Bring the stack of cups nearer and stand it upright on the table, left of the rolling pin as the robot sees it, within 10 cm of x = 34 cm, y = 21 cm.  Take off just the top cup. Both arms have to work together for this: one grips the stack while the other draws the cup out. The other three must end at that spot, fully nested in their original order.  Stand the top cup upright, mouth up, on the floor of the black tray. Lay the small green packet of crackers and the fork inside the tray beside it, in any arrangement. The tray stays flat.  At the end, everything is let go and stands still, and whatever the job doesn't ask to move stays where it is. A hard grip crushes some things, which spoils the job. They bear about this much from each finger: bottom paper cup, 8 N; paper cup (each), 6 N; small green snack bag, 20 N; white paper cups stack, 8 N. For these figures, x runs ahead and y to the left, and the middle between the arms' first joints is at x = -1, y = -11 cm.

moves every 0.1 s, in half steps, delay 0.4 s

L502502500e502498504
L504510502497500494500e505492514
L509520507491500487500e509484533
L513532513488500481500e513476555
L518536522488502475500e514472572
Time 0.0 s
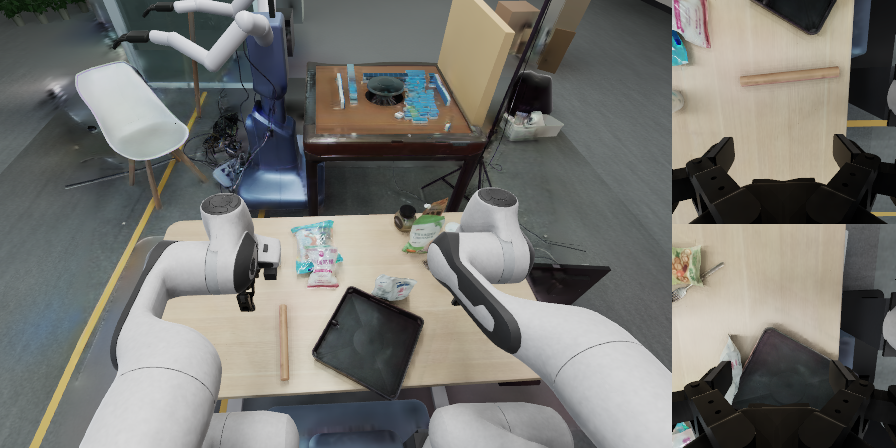C549 R575696362501600500505500400085e577612244 L448696357500600502505502400085e454613238

L522540526489500469500e513474579
L521546530487498463500e508474593
L523552538490496459500e500476608
L524554548494494455500e489482616
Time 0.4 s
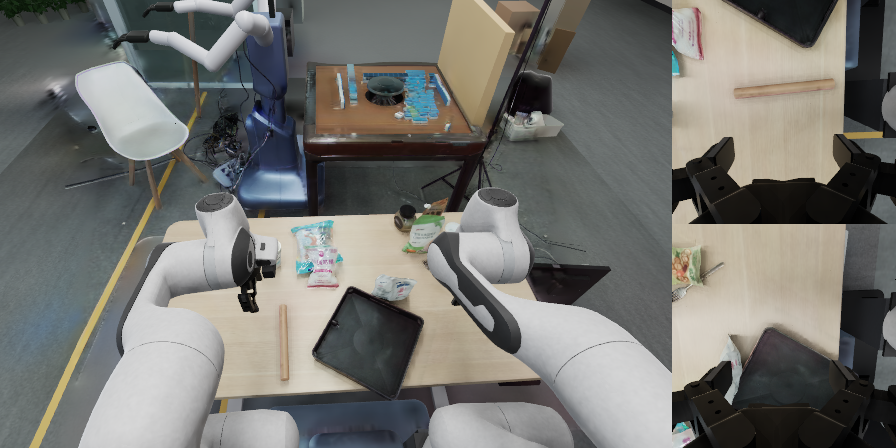C549 R575696362501600500505500400085e577612244 L450701359510599496505496400085e455610245

L519554556498490452500e479492617
L514556564503486450500e467500621
L506556571509482449500e455510620
L499556576513476449500e443520613
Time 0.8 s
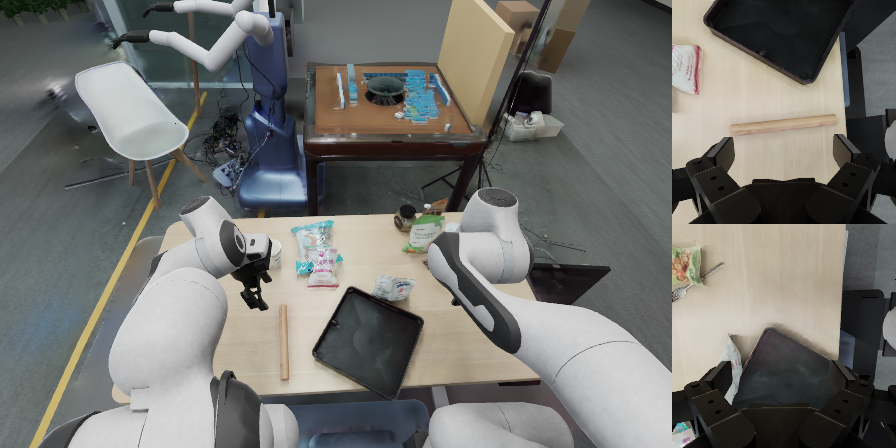C549 R575696362501600500505500400085e577612244 L455711365538592489505486401085e455605264

L487554579516472451500e432530606
L474556582520468456500e423540597
L462554583524462460500e414548585
L453556578523460464500e413554570
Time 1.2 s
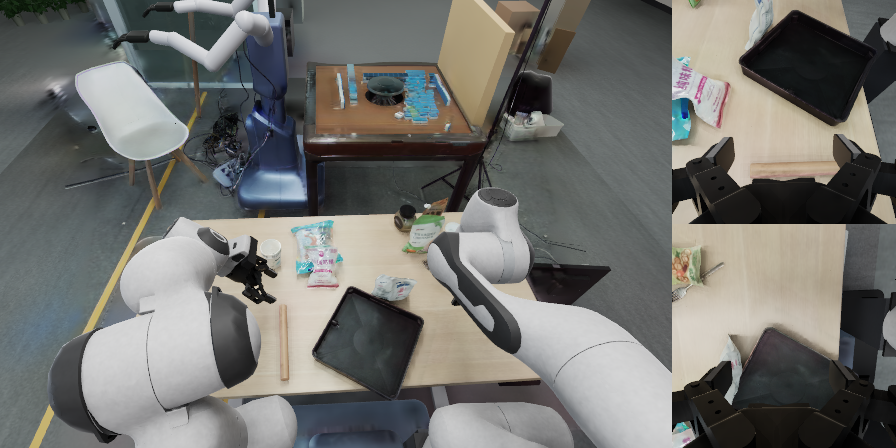C549 R575696362501600500505500400085e577612244 L457723378569572499512487402085e447606288

L449558572523460470500e416558561
L442556567522458476500e417562547
L437552556520458482500e425558533
L440550543515462485500e434554522
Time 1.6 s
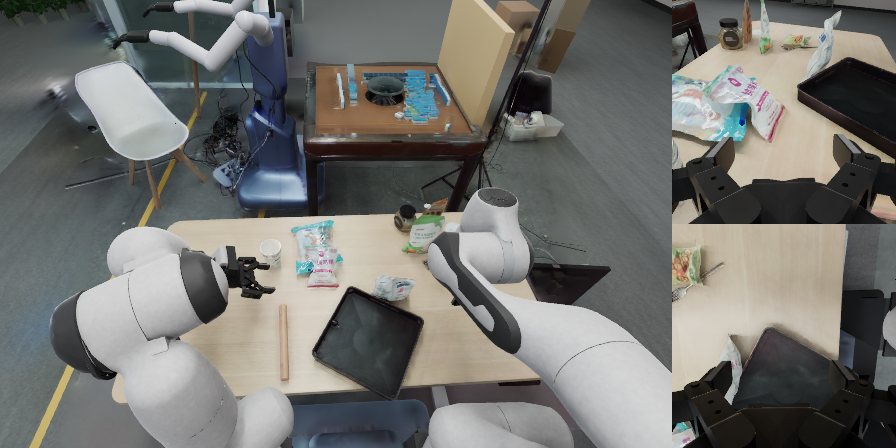C549 R575696362501600500505500400085e577612244 L451735394585545528534494406085e431614307

L449544535511468489500e444550517
L455536528511472491500e453542510
L464526519507480495500e465532505
L481516510504488498500e482518502
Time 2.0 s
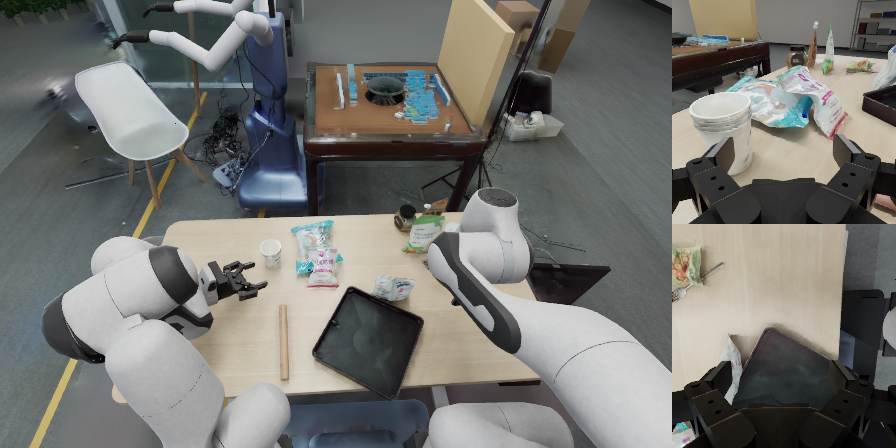C549 R575696362501600500505500400085e577612244 L438747406577526558561499420085e415626316

L493504507e494506501
L500500504
hold
hold
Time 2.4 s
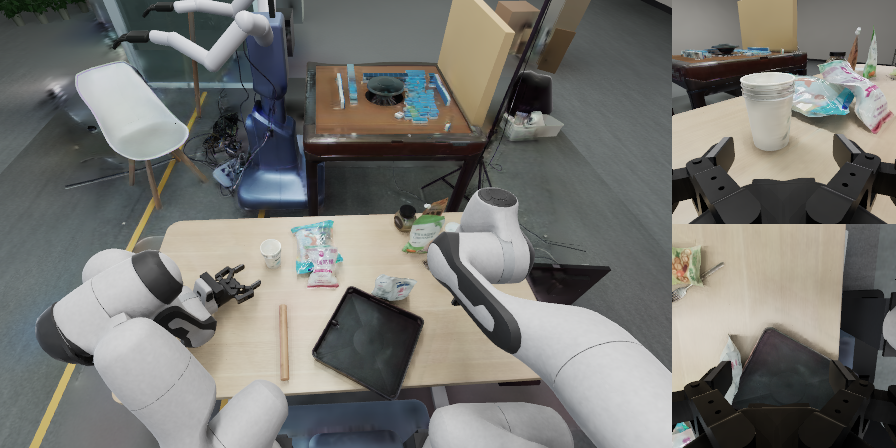C549 R575696362501600500505500400085e577612244 L429754411567518572574500432085e407634318

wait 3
L512504523
L526506547
L538512566
L538512566
L518508540
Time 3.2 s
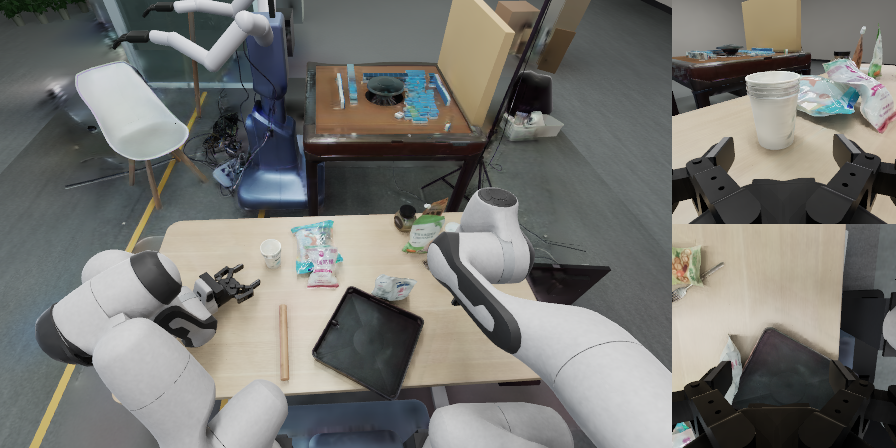C549 R575696362501600500505500400085e577612244 L429754412566517573575500433085e406635319

L517504532
L525504532
L526504528
L522506526
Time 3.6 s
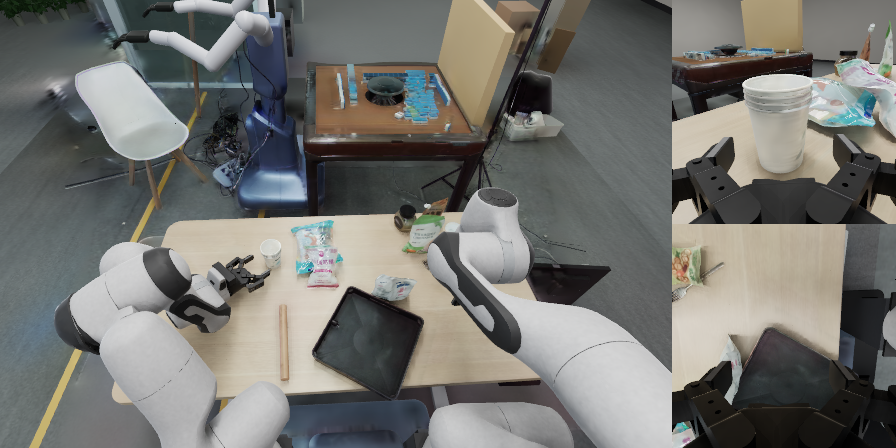C549 R575696362501600500505500400085e577612244 L436756423566518573574501433085e408639324

L514502521
L518502526
L520504522
L512502517
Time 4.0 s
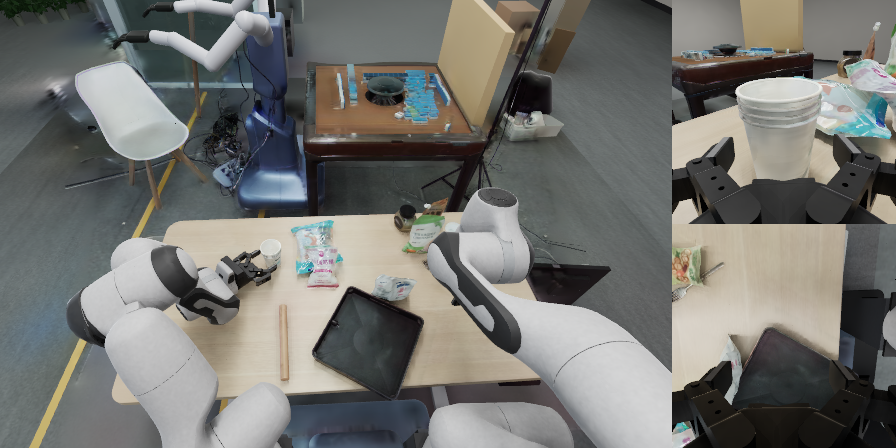C549 R575696362501600500505500400085e577612244 L441756429566518573574500433085e409641327

L507502513
L509502513
L511504513
L511502513
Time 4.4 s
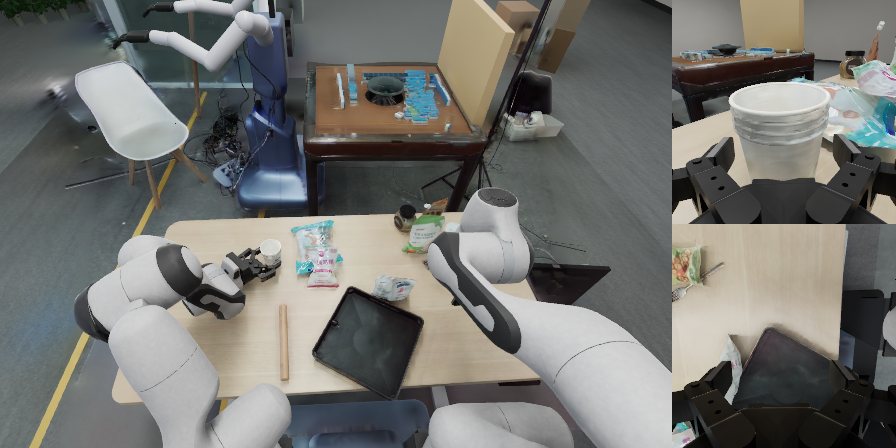C549 R575696362501600500505500400085e577612244 L444756433566518573574501433085e411642329

L509502513
L505502509
L502502504
hold
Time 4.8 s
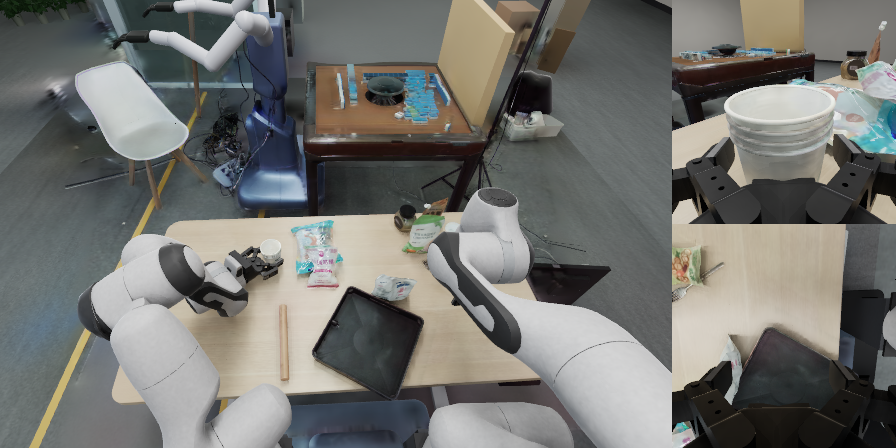C549 R575696362501600500505500400085e577612244 L446756435566517573575501433085e411642330

hold
L500502502500500498481
L500502500500500498481
L500500500500502500484
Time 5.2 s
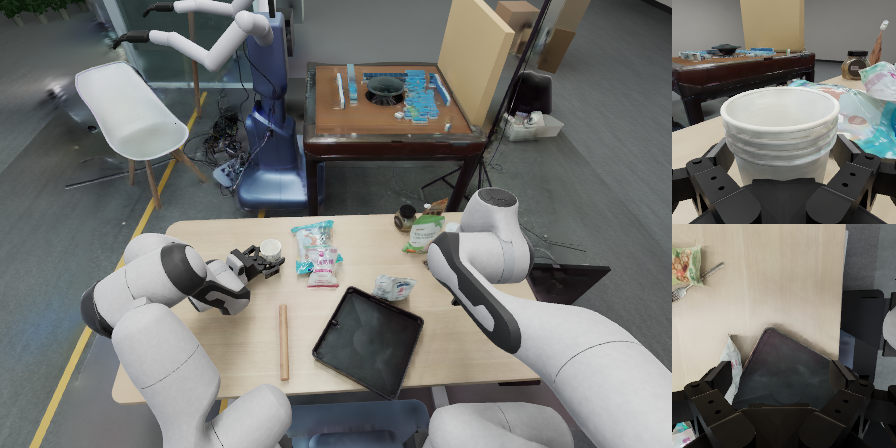C549 R575696362501600500505500400085e577612244 L447757436566518573575501433085e412643331

L498500500500502500494
L500498500
hold
hold
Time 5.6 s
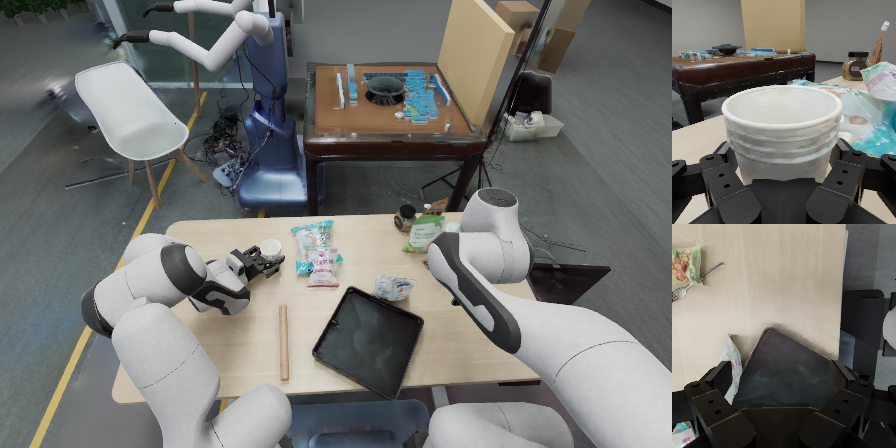C549 R575696362501600500505500400085e577612244 L447757436566517573575500433069e411643331

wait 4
L500480500
L500462500
L500452498
L500460496
L498482498
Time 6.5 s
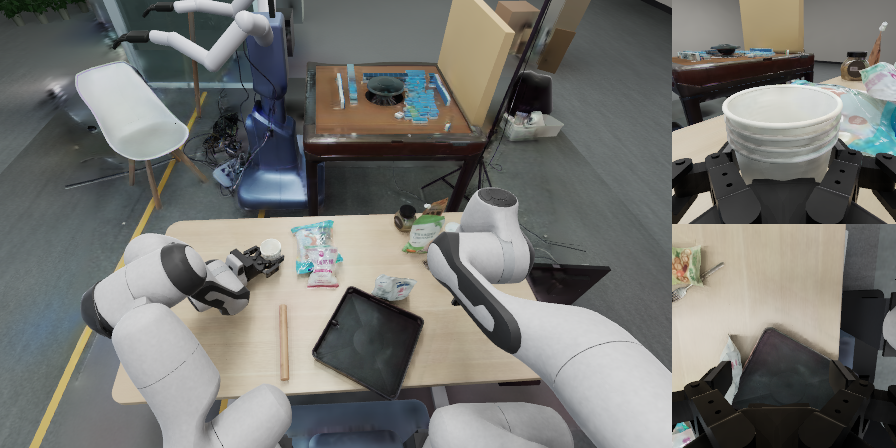C549 R575696362501600500505500400085e577612244 L447756436566517573574500433066e412643331

hold
hold
hold
hold
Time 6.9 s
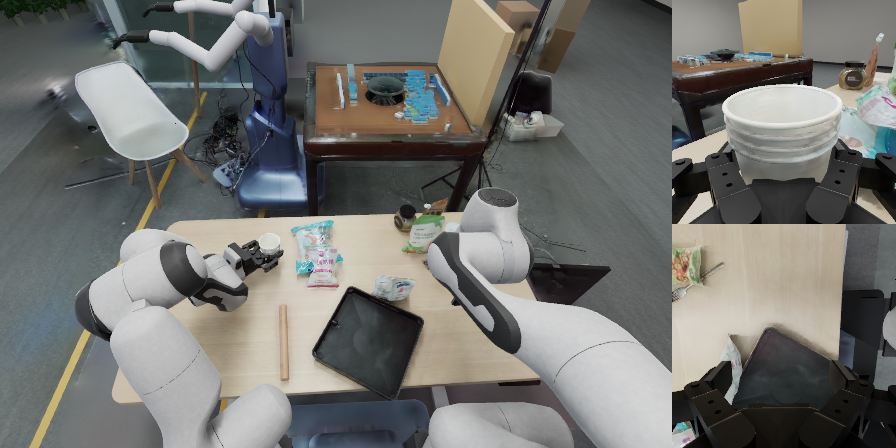C549 R575696362501600500505500400085e577612244 L447748436567517573574500432066e414637328

hold
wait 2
R480502502 L497500488
R461506505 L494500475
R437510508 L493498463
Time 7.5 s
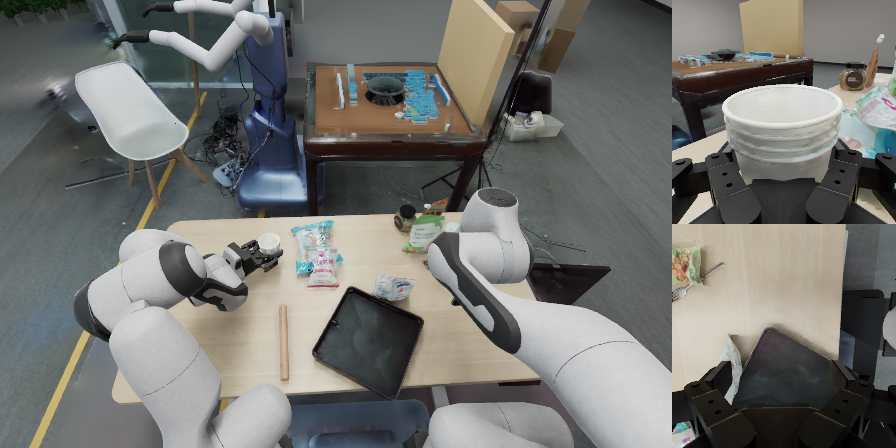C549 R575696362501600500505500400085e577612244 L447748436566517573574500433066e414637327

R431512510 L493492461
R435510510 L495494465
R437508508 L493494465
R435508510 L493496461
R431510510 L491494461
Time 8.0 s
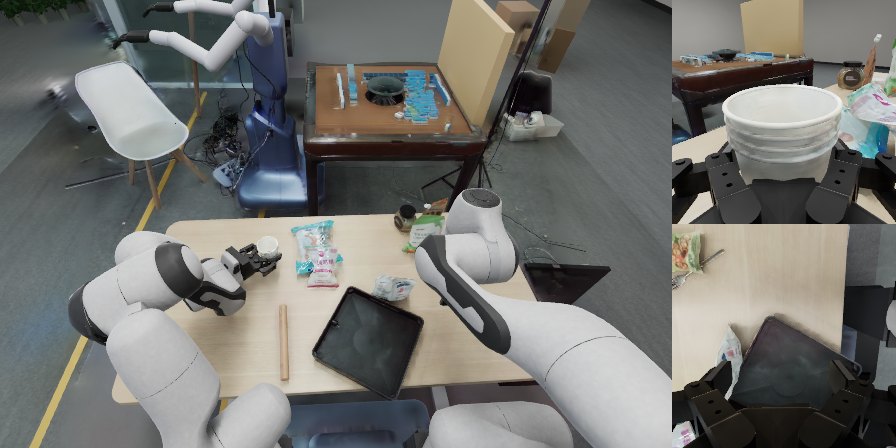C549 R566698363502600500505500400085e577611246 L446748432566517573574500433066e413636325

R431510510 L494494459
R433510510 L493496461
R433510510 L493496461
R431510510 L491496461
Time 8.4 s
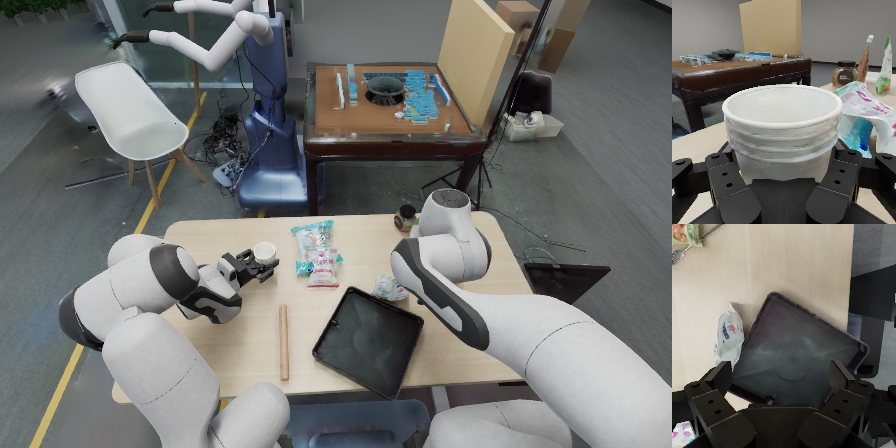C549 R552700365502600500505500400085e576609250 L444748425566517573574500433066e413633322

R431510510 L493496461
R431510508 L493496461
R431510508 L493496461
R431510510 L491498461
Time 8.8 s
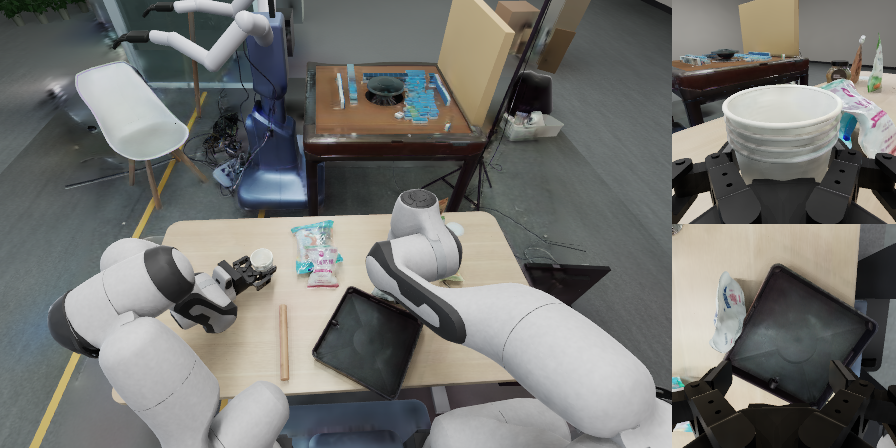C549 R538702366502600500505500400085e575607256 L443747417566517573574500433066e413630319

R433508510 L493498461
R433510510 L493498461
R431510510500500502500 L493498461
R431510510 L493498461
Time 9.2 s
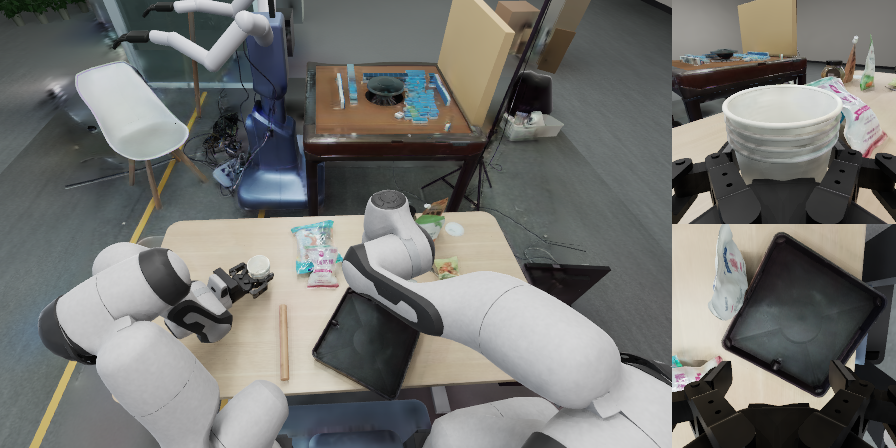C549 R524704368502600500505500400085e572606264 L441747410566517573574500433066e412628316

R433510510 L493498461
R433510510 L493498461
R433510510 L491500463
R433510510 L493500461
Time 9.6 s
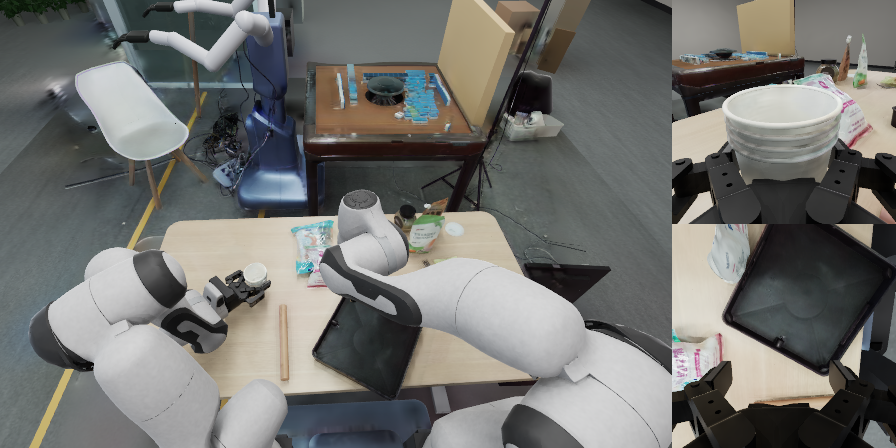C549 R510706369500600499505499400085e569605273 L440748403566517573574500433066e412626313

R433510512 L493500461
R433510510 L493500461
R433512510 L491500463
R433512510 L493500465
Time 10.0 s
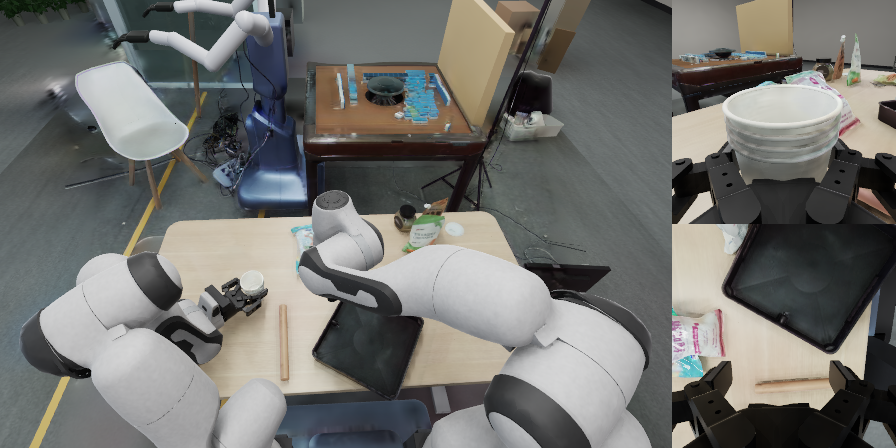C549 R496709371500600499505499400085e566605282 L438748396566517573574500433066e411625311

R431512510 L495500465
R431514510 L497502472
R433514510 L496504478
R435514510 L496506482
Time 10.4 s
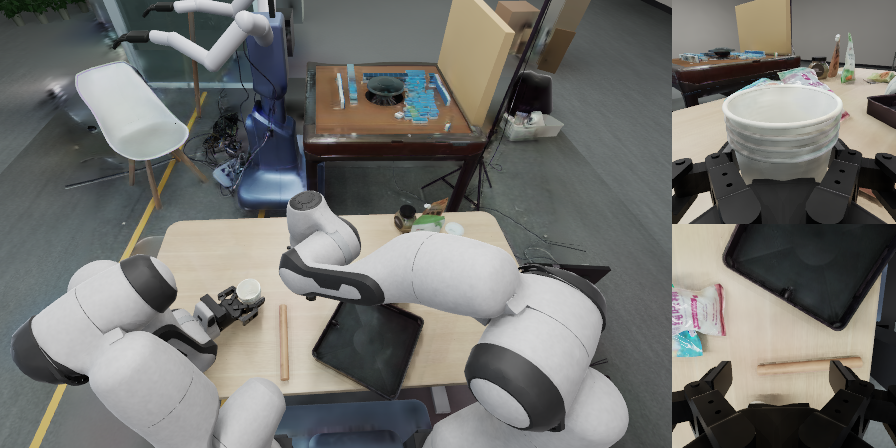C549 R482711372500600499505499400085e562607293 L436749388566517573574500433066e410624308

R435518508 L497510486
R435522508 L499512488
R435524506 L501512490
R439526509 L499512494
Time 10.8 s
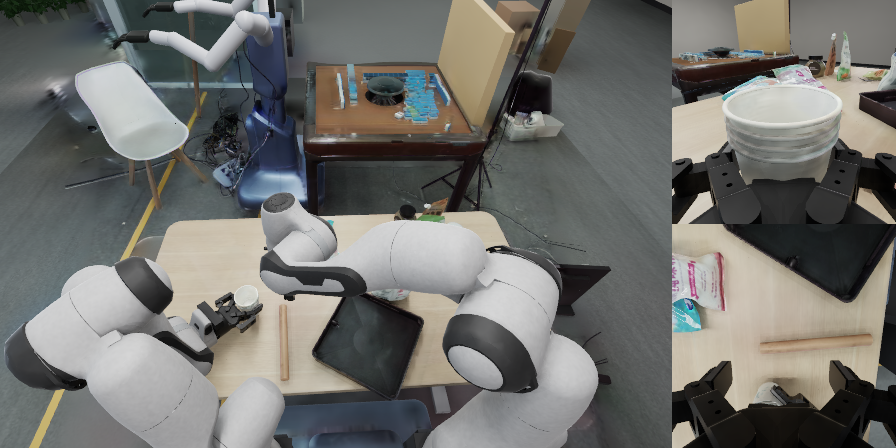C549 R467714374500600499505499400085e556611304 L436750384566517573574500433066e409624307

R439528509 L498512498
R441532507 L498514500
R443534505 L500514498
R453530506 L500512498
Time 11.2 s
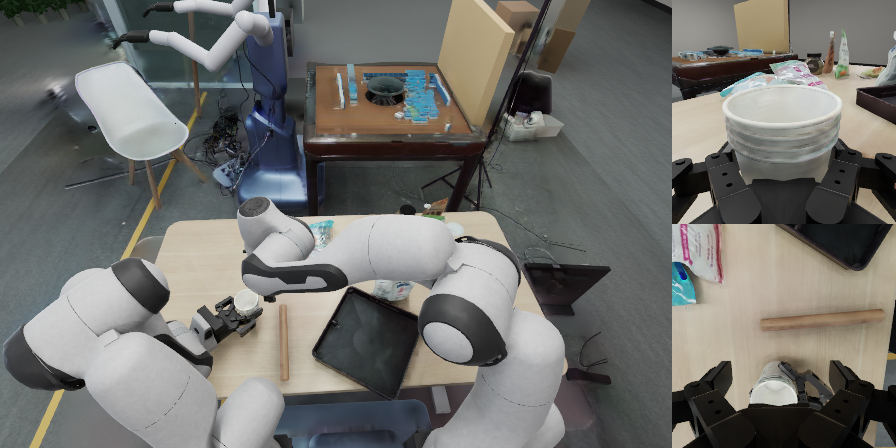C549 R454719375500600499505499400085e550618314 L435753382566517573574500433066e407626308

R459524506 L500508498
R467520505 L498508498
R478514504 L498506498
R484512503 L500504498
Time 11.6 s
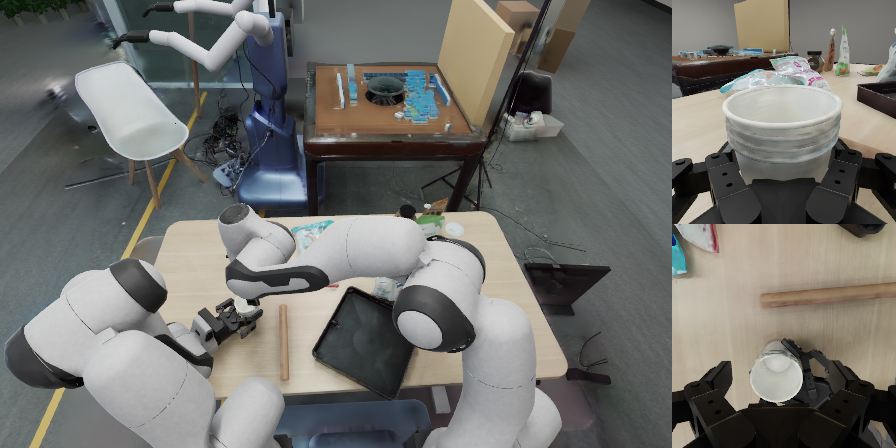C549 R442726375500600499505499400085e542625321 L435756382566517573574500433066e405628309

R486510503
R484510503
R486510503
R488508503
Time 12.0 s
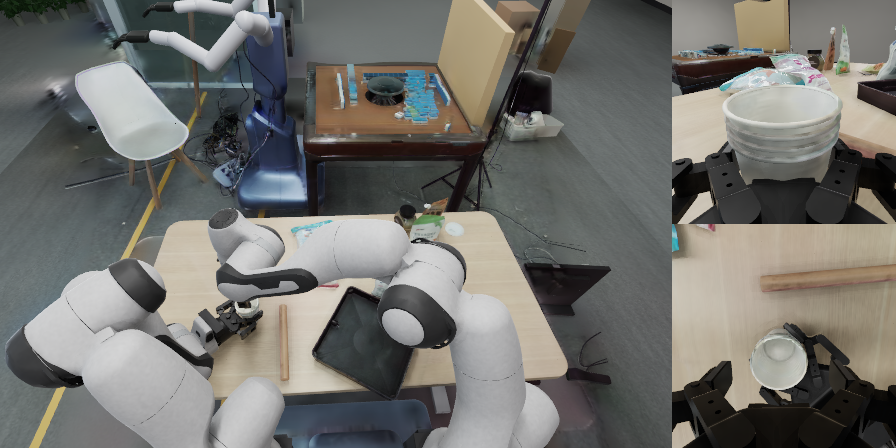C549 R436730376500600499505499400085e537630323 L435757382566517573574500433066e404629309

R488508503
R488508503
R492506503
R498502502
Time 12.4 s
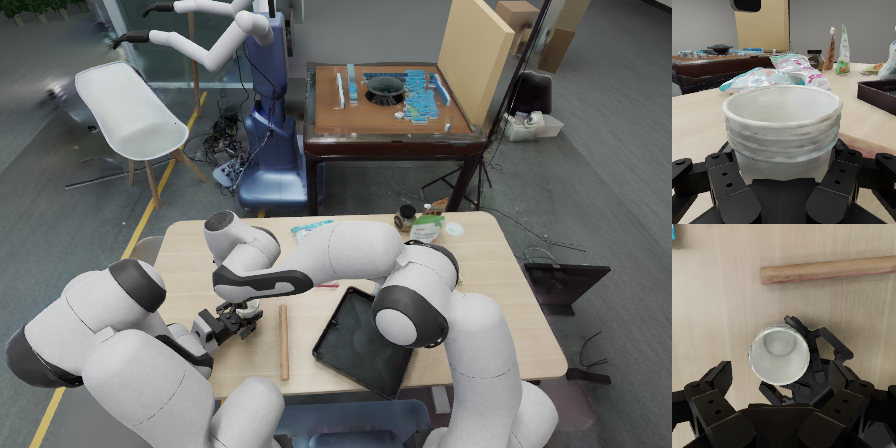C549 R433732376500600499505499400085e535633324 L435757382566517573574500433066e404630309

hold
hold
hold
R500506502500500500460
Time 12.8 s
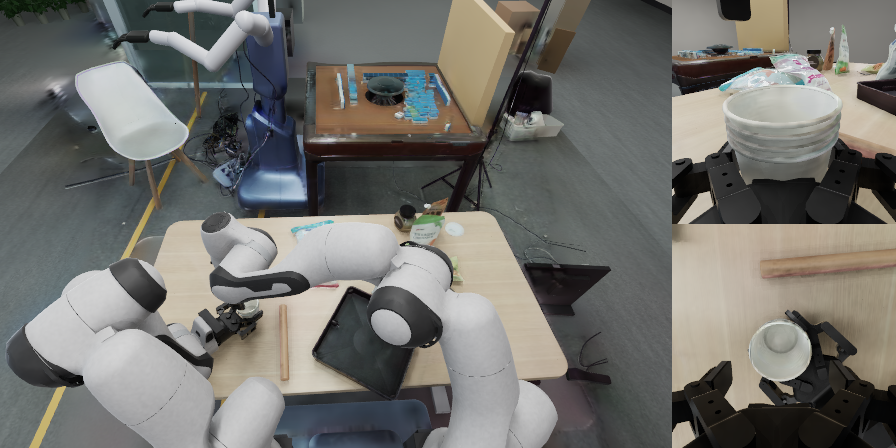C549 R431733376500600499505499400085e533635325 L435757382566517573574500433066e404630310

R498514502500500500460
R498522502500500500460
R498522500502500502460
R498518500502500502469
R500518500500500500478
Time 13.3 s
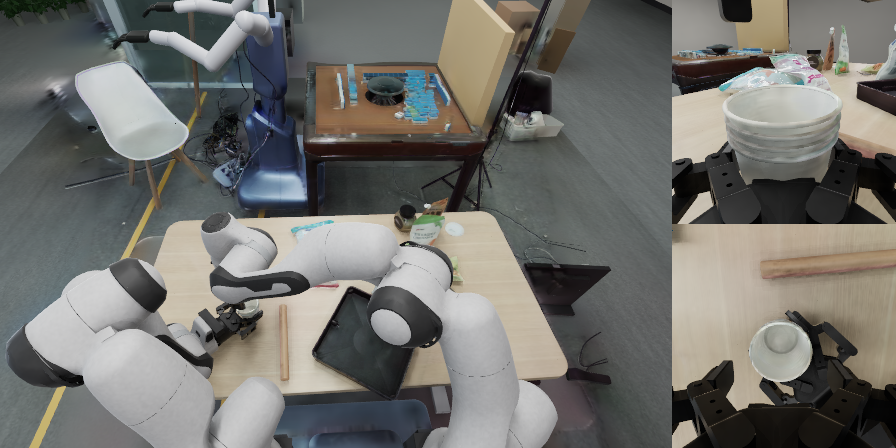C549 R431734376501600499505499400078e533635325 L435757381566517573574500433066e404630310

R500524502500500500487
R498528502
R496518502
R498514500
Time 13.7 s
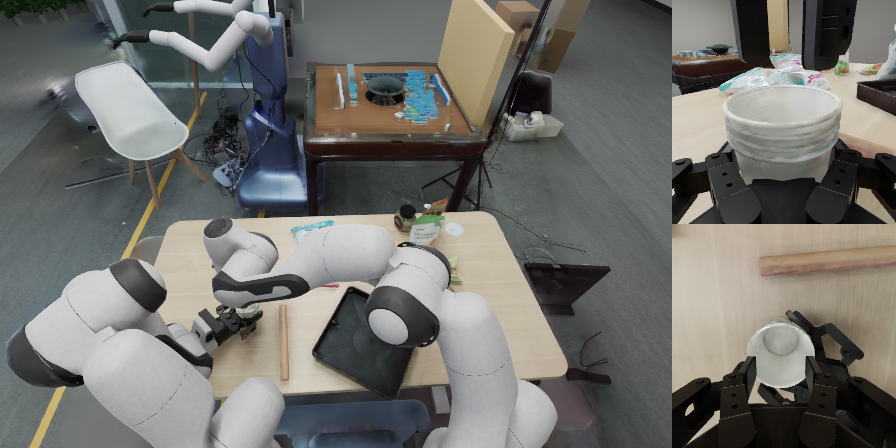C549 R431738376500600500505500400040e533636326 L435757381566517573574500433066e404630310

R498512502
R500518502
R500516502
R500512500 L500500498
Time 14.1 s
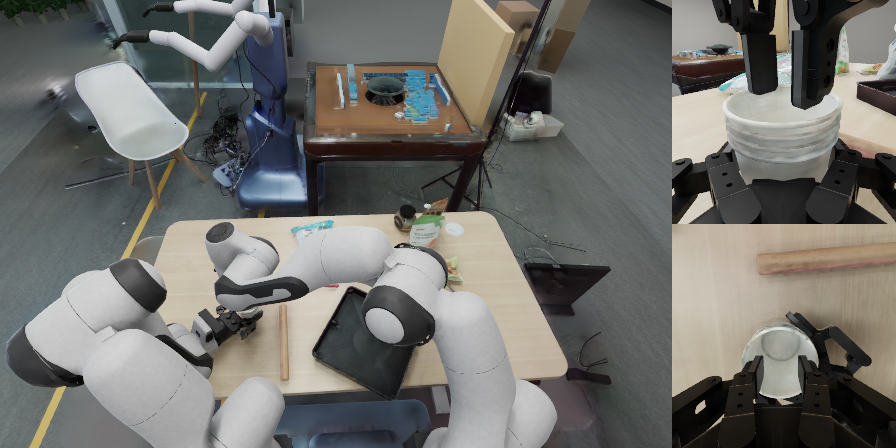C549 R431742376500600499505499400032e532638327 L435757381566517573574500433066e404630310

R498512500 L500498498
R498514500
R498510502
R500506502
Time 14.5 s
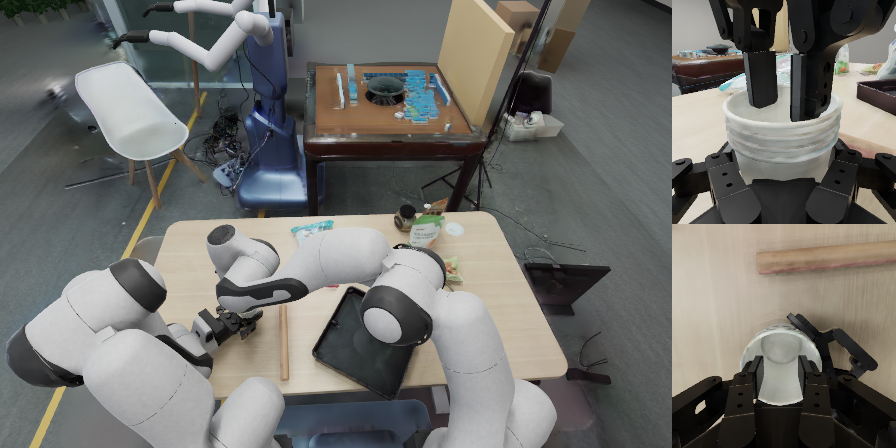C549 R431745376500600499505499400032e531639327 L435757381566517573574500433066e404630310

R500506502
R500506502
R500506502
R500504502
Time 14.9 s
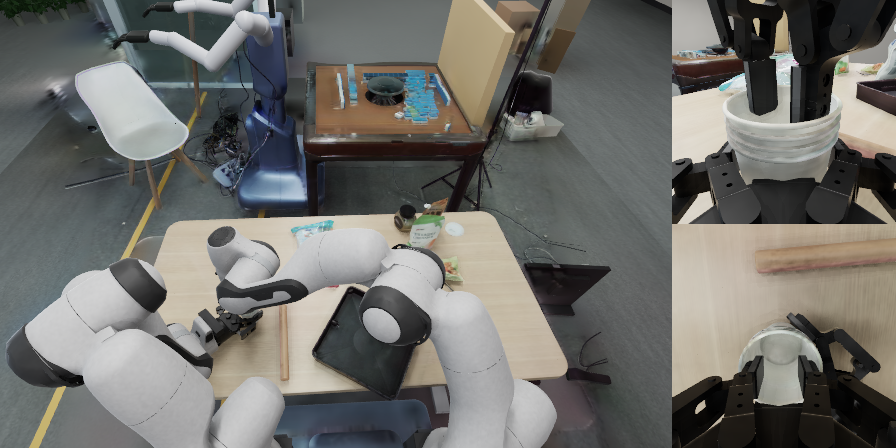C549 R431746376500600500505500400032e531639327 L435757381566517573574500433066e404629309

R500504500
R500504502
R500492502
R500478502
R500450500
R500428500
R500410496
R502408496
R502426496
R502446496
R500480496
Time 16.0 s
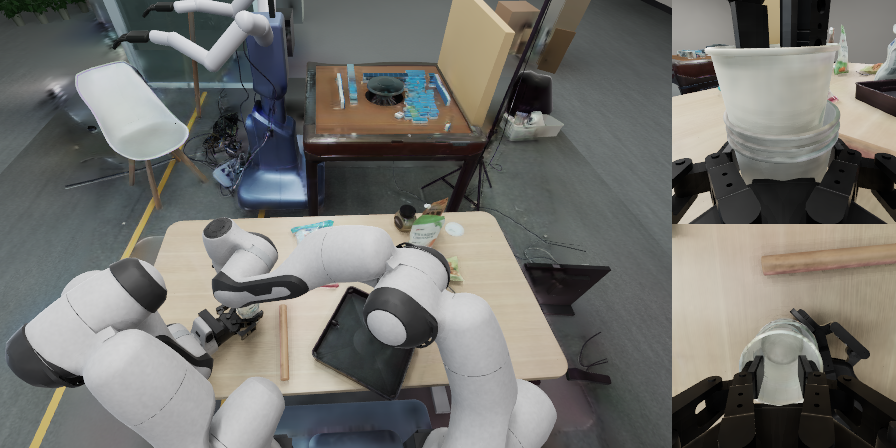C549 R430735377500600501505501400032e533635325 L435757381566517573574500433066e405629309

R500494498
hold
hold
R500496498
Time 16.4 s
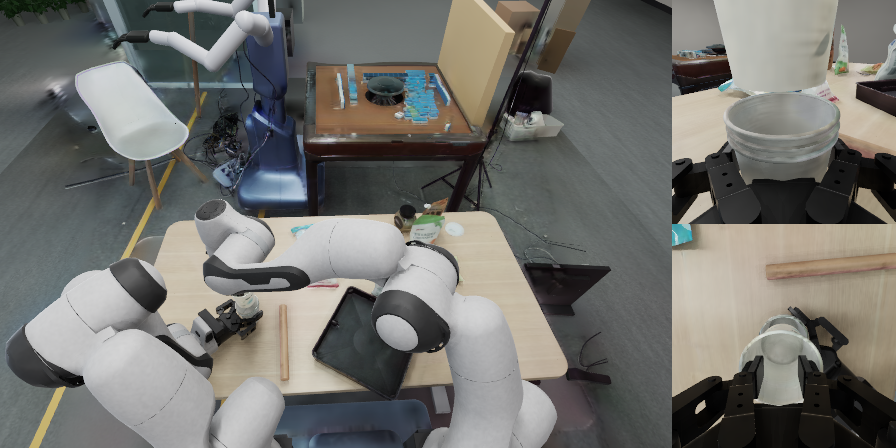C549 R431722377500600500505500400032e535631322 L435757381566517573574500433066e405629309

hold
hold
hold
hold
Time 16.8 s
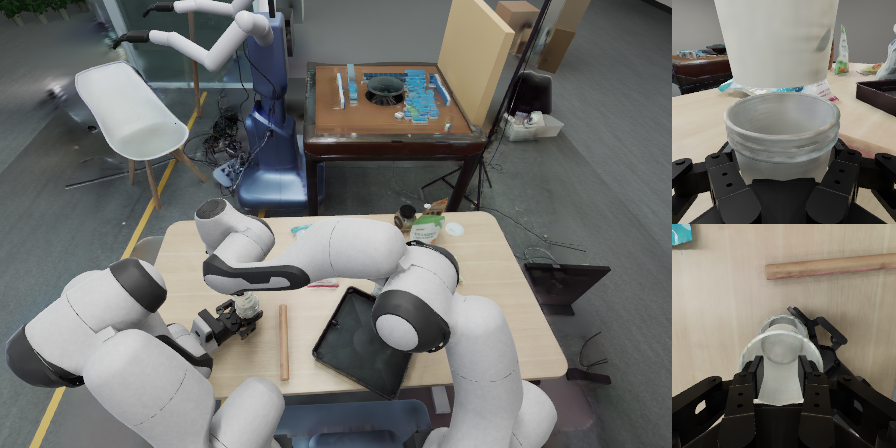C549 R431722377500600500505500400032e535631322 L435757381566517573574500433066e405629309

hold
R530498501 L500502500
R560498499 L500506500
R554498501 L500506500
R548500498500496500500
R551504497500492500500
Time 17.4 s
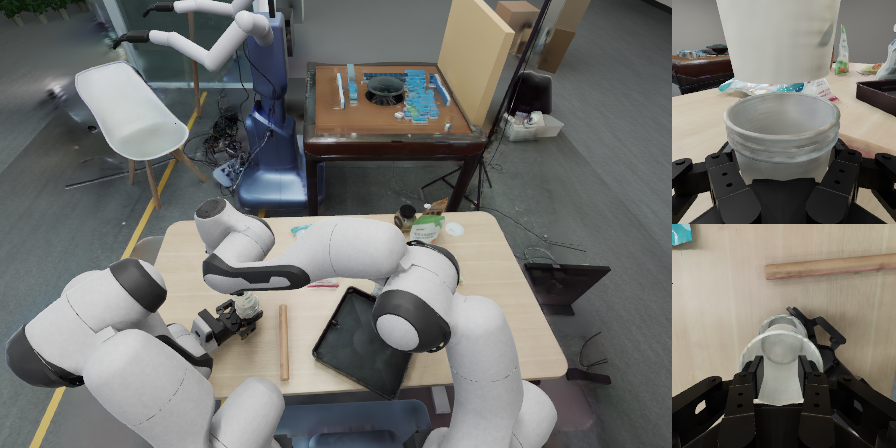C549 R431721376500600500505500400032e536630322 L435757381566517573574500433066e405629309

R570502500500494500500
R574502501502490502500 L500504500500500502519
R569506496500482502500 L500504500500500502519
R567510496500482502500 L500500500500500500516
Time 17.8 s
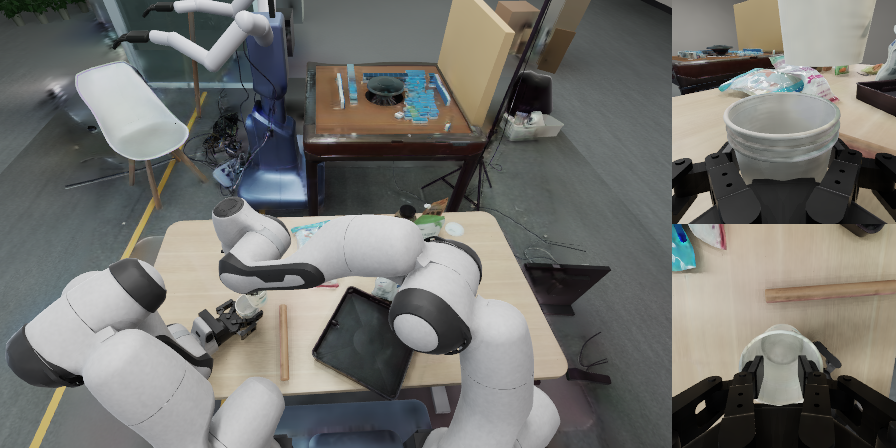C549 R443721377501600499507499400032e542624319 L435757381566516573574500433066e404630310

R568508500500482502500 L500496502500500500507
R568508500500478502500
R566510498500478500500
R568508500502480500500
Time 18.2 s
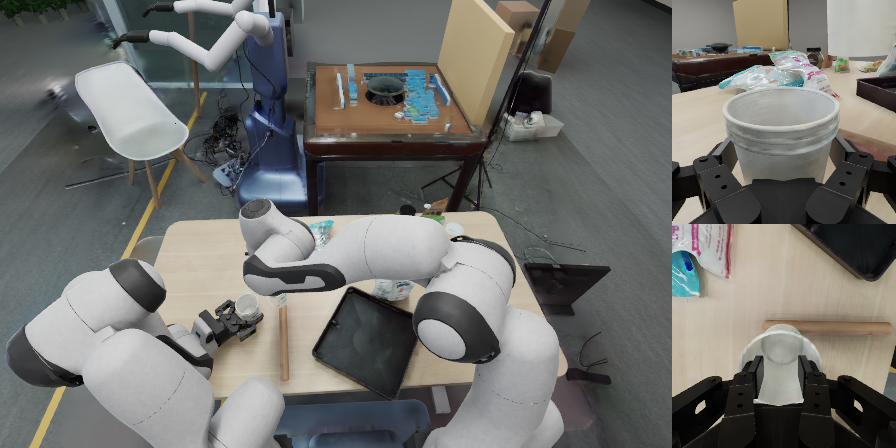C549 R458722377501600499517499401032e550617314 L435758381566517573574500433082e404630310

R566508500502480502500
R566508498500478502500
R568510500500478502500 L491498489
R566508500500478502500 L480498478
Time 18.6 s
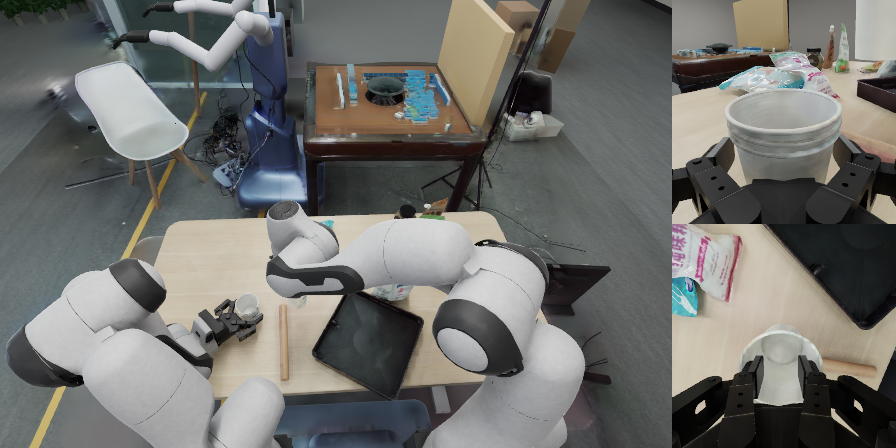C549 R472724377501600499532499405032e556612308 L435758381566517573574500433085e404630310

R568508500502480500500 L473496469
R568508500502480500500 L471496467
R566508500500478502500 L475496466
R568508500500480502500 L475496468
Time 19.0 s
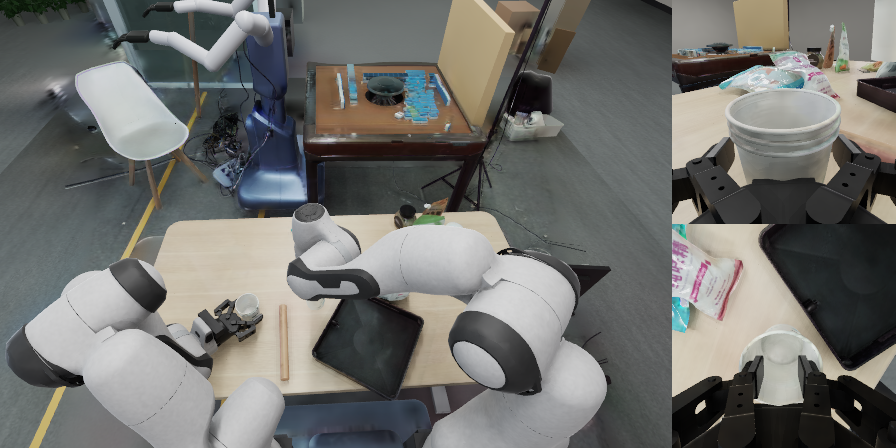C549 R487725377500600499548499412032e561609301 L434758380566518573574500433085e404629309

R566514502502480502500 L473490467
R564520500502478500500 L471486467
R562524500500480500500 L473484467
R544540502500488500500 L475474468
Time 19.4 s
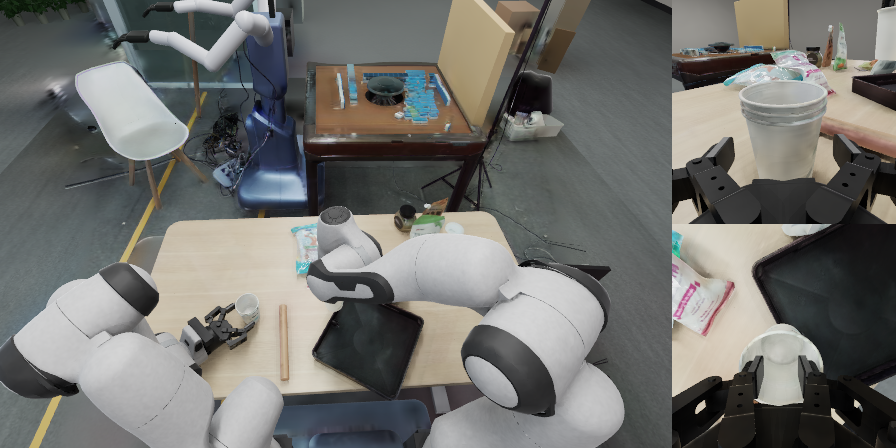C549 R501727377501600499561499421032e564607295 L428757374566518573574500433085e403629306

R526558502502492502500 L475464468
R514566501502494502500 L477460470
R510558505 L478464472
R503546506 L482468474
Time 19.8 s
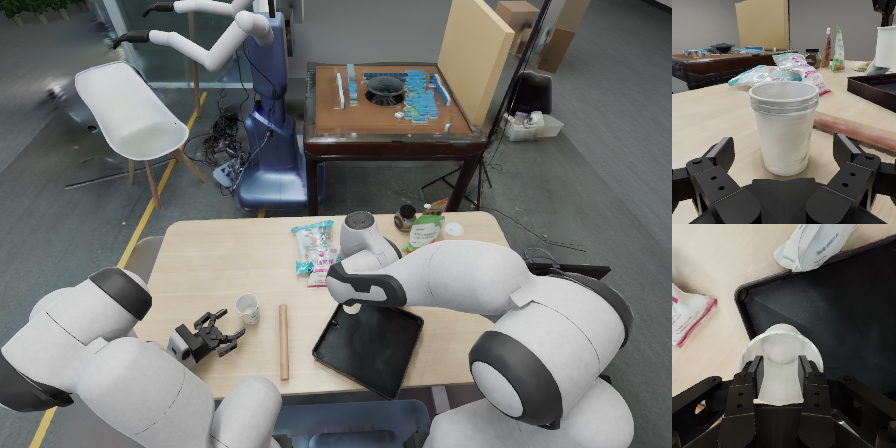C549 R515732377501600499572499431032e566606292 L423755368566518573574500433085e403626302

R498538504 L490480483
R500530502 L497492492
R500512502 L504502498
R500504502
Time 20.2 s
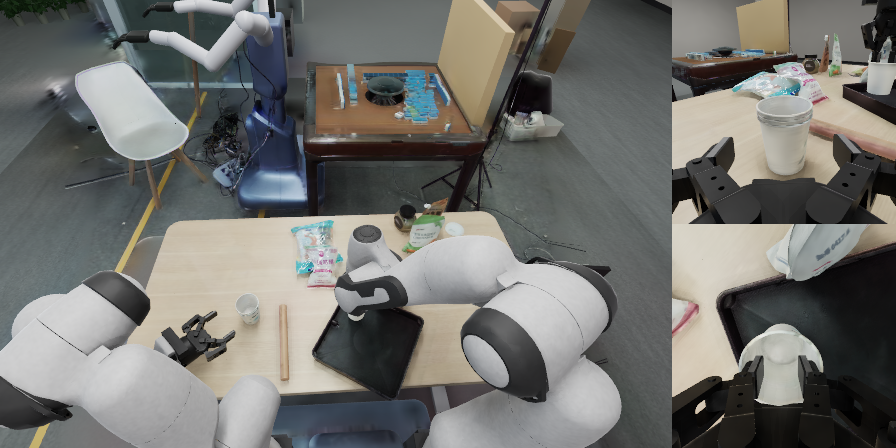C549 R518744377500600499574500433032e566608299 L418747362566518573574500433085e407622297

R498502502500500500486
R500502502500500500486
R500502502500500500489
hold
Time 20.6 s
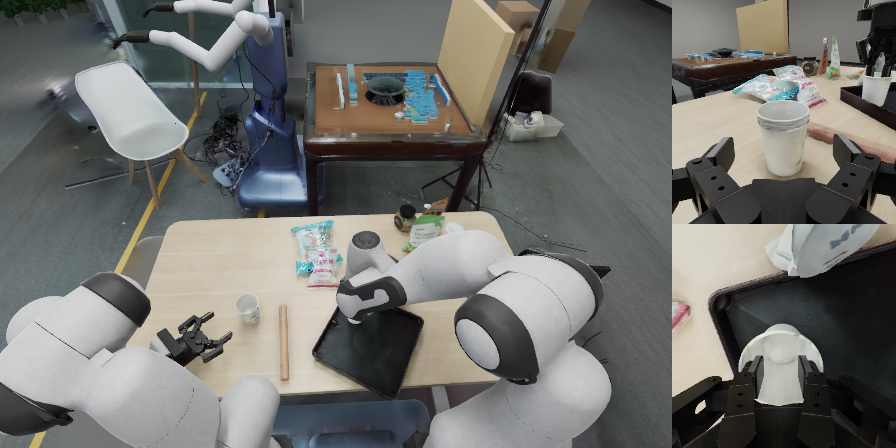C549 R518749377500600499574500433032e565609304 L417745361566518573574500433085e408620295

hold
R500500500
hold
hold
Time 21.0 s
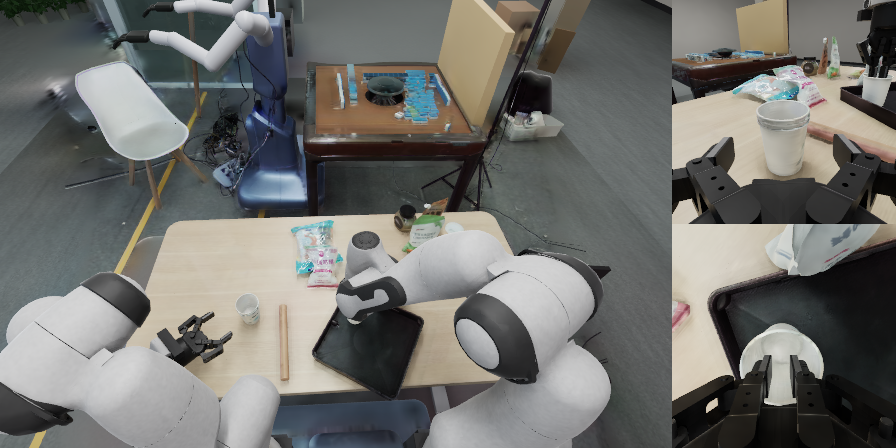C549 R518749377500600499574500433018e565609303 L417745361566518573574500433085e408620295

hold
R500466500
R500434500
R504396498
R506388499
R535412513498492500540
R564434530498484500540
R575466537498486502540
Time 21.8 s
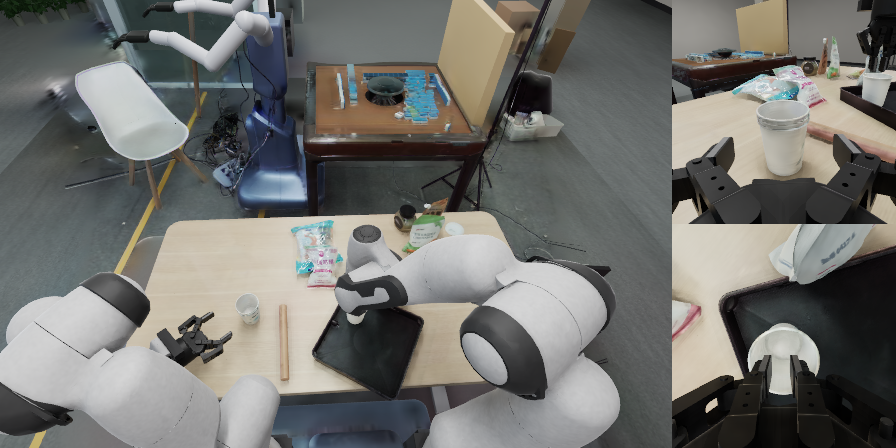C549 R518740378500600500574500433018e566607297 L417745361566518573574500433085e408620295

R563476532498488502540
R548482522498488500540
R554484525500486500537
R562486530500486500529
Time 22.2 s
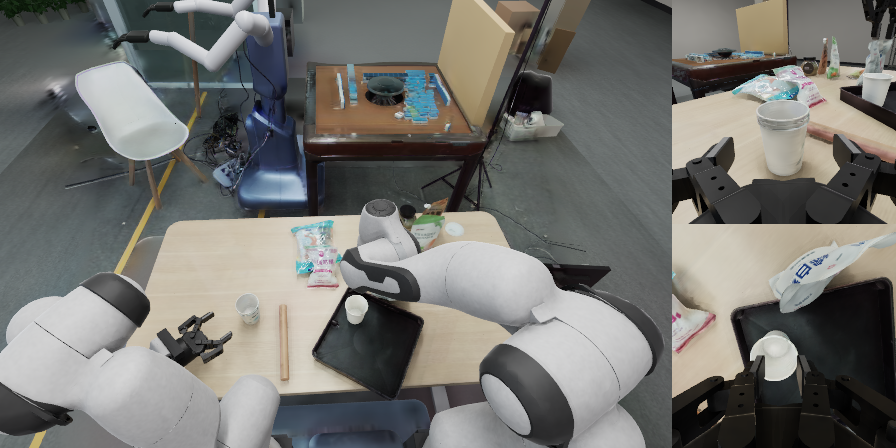C549 R527723382500600500579500438034e568605285 L417745361566518573574500433085e408620295

R560490530498488500520
R558494529498488500511
R557498531500486500500
R560502530500486500500
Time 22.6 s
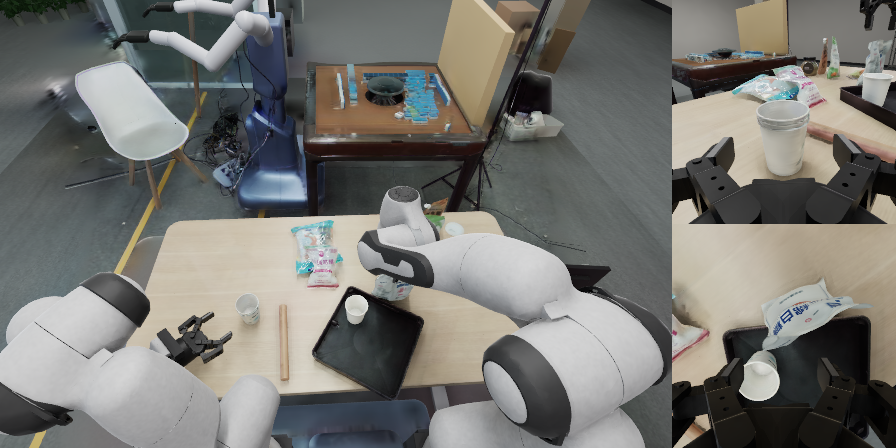C549 R539719388500600500585500447070e570605285 L417745361566518573574500433085e408620295

R557504531500488500500
R557508533500486500500
R557510531500486500500
R558516529500488500500
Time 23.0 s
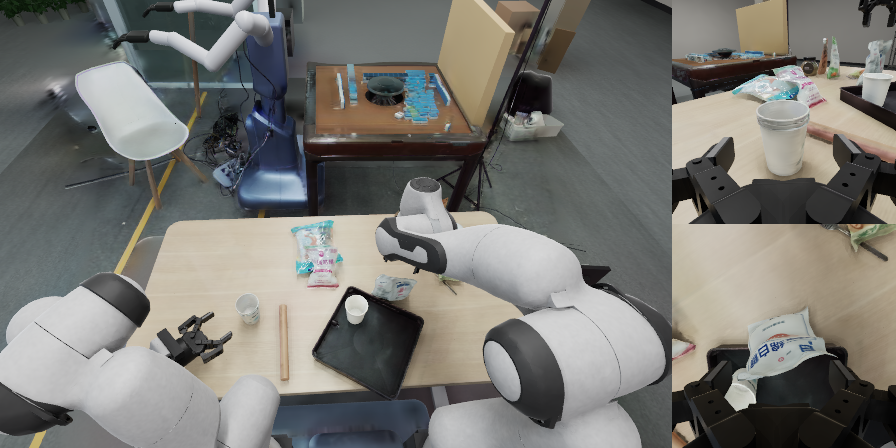C549 R552718395500600500589500455085e572605289 L417745361566518573574500433085e408620295

R555518531500488500500
R555520531500488500500
R555522531500488500500
R554524529500488500500
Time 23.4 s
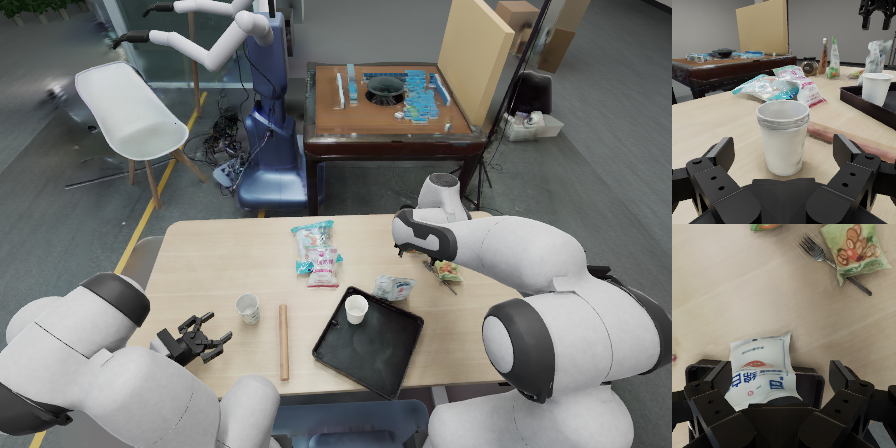C549 R564720401500600500593500464085e574606294 L417745361566518573574500433085e408620295

R552526529500488500500
R552530529500488500500
R552532529500488500500
R550534529500488500500
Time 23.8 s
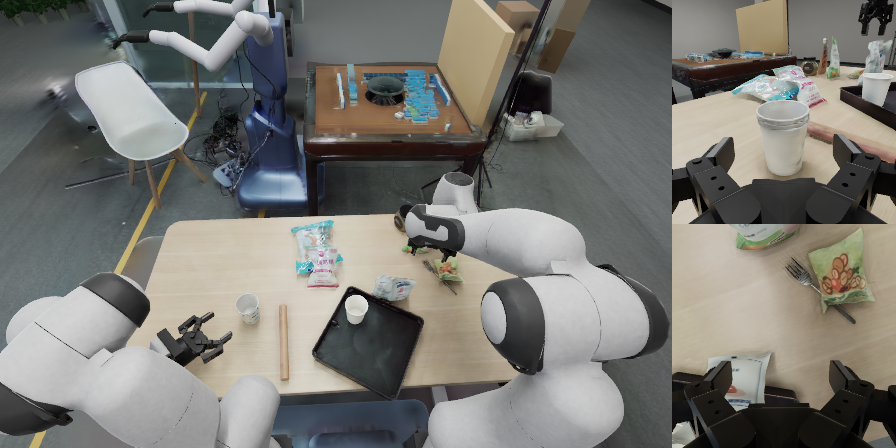C549 R576725407500600500596500473085e577608301 L417745361566518573574500433085e408620295

R552534529500488500500
R550534529500488500500
R548534526500490500500
R546536526500490500500
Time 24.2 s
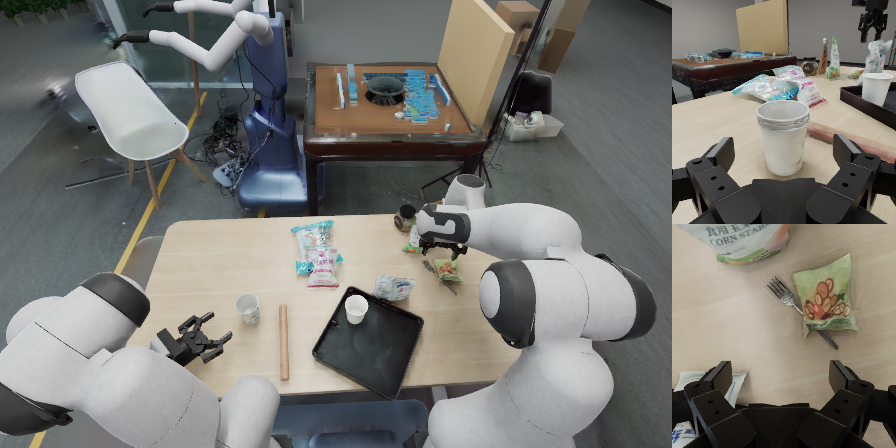C549 R587731413501600500598499482085e579611309 L417745361566518573574500433085e408620295

R540532524500490502500
R534528521500492502500
R527522516
R513512511500498500500
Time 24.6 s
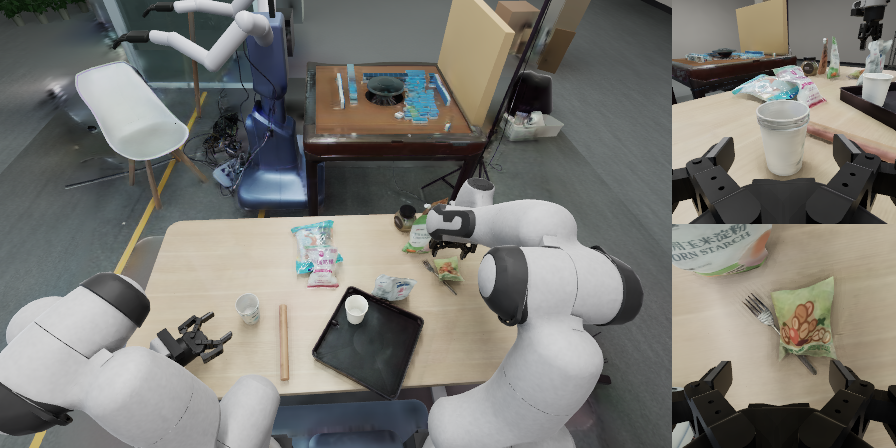C549 R598739418501600500599499490085e583615318 L417745361566518573574500433085e408620295

R503514506
R502516504
R504520502500498500500
R506516503
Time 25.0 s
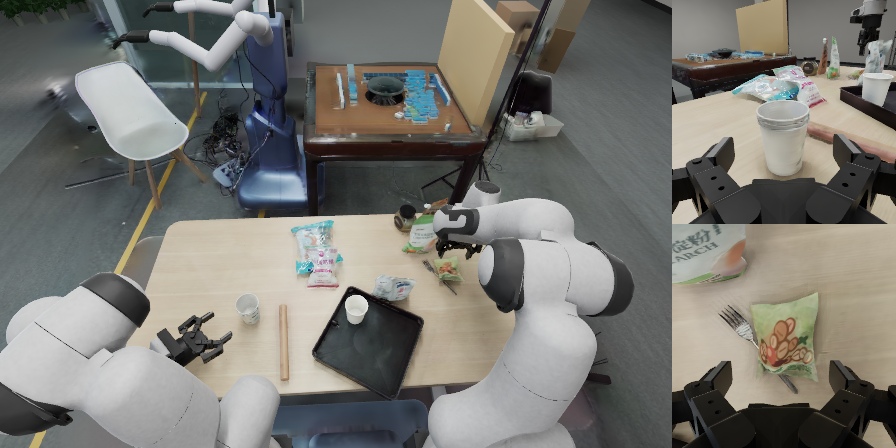C549 R605745422501600500600499495085e586619324 L417745361566518573574500433085e408620295

R504512502
R504512502
R504514504
R504510504
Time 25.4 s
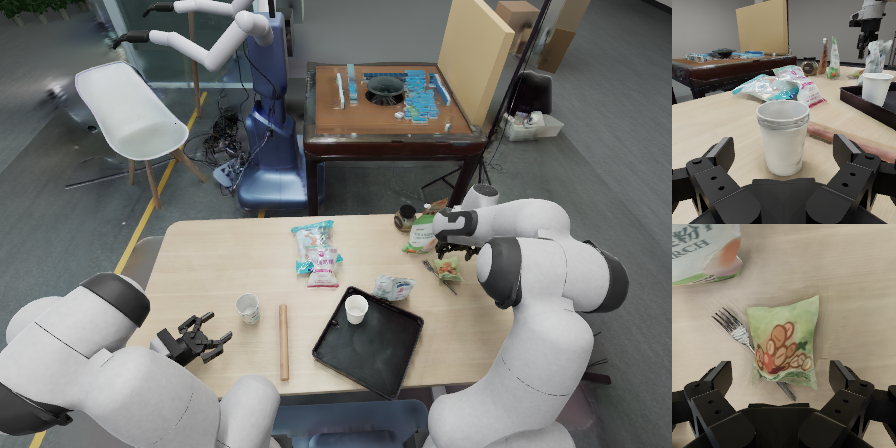C549 R606748423501600500600499496085e587620326 L417745361566518573574500433085e408620295

R502504502
hold
hold
hold
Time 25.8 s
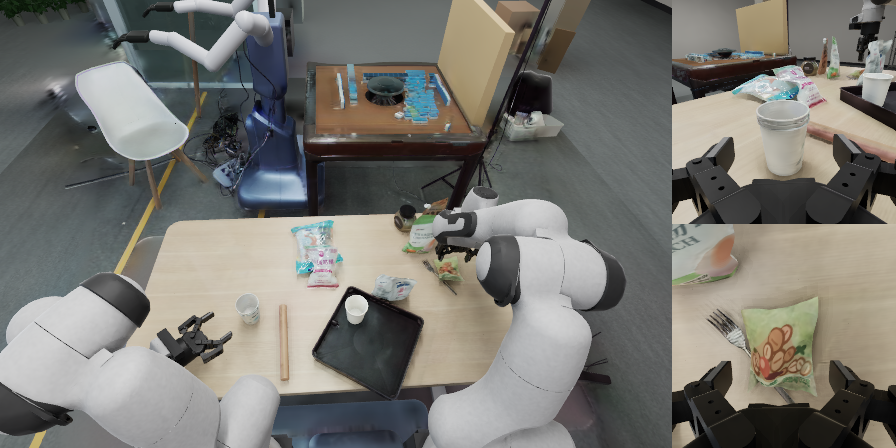C549 R606751423501600500600499496085e587622327 L417745361566518573574500433085e408620295

R498526496500496502500
R499554490
R499570492502498500500
R498560498
R498538502
R500530502
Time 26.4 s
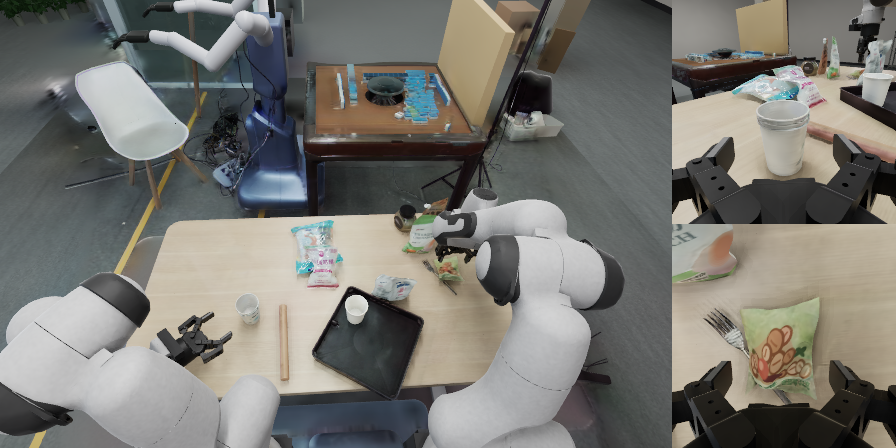C549 R606754422501600499600499498085e588623329 L417745361566518573574500433085e408620295

R500518502
R500506502
R500498502500500500487
R500500500498500500487
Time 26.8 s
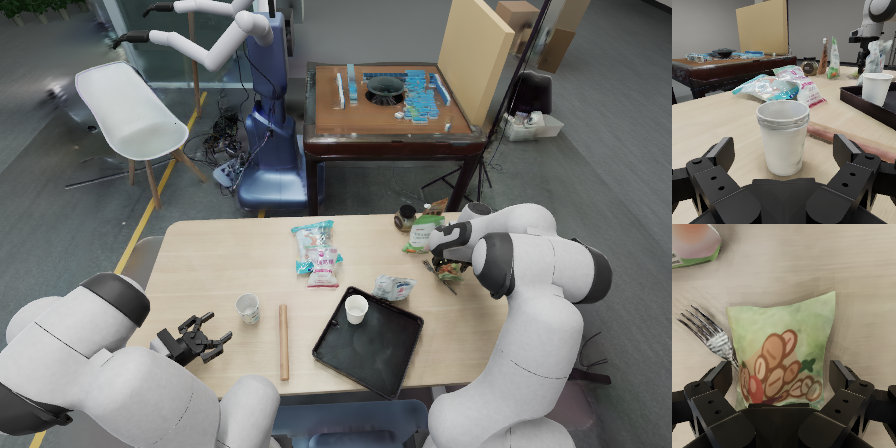C549 R606766421501600500600499499085e589627334 L417745361566518573574500433085e408620295

R500502498498500500490
hold
R500484500
R500468500
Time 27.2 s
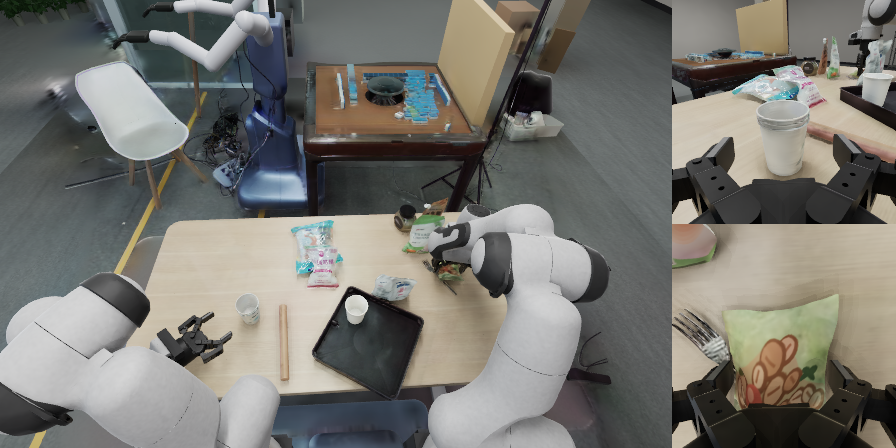C549 R606767422501600500600499499078e589629335 L417745361566518573574500433085e408620295

R498434498
R498416496
R496424496
R498444496
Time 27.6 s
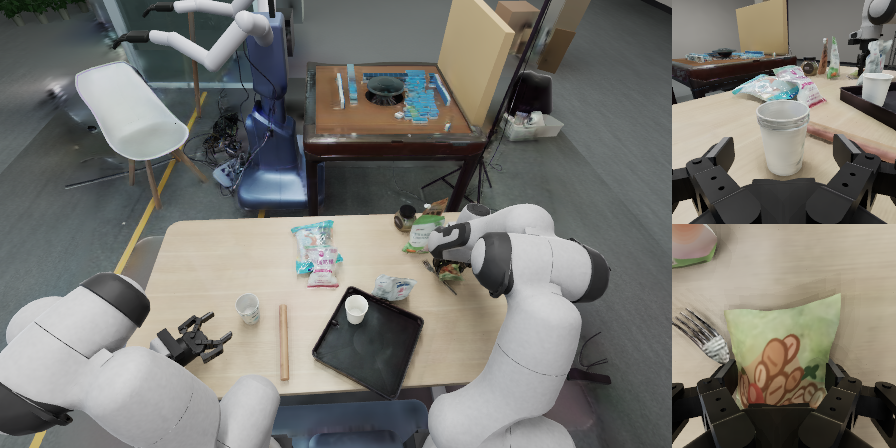C549 R606766422501600500600499499073e589628334 L417745361566518573574500433085e408620295

R498480498
R498496498
hold
hold
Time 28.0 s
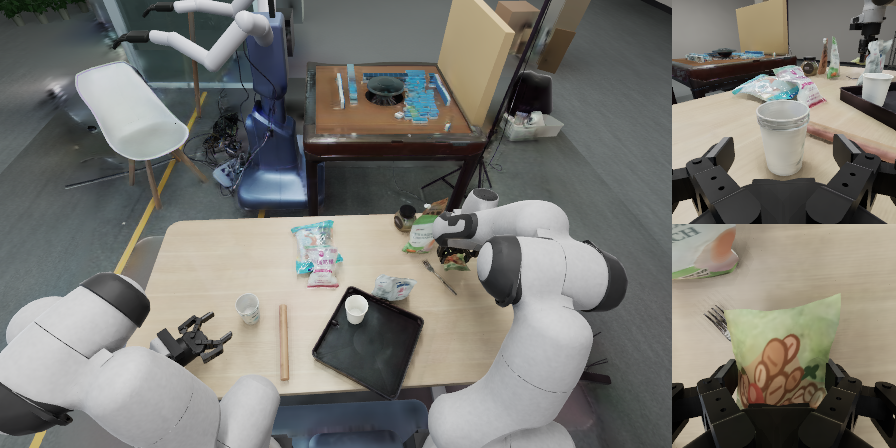C549 R607750422501600500600499499073e587621327 L417745361566518573574500433085e408620295

hold
hold
R486476477
R472454453500504502500
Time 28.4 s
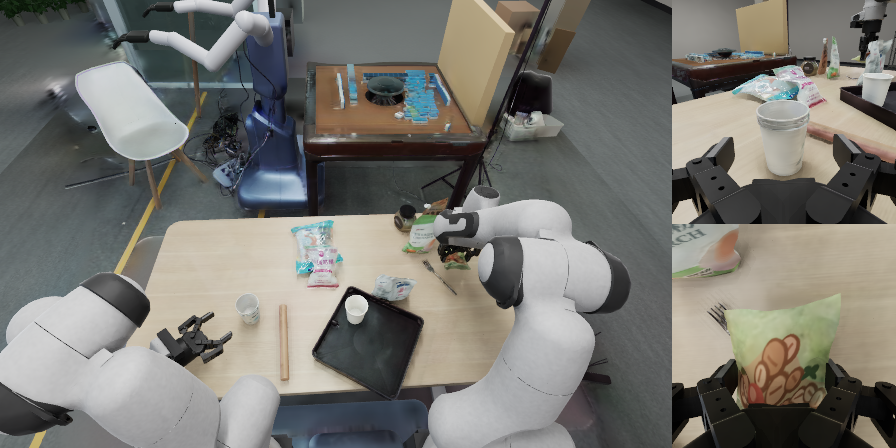C549 R606749422501600500600499499073e587620324 L417745361566518573574500433085e408620295

R460434428
R459432426500504500500
R458438428500506500500
R458438430
R458436428500504500500
R459438426500506500500
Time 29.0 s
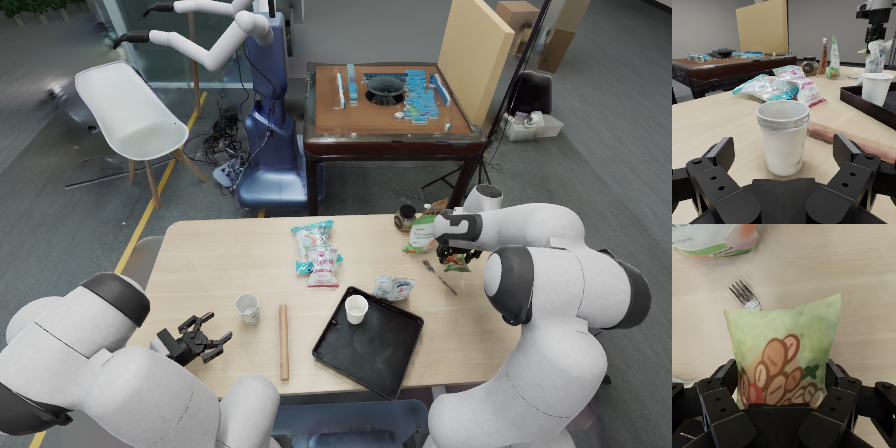C549 R601739412500600500600500497073e584613314 L417745361566518573574500433085e408620295

R458452434
R461464444500504500500
R466470455
R460474452500504500500
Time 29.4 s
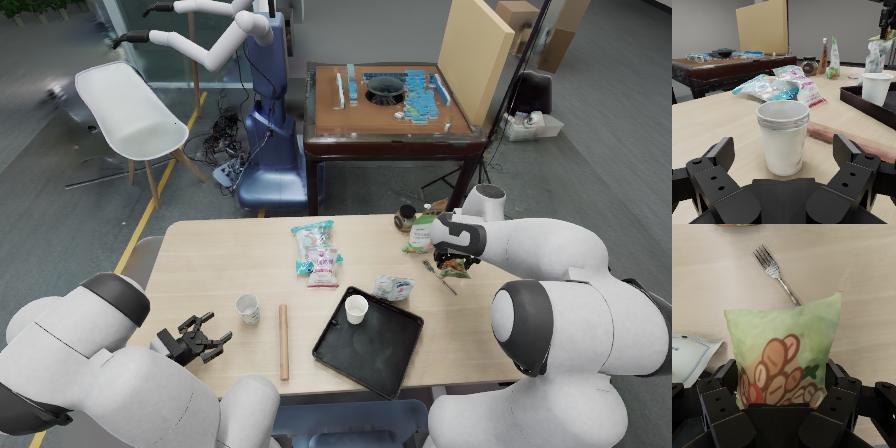C549 R592726397500600500600500493073e578606295 L417745361566518573574500433085e408620295

R455474448
R455480448500504500500
R454486452
R450492453498504500500
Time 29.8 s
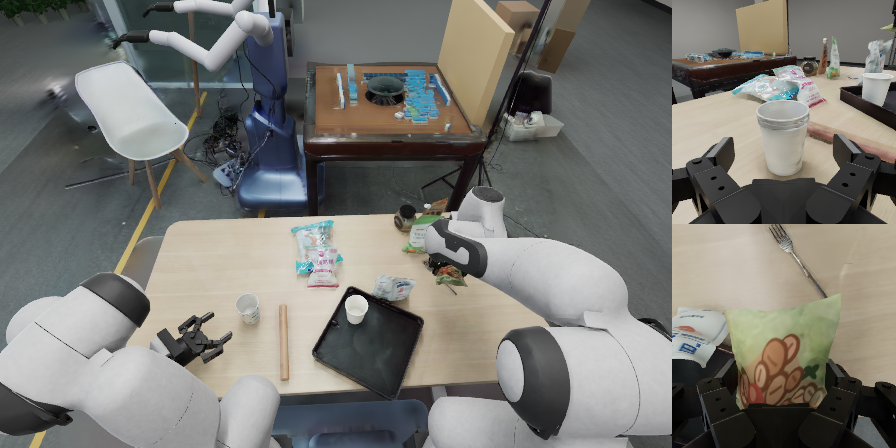C549 R584718386501600500600499490073e574604278 L417745361566518573574500433085e408620295

R448496453498504500500
R446500457500504500500
R446506457502506502500
R446512459
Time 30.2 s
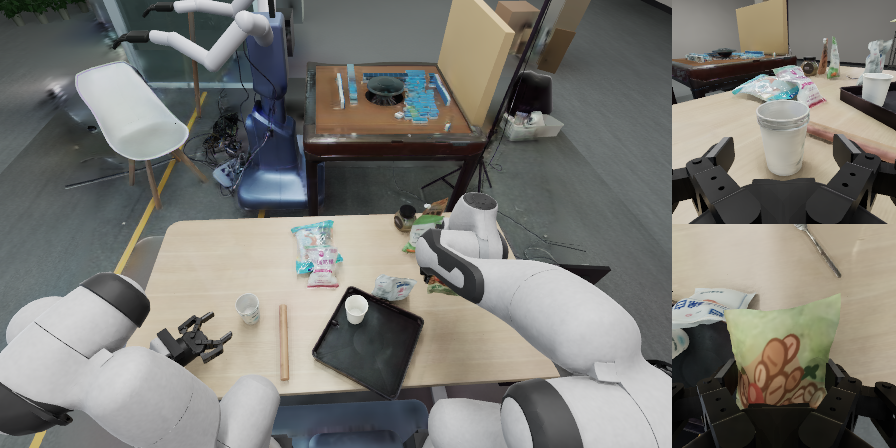C549 R575714376501600500599499488073e572605265 L417745361566518573574500433085e408620295

R445518463500504500500
R445522465
R445526467500504500500
R447530467
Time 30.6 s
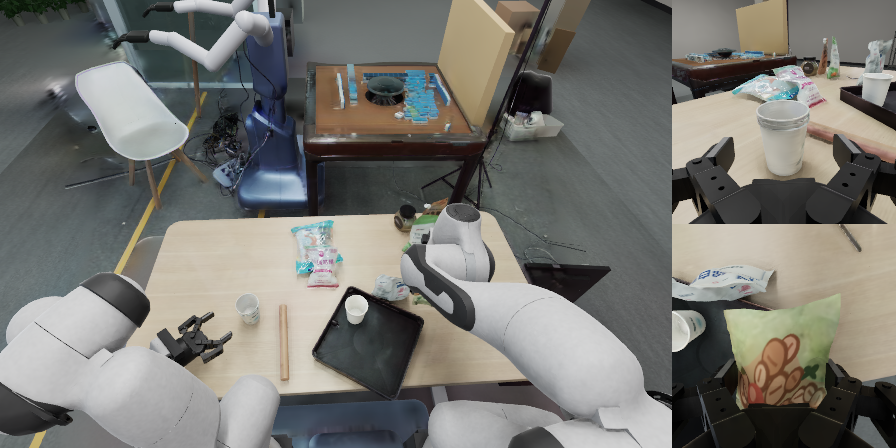C549 R564714367501600500599499485073e571607256 L417745361566518573574500433085e408620295

R449534469502504500500
R451538469
R458546474
R462554478500504502500
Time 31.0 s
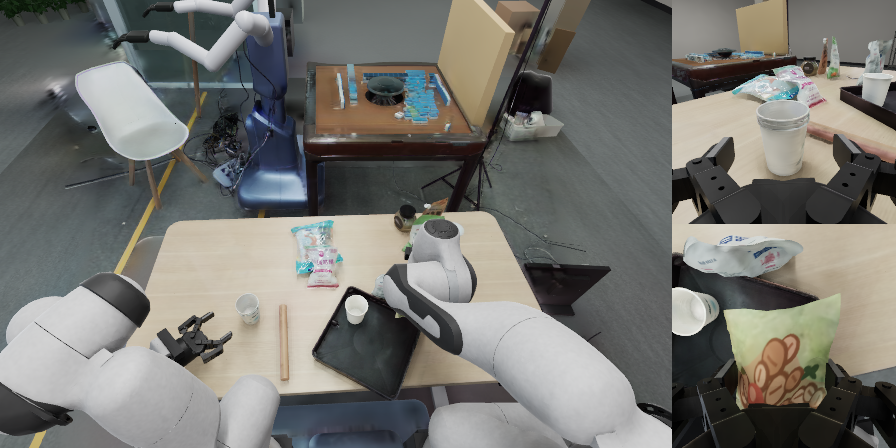C549 R552719360501600499598499482073e571609252 L417745361566518573574500433085e408620295

R465556483
R475560488
R485566493
R490570495
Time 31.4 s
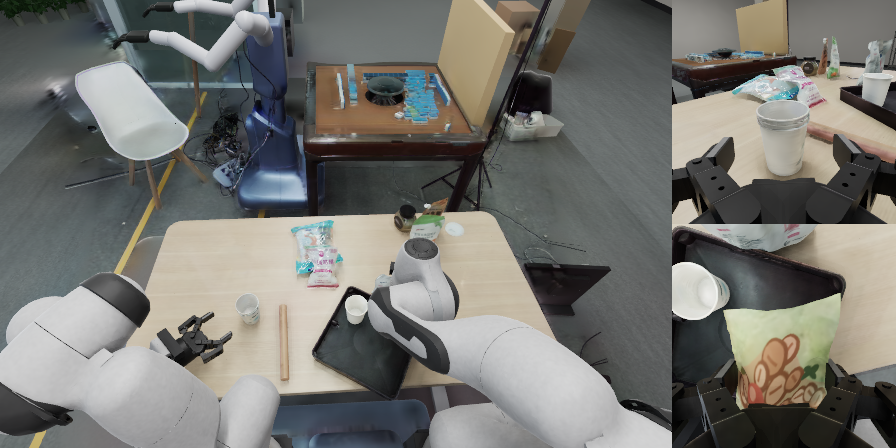C549 R543727354501600500598499480073e571609253 L417745361566518573574500433085e408620295

R492570497
R496566502
R500566502
R502568502
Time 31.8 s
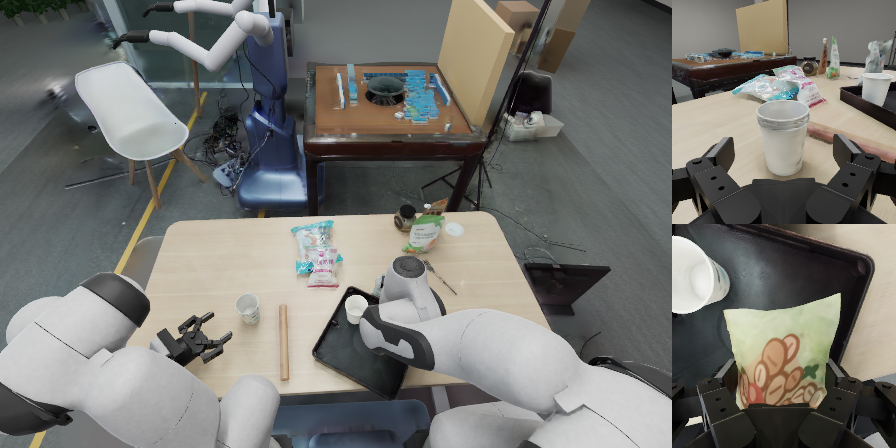C549 R539741351500600500598500479073e569606264 L417745361566518573574500433085e408620295

R500568502
R500554502
R500536504
R500512504
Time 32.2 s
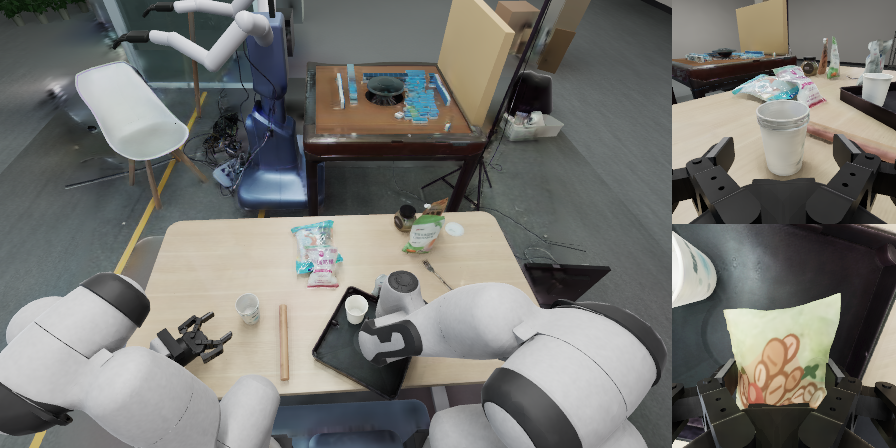C549 R538755351500600500598500479073e567605282 L417745361566518573574500433085e408620295

hold
R498502500500500500513
R500502500500500500513
R500502500500500500510
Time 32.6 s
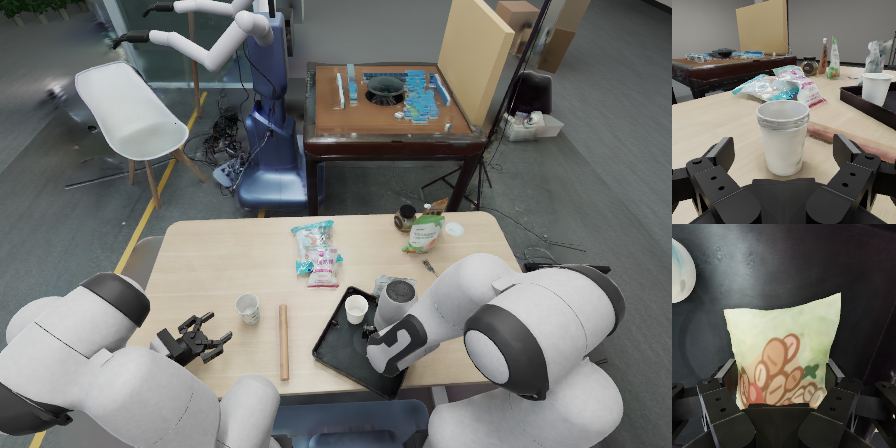C549 R538764351500600500598500479073e567607299 L417745361566518573574500433085e408620295

hold
R500480500
R500458500
R500430498
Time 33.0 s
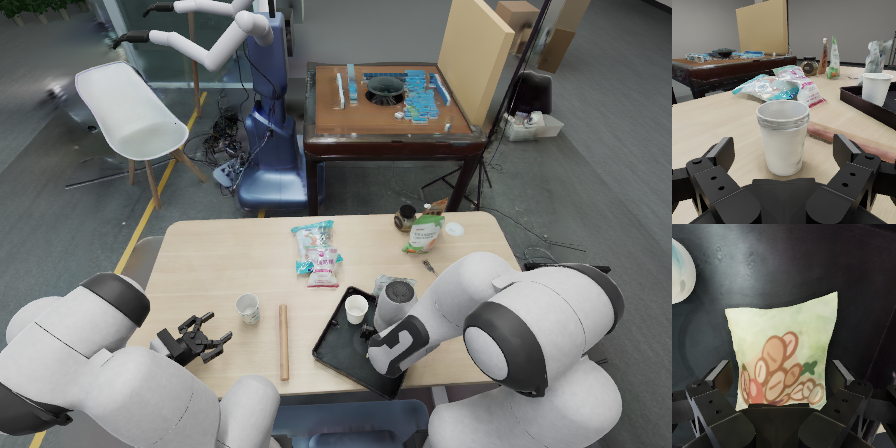C549 R538765351500600500598500479085e567607299 L417745361566518573574500433085e408620295

R499422494
R501438494
R502458496
R502484498
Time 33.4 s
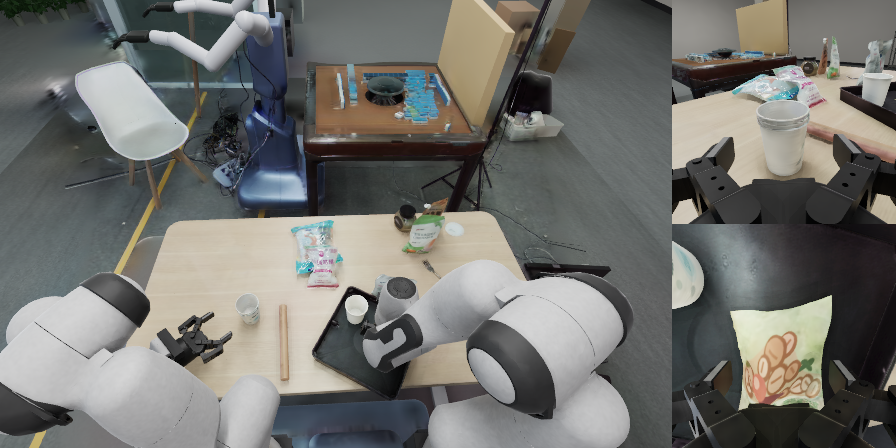C549 R538759352500600500598500479085e566606291 L417745361566518573574500433085e408620295

R500496500
hold
hold
hold
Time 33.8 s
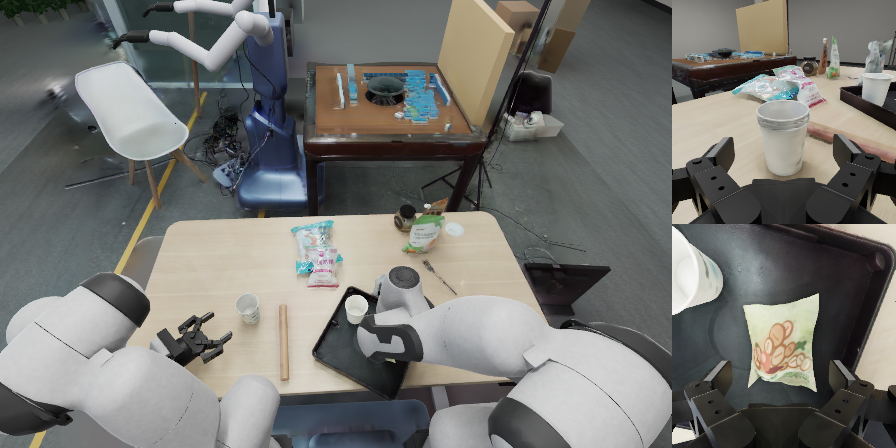C549 R538748351500600500598500479085e567605273 L417745361566518573574500433085e408620295

hold
R525486508500496500500
R551472517500492500500
R549472514498492500500
R545476512498492498500
R549476514500490498500
R562468520500490500500
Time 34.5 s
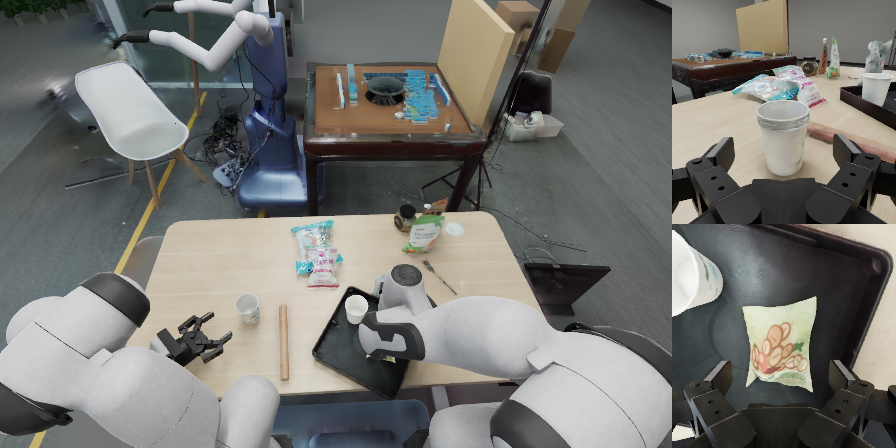C549 R541746352500600500598500481085e567605271 L417745361566518573574500433085e408620295

R561466518500490500500
R555468517500488498500
R557470517500490498500
R558472519498490500500
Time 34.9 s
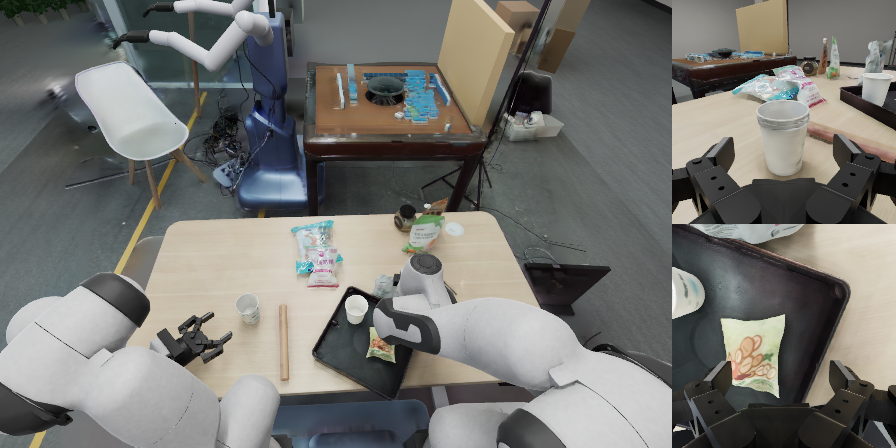C549 R551740356500600500599500488085e569606266 L417745361566518573574500433085e408620295

R558474525498488500500
R556474527500488500500
R553480533500488500500
R553486537498486498500
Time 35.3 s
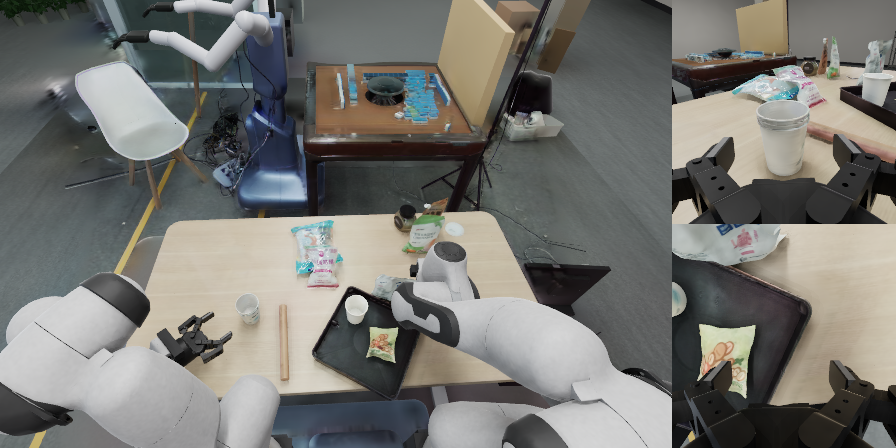C549 R563734360500600500600500496085e571606262 L417745361566518573574500433085e408620295

R551490541498488498500
R546496548498488500500
R541502552500486500500
R539506552500486500500
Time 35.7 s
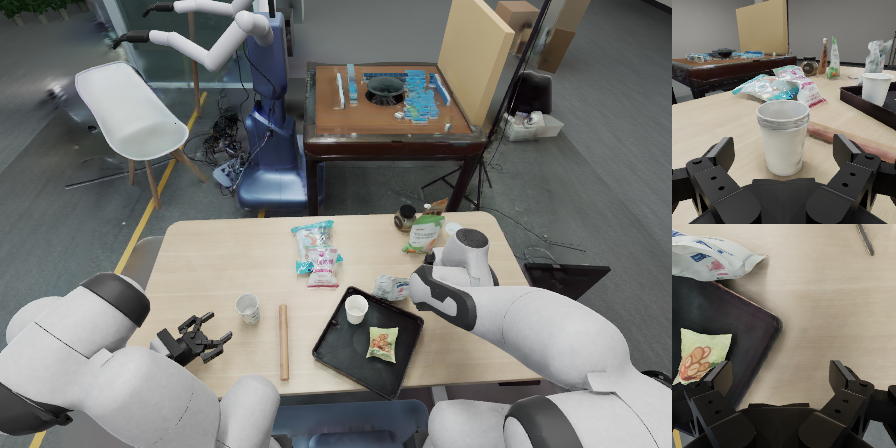C549 R575729366500600501600500505085e572606264 L417745361566518573574500433085e408620295

R533512555500488500500
R527516559500488500500
R523518560500488498500
R521524560498488498500
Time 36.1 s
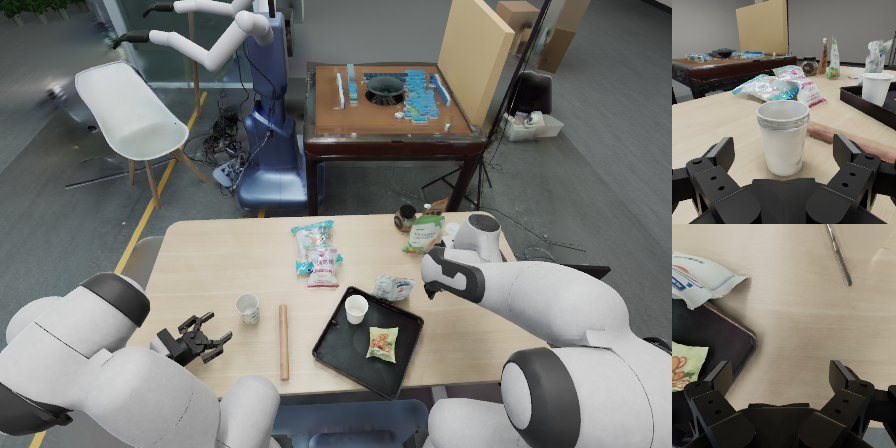C549 R584729377500600500599500515085e575604276 L417745361566518573574500433085e408620295

R517524560498488500500
R512526561500490500500
R513528559500490500500
R511528559500490500500
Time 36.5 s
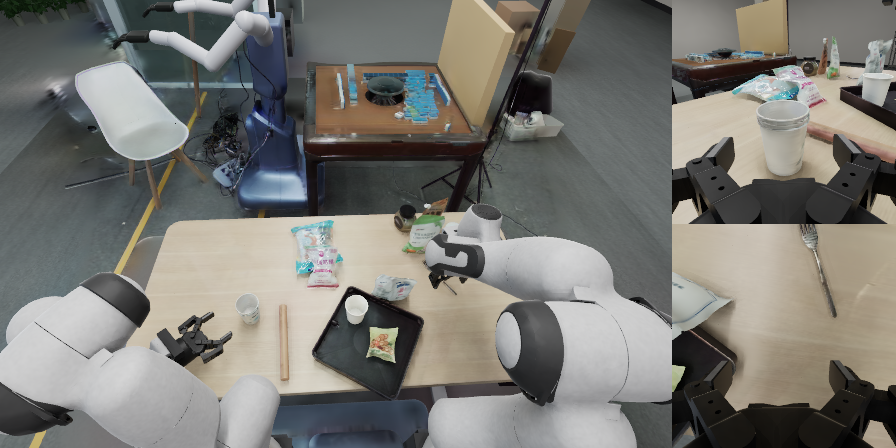C549 R589733388500600500597500524085e577605290 L417745361566518573574500433085e408620295

R513526557500490500500
R513530555500490500500
R512528547500492500500
R508524543500494498500
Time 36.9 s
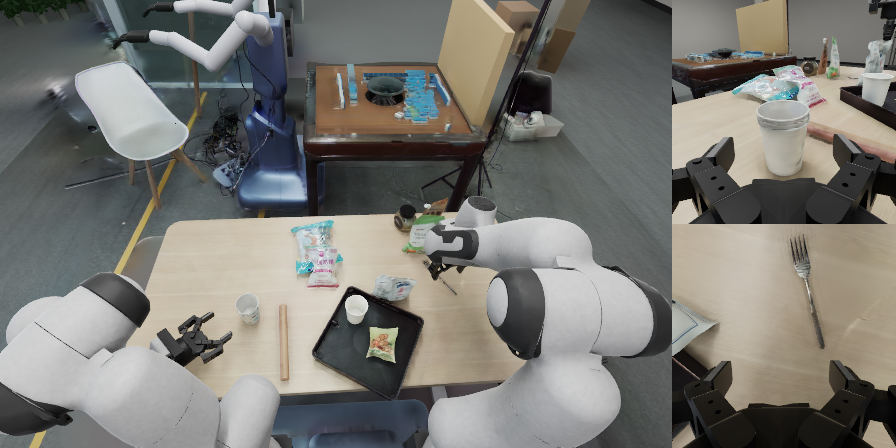C549 R592739401500600500595500532085e580609304 L417745361566518573574500433085e408620295

R507518535500494498500
R504510520
R501514510
R500516504
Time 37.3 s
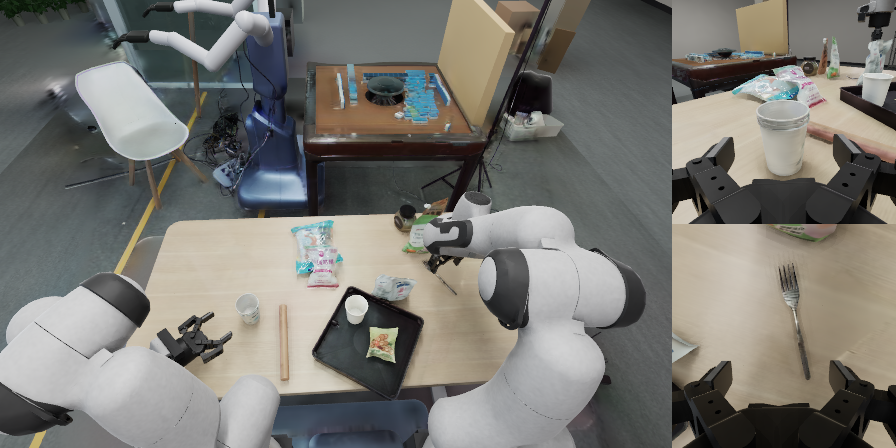C549 R594745411500600500593500538085e582614316 L417745361566518573574500433085e408620295

R500518504
R501514506500498500500
R501512506
R501512506
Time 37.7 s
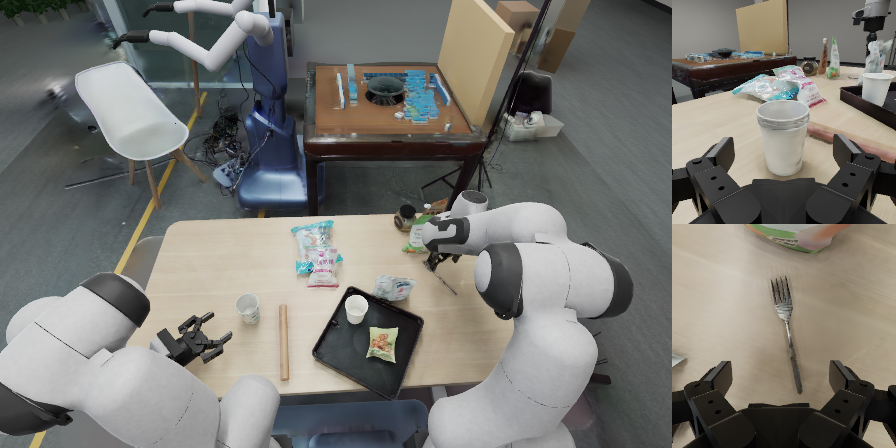C549 R595748415501600500592500539085e583617321 L417745361566518573574500433085e408620295

R500514504
R500508504
hold
hold
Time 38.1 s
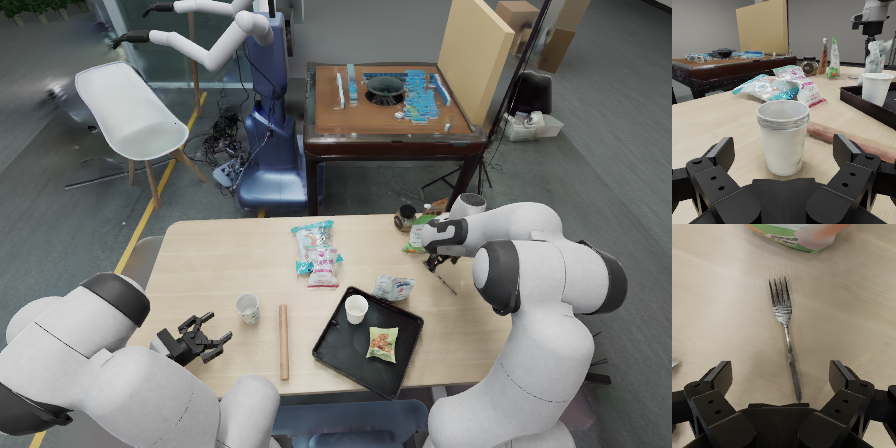C549 R595752416500600500592500540085e583618323 L417745361566518573574500433085e408620295

hold
hold
hold
R502510500500492500460
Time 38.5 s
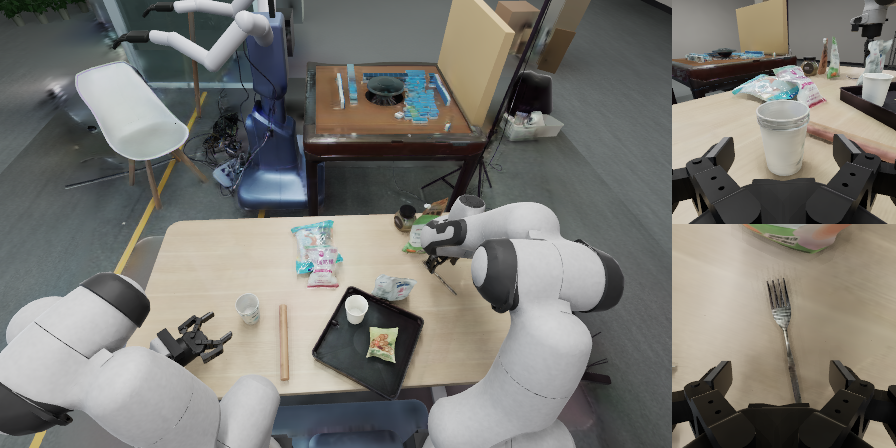C549 R595753417500600500592500540085e583619325 L417745361566518573574500433085e408620295

R506520501500484500460
R508530503500480500460
R510532505502480500460
R507530507502482500467
R506532505500486500476
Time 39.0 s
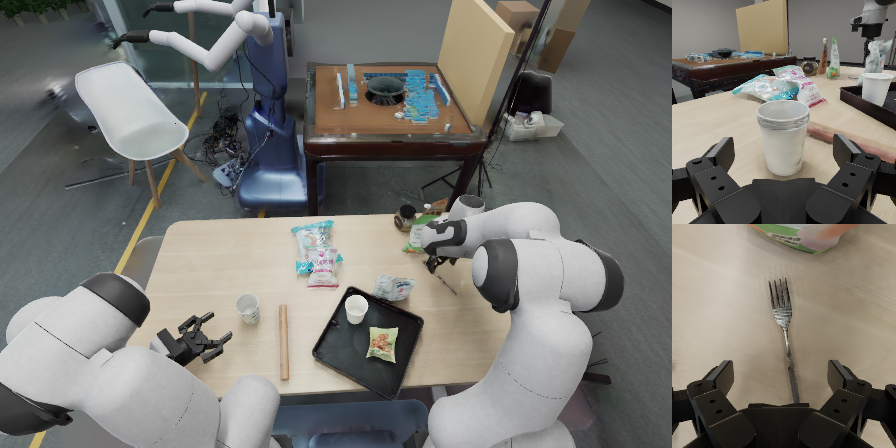C549 R596754416501600500590500544078e584619325 L417745361566518573574500433085e408620295

R504532502500492500486
R500532504500498500495
R500524502
R502520502
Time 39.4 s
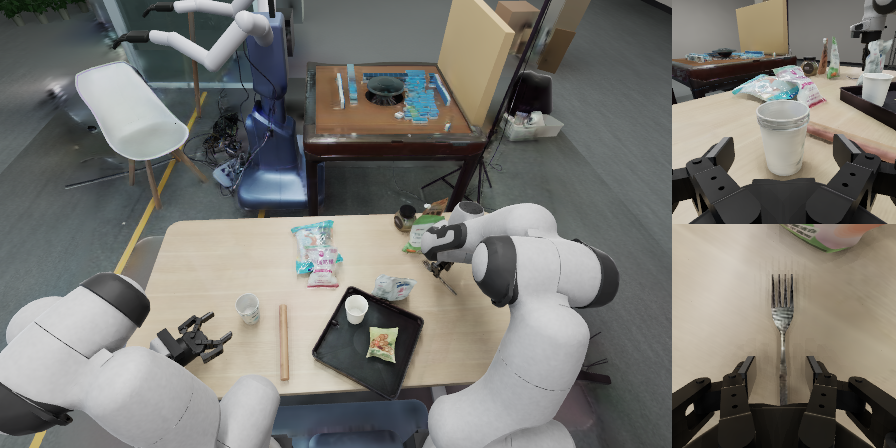C549 R597760417501600500583499556040e586622329 L417745361566518573574500433085e408620295

R502510502
R502506502
R500502502502500500470
R500502502502500500470
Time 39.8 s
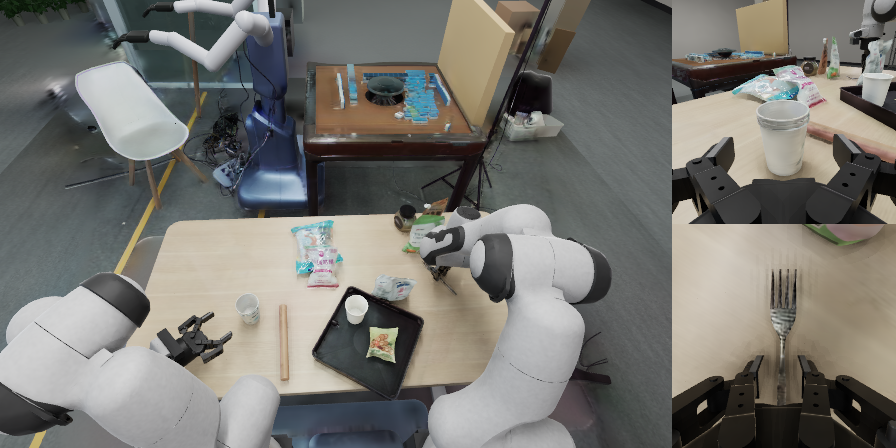C549 R597766417501600499582500558030e587625332 L417745361566518573574500433085e408620295

R500504500500500500473
R500502500500500500482
R502502502500500500492
R502502500500500500493
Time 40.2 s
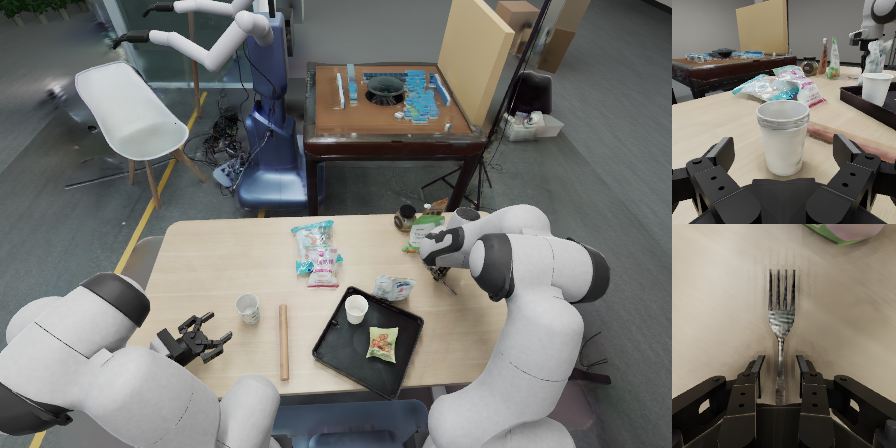C549 R598767417501600500582500558023e587626332 L417745361566518573574500433085e408620295

R500502500500498500493
R500502500500498500493
R500470500
R500436500
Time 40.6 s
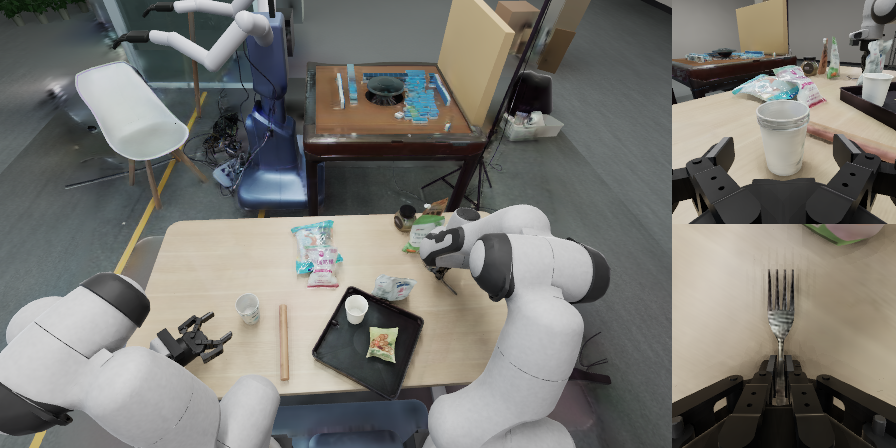C549 R598767417501600500582500558007e587626332 L417745361566518573574500433085e408620295

R498414498
R497420494
R497466494
R498494498
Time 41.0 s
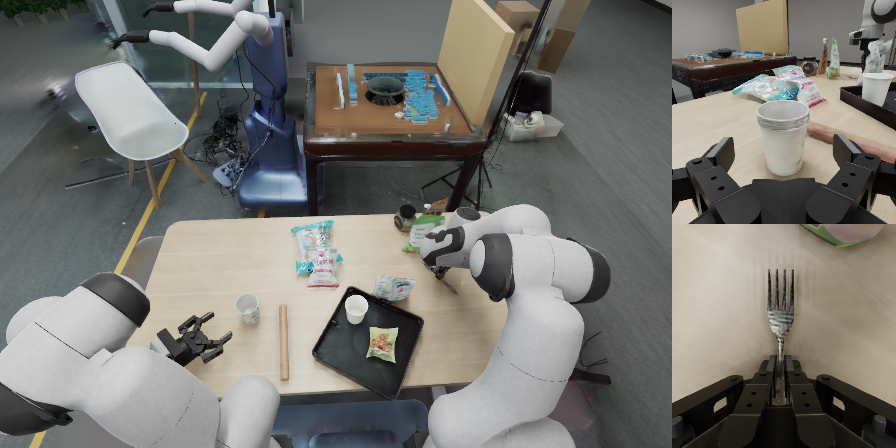C549 R598765418501600500581499558007e587625331 L417745361566518573574500433085e408620295

hold
hold
R498492500
R498494500
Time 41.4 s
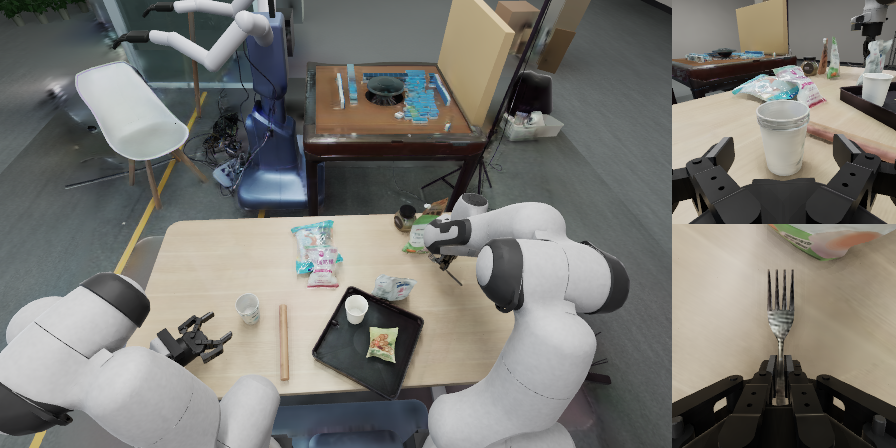C549 R598753417501600500581499558007e585619324 L417745361566518573574500433085e408620295

R500496498
hold
hold
hold
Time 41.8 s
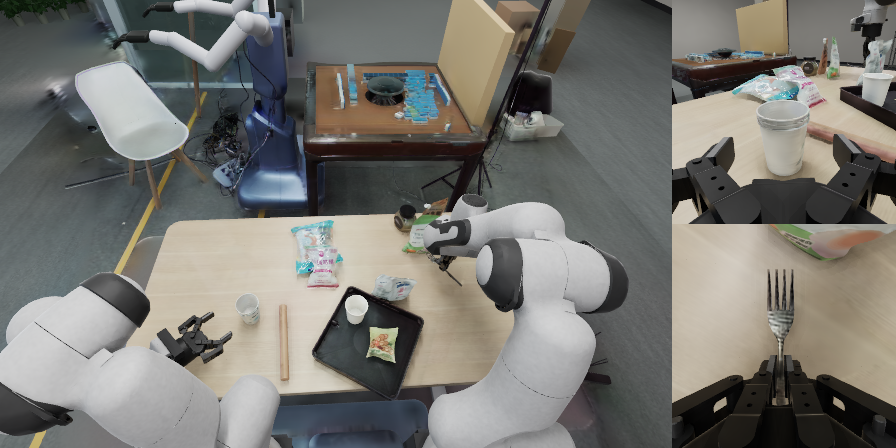C549 R598753417501600500581499558007e585619325 L417745361566518573574500433085e408620295

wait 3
R500468500
R500436500
R484410478
R468412457
R456432436
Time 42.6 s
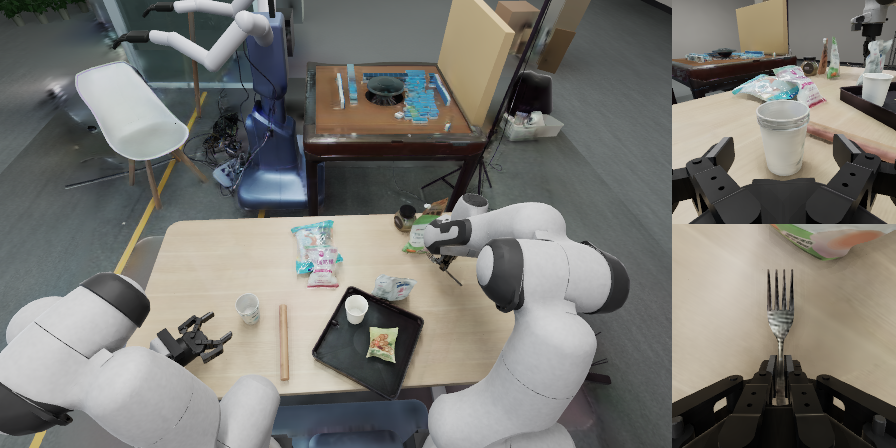C549 R598752417501600500581500558007e585618323 L417745361566518573574500433085e408620295

R454442432500498500493
R452450429
R450450431500496500493
R453458438
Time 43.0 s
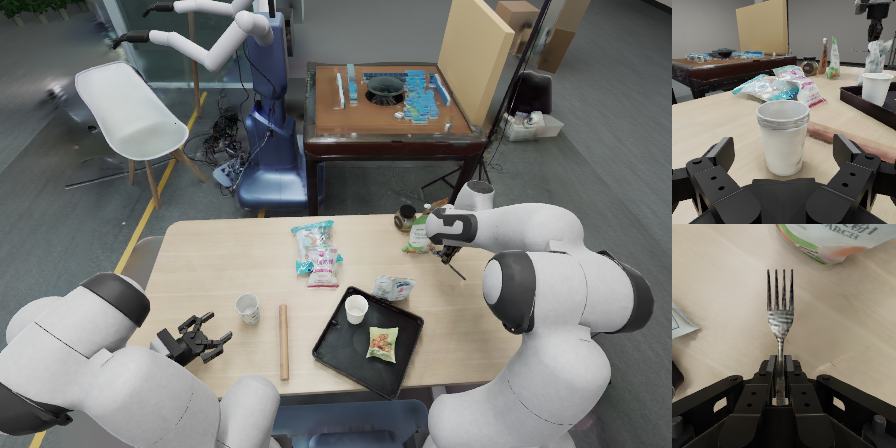C549 R593735412500600500581500559007e582611311 L417745361566518573574500433085e408620295

R459466444
R466476453
R464478453500498500493
R458478452
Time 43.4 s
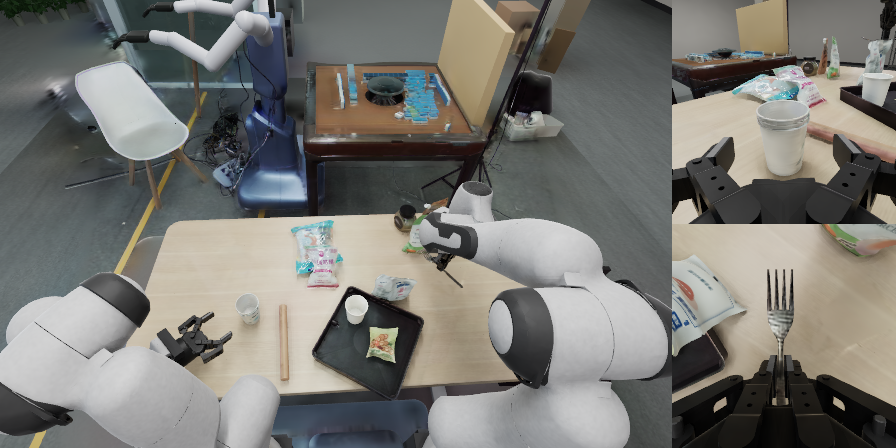C549 R583724397501600500580500561007e576606293 L417745361566518573574500433085e408620295

R458480452
R456488452500498500493
R452494451
R452496453
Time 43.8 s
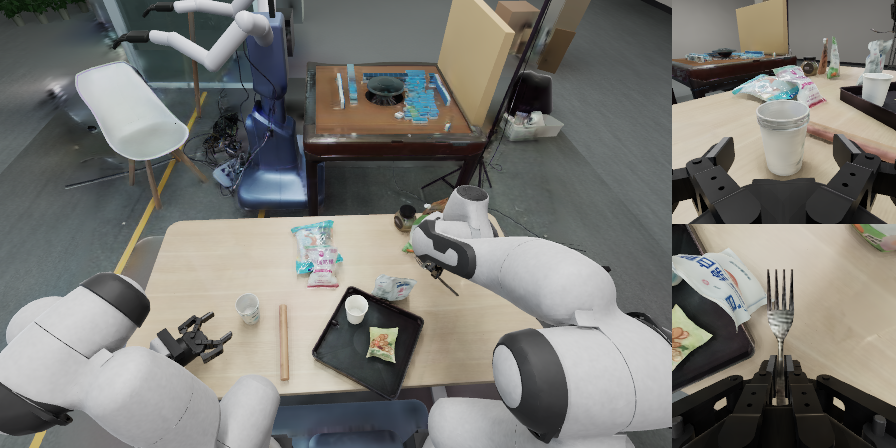C549 R576718387500600500579500562007e573604279 L417745361566518573574500433085e408620295

R452498455502498500493
R450504457
R449510459500498500493
R447516463
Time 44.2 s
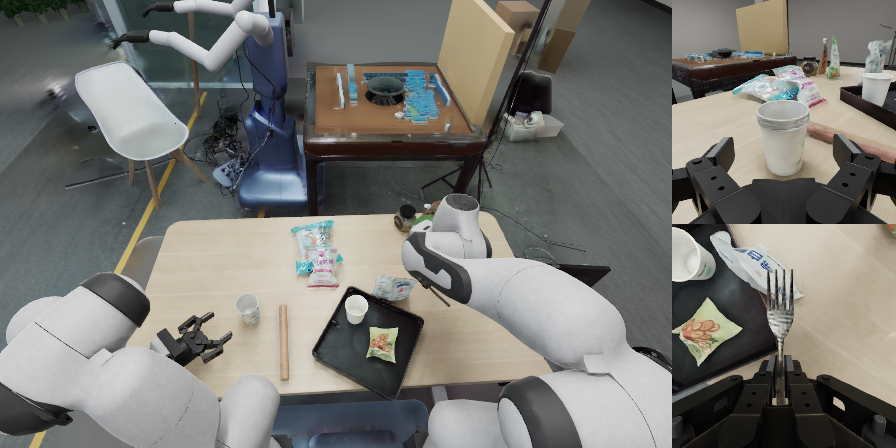C549 R566716377500600500578500563007e571605268 L417745361566518573574500433085e408620295

R447520465
R449522465502498500493
R449526467
R449530469
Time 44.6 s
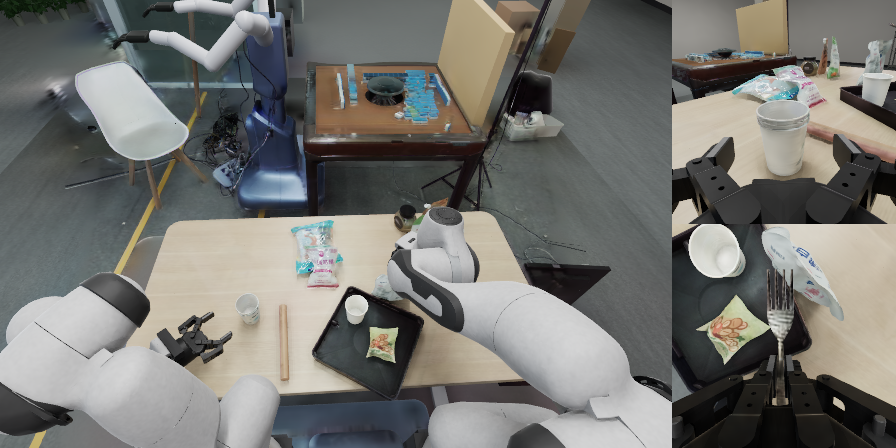C549 R555717367500600500577500564007e571607259 L417745361566518573574500433085e408620295

R448534473500498500493
R448536475
R448536477
R450536475500498500493
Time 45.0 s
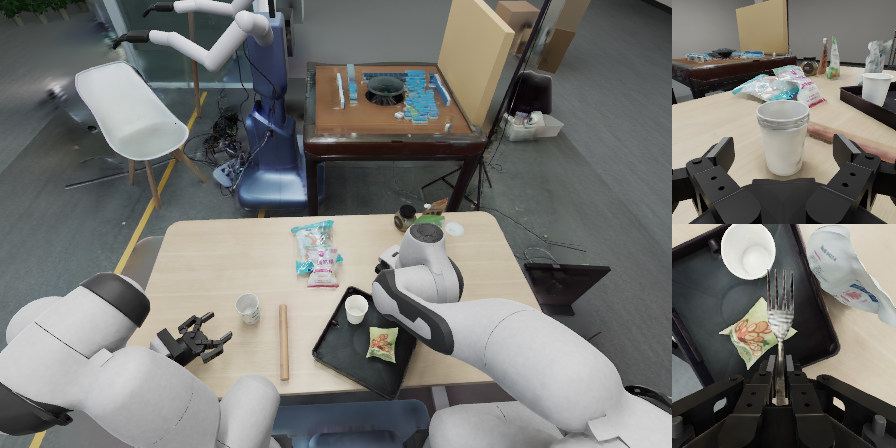C549 R545722360500600500576500565007e571608256 L417745361566518573574500433085e408620295

R450538475
R452542476
R452542478502498500493
R454544478
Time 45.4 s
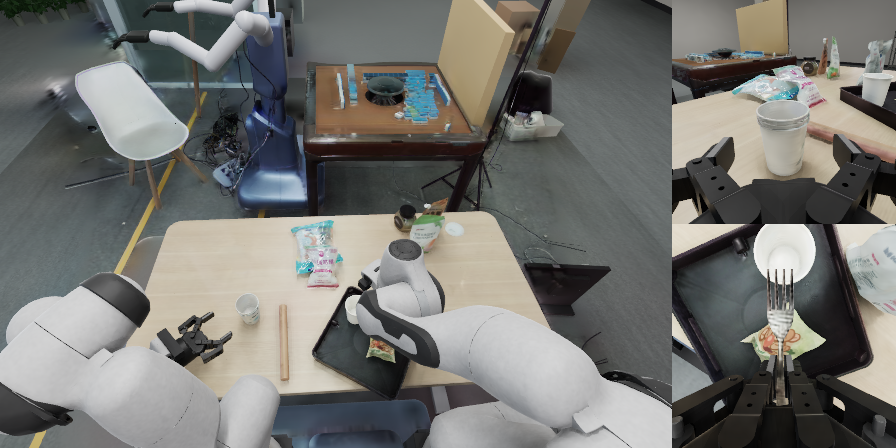C549 R534729354501600500575500566007e571607259 L417745361566518573574500433085e408620295

R454548480
R458550480
R467556487
R477562492500498500493
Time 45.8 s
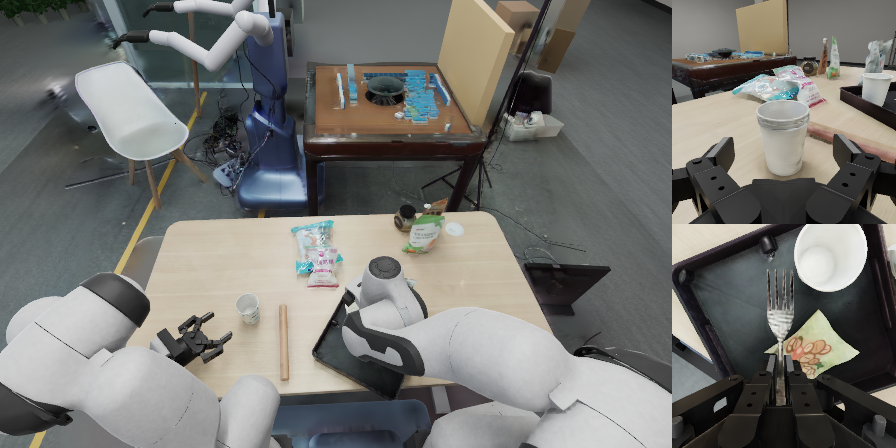C549 R525738349501600500574499567007e569606265 L417745361566518573574500433085e408620295

R482562494
R490562499
R495560506
R497550506
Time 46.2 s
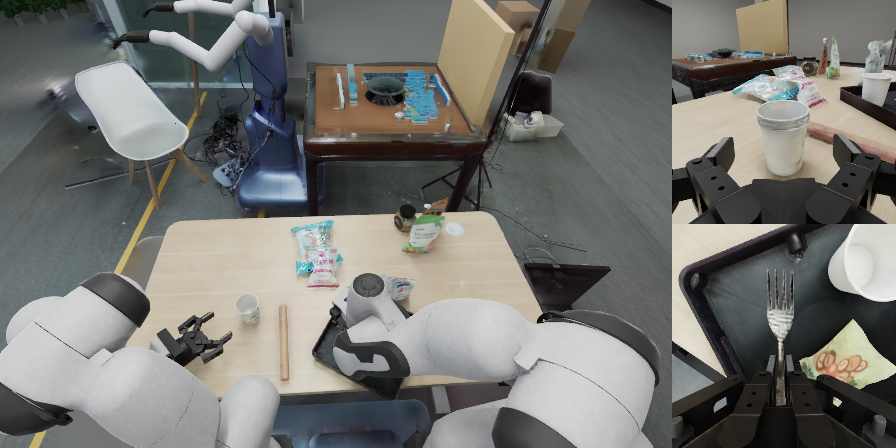C549 R517749344501600500574499568007e565605277 L417745361566518573574500433085e408620295

R496536504
R497512506
R496502502
R496502500500500500517
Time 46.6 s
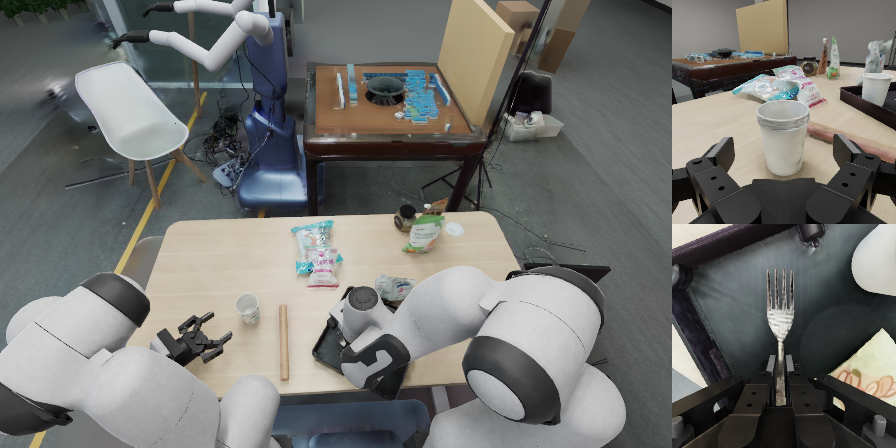C549 R516762343501600500573500568007e562607294 L417745361566518573574500433085e408620295

R498502502500500500517
R496502502500500502517
R496502502500500502508
R498470500
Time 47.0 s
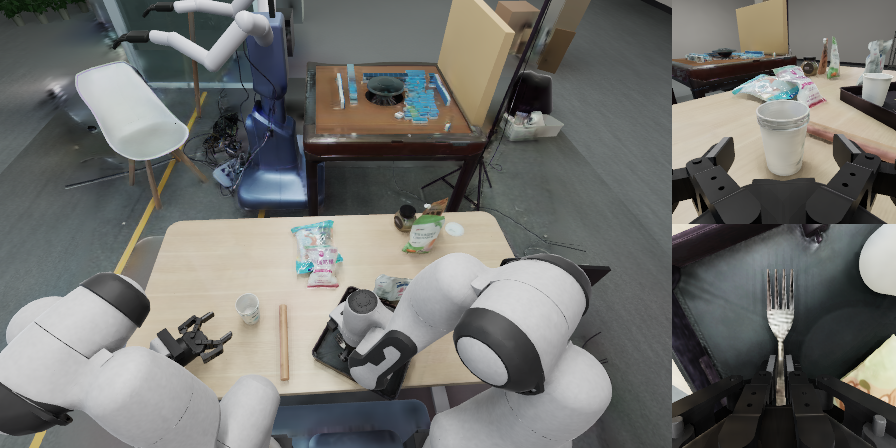C549 R516765344501600500573499568007e563609302 L417745361566518573574500433085e408620295

R500438500
R502400498
R499388494
R498388496500500500540
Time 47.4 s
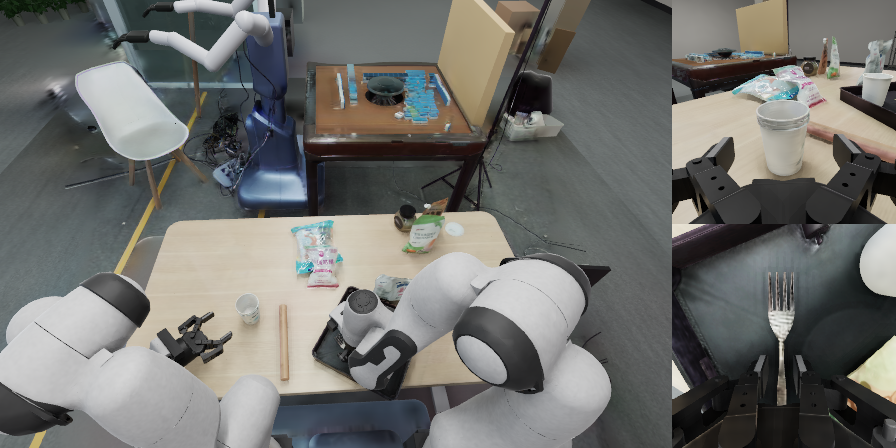C549 R516764344500600500573500568024e563609298 L417745361566518573574500433085e408620295

R502390500498500500540
R502414498498500500540
R498432498498500500540
R500472498500500500540
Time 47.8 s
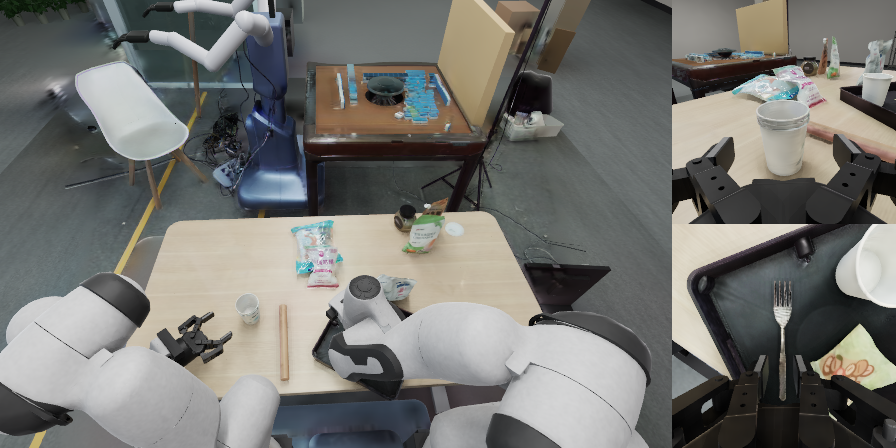C549 R515744344500600501573499568025e564606272 L417745361566518573574500433085e408620295

R500492500500500500532
R502504500500500500523
R500502500500500500514
R500500500500500500505
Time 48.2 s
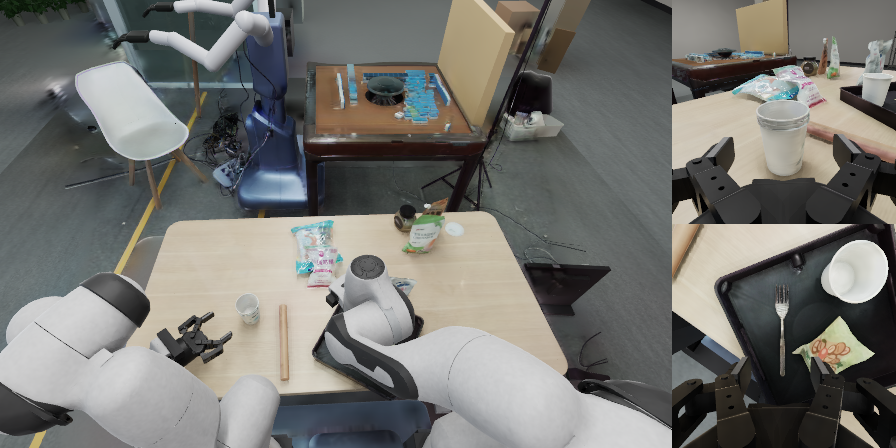C549 R515728344501600500574499568058e569608255 L417745361566518573574500433085e408620295

hold
hold
hold
hold
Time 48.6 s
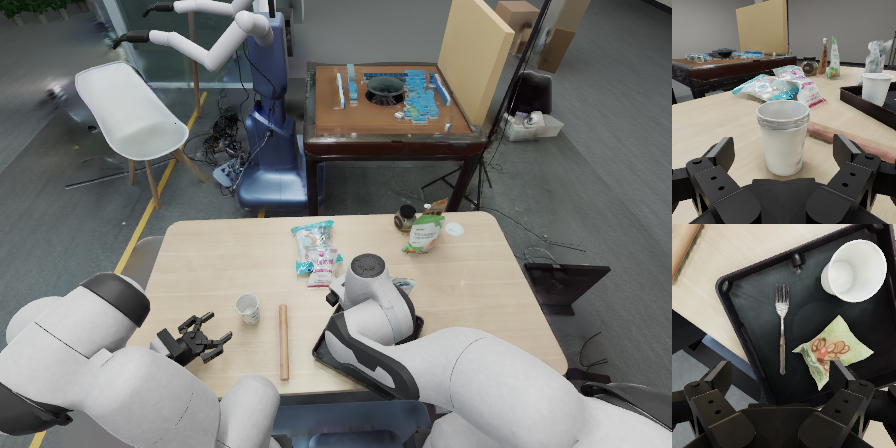C549 R516727344501600500574499568085e569608254 L417745361566518573574500433085e408620295

hold
hold
hold
hold
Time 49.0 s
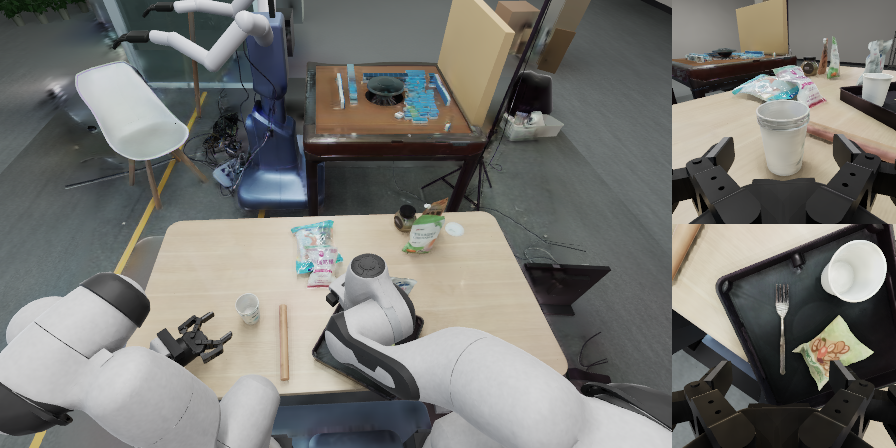C549 R516727344501600500574499568085e569608254 L417745361566518573574500433085e408620295

hold
hold
hold
hold
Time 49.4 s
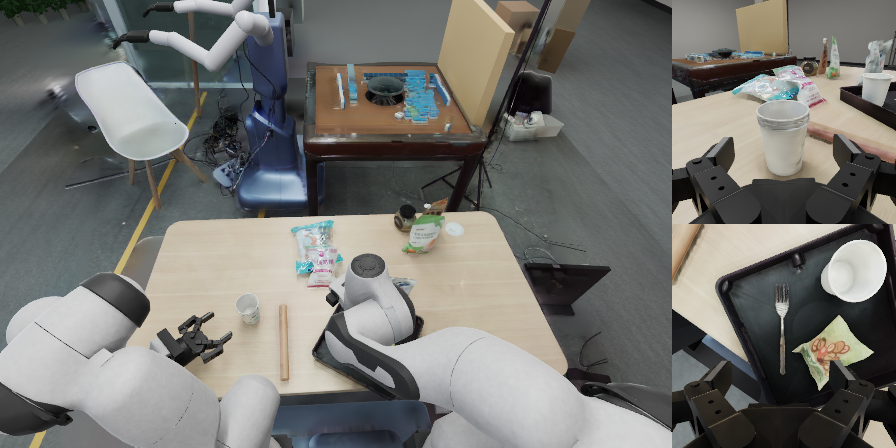C549 R516727344501600500574499568085e569608254 L417745361566518573574500433085e408620295

done
